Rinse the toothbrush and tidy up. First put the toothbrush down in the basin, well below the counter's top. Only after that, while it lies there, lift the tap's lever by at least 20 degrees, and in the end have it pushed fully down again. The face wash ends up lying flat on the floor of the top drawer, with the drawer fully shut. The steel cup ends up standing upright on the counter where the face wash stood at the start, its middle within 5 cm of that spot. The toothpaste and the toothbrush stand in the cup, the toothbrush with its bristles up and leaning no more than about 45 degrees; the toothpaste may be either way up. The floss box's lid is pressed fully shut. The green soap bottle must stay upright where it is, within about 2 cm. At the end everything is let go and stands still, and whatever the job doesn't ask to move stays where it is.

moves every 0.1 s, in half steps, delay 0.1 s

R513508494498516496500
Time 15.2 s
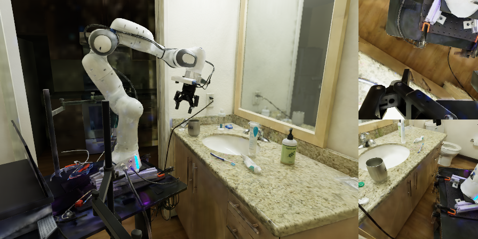C514 R505564548474596488425487565088e414474512

R527514487497532495500
R540522481497546493500
R548526479496554491500
R550528480497558490500
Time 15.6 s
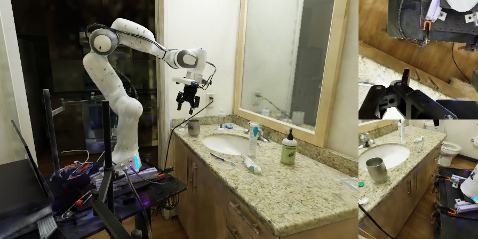C514 R508565546475596490434491575088e415474513

R551526482497560490500
R550526484497560490500
R550524484497560490500
R550524484498560492500
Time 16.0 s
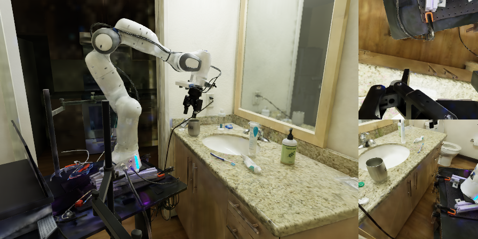C514 R514569542477597493457496590088e418473516

R552522484498560492500
R552522484498560492500
R554524483497560490500
R554524483497560490500
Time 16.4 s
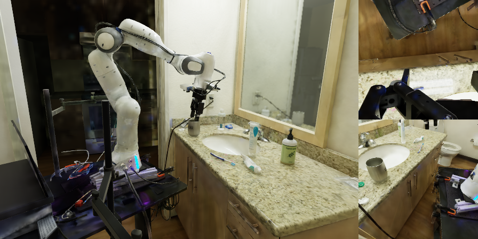C514 R522573538481598498488500599088e422471519

R554524483497560490500
R552524484497560490500
R554524483497560490500
R553524481497558490500
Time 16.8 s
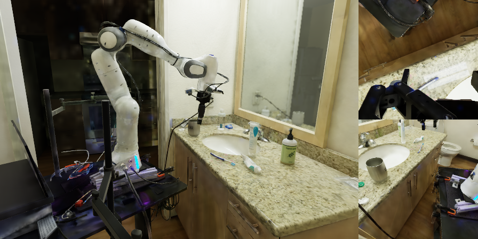C514 R529577535486599500517503599088e426471522

R553524481497558490500
R553524481497560490500
R553524481498560492500
R555526480498560492500
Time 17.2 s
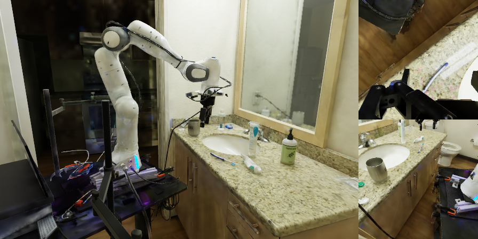C514 R535580532491600501544503590088e430470524

R558528478497558490500
R563532474497558490500
R565536473497558490500
R567540472498552492500
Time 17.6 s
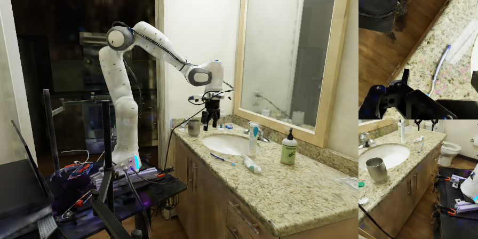C514 R543585528497600500567502574088e436470526

R566540475499542494500
R560538477500532496500
R543526484501522497500
R538522486502514499500
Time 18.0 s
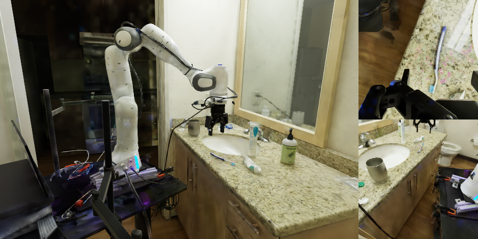C514 R550590525499600499578501563088e443471528

R532518489502508499500
R530516488502506499500
R528516489
R526514490
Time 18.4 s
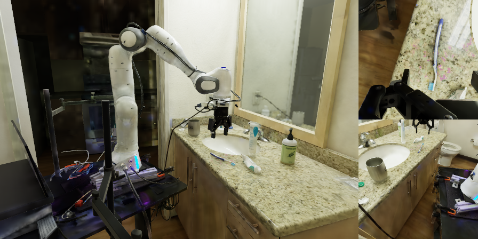C514 R553592523499600499580501560088e448471529

R524514490
R524514490
R523514489
R520510490
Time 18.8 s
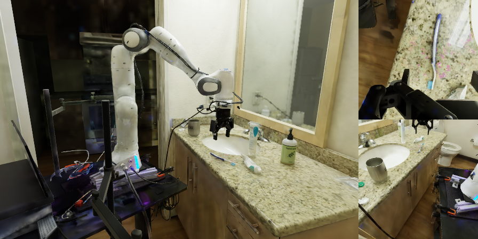C514 R556594523499600499581502559088e451472530

R514506493
R511502495
R510500497
R507500497
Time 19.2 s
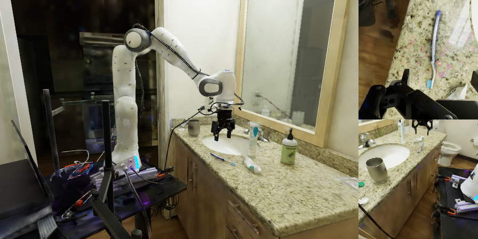C514 R557595522499600499581502558088e453473530

R507500497
R505502497
R504502498
hold
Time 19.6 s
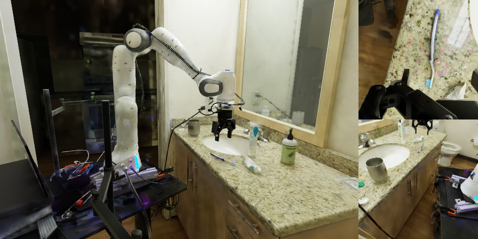C514 R558595521499600500581501559088e453473530

hold
hold
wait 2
R498528505500502500482
R497558508500504500482
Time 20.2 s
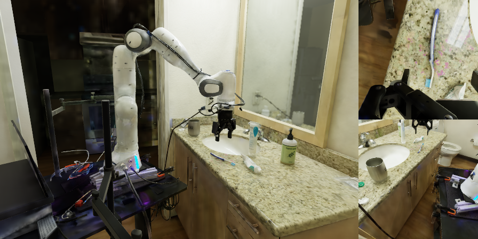C514 R558595521500600500581500559085e455473531

R494584512500506500468
R489594514498506501478
R489578514498504501486
R490564516500502500487
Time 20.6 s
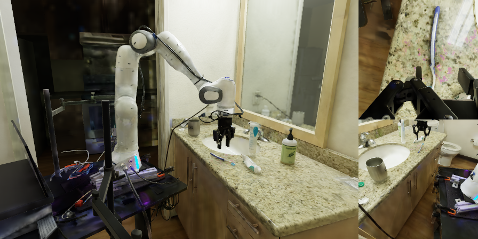C514 R558607522500600500583500556053e460475532

R490550516500502500491
R490542516502502499493
R487534515
R487530515
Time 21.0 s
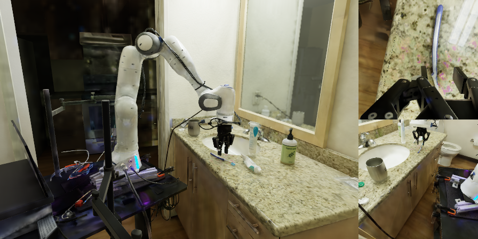C514 R558613522500600500583500555044e465477534

R486524513
R486522513
R488522512
R488522512
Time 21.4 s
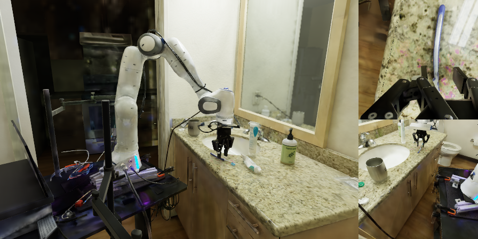C514 R558617522500600500584500555044e467478535

R488522512
R487516511
R487510511
R488504512
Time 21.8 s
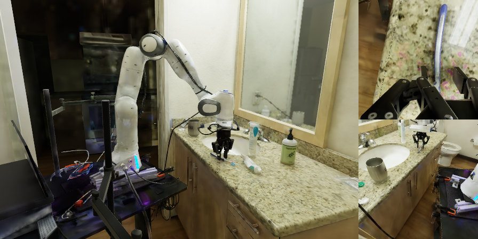C514 R558620522500600500584500555044e469479535

R488502512
R488502512
R489500510
R490498507
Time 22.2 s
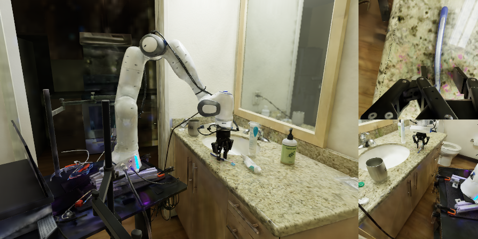C514 R557621523500600500583500555044e469479535

R493496503
R495496503
R496496502
R497496499
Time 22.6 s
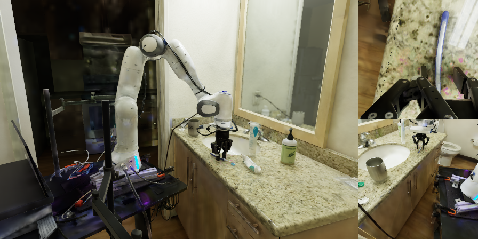C514 R556621524500600500583500555044e469479535

R499496498
R500496500
hold
hold
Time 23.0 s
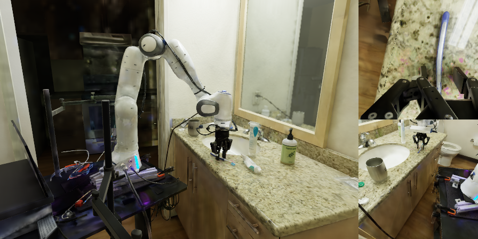C514 R556620524500600500583500555044e468478535

hold
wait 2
R499500498498500501460
R499500498498500501460
R499500498498500501460
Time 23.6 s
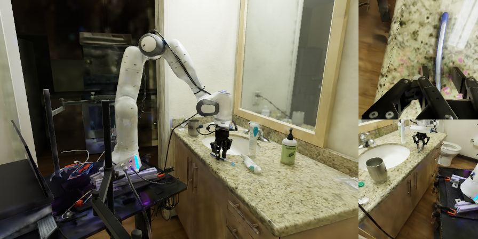C514 R556620524500600500583500555030e468478535

R499500498498500501470
R499500498498500501479
R499500498498500501489
R499500498498500501492
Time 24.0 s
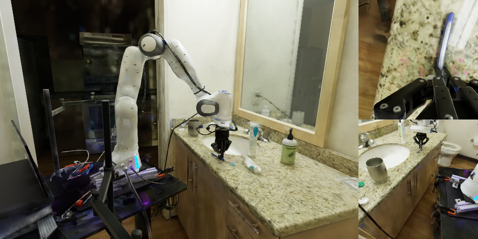C514 R556620524500600500583500555008e468478535

R499500498498500501492
R499500498498500501492
hold
hold
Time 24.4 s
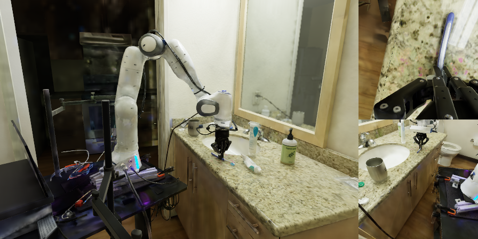C514 R556620524500600500583500555008e468478535

hold
hold
R500472500501498502492
R500442500501494502492
R502416504500490500492
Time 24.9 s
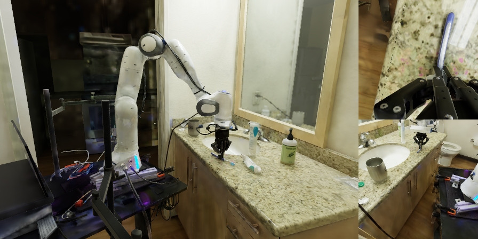C514 R556619524500600499583501556008e467478535

R505396506502486499492
R505406524502474499492
R507422541502462499492
R508452554502450499492
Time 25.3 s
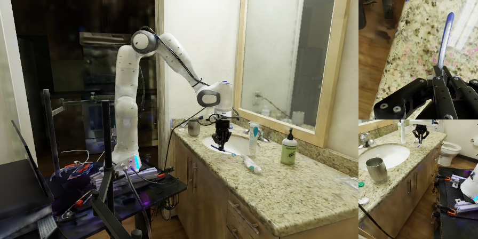C514 R556607526500600499578500562008e459475533

R512474561501444502492
R513488563501440502492
R515494564501440502492
R519496562500440500492
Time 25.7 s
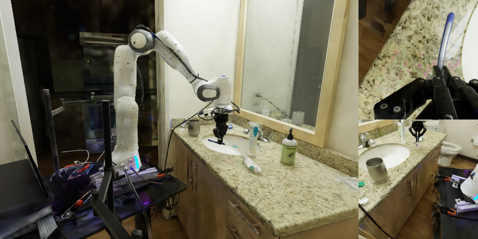C514 R556602535500600500559500580008e456473533

R521496561500440500492
R525498561498440501492
R529500559498440501492
R533504559497440499492
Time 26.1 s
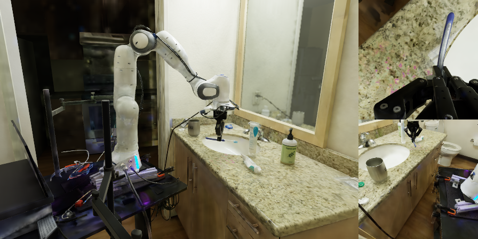C514 R557601545501600500534500594008e456473535

R535508559497440499492
R539510557496438497492
R541512558496438497492
R546512558497440495492
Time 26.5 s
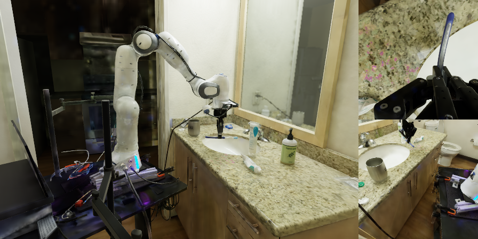C514 R559601554502600499506501600008e458474538

R550514558497440495492
R555516558498440492492
R557518557497440490492
R559520558497440490492
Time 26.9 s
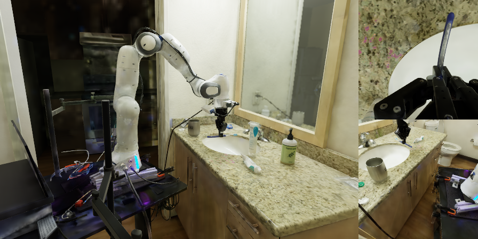C514 R563601562504600499478502597008e460475540

R559520558497440490492
R559520558497440488492
R562520559498440487492
R562522559498440487492
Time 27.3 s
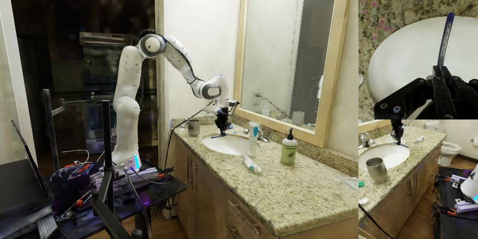C514 R568603570509600499451505587008e464477543

R561522557499440489492
R560526555497440490492
R562530554497440488492
R561538553497440488492
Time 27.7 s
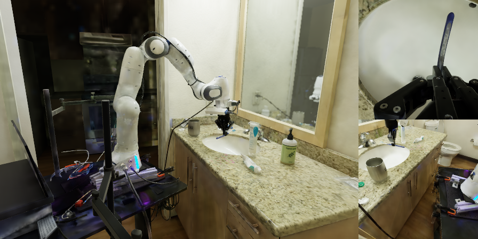C514 R573604578513599501429509570008e468480546

R562544550497440490492
R560552546497440490492
R560558542497440490492
R560568537497440490492
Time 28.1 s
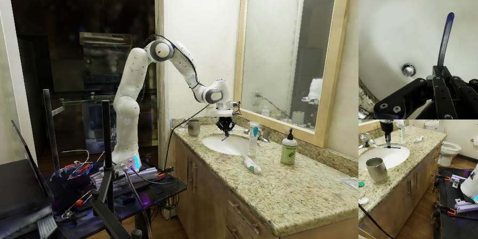C514 R578609584517599502413514547008e473483548

R560578536496440491492
R557590530497442493492
R552598526497446493492
R550606520496448495492
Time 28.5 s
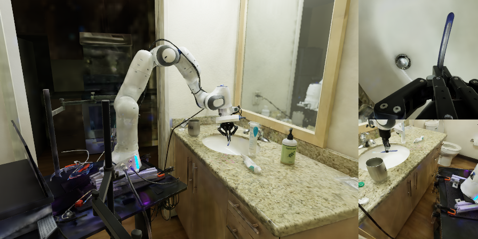C514 R582618588518598504404517520008e481489550

R548608517496452495492
R548608517497454495492
R548606517497458495492
R541580516500468496492
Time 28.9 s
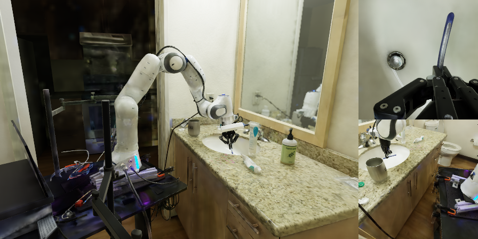C514 R585632589518598504402518496008e489497552

R538574515502478495492
R536566514503484496492
R533562513503486496492
R529552510505488496492
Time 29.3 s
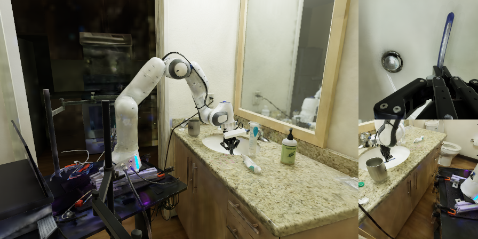C514 R588643590518598504403518485008e495505553

R528548511505492496492
R526544507505494496492
R524540508505496496492
R523536507505496496492
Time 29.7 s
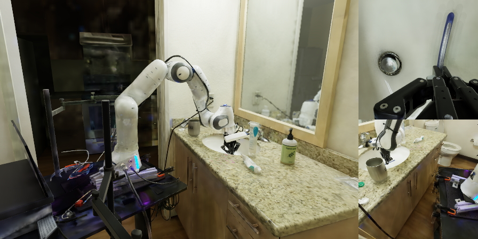C514 R589648591518598504403519483008e498508554

R523534507505496497492
R522534505505496497492
R522534505505496496492
R522532505505496496492
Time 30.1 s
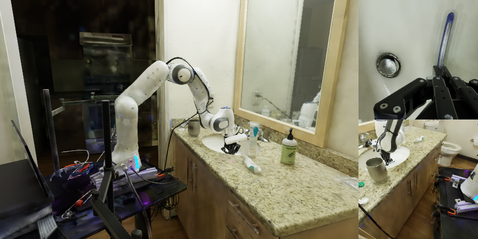C514 R590651591519598504403519483008e499511554

R521528506503496496524
R521522506504496498524
R520516504503496496523
R517514503504496498513
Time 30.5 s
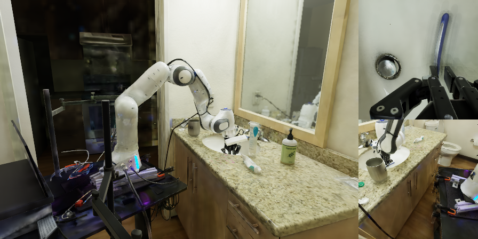C514 R590652591519598504403519483023e500512554

R514516502
R512516503
R511516504
R509512505
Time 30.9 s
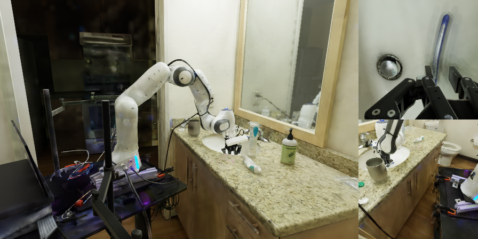C514 R591653591519598505404520482032e501513554

R507506505
R503500505
R499498503
R496496502
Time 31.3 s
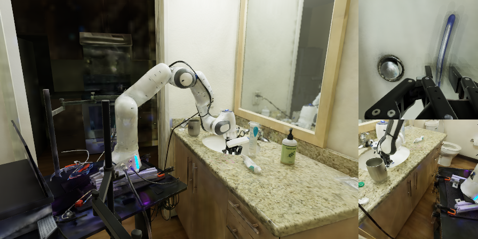C514 R593655592519598506404520481032e502515553

R496496500
R497496499
R497496499
R497498499
R497498499
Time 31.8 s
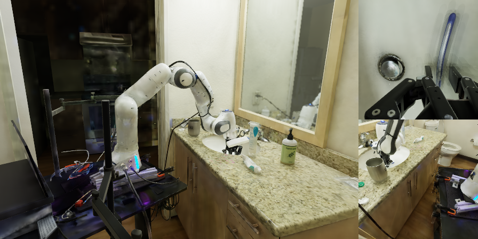C514 R593654592519598506404520482032e502515553

R497498499
R497498499
R497498499
R497498499
R497498499
R497498499
R497498499
R497498499
R497498499
R497498499
R497498499
R497498499
R495498498
R495498498
R495500498
R497500499
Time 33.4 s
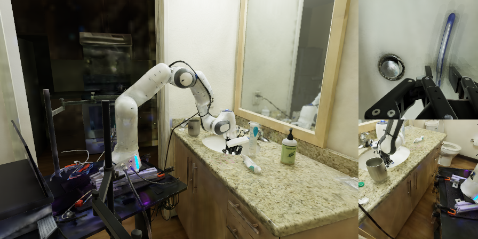C514 R592654592519598506404520482032e502515553

hold
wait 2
R496472500505514497500
R491444500512526497500
R484418499516536497500
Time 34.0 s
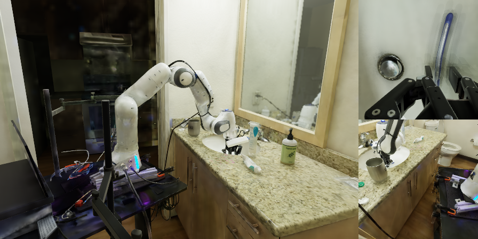C514 R592653592520598507403521484032e501513553

R479402499518542496500
R475396499518544496500
R472398498521546497500
R470400499521546497500
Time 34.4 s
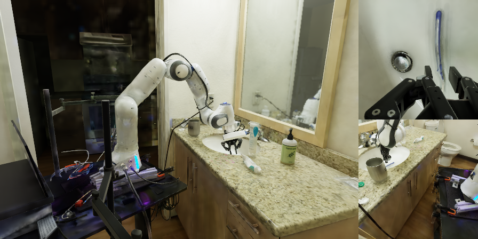C514 R591640592523597511403523505032e495504552

R472402498521546497500
R479402499521548497500
R486402503522550496500
R497402508522552496500
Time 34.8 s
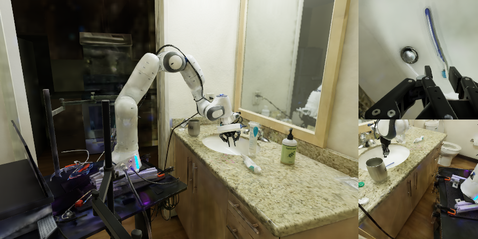C514 R588625592528595515407523528032e487494550

R507404510522552496500
R520410513522552496507
R529414510522554496507
R539420512522554496511
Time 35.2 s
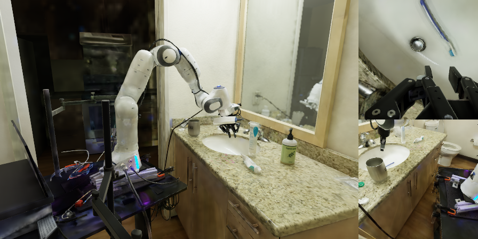C514 R589611594534592518418519553034e480487549

R547422515522554496506
R555424518522554496508
R564424522522554496500
R569424522522554496508
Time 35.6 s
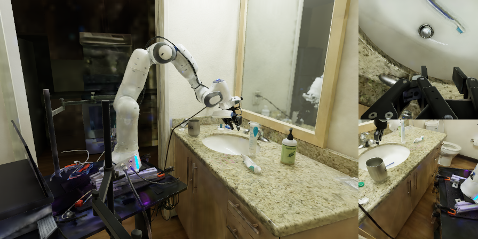C514 R594599595541589519435514575045e475485550

R569426524522552496500
R575438526521550498507
R578452529520548499500
R567472523513534500500
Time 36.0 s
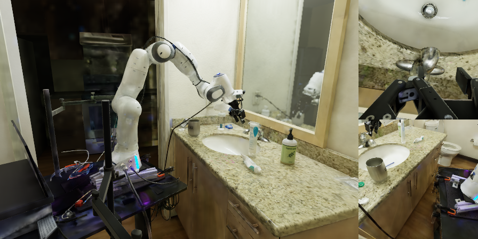C514 R603586598548586518459504591055e474485553

R566504521507522501500
R565528520503514501500
R565538520500510500500
R555534518500508500500
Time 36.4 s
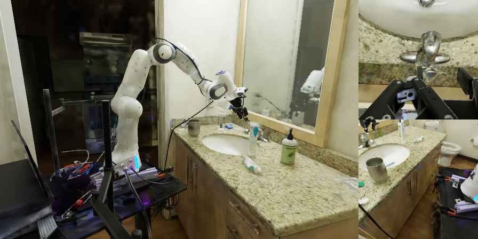C514 R607585600550585518467500594055e475486555

R551530518
R547526515
R545522514
R544522512
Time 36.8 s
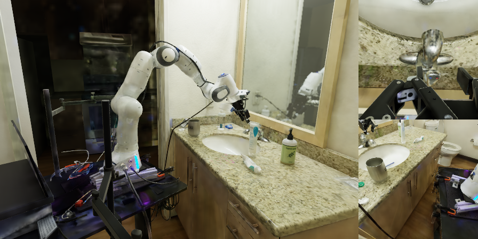C514 R611589601550585517468500595055e479490557

R544524512
R543524510
R543524510
R538520510
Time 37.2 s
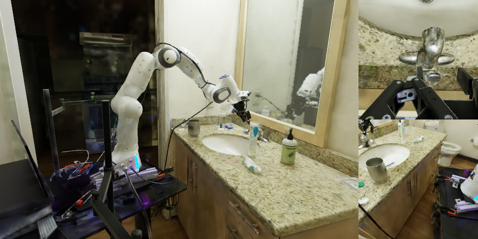C514 R613591602550585517469500595055e481492558

R534516510
R529514508
R526512507
R521508507
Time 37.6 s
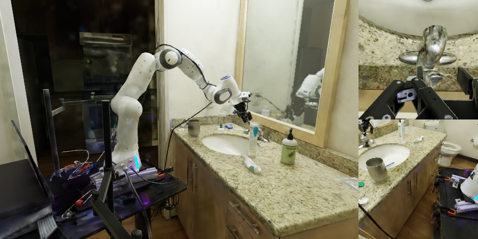C514 R615592602550585516469500595055e482493559

R517504507
R510500506
R504496505
R498496501
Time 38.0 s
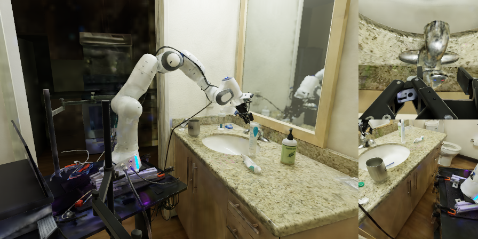C514 R618594603551585516470500595055e484496560

R496496500
R495498498
R495498498
R495498498
R495498498
R495498498
R495498498
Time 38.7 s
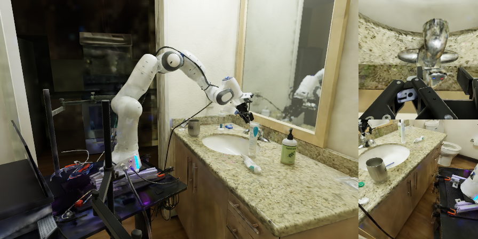C514 R618593603551585516470500595055e485496560

R495498498
R495498498
R494498496
R494498496
R495500498
R495500498
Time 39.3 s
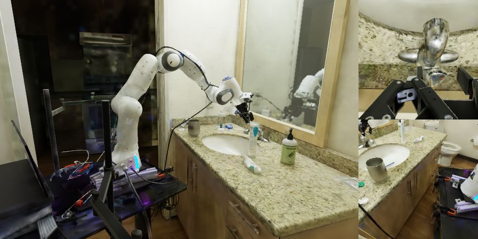C514 R618593603551585516470500595055e485496560

R495500498
hold
hold
hold
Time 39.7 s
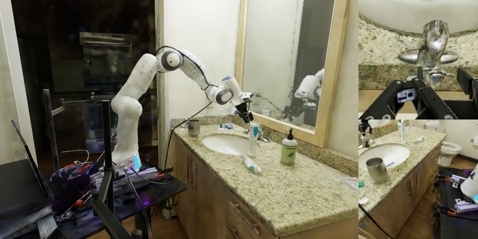C514 R617593603550585516470500595055e484495560

hold
hold
hold
R503500501500500500460
R503500501500500500460
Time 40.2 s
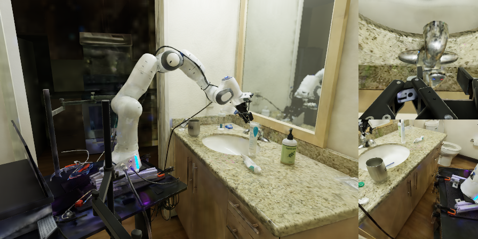C514 R617593603550585516470500595053e484495559

R503500501500500500460
R503500501500500500460
R503500501500500500468
R502500504500500500476
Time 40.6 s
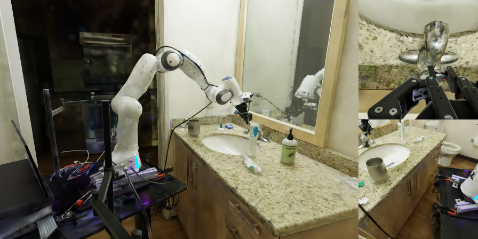C514 R617593603550585516470500595024e484495559

R501500502500500500476
R501500502500500500476
R501500502
R501500502
R501500502
R501500502
R512488503
R523476502
R534464506
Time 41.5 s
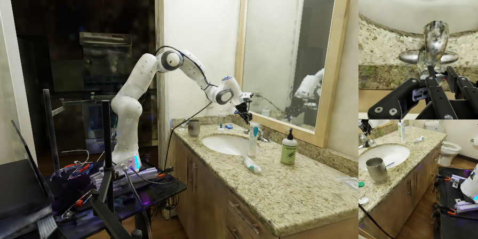C514 R617593603550585516470500595024e484495559

R546454509
R557446512
R566444517
R565450515501500493490
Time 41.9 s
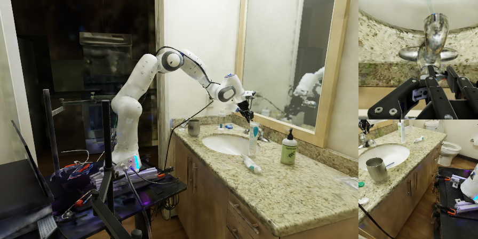C514 R620589603548587516470499595024e485496559

R561458515501500493490
R556464515501500493490
R554468514501500493490
R553470512500500491490
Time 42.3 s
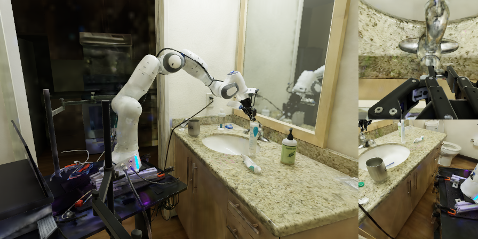C514 R624587604547587516470499595024e487498560

R551470513500500491490
R551472513500500491490
R545474511500500491490
R540478509500500491490
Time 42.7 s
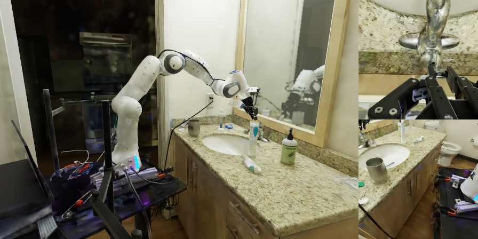C514 R626585605547587516470499595024e488499560

R536480509501500493490
R533480508501500493490
R532482507501500493490
R530482508501500493490
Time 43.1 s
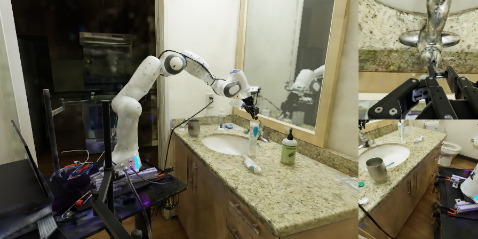C514 R627585605547587516470500595024e489500560

R528484507501500493490
R528484507501500493490
R506496499502500490490
R485508492502500490490
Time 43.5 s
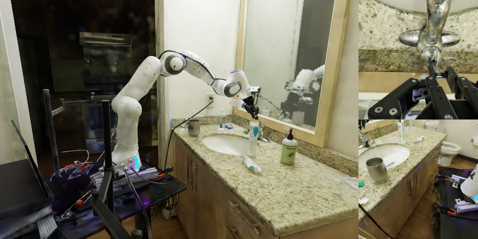C514 R627584605547587515469500595024e489500560

R472518489502500490490
R462526485501500493490
R449536482
R440548478
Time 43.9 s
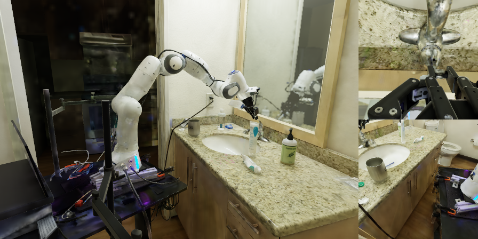C514 R627585605551584516470500595024e488499560

R433558477
R428566475496500506490
R427574473497500508490
R430578474496500511490
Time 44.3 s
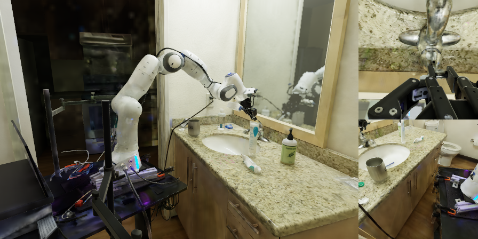C514 R625586605554582517470500595024e486497560

R432580475496500511490
R438580477496500511490
R445578478495500509490
R447576479497500508490
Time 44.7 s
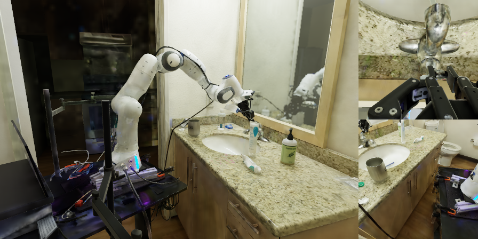C514 R621589603554583517470500595024e485496559

R453574481497500508490
R455572482497500508490
R458568483497500508490
R465560483497500508490
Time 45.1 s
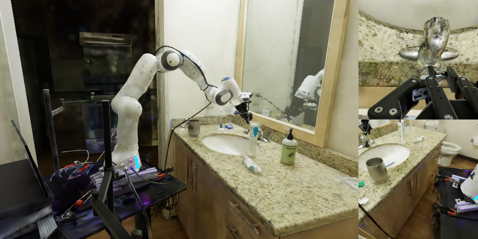C514 R617593603553583517470500595024e484495559

R469554486498500505490
R471552485496500506490
R471552485496500506490
R471552485496500506490
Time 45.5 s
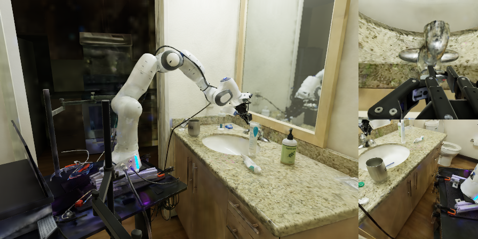C514 R617593602553583517470500595024e484495559

R471552485496500506490
R471552485496500506490
R471552485496500506490
R480538490496500506526
R489522492496500506526
R495514494496500506526
R500502496498500505518
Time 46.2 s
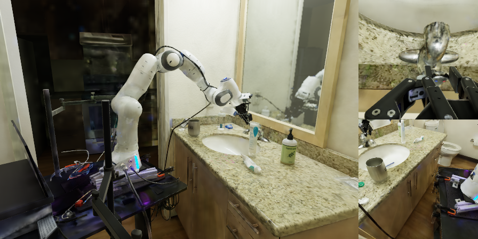C514 R617594602552583517470500595036e484495559

R495474494498500505511
R483452488
R470434479498500505500
R456422474496502506500
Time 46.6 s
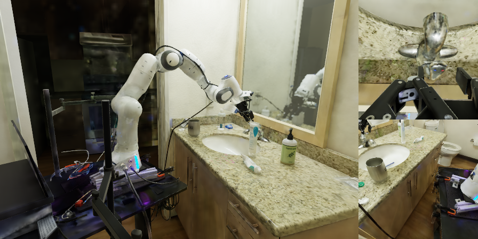C514 R619589603553583517470500595052e483494559

R438436455496508511500
R422458440498514514500
R411492421499518516500
R406514412500522518500
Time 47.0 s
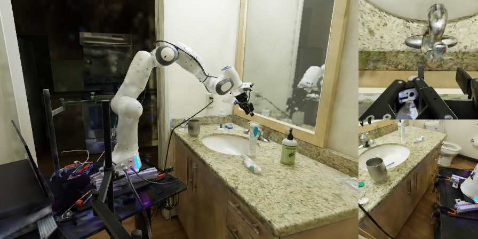C514 R616577599552584515473500596052e477488556

R404528407500522518500
R404532407501524520500
R403532409501524520500
R402528412501524520500
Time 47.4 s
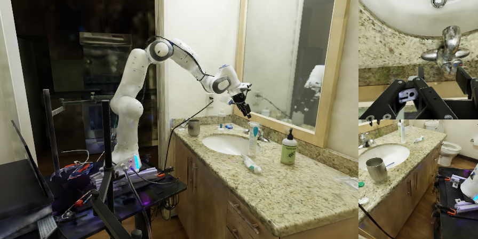C514 R608578586548587509484498599052e472483552

R403526416501524520500
R402526417502524519500
R403526418502524519500
R403526418502524519500
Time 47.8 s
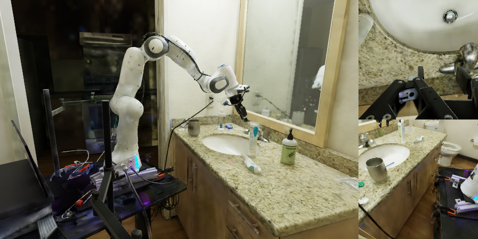C514 R599581574542591503497498600052e467479548

R403524418502524519500
R405524419503524516500
R406524421503524516500
R404524422503522516500
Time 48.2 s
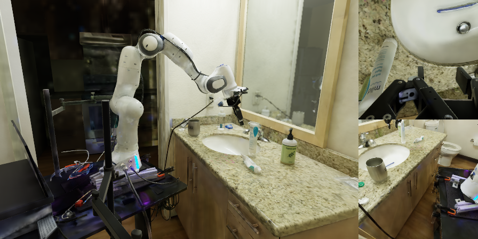C514 R591583561536593499509498600052e462476543

R405524424504522518500
R407524423506524517500
R411522421507524514500
R414524419507524514500
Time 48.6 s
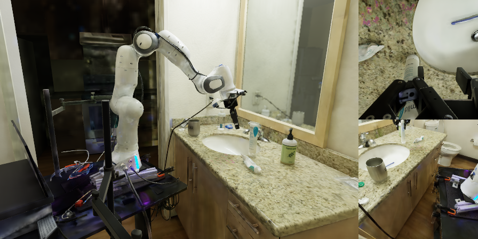C514 R582585549530595495521498598052e457474538

R416524419508524512500
R419524419508522512500
R423524419510522511500
R426524420511522508500
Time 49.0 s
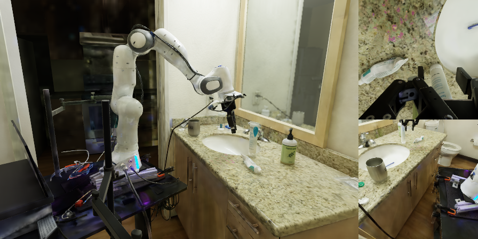C514 R575587536525597494533497594052e454473533

R428526421512524507500
R431526422513524505500
R436526424515522504500
R442526426518522500500
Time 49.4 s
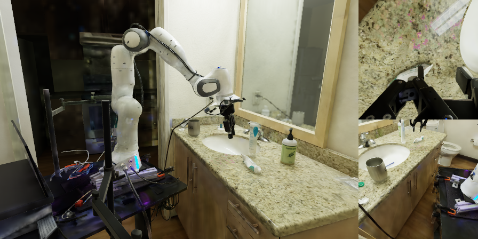C514 R569590522522597494544496590052e451472529

R447528428519522498500
R452528428520520495500
R455530426521520492500
R460530426521520492500
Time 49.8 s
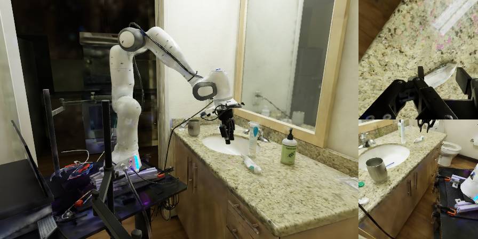C514 R563593506521598497556490582052e449472526

R463530424520518490500
R468530424520518490500
R471532421519518489500
R473534417517520489500
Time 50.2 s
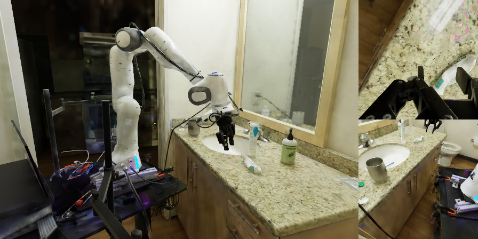C514 R560594496525597504563481575052e449472524

R475536412514520489495
R477536411513520489495
R480536408511520490495
R482534404512520492500
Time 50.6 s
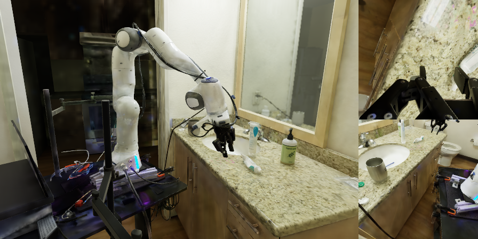C514 R557598483531594510569470566047e451473524

R484534403512520492500
R485532405513520494500
R485532405513520494500
R486532407514520493500
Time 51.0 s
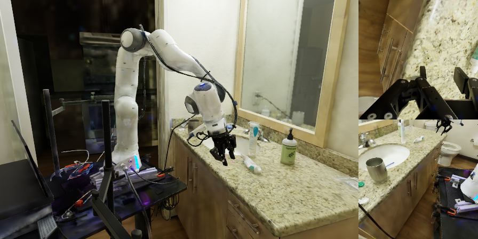C514 R555601469537592511575463556046e458475524

R486534407514520493500
R486534407515520490500
R489538408514520489495
R491542409515518486495
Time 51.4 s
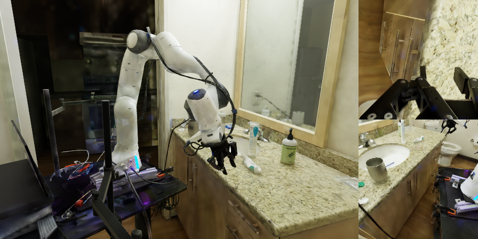C514 R552603455542590514578456544045e466478522

R494552414518518482495
R498562419518518478500
R503576428519516471500
R507588437520514464500
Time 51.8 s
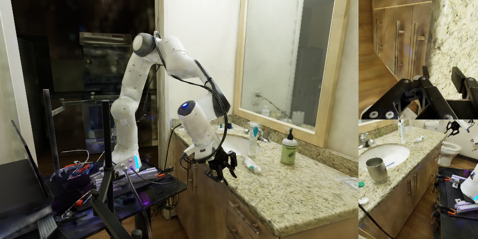C514 R551608442552583518577445531040e474484516

R513598454519508457500
R517604467518506454500
R522606481514504451500
R523606489513504449500
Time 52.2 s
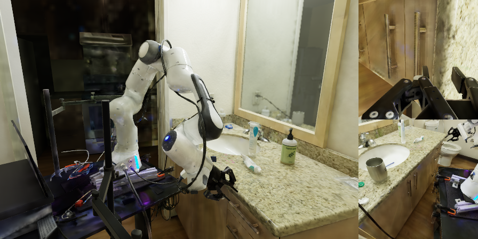C514 R552622437571566525563424519040e483496503

R526600494512502452500
R528590493509504458500
R525572492505504469500
R530552494503504479500
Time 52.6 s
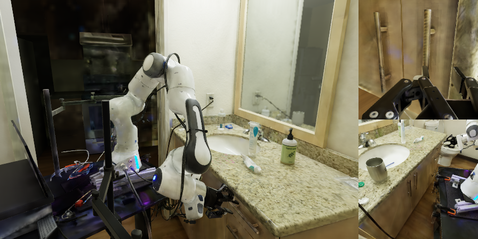C514 R555634438582549529547413514040e488507492

R533536495500504487500
R534524497499504489500
R522516496498504492500
R516514497497506495500
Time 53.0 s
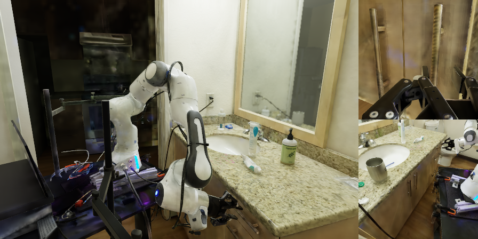C514 R561639439585542531541409512040e490514489

R511514495497506495500
R511516495497506495500
R512516497496506497500
R514516497496506497500
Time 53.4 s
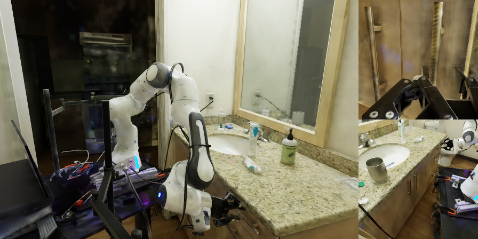C514 R562640439585542531540409512040e491516488

R514516497496506497500
R509514496496508497500
R506512495496508497500
R501510493497508499500
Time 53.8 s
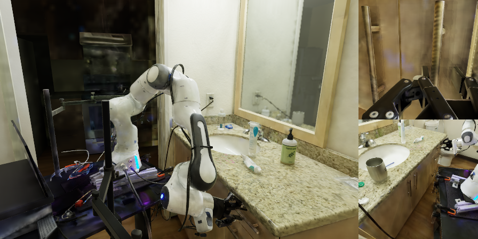C514 R564641440586541531539409512040e492517488

R501510493496506500500
R498510492496506500500
R498510492496506500500
R499510494497506499500
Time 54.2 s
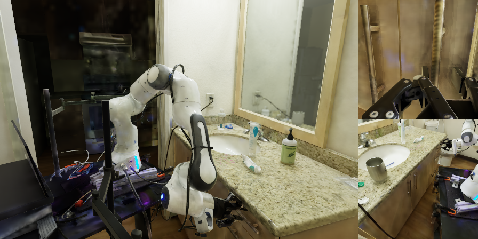C514 R565641440586541531539409512040e492517488

R496510497
R496508500
R494506501
R496502502
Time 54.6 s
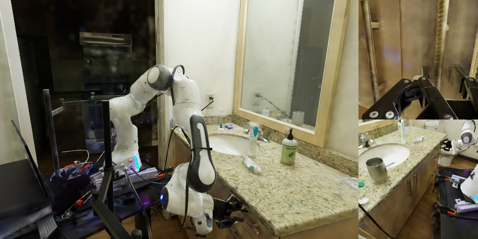C514 R565642439587540528539409512040e492517488

R496498502
R496498502
R496498502
R498496501
R498496501
R500496500
R500496500
R500496500
R500496500
R500496500
R500496500
R500496500
R500496500
R498496501
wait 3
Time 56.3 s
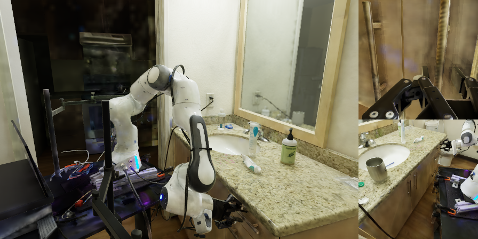C514 R564642439587541528539409512040e492517488

hold
hold
R500500500498500501460
R500500500498500501460
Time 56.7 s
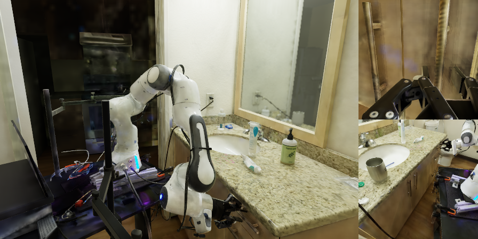C514 R564642439587541528539409512038e492517488

R500500500500500500463
R500500500500500500473
R502500499500500500483
R504496500500500500488
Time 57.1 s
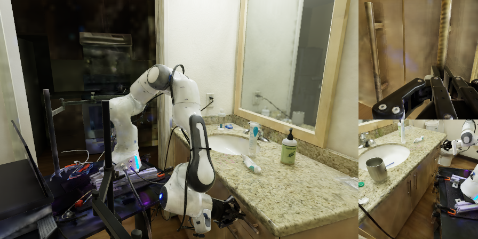C514 R564642439587541528539409512012e492517488

R504496500500500500488
R504496500500500500488
R504496500
R504496500
R504496500
R504496500
R479496493498500505490
R452498483495500513490
R426498476494500521490
R402498468493498526490
R387498464491500531490
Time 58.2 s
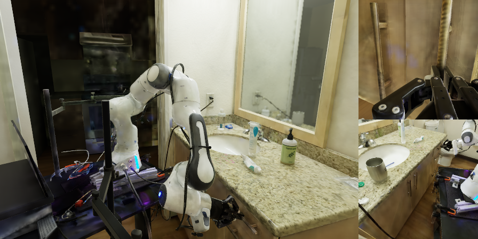C514 R560642438584546527544411515012e491515489

R381500462492500533490
R384500463490502534490
R386500462490502534490
R389500463491502536490
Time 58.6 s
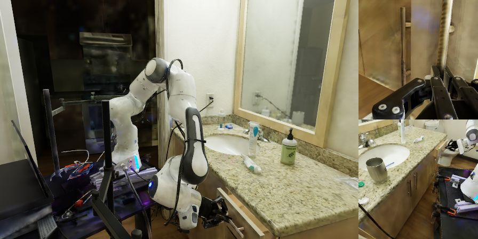C514 R548643434578557525554418518012e490511491

R389500463491500536490
R387500464491500536490
R386500462491500536490
R391500464490502534490
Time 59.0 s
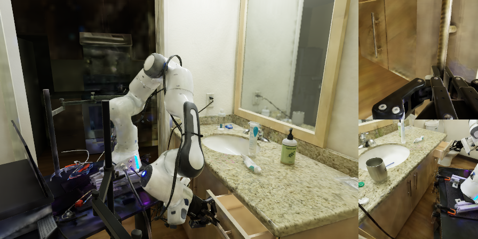C514 R535643430569568523565427521012e488507493

R399500467491500531490
R412500469492500529490
R433500477493500521490
R441500480494500519490
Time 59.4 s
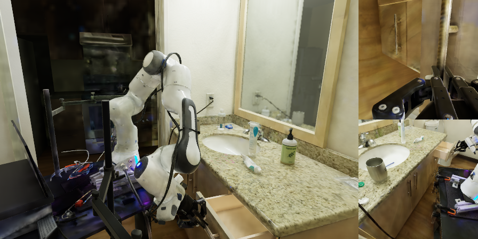C514 R523643426560577519574436524012e488505494

R444498481495500518490
R444500481495500518490
R447500481495500518490
R447500481495500518490
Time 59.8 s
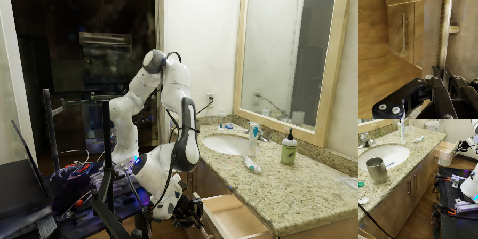C514 R520643425558580518576439524012e487504495

R449500482495500518490
R449500482497500517490
R452500483496500515490
R456498483498500514490
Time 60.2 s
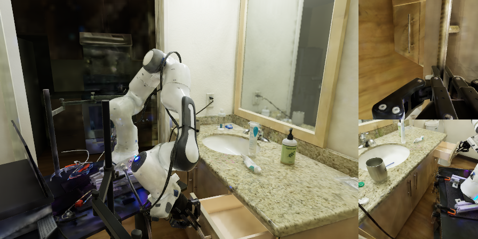C514 R517643424555582517578443525012e487504496

R460498486497500512490
R464498486497500512490
R467498487498500510490
R468498489498500510490
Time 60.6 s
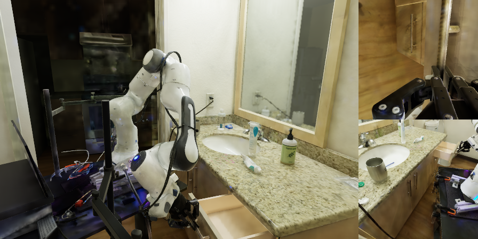C514 R516643424554582517579443525012e487504496

R468498489498500510490
R472498489498500510490
R481498494
R491498495
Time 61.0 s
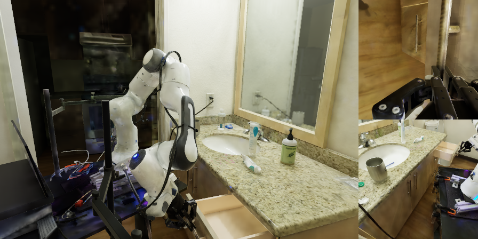C514 R512643422550585516581447526012e487503496

hold
R504498500
R504498500
R504498500
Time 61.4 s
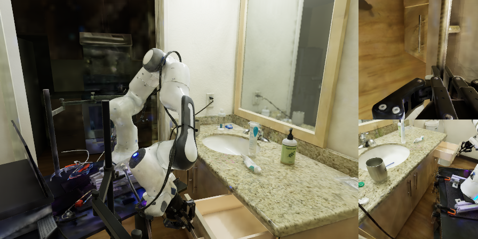C514 R512643422549585516581448526012e487503496

R504498500
R504498500501500497522
R504498500501500497522
R504498500501500497521
R506502504501498497512
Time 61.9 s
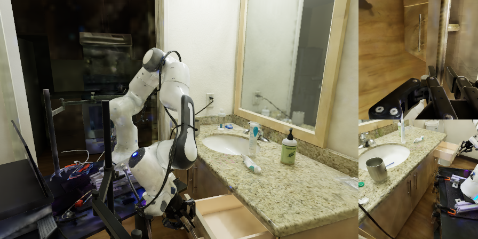C514 R512642422550585515581448526026e487503496

R506508508
R504512509
R504512509
R503510507
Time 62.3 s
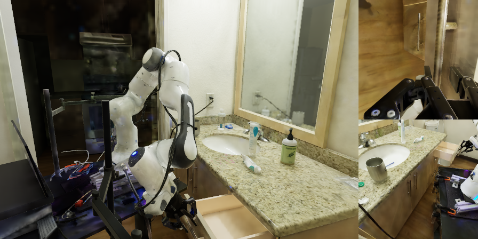C514 R512642422550585515581448526034e487502496

R502508504
R500506500
R502506499
R501506497
R488480493500500500504
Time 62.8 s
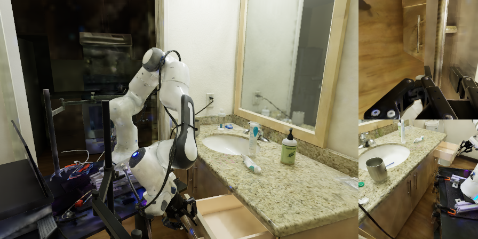C514 R512642423550585516581447526034e487502496

R473452486
R468424484500500500505
R471400485
R485384496
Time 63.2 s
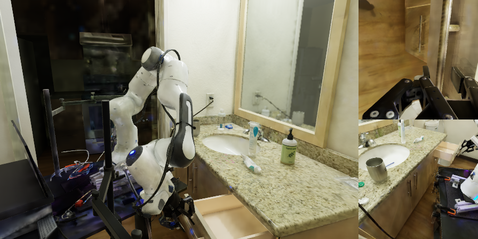C514 R509639421549586517581448527039e485501496

R495380507
R513386531509506500500
R525396548514508502500
R539414566520510504504
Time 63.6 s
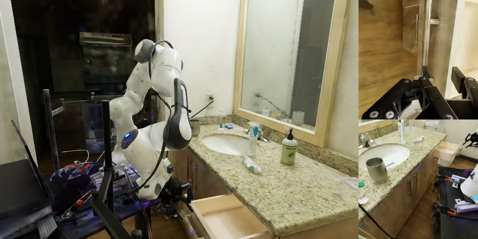C514 R508624419549585517581448527039e479493500

R547430575524512504500
R551446582528512507506
R551456582530514508500
R550464580530514508505
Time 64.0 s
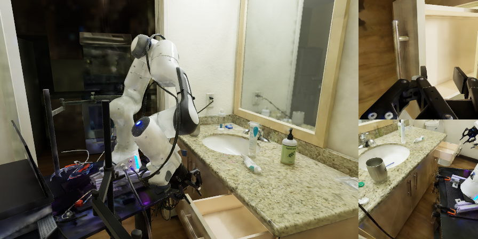C514 R516615429549584525582446518045e474487506

R551466578529514508500
R551468578529514508505
R552468579531514509500
R555468580531514509505
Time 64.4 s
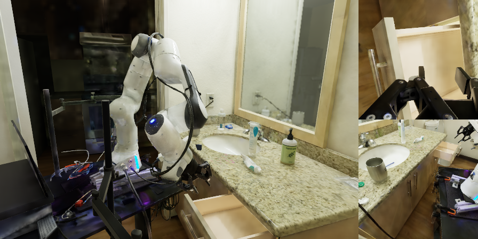C514 R525612440547581535585447507051e474485509

R556468579531514509500
R557468577529512510505
R559468576529512510500
R562468572529512510505
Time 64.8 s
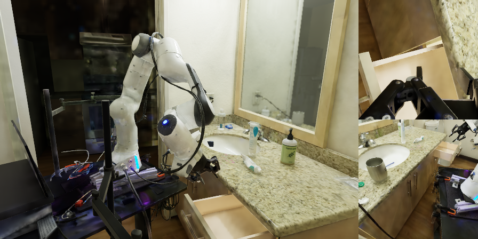C514 R533610452547576545587450495057e474484512

R563468570529514510500
R564466569529514508505
R566466568530516508500
R569466569530516508505
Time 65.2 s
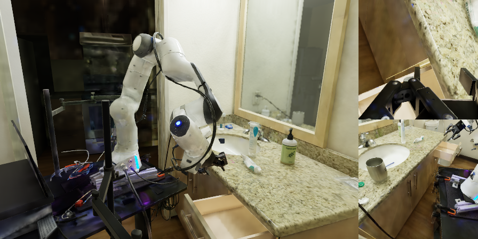C514 R541607464545571554588456485062e474484513

R571468568530516508500
R572468570530516508505
R573470569531516509500
R571472568531516509505
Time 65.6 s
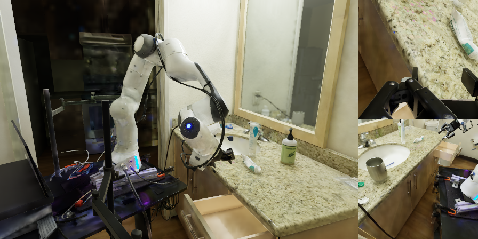C514 R550604475546564562589461475068e475485515

R571474568531516509500
R572476565531516509505
R572478565530514512500
R572480565530514512505
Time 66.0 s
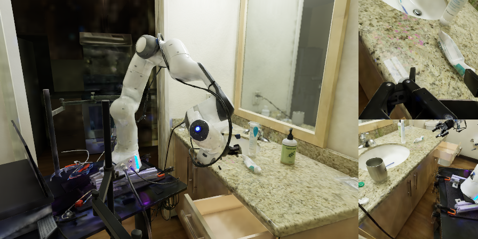C514 R560600486548555568588468465073e477485516

R572484565530514512500
R572486565530514512505
R572486565531514514500
R572486565531512514505
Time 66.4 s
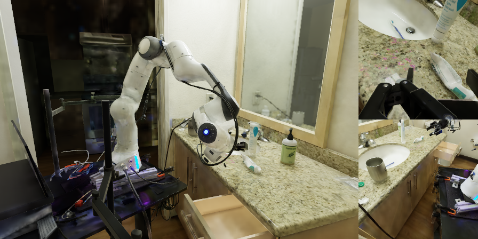C514 R569596497549546574587477457079e479486517

R572486565531512514500
R568486563530512512505
R562490554528512511500
R553492545523510511500
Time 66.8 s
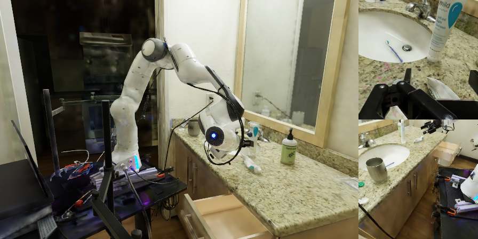C514 R578594508551537578586486450084e481488519

R539496526516508510500
R534496519515508508500
R533496517515508508500
R531496518512506507500
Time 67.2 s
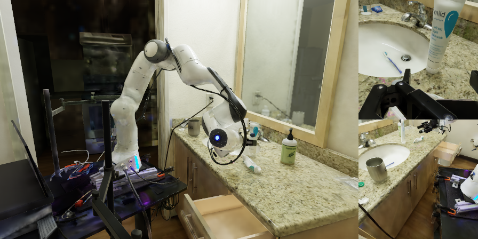C514 R582592513552533579585492447085e483489520

R528498517512506507500
R528498516511506508500
R527498514511506508500
R525500515511506508500
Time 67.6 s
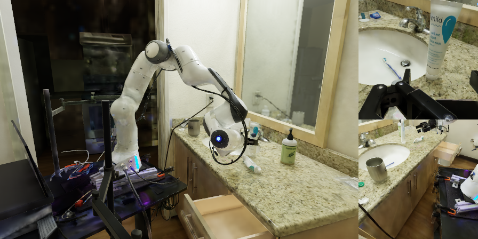C514 R585591516553530579584495446085e484489520

R525500515510506506500
R521502512510504506500
R519502506507504505500
R517504503505504506500
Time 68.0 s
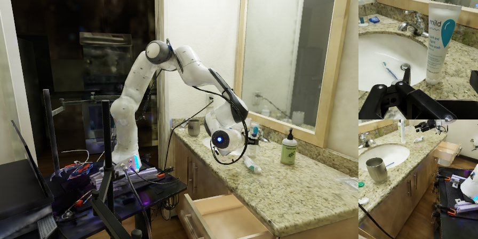C514 R586591518553528580584497445085e484490520

R515504499505504506500
R513502500505504506500
R513504500505504506500
R512504501504502505500
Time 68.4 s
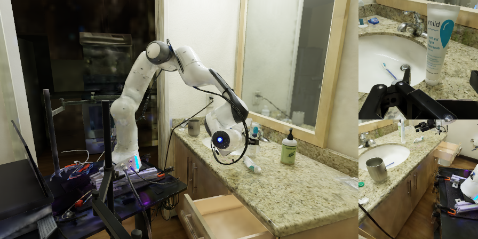C514 R587591517554528580583498445085e485490520

R507504501
R504502500
hold
hold
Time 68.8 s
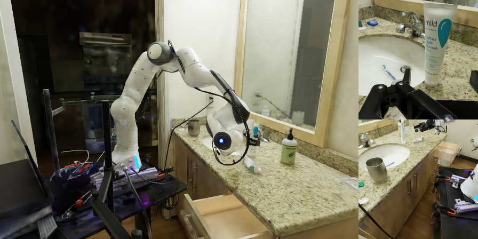C514 R588592518554527580583501444085e486491521

R496498497
R496498497
hold
hold
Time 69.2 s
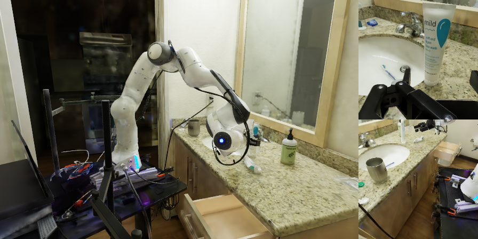C514 R588591517554527580583501444085e486491521

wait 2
R514506520
R529514537
R545520552
R556528560
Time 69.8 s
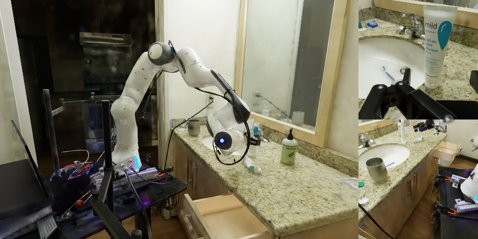C514 R590591520554526580583501444085e487492522

R559534558496502502494
R558534550496502502494
R545528534496502502495
R539522526
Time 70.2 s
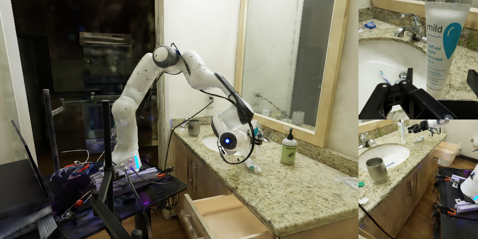C514 R596594530553526581584500445079e490494525

R535518521
R534516519496504502500
R527514514496504502500
R524514513496504502494
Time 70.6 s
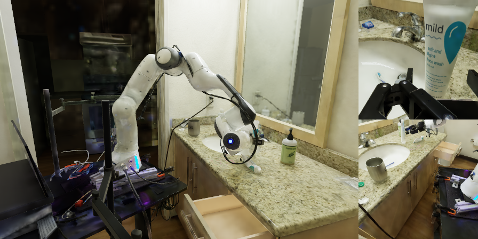C514 R600596534553526581584500445079e492496527

R521514512496504502494
R521514512
R522514514
R522514514
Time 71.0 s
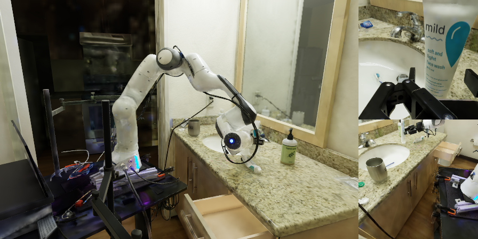C514 R602597536553526581584500445073e492497528

R521514512
R519512506
R514510502
R513510500
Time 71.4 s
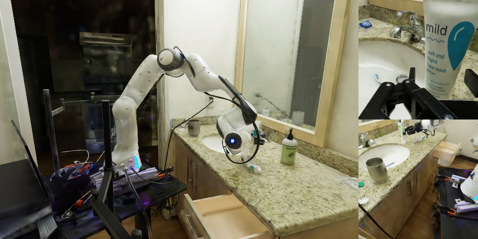C514 R603598538553526581584500445073e493497528

R513508498
R509506500
R506504499
R503502496
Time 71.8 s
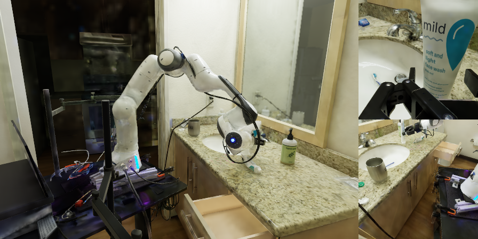C514 R604599538554528580583500444073e493498528

R502500495
R500498496
hold
hold
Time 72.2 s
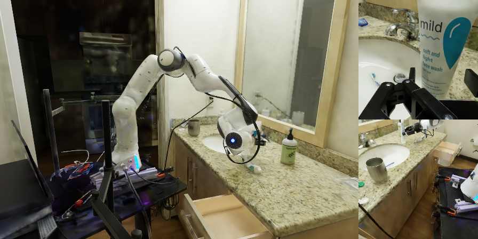C514 R605599537554528579583500444073e493498528

R497500504
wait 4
R498500501500500500460
R498500501500500500460
R498500501500500500460
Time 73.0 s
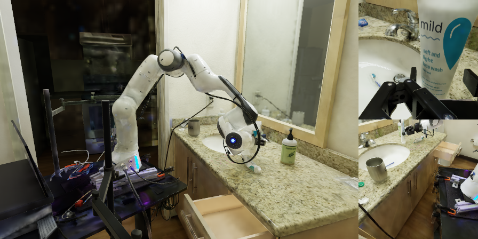C514 R605599537554528579583500444060e493498528

R498500501500500500460
R498500501500500500460
R498500501500500500460
R498500501500500500460
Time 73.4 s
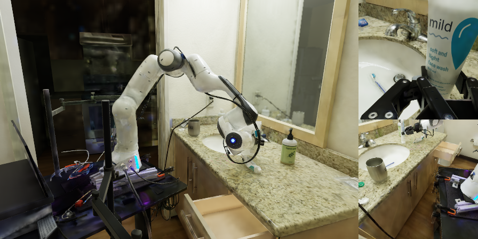C514 R605599537554528579583500444043e493498528

R498500501500500500460
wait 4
R498470501
R498440501
R495414494498498501490
R487394486494496501490
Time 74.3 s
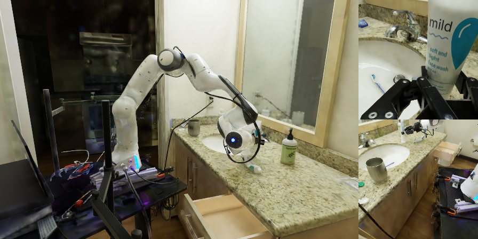C514 R605597538554527579583500444042e492497528

R470406461482492504490
R455424440474490506490
R444454425468488507490
R438476419465486506490
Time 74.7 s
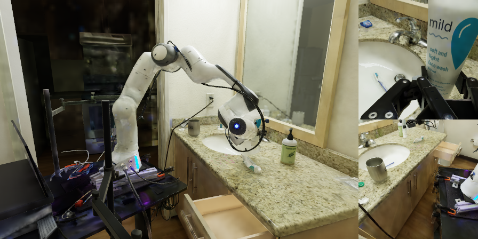C514 R603586532550534579585496448042e487491527

R437494420463486507490
R439502421463484507490
R440502422461484506490
R444500421461482506490
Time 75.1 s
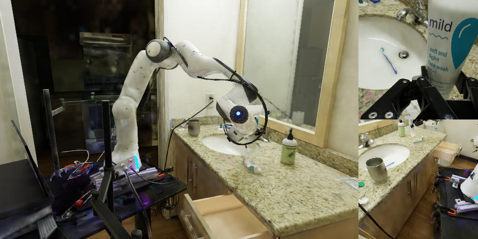C514 R593586517542552575589491456042e482487525

R445498418460482504490
R448496416461482501490
R450496415461480501490
R450496415461480501490
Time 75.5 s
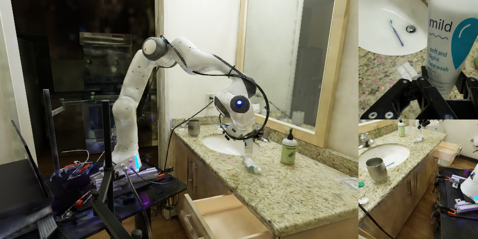C514 R586588507535564568592487464042e480486524

R452496414459480502490
R452496414459480502490
R452496414459480502490
R451496413459480502490
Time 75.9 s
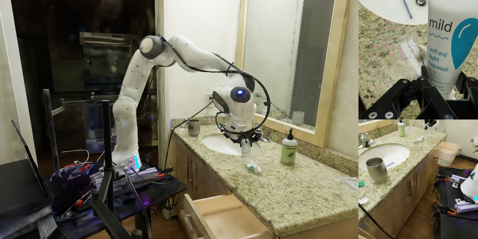C514 R577591492527579555596484476042e477484524

R451496413461480501490
R448496412461480501490
R446496413461478501490
R444496416461478501490
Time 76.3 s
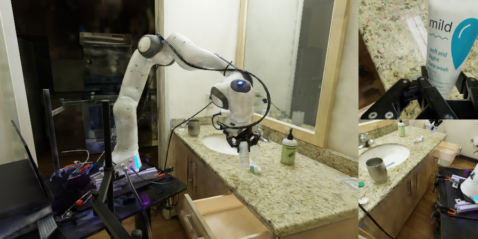C514 R572592480522588543598483486042e476483524

R442496417462478503490
R443496419462478503490
R443496419462478503490
R445496418461478501490
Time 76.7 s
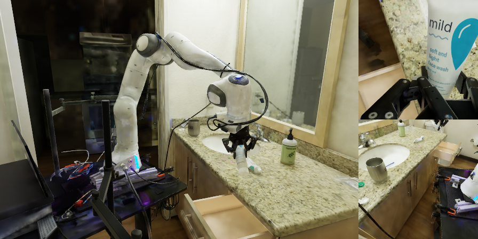C514 R564594467515595527599485498042e474482524

R445496418462478500490
R443496419463478502490
R443496419463478502490
R445498418463478502490
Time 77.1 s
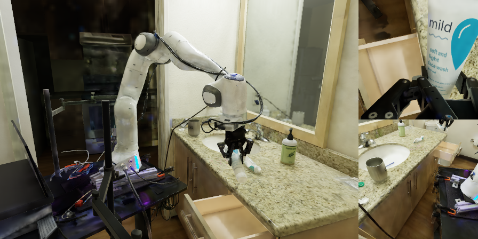C514 R555596452510599507599489510042e472481524

R448504421463478502490
R449512422463478502490
R453524427466478503490
R454536429468478502490
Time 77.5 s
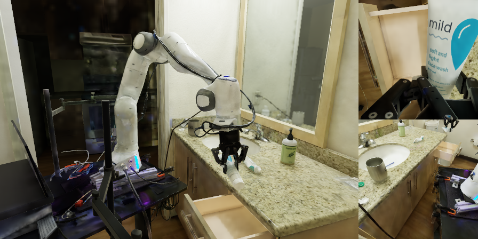C514 R549599442509599493598493518042e472481524

R461550434470480503490
R466562434471482505490
R476574445476484505490
R486584453481486502490
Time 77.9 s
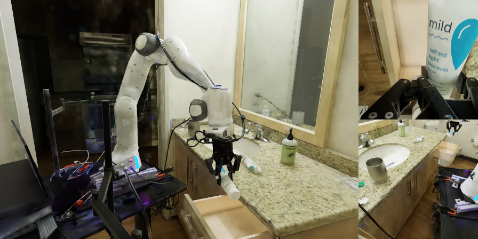C514 R542607434508598480597497525042e475483524

R497590466487490502490
R501592470489492501490
R505592478494492501490
R508590480496492500490
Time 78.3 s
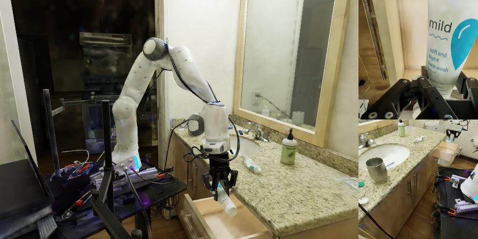C514 R540621431507597476596500528042e483489521

R513590480495494498490
R517586476495494498490
R517560476496494497490
R518554478496494497490
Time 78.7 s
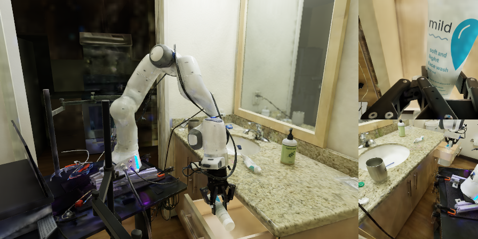C514 R539636431507597475596501528042e490496517

R520548477496494497490
R519544480496494497490
R517536481496494497490
R517532481496494497490
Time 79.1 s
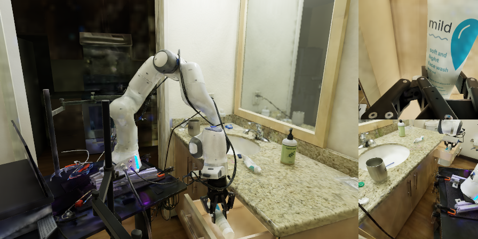C514 R539644431506597475596501528042e493501514

R518526482496494497490
R518522482498494496490
R516514483498494496490
R516512483498494496490
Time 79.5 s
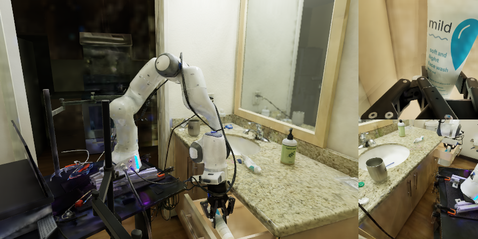C514 R539649431507596475596501528042e495504512

R514512482496494497490
R514514484496494497490
R514516484497494499490
R514512484497496499518
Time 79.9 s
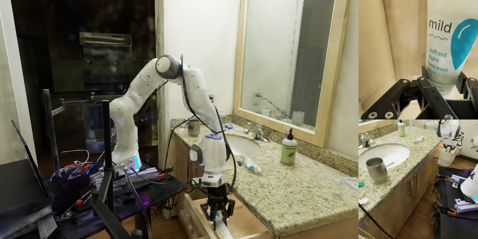C514 R539651430507596475596501529042e496506510

R514506484496496497518
R514500484498496496518
R514498487498496496511
R512500488
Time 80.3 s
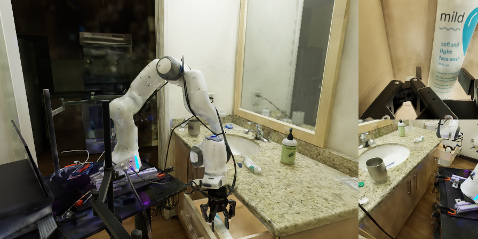C514 R540652430507596474596501528059e497507510

R511500490
R509500491
R505502493
R503502496
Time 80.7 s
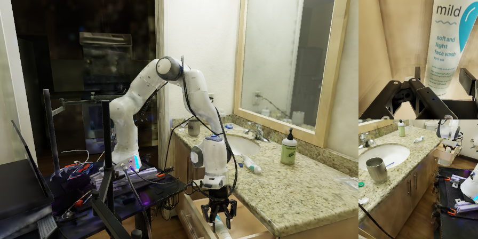C514 R541652429508596474595500530060e497507509

hold
hold
hold
hold
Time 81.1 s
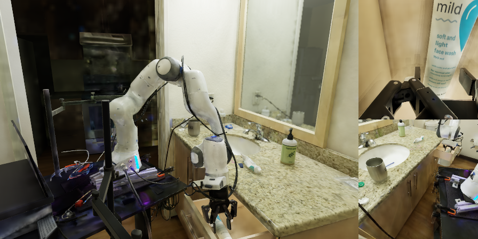C514 R541652428508596474595500530060e497507508

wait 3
R498470501509500505495
R499442503519500506495
R495416504529500508493
R492394506534500510500
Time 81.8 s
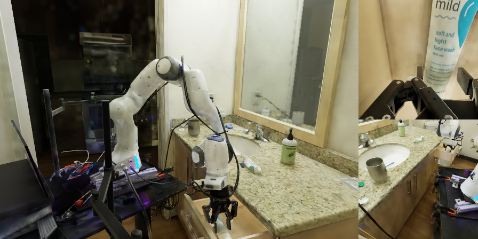C514 R542649428507597479595500530054e495505509

R473388509534500510490
R453392509534500510493
R432408511532500511487
R418422509531500509493
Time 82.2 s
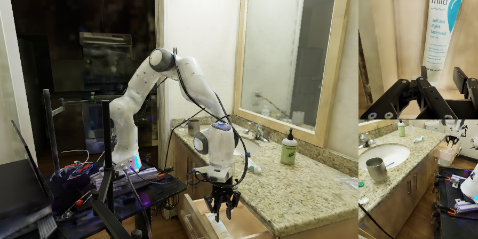C514 R539635427504600494595498530042e489498508

R407430505529500508487
R402434503528500507493
R398442505527498505486
R394448507524498504492
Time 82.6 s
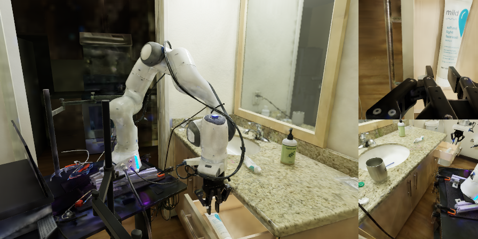C514 R530628425503600505595496530028e482493506

R391462509520498499487
R388476512516500497493
R388496517513500494489
R392510521508500489494
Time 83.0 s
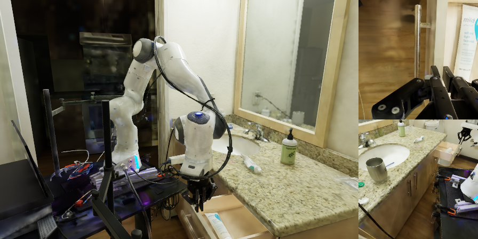C514 R516624422504599513595492530013e476489502

R403526520504502485489
R411536519500502482494
R432552520497502479494
R451564522496502478500
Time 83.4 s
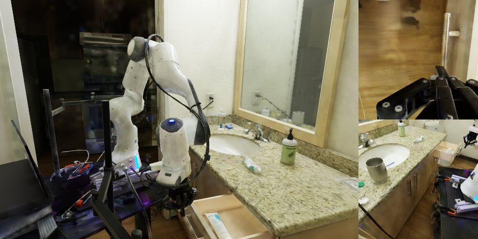C514 R503629421512598514594485529001e472488499

R476574523496502478500
R493584521495502480500
R517582521497502479500
R536578523498500479500
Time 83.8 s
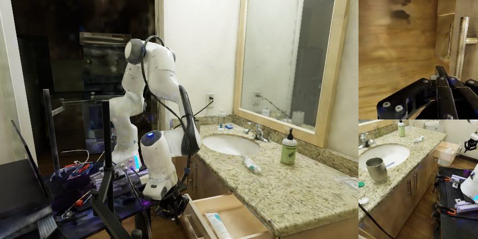C514 R500640424525596511592473529000e471491494

R556554524502500477500
R572530521504500476500
R585512519506500475500
R590502521507500472500
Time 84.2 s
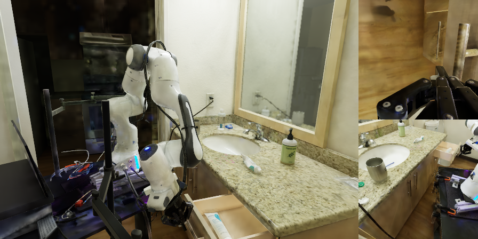C514 R507649428536593512588462528000e473495489

R603494528510500471500
R611492533513498467500
R615490535513498467500
R615490535515498466500
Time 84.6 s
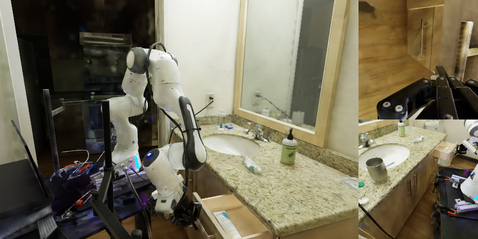C514 R519650431547587513583451527000e474498487

R612490534513498467500
R611490535513498467500
R610490533513498467500
R610490533515498466500
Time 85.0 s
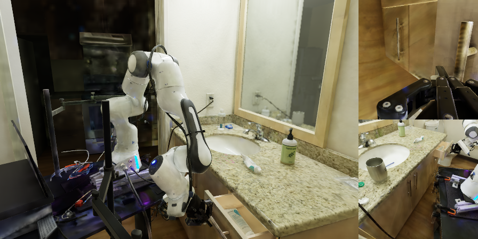C514 R535650436560578517574437524000e475501485

R611490535515498466500
R611490535513498467500
R604490532511498472500
R596488529511496477500
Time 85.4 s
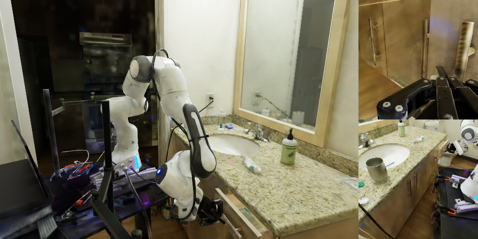C514 R548650441570568521565427521000e478505482

R573486522509496482500
R565486520507498488500
R557486517505498491500
R553486517505498493500
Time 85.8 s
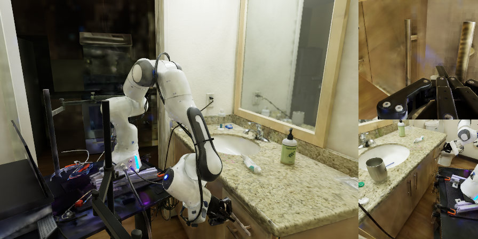C514 R557650443573564523561423520000e480508482

R545486514504498494500
R542486513
R539486512
R537486513
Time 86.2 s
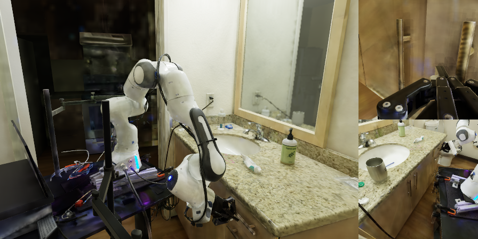C514 R560650444574563523560422520000e481509482

R537488513
R539488512
R539488512
R534488510
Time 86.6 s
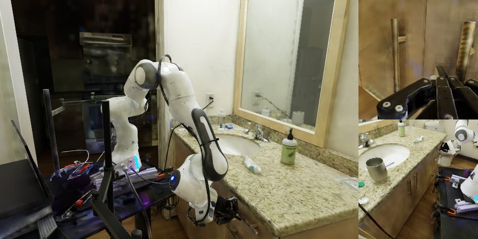C514 R563650445575562523559422520000e482510482

R529488508
R527486509
R527486509
R527486509
R527486509
R527486509
R527486509
R527486509
R500482500503502505500
R471478492500502509500
R446468486499500516500
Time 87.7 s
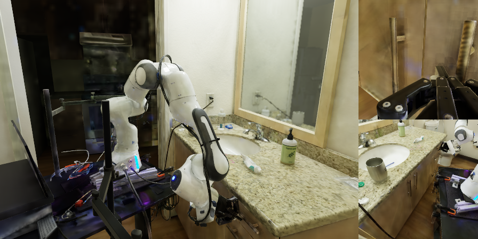C514 R563650445575563523559422521000e482510482

R421460483497500521500
R412440494497500530500
R416422505496500538500
R434402521495500540500
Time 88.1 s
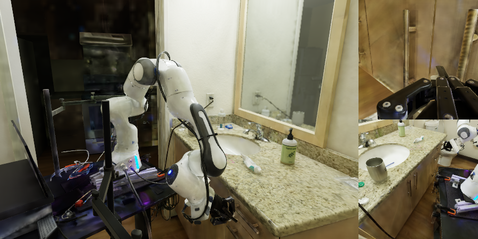C514 R556647439569569520565428523000e480505485

R450390533494500543500
R457386539492500544500
R455388540491502545500
R454392542491502542500
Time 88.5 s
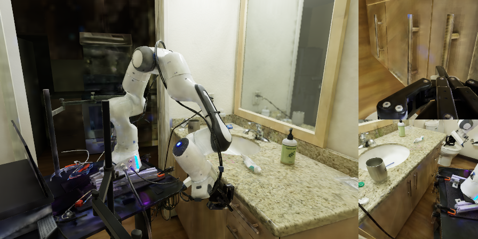C514 R551632439552584516579445528000e476493497

R452396543491502542500
R452402552492500539500
R455408559491500536500
R460416573491498531500
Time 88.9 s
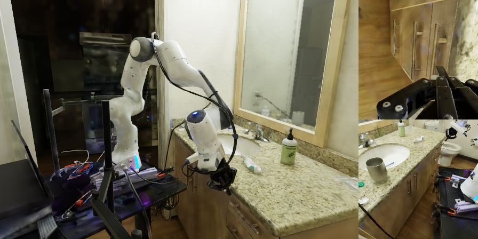C514 R549617444535593511587463532000e470484508

R465424584492496529500
R469436593493494523500
R472444598494492521500
R472454603497490517500
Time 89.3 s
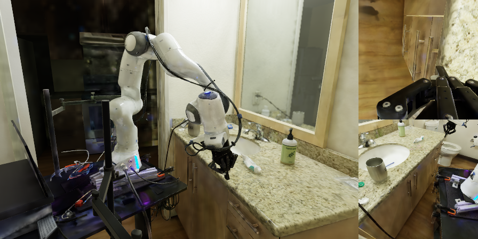C514 R549608453526596507589474538000e464478515

R472462603499490516500
R473464604500488513500
R473466604500488513500
R475466603499488512500
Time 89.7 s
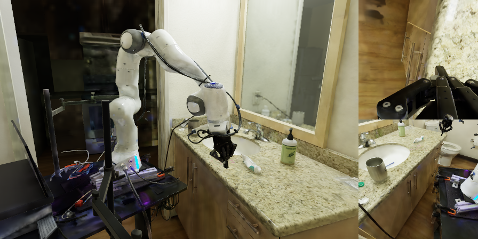C514 R550603466520598506587479545000e458475519

R477466604497488512500
R477466604497488512500
R478468602497488512500
R477468600497488512500
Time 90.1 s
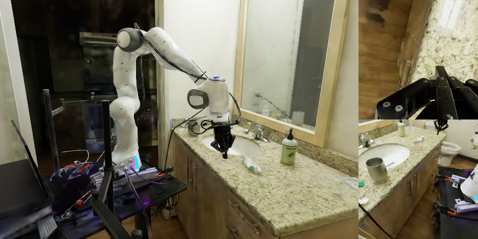C514 R552599481516598506583483553000e452473523

R476468596497488512500
R477468594495490513500
R477468594495490513500
R478470593495490513500
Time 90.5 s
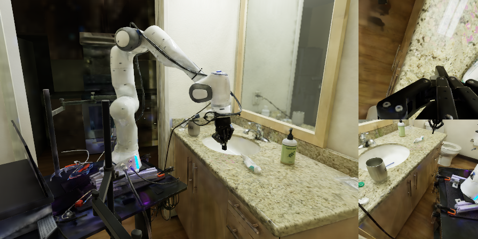C514 R554594497512599506579487560000e448472526

R479472590494488512500
R482474587496488511500
R486474585496490511500
R487476584496490511500
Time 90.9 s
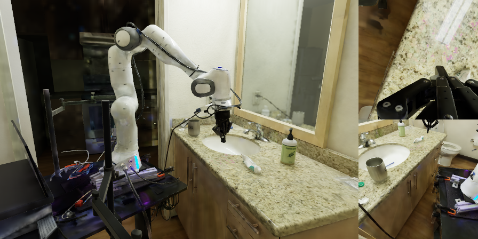C514 R555591510510599506574488566000e446471527

R493476581496490511500
R495478580497490508500
R498480579499492507500
R499482580501492506500
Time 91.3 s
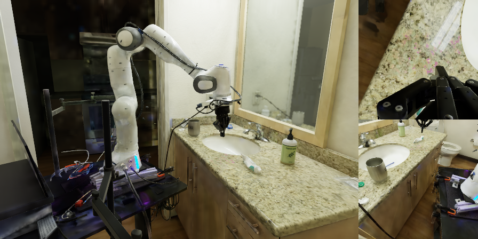C514 R557587526508599507568489573000e445471530

R500484582501492506500
R504488587505492506500
R507492588507494505500
R511496588507494505500
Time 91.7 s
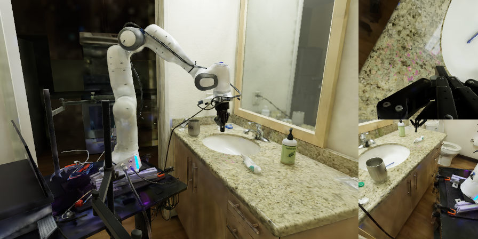C514 R559585538509599509563487577000e445471531

R515500586509492505500
R517504585511492504500
R520506586511492504500
R523510584512490501500
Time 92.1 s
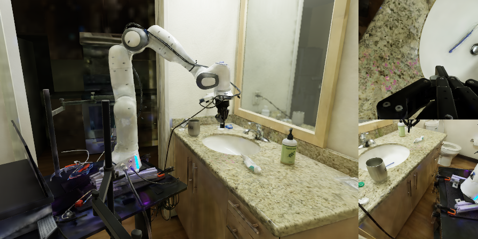C514 R562584552509598515559482579000e448471533

R528512584513490498500
R530514585513490496500
R532516584513490496500
R532516584515490495500
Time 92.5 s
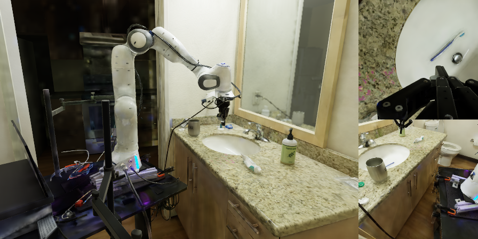C514 R567585567511596524553474581000e453473536

R535516585515490495500
R535516585515492495500
R535516585515492495500
R534518588515490495500
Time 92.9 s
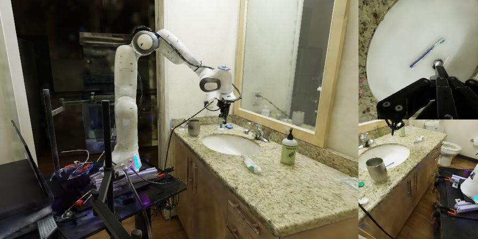C514 R571586579513594532549466580000e457474538

R535518590517490494500
R536518587515490495500
R536518587515490495500
R538518588514490493500
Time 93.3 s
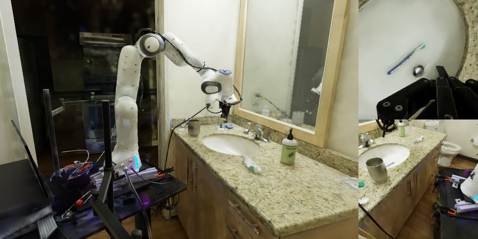C514 R575587593514590542543456579000e463477541

R538516588516490492500
R537518589516490492500
R537518589517490494500
R537518591515490495500
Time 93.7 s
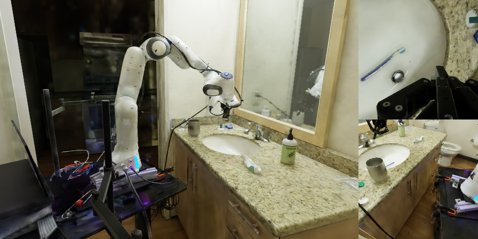C514 R580588606516585550536447577000e469480544

R538518593517490494500
R540516592516490492500
R540518592516490492500
R540518592516490492500
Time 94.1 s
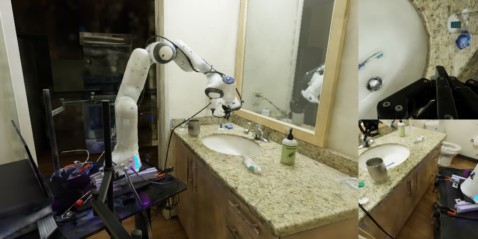C514 R585590620516579559530439574000e476485548

R540518592517490494500
R540518592517490494500
R542516591517492494500
R542516591516492492500
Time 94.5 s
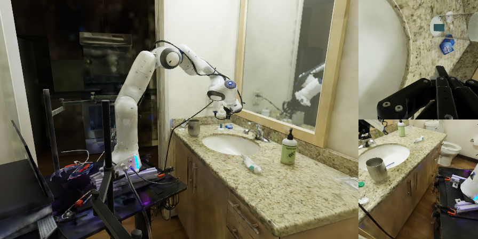C514 R589591633516573566523432569000e483491551

R543516593516490492500
R541518594516490492500
R542520595519490493500
R533518568513494496500
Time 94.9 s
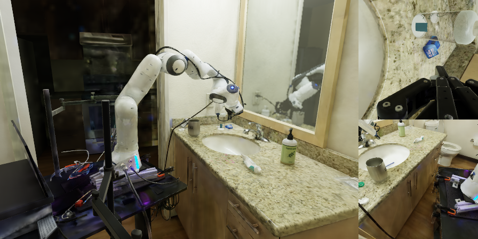C514 R594592646516566573517425564000e489498554

R530526561512494497500
R527530556509494496500
R523530556509494496500
R516524543507496497500
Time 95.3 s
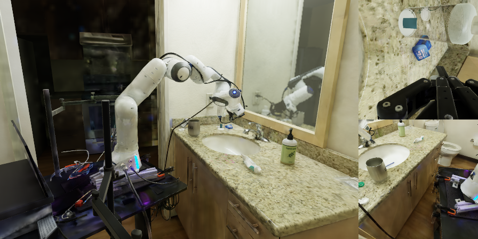C514 R598595655515561578513421560000e495505556

R510528531
R507530519
R503532512
R501530511
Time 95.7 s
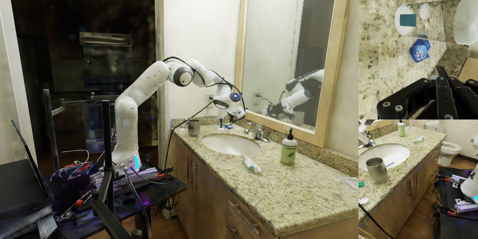C514 R600598658515559579511419558000e497510558

R500530509
R498528510
R498526510
R498526510
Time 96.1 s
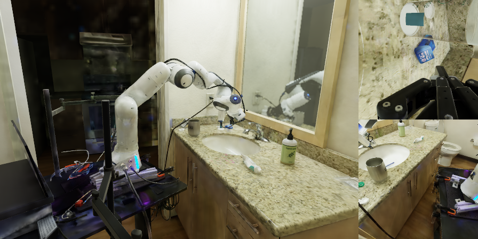C514 R600602659515559580511419558000e499512558

R498520510
R497514508
R497510508
R497508508
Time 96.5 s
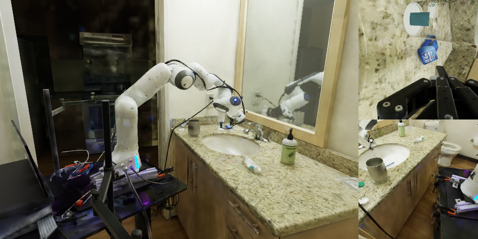C514 R600604659515559580511419558000e499514558

R496506506
R496508506
R496508506
R497506504
R500504500
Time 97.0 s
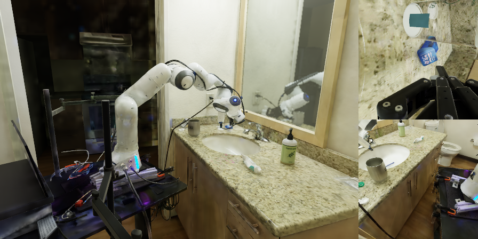C514 R600604660515559580511419558000e499514559

hold
hold
hold
hold
hold
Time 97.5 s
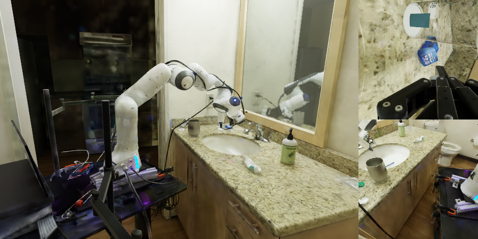C514 R600604660515559580510419558000e499514559

hold
hold
hold
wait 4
R501504520503498501500
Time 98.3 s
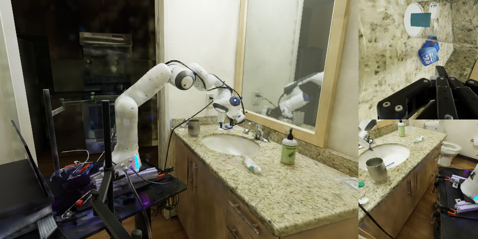C514 R600605660515559579511419558000e499515559

R502510541504496500500
R501512539
R504516545504496500500
R508518543504496500500
R511516541504496500500
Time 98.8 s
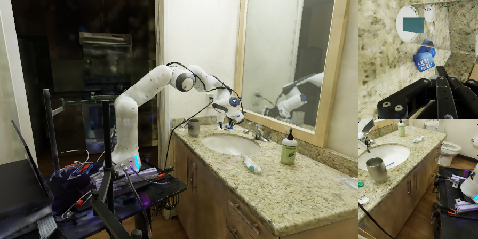C514 R600606666514558581510418557000e500518562

R512514530
R510514526
R510512522502496499500
R508510521
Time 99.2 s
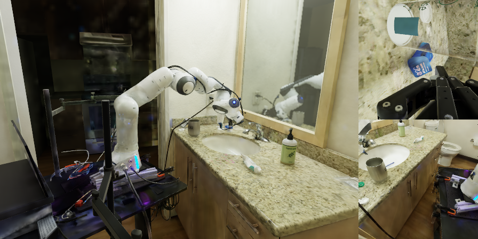C514 R600607670514556581510417556000e501522564

R508510521503496501500
R505512520503496501500
R507512519
R505512515502496499500
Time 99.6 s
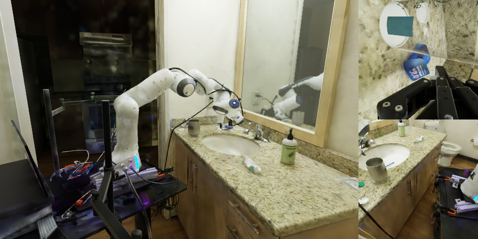C514 R601608674513555582509417555000e501525566

R505510511
R504508505
R505506502
R504504500
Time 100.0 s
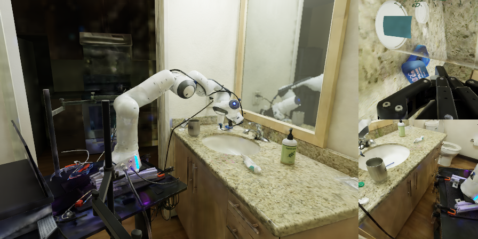C514 R601608675513555583509416554000e501526567

R502504499
R502506499
R501504497
hold
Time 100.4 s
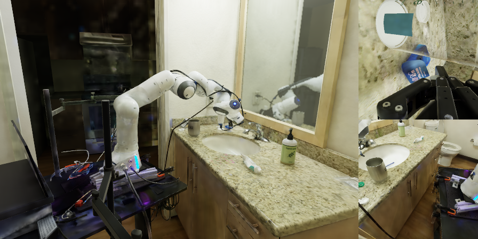C514 R601609675513555583508416554000e502527567

hold
hold
hold
hold
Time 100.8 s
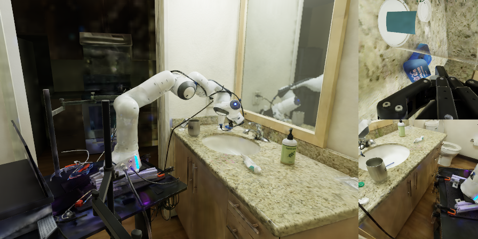C514 R602609675512555583508416554000e502528567

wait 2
R496506502
R497514504
R495520504
R496524506
R495526509
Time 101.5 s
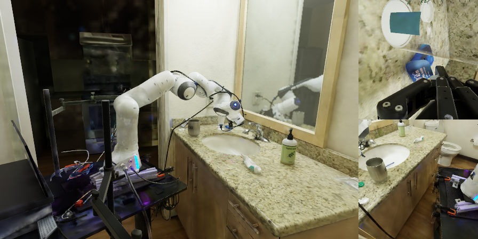C514 R601610675512555583508417555000e502528567

R497526512
R500530509
R501532506
R503530505
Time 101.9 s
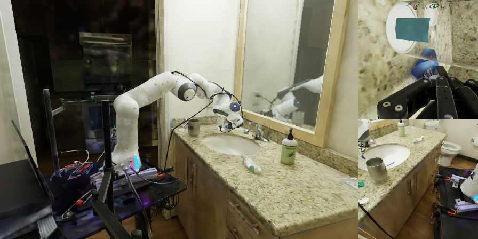C514 R600613675511555583510417554000e502530567

R503526507
R503528505
R502534504
R502534504
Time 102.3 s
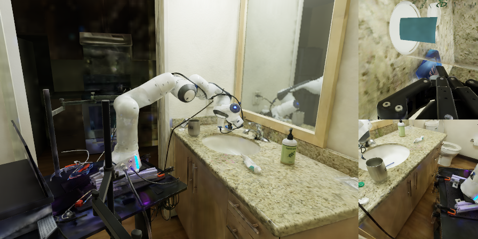C514 R601614676511555583510416554000e503531567

R501534502
R501534502
R498534501
R498534501
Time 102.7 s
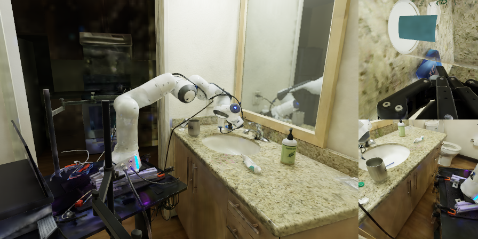C514 R601614676511554583510416553000e503531567

R498534501
R498534501
R497534499
R497534499
R497508493
R497480484
R493458468
R491436453
R483430433
R474430419
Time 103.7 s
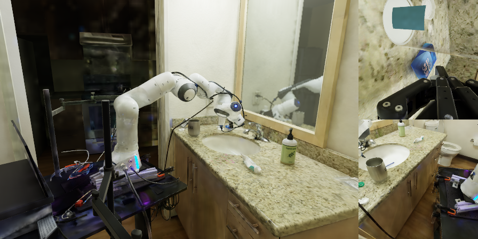C514 R603610674513554583509416553000e503529565

R462438412496498500500
R453444407494498501500
R443450410490498503500
R435452412486500503500
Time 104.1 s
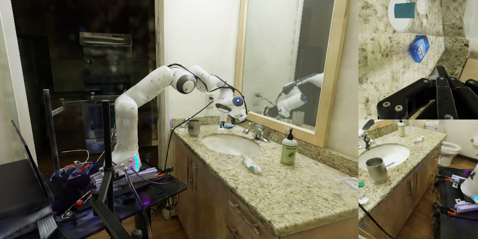C514 R603601663513555582509417555000e501517559

R428456411479500503500
R422458409474502506500
R419462406470504508500
R416462405469506509500
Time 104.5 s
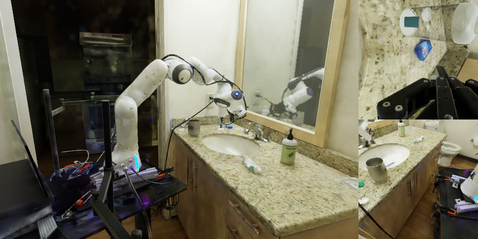C514 R598595653512561578511421561000e495505555

R411466408466506508500
R406468412464506509500
R400470417464506509514
R397472421464506509500
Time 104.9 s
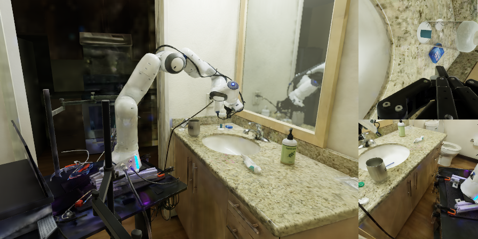C514 R587590641510575566515433573003e484493553

R395474426466508508506
R394476429466508508500
R392478433468508507500
R392478437468506507505
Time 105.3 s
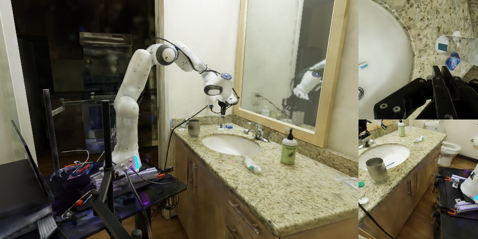C514 R577588633509584553520446582009e475485552

R389480441468506507510
R391480444468506507509
R392480446470506506509
R392480448470506506505
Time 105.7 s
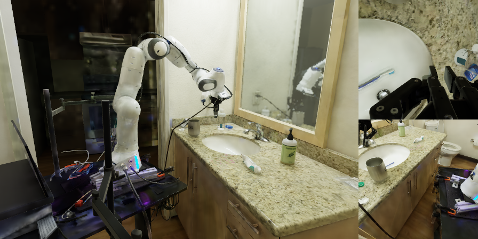C514 R564586627506592538524462589020e465479550

R392480448471506505509
R395480449471506505505
R396480450471506505510
R397480452471506505506
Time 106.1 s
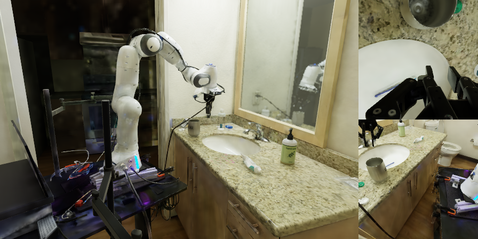C514 R549585619503598519528481594030e455475547

R403480456473506504509
R413482462477504502505
R423484469481504502500
R444488481489502501500
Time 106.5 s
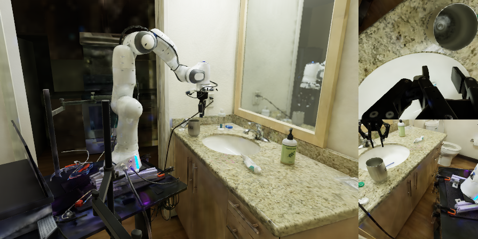C514 R538583614500600506531494595039e449473544

R453490485491500500506
R458490487494500501506
R459492489494500501500
R460490491494500501500
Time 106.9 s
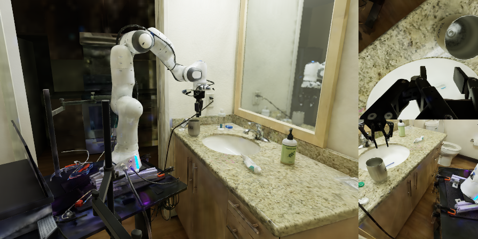C514 R533583611499600500533500594045e446472543

R461490492
R462490494496498500500
R464490495496498500500
R464490495
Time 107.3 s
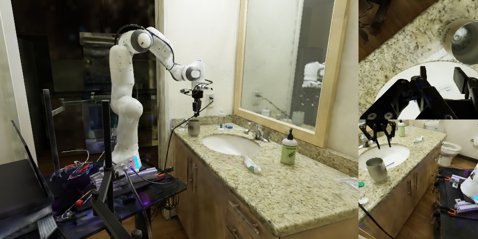C514 R530582609498600496534505594045e444471542

R470492499
R476492501
R480492501
R483492502
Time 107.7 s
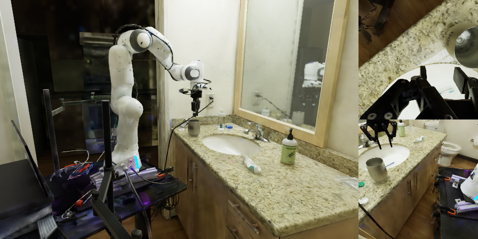C514 R528582609497600495534506594045e444471542

R483494502
R483494502
R484494503
R488494503
R495496503
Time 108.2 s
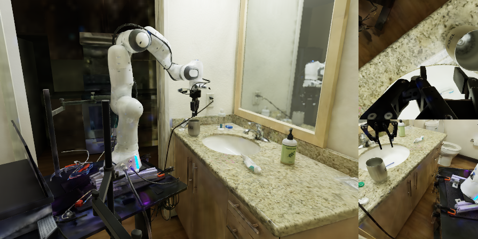C514 R526581609498600495533505594045e442471541

hold
hold
R504504503
R504504503
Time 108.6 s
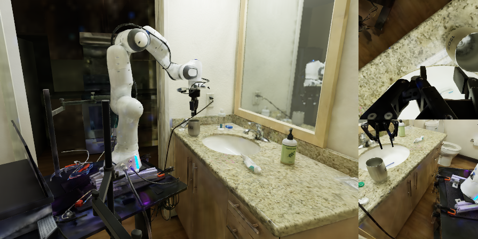C514 R525581609498600495533505594045e441471540

R504504503
R504504505
R504502505
R504502505
R504504503
R504504503
R503504501
hold
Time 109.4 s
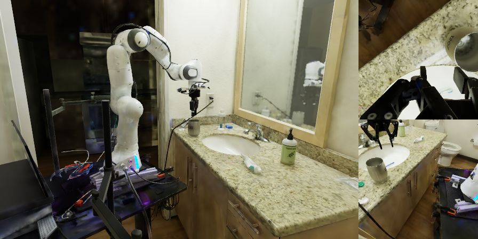C514 R526581609499600495533505594045e441471540

hold
hold
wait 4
R497516521
R491534542
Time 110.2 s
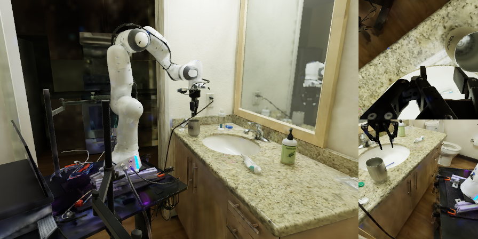C514 R526581609498600496533505594045e442471541

R489552554498500501494
R484558559496500502494
R488550548
R494542534
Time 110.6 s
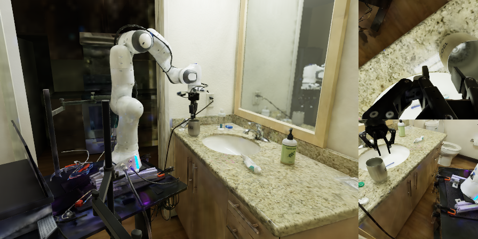C514 R524589615497600496532505595039e446472544

R500536522
R501530515
R499520512
R498518510
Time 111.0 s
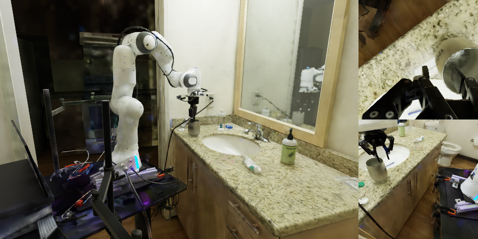C514 R524594617497600496532505595039e449473547

R497516508
R496516506
R496520506
R495522504
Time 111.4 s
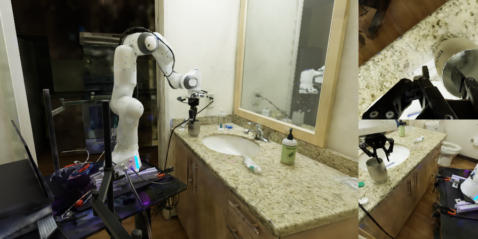C514 R524596618497600496532505595039e450474548

R495520503
R495514503
R494508501
R494504501
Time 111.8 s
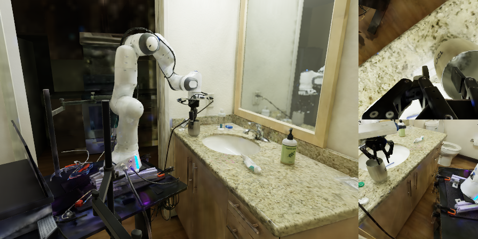C514 R525599618496600496532505595039e451474549

R494502501
R494502501
R494502501
R495500498
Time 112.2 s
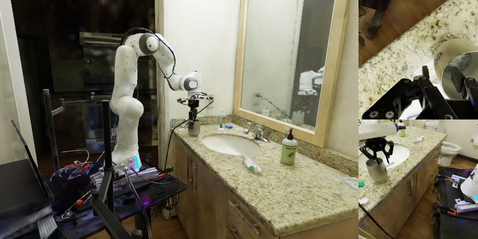C514 R524599618497600496533505594039e451474549

hold
hold
hold
hold
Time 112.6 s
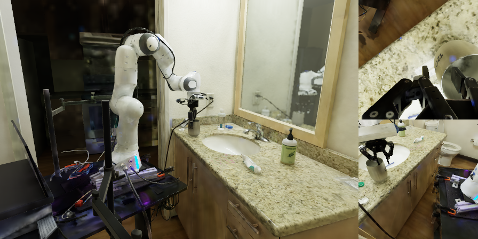C514 R524599618498600495533506594039e451474549

hold
hold
hold
hold
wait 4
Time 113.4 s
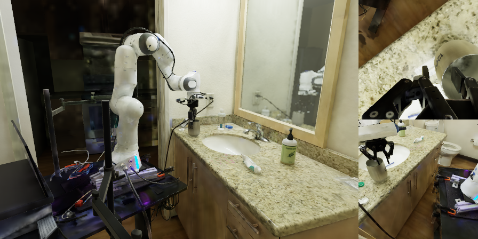C514 R524599618498600495533506594039e451474549

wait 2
R502502499500500500461
R502502499500500500461
R500502500500500500464
R501500502500500500473
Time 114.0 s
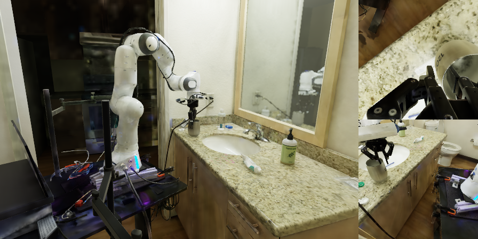C514 R524599618498600495533506594021e451474549

R501500502500500500484
R501500502500500500493
R501500502500500500495
hold
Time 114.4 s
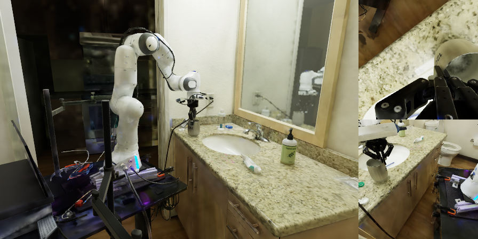C514 R524599618498600495533506594004e451474549

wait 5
R501472502
R501442502
R509418491
R513402480
R529414459
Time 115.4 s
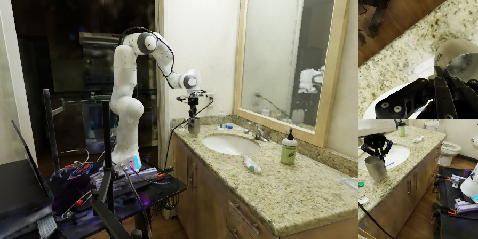C514 R525594618499600495533505594004e449473547

R542436440499500503496
R551462426
R555480422500500504496
R556488424
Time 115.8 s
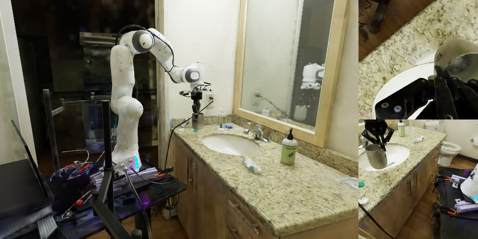C514 R531585610500600495535504593004e446472543

R556490424500500504496
R556490428
R559490429499500503496
R560492431
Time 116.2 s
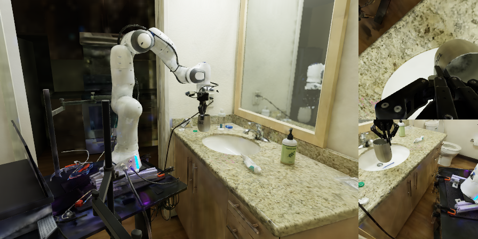C514 R540585598499600496537504593004e447472541

R563492432499500503496
R564494431
R569496431
R569498431498500505496
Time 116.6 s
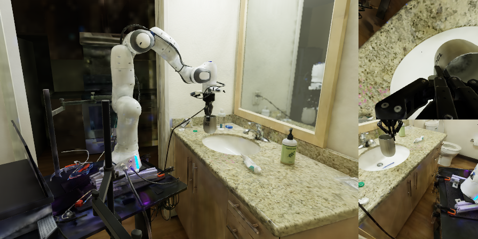C514 R548584587500600496539504592004e449472540

R571498430
R569498431
R569498431498498505496
R569498431
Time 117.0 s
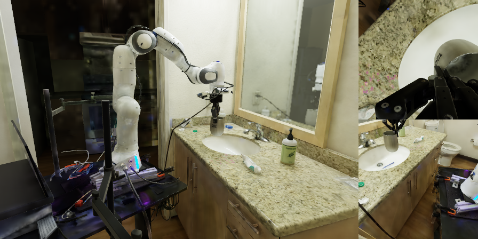C514 R558584574500600496540504591004e454473540

R569496431498500505496
R567496432
R567496432
R568498434501500506496
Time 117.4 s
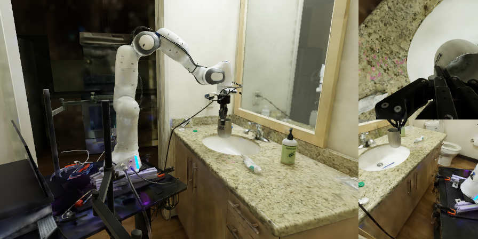C514 R567584564500600495542505591004e458475539

R568498434501500506496
R569500436501500506496
R570500437503500507496
R569500440503500507496
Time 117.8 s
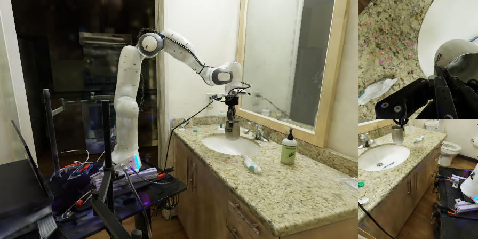C514 R576584552500600493543506590004e464477539

R569500440505500506496
R570500439505500506496
R570500439505500506496
R570500439505500506496
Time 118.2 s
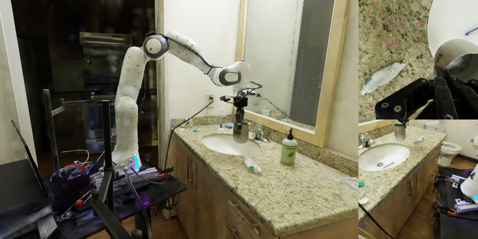C514 R586584539500600493545506589004e472481538

R571500441504500505496
R571506441504500505496
R572510443504500505496
R562530454505500506496
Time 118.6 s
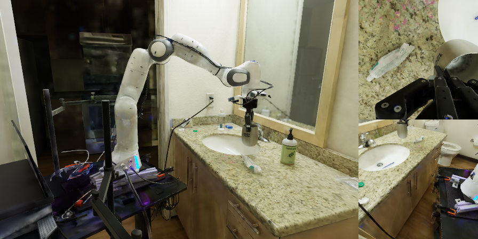C514 R594584529500600493546506588004e478485537

R550544467505498506496
R539548483505498506496
R526548499504496505496
R519540506504496503496
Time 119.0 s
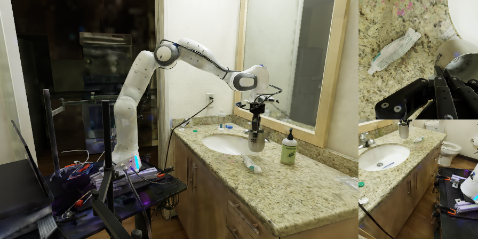C514 R599590522498600493547507588004e485490536

R516534510505496502496
R516528510504496500496
R514522511506496499496
R514520511506496499496
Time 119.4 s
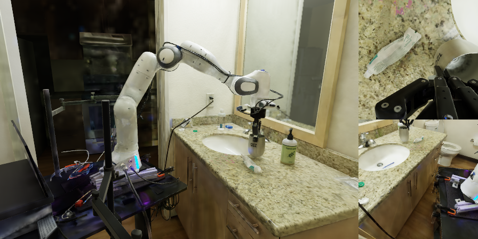C514 R600596522497600493547508588004e488492537

R514520511506496499496
R513522509506496499496
R513522509
R512518510504498498526
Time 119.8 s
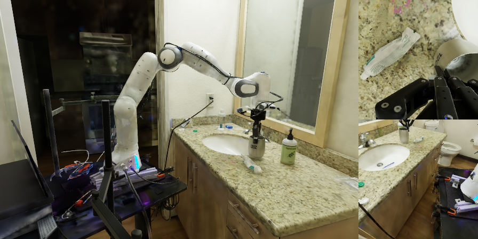C514 R600598522497600493547508588004e489493537

R511512508504498498526
R509510509504498500524
R507510510504498500514
R507510510504498500505
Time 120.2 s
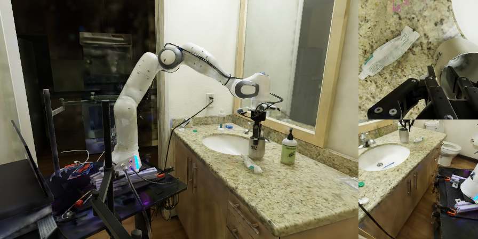C514 R601598522497600493547507588027e489494537

R507510510
R506508508
R507506505
R505502502
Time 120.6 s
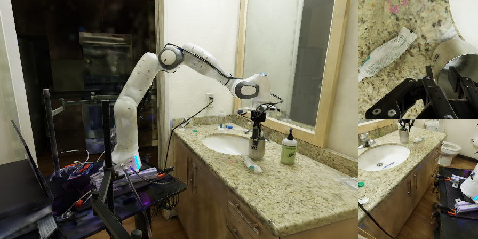C514 R601599523497600495546506588030e490494537

R504500500
hold
hold
hold
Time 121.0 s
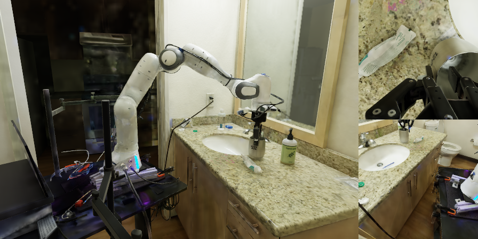C514 R602600524498600495546505589030e490495537

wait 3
R496470502
R496442502
R487428495499518498500
R475424490496534497500
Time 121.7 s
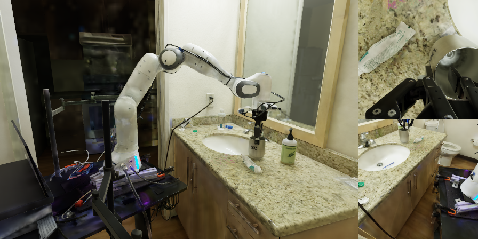C514 R603595523499600495547505588030e489494537

R461438483496548495508
R454456482495554494508
R444476481493558495511
R441486480492558493500
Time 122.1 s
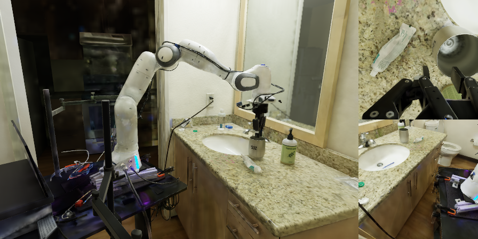C514 R602588521501600493564504577039e486491538

R444492476491558491509
R445492473490558489506
R442494472490558489509
R442496472490558489500
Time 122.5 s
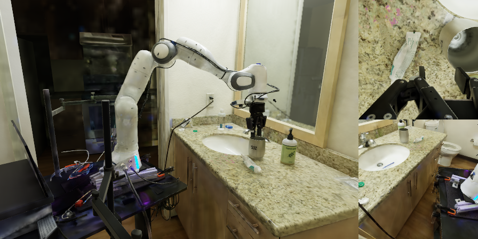C514 R597587517503599489585503552050e481487539

R437508471490554489507
R433520468491552491500
R439544470492536493507
R445564473496522495500
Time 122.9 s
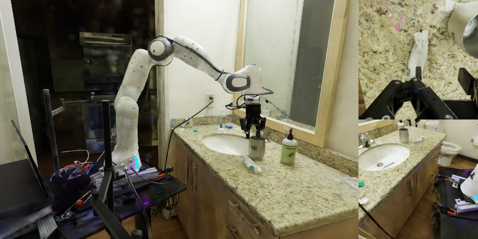C514 R592589512503599485595501531058e478485539

R458580478496510497505
R471588481496506497500
R483590484
R491584486
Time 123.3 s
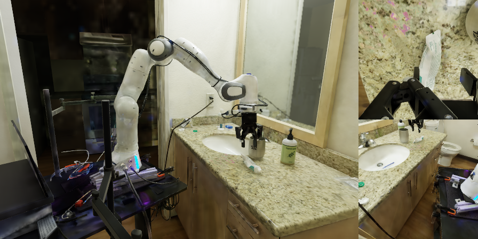C514 R587600508504599483597501526063e479485539

R496564491
R496554495
R497544499
R496538502
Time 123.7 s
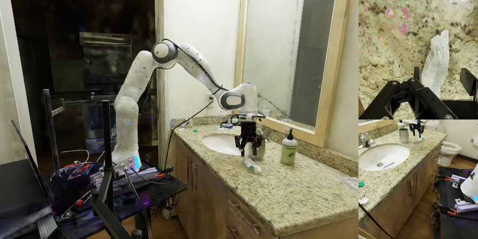C514 R587610506504598481597501525063e483488540

R495528504
R494526505
R495524507
R495526507
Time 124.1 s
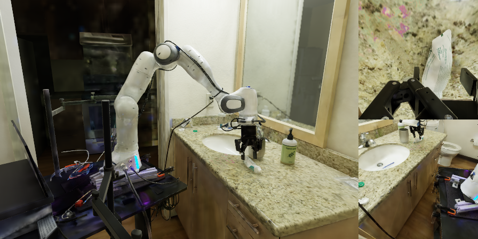C514 R587614505504598481597501524063e485490540

R493526508
R492528506
R492526506
R493520508
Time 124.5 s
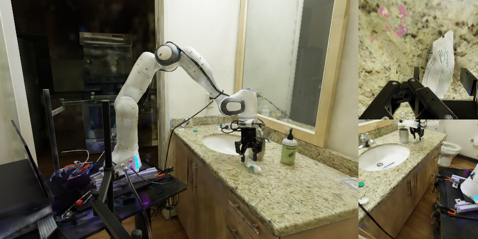C514 R587616504504598481597501523063e486491541

R494514510
R494510510
R494508512506498499500
R494506510506498499500
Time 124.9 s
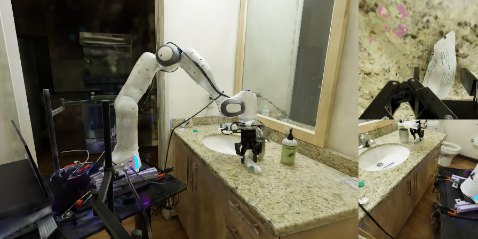C514 R587618504504598481597501523063e487492540

R493506508
R494502505
R494498505
R494494505
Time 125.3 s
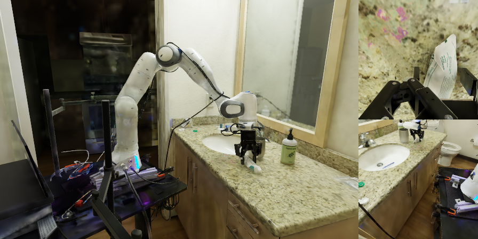C514 R587619505504598483597500524063e487492539

R495494504
R495494503
R496494502
hold
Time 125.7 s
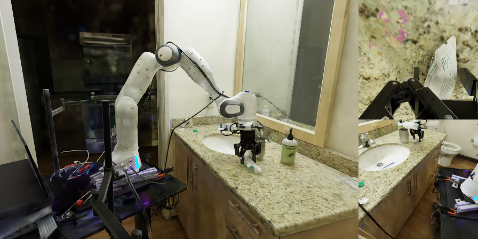C514 R587619505504599483597500524063e487491539

hold
hold
hold
hold
R502502499498500501460
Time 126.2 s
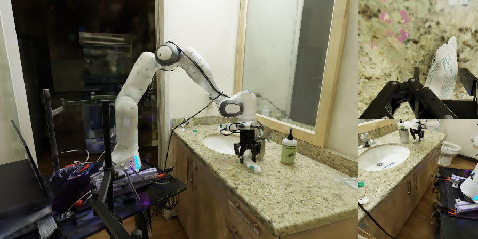C514 R586618506504599484597500524063e486491539

R502502499498500501460
R502502499498500501460
R502502499498500501460
R502502499498500501460
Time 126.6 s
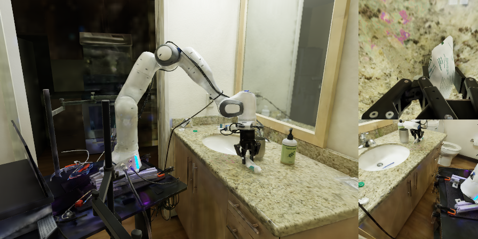C514 R587618506504599484597500524035e486491539

R500502500498500501469
R499504498498500501472
R501504497498500501472
R501504497498500501472
R501504497
R501504497
R501504497
R501504497
R501476497505502502490
R499448498512504501490
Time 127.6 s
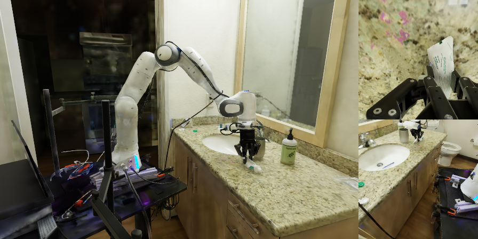C514 R587618506504599484597500524028e486491539

R500420500521506501490
R501396502527508500473
R504380509538510500475
R509376518544512499475
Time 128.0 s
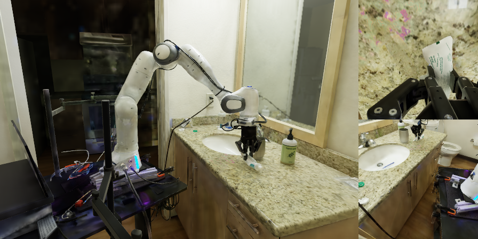C514 R587610505502600491598500520025e484489536

R514382529552512497475
R517388536555514498490
R521400539556514497490
R525406541556514497490
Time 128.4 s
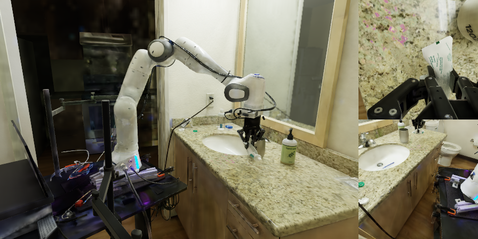C514 R588597508501599512599497513025e481486532

R526412541558514496490
R529414541558514496490
R532414538556514495490
R535416536556514495490
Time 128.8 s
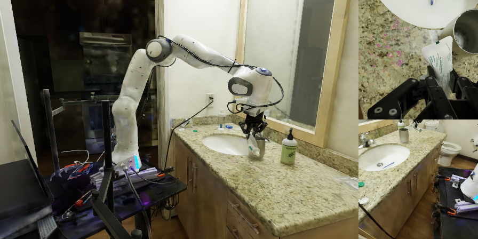C514 R590585514504591541600495501025e481486527

R537418535556514495490
R539420534556514497490
R538420533556514497490
R538418533556516497490
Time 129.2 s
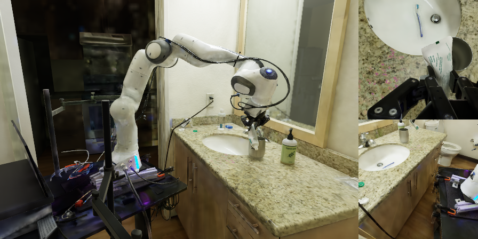C514 R592577519507580560600496493025e482488523

R537416531556516497490
R537414531556518497490
R538414533555518498490
R539414534555518500490
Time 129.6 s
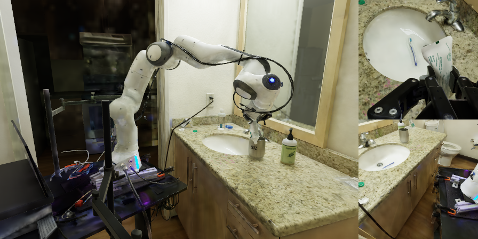C514 R596568524513561578599498485024e484490519

R542426542551516500490
R543438543545514501490
R542450540538512500490
R536464534527508500490
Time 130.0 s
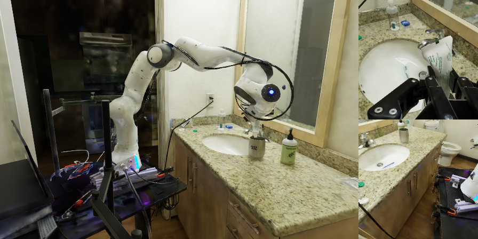C514 R601562531519542589597503478024e485492516

R530472525518506500490
R528476516513504498490
R525476510508504498490
R526476507508506498490
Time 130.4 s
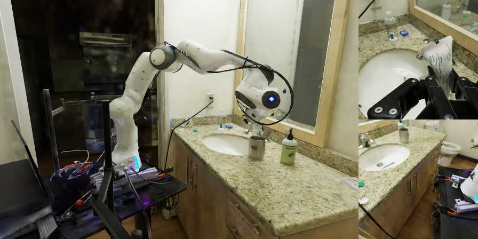C514 R603562536519537591597505477024e487494516

R529478508506506499490
R529480508505506497490
R529482510505506497490
R529480504505506497490
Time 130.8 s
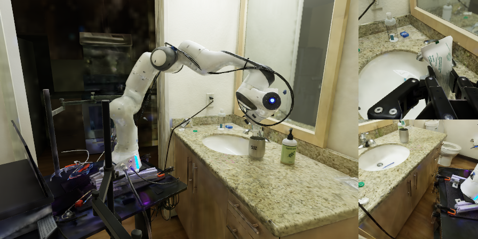C514 R604563538519536591597505478024e488494517

R527478500505506497490
R525476497504508498490
R522474496504508498490
R522472496504508498490
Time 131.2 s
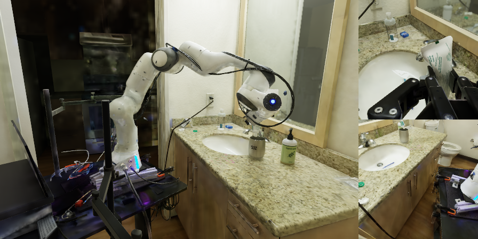C514 R605564539519536592597505478024e489495517

R521472497505508497490
R516476497504506498490
R509484496
R503490496
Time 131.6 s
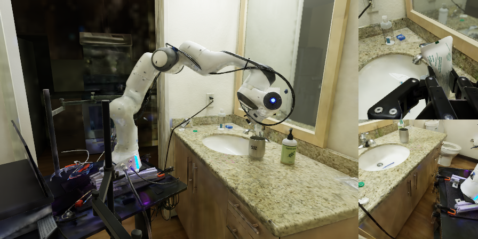C514 R607561539521534591597505476024e489495517

R498494496
R497496499
hold
hold
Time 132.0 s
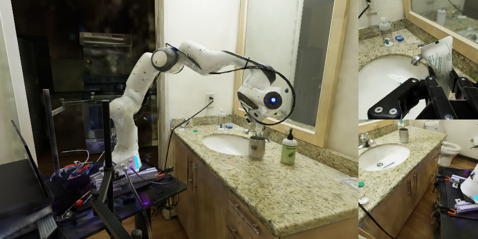C514 R608561538522534592597505475024e489495516

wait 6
R497502499
R497502499
R495530498
R494556496
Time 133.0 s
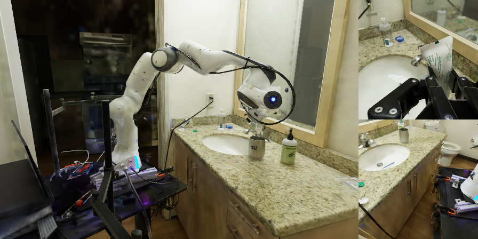C514 R608560538522534592597505475024e489495516

R495580494
R497596493
R501598493
R505588493
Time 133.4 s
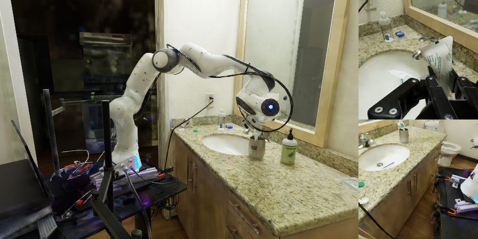C514 R606570538522535591596507474024e490496516

R507570492501498493490
R508556494501498493490
R508544494501498493490
R509538496501498493490
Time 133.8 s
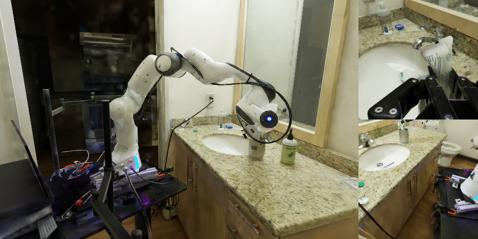C514 R605581537522534591596507474023e493500515

R510528497499498494490
R510526497
R510524497
R508528498
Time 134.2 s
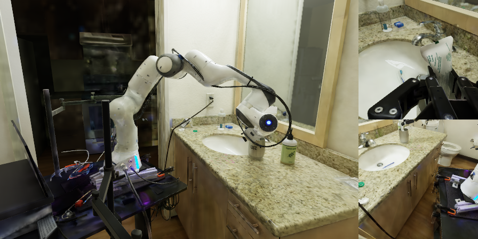C514 R605583536522535591596507474023e494501515

R508530498
R508532498
R508526498502498495519
R510520497502498495519
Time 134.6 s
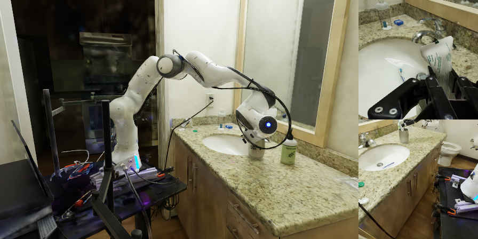C514 R605586536522535591596507474023e495502515

R510514497502498495519
R510510497502498495512
R510510497501498493500
R508510498499496494500
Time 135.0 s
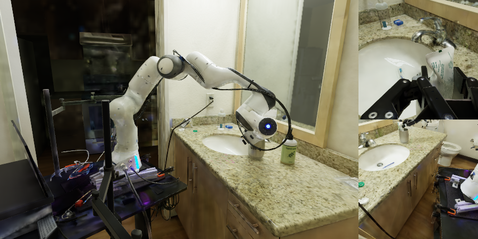C514 R605586536522534591596507474042e495503514

R508512498
R508510498
R506506499
R504502498
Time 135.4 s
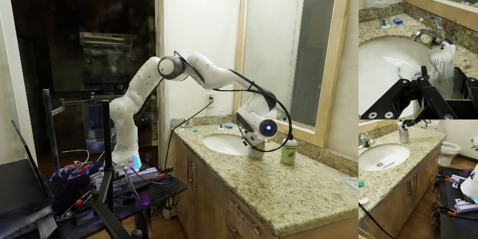C514 R606588536522534591597505475043e496504514

hold
R497496499
R496496500
R494496501
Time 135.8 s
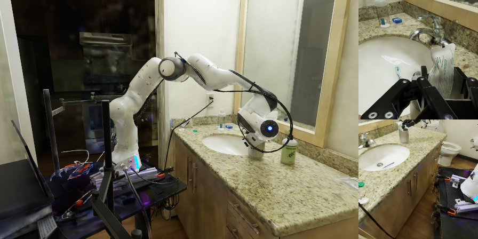C514 R607588536522534591597504475043e497505514

R494498501
R495498503
R496500502
hold
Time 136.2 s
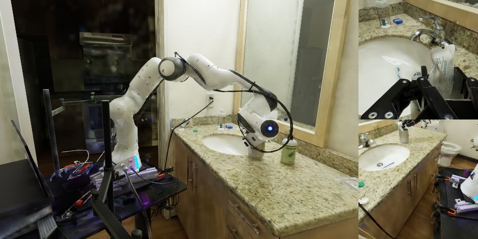C514 R607588536522534592597504475043e496505514

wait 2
R490486476501500502505
R485472452501500502505
R474460433496500502510
R467454423490500503506
R445460451474498501505
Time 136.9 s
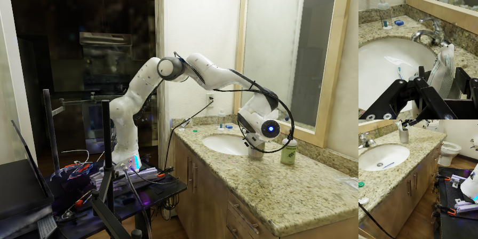C514 R605585530522533592597504476052e495504512

R429470486461496501500
R414482524451496499500
R407494547445498498500
R402502559442498495500
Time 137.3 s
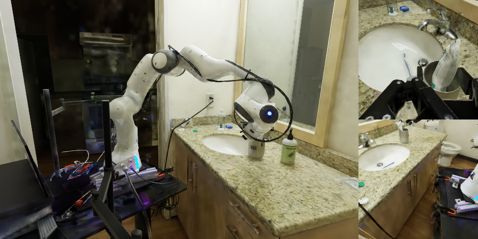C514 R598581526519548586598500479054e489496515

R398506561442498495500
R403512561441498493500
R409516560444498494500
R421520565446500493500
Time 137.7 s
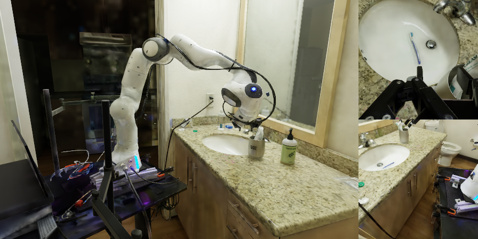C514 R586583537517572567598492484054e474482526

R431524569446500495500
R446526573448500494500
R459528576450500493500
R471528574454500493500
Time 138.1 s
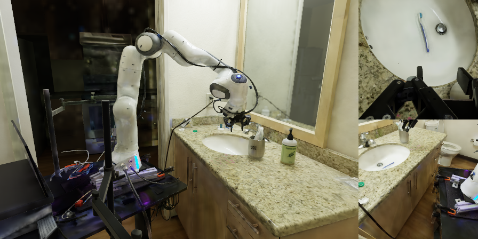C514 R580587547516586549599488489054e465477532

R479530572456498492500
R486530571456498492500
R490530571458500491500
R494530574458500491500
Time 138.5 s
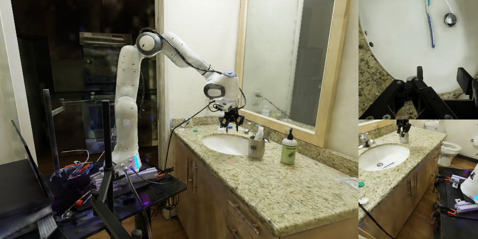C514 R577593561516595526599484496054e463476538

R499532576460500491500
R504536576461498492500
R509542578463498492500
R517544576465498492496
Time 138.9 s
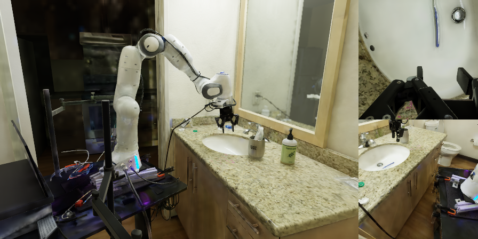C514 R575598571517598508599483501054e464477543

R527546574467498492500
R533552568471498492500
R534556566472500493500
R536562560475500494500
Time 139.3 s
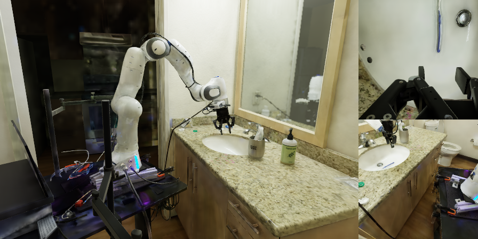C514 R575605583519598492598481506050e468481551

R540564559478500495500
R543568552483500497500
R546572549488500497500
R548574543491500495500
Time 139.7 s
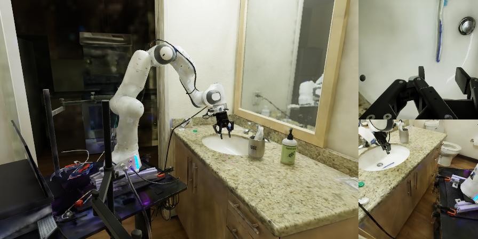C514 R577616592520597484598481508050e475488560

R549576541494500496500
R548578539496500495495
R551580540497500495495
R550584538499500494495
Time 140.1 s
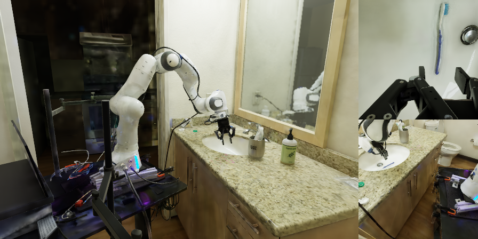C514 R581627596519596480598482509047e482497566

R549588536
R548590526
R545584518
R540564514
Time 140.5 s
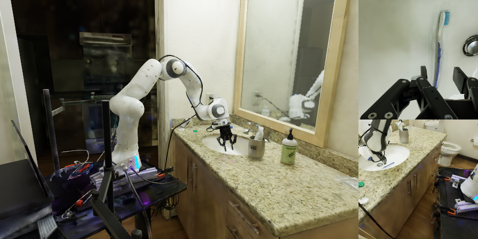C514 R586642599520596479598482509044e488508571

R537552508505500496500
R532542507505500496500
R528536507505500496500
R524530508505498496500
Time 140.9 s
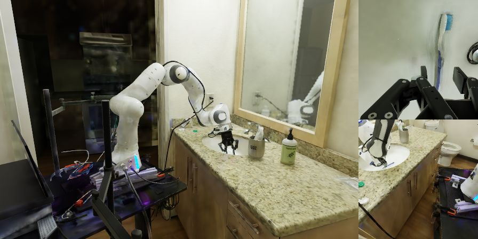C514 R589649598520596478598482509044e492514573

R520526508505498496500
R518522509505498496500
R515520508505498496500
R515520508505498496500
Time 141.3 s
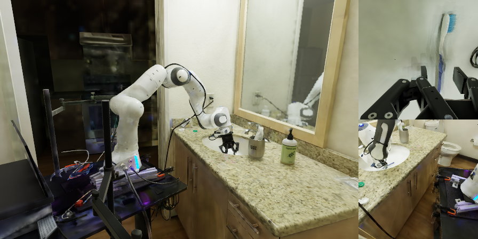C514 R590653597520596478598482509044e493517573

R514520506505498496500
R514516506
R500500500500500500500
R500500500
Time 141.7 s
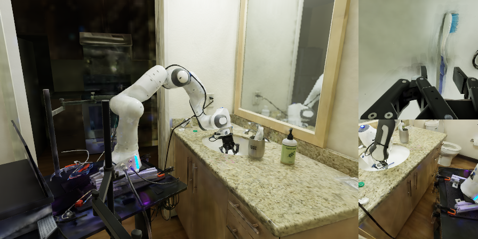C514 R590654596520596478598481509044e494518574

hold
hold
R503502505502498499488
R504504509505498497488
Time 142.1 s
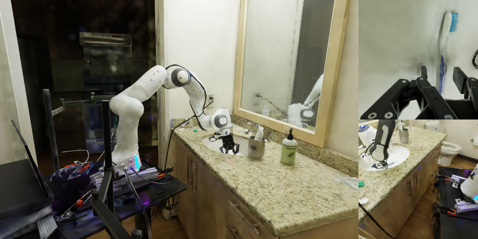C514 R590654596520596478598481509042e494519573

R508506512505498497483
R510508515505498497492
R510506515505498497469
R511506517505498496476
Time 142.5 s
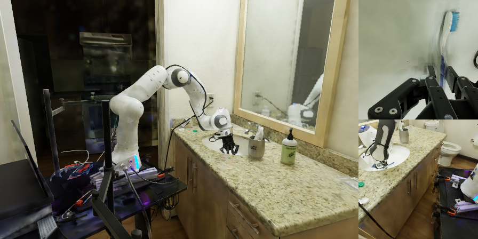C514 R590655596520596478598482509022e494519573

R510504515505498497479
R510504515505498497489
R509504514505498497491
R507504514505498497491
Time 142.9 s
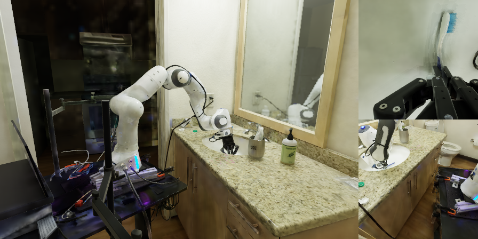C514 R590655596520595478598481509009e494519574

R506504513504498498491
R504502509
R501502506
R500502504
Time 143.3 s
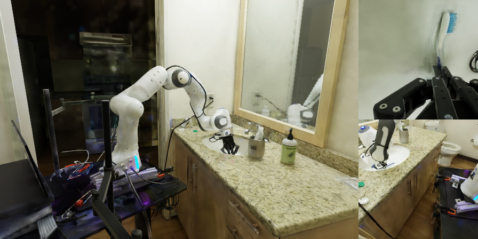C514 R591655598522596480598480509009e494520574

hold
R493474499504498500491
R488444497507498501491
R481416494510500502491
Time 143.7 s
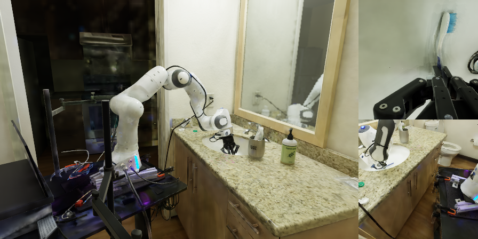C514 R592655599522596481597479509009e494519573

R472392489512500501491
R464378484512500503491
R455374482512500503491
R449378482512500503491
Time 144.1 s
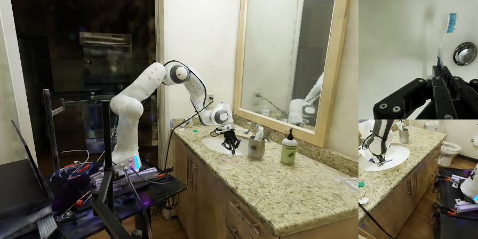C514 R593643599523596487597478508009e492512570

R447382481511500504491
R446386480513500505491
R447386477513500505491
R449388469519500506491
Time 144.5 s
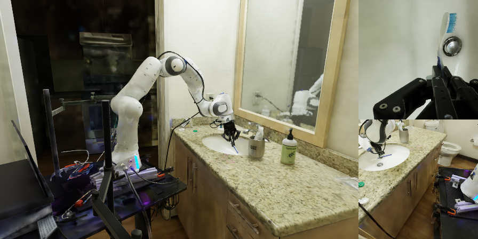C514 R591626599524597495597477506009e486499563

R452390461523500507491
R459394451529502506491
R461396443536502505491
R468400438541500502491
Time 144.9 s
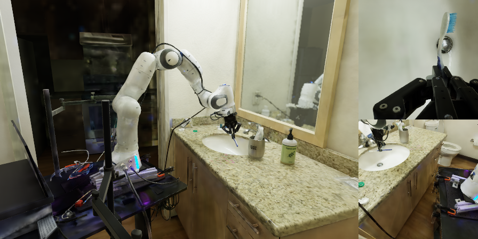C514 R590612595522597510597478501009e481490553

R473404435545500501491
R478410433547500500491
R479414434547500501491
R479416439547500501491
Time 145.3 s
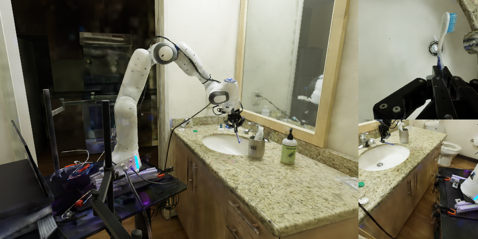C514 R592599585523591534597477493009e477484541

R477414444548498503491
R479412448550498502491
R481412451551498504491
R486410453553498503491
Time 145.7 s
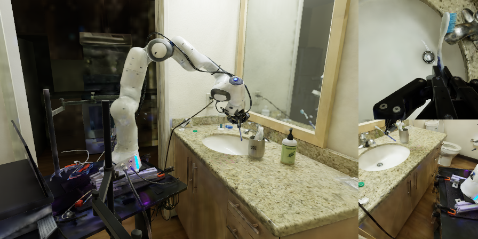C514 R593589577524581554597480487009e474482534

R492408455553498503491
R496408455552498502491
R498408454552498502491
R500410453553498503491
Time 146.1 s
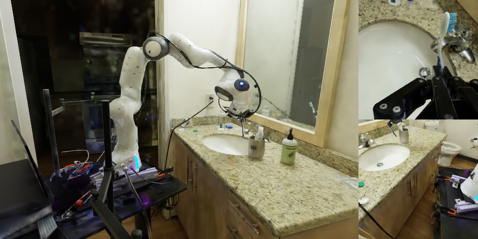C514 R594577569525563573597484481009e472481527

R501412451555498502491
R504422445553498503491
R507430441551498504491
R509448431544498503491
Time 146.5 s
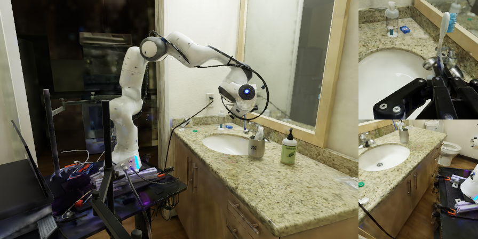C514 R595564560526541587597489476009e473482521

R510460424538498504491
R507482423527496505491
R503496432518494505491
R500506445511494504491
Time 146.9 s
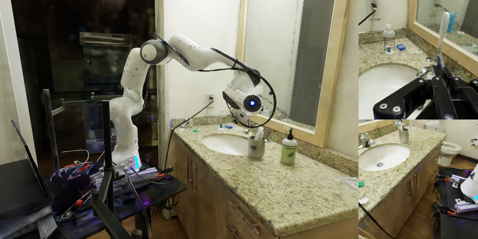C514 R598558548528525593596492473009e477486514

R496506469506494504491
R493506477503494505491
R491504482501494506491
R489504481501494506491
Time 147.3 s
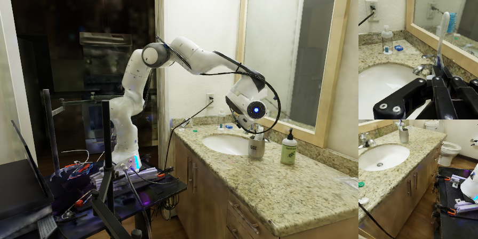C514 R599560541528522593596492473009e480489511

R486504480501492506491
R483506479501492506491
R483508479499492507491
R482510482499492507491
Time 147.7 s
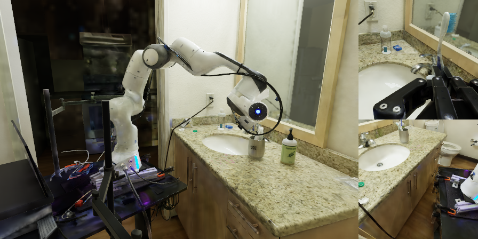C514 R600560538529521593596492472009e481490509

R481510483499492507491
R480508490499490507491
R479508494497490508491
R479506497497490508491
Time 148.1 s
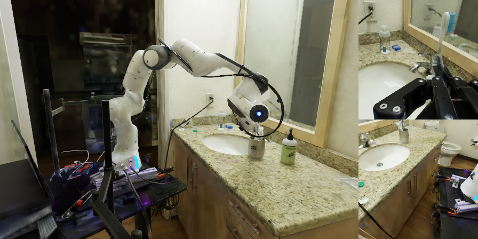C514 R601560535529520594596492472009e482491508

R478506500497490508491
R476506501497492508491
R476506501497492508491
R480504501497494508491
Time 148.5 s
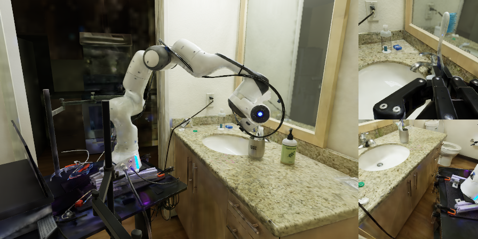C514 R600561535528520594596492473009e482492508

R488502503497496508491
R494500505498498505491
R498498505
R499498503
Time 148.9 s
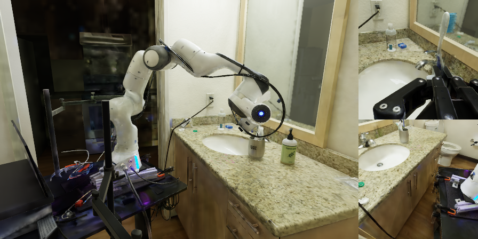C514 R598562535525522594597495476009e482492508

hold
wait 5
R498524501
R500552500499500498491
R500578500498502496491
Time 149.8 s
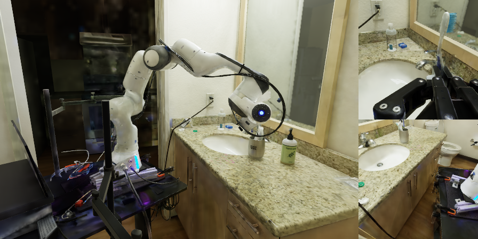C514 R598562535524522594597496476009e483492508

R504600500499502494491
R507606501498502492491
R510598502498502492491
R512580501497504493491
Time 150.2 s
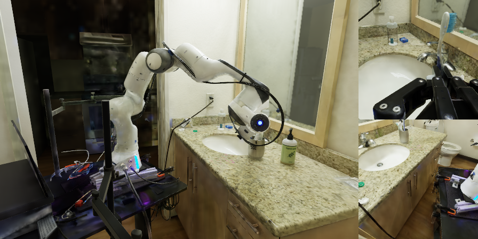C514 R597573535524522594597495477009e485495507

R513564500497504493491
R515550499497504493491
R515542499499504494491
R515534499499504494491
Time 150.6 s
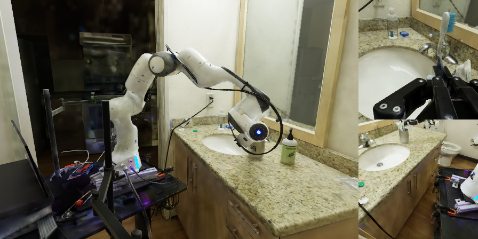C514 R597581535524523594597494477009e488498506

R515532499499504494491
R518532500499504494491
R518534500499504494491
R518536500499504494491
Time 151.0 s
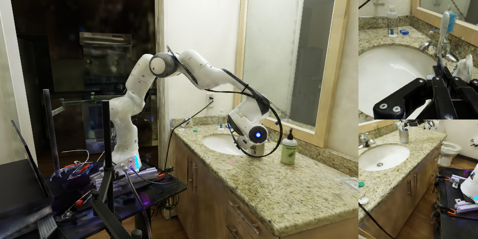C514 R596583535524523594597494477009e489499506

R520536499500504496491
R520530499500504496514
R520524499499504494513
R520518499499504494513
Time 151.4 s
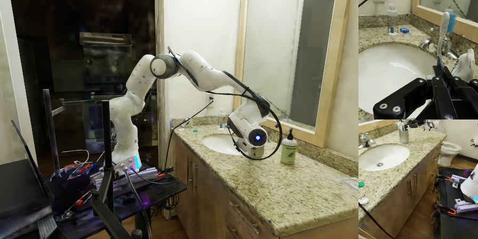C514 R596586535524523594597494477013e490500505

R520516499499504494500
R520516499499504494500
R520516499499504494500
R518514500
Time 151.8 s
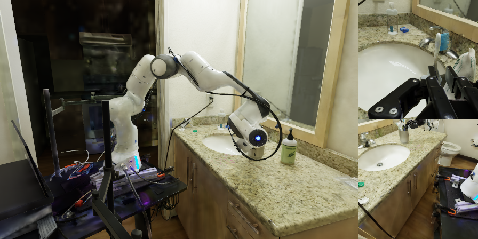C514 R597587535524523594597493477022e490501505

R513510500
R509504500
R504500498
hold
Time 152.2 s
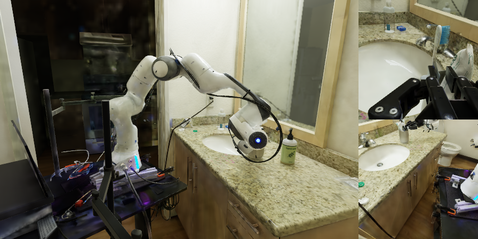C514 R599589535526522594597491476022e491502505

R499496498
hold
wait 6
R490490476
R484482452
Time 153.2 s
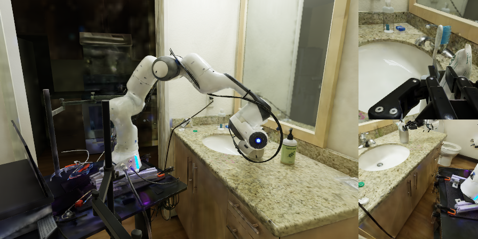C514 R599589534526523594596491475022e491502504

R476470432
R469458422
R465446424501496502513
R466442430500494504513
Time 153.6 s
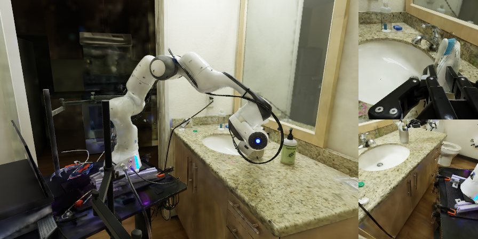C514 R598585525529522593596490473024e490501503

R466436439500494504522
R467434445500492504513
R467434445499492507524
R467436445499494507516
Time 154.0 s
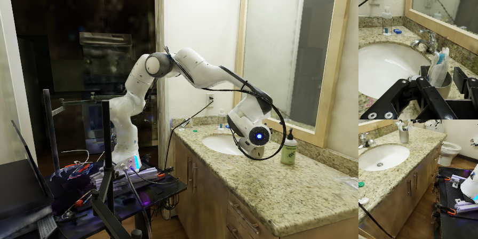C514 R596576515529522593595489472046e486499500

R471456463499494507512
R474474479499494507506
R478492495501492506500
R481500502501492506500
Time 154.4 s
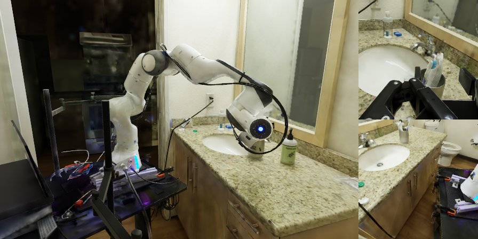C514 R594569509530522593595489472060e484497499

R484502503501492506500
R483504502499494507500
R488502499500494504500
R493500499
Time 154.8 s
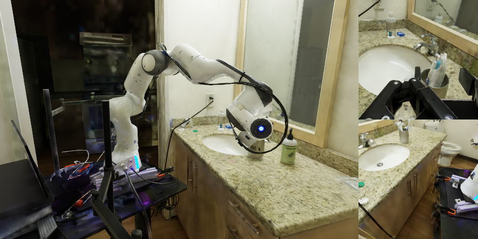C514 R592570509527523594596491474060e484497499

R496498497
hold
hold
hold
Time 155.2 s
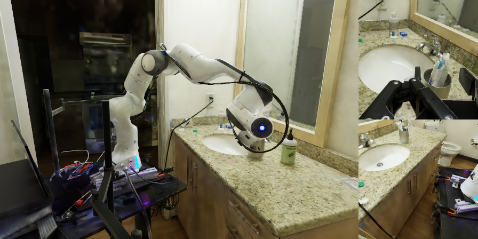C514 R591569509526523594597492475060e484497499

R504502503
R504502503
hold
hold
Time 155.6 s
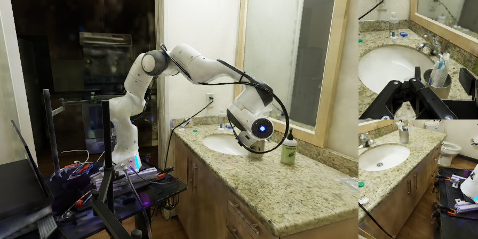C514 R592569509526523594597492476060e484498499

hold
hold
hold
hold
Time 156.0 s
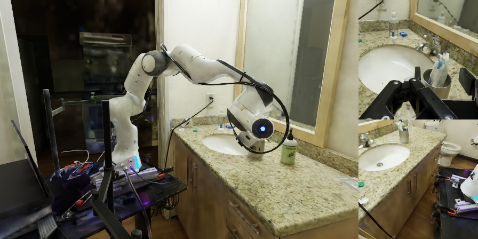C514 R592569509526522594597492476060e484498499

hold
hold
hold
hold
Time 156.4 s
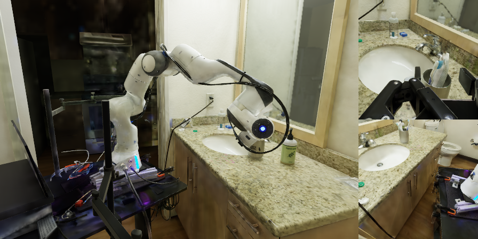C514 R592569509526522594597492476060e484498499

hold
hold
hold
hold
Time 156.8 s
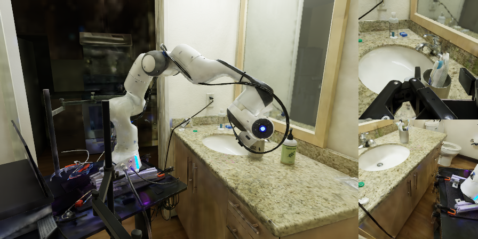C514 R592569509526522594597492476060e484498499

done
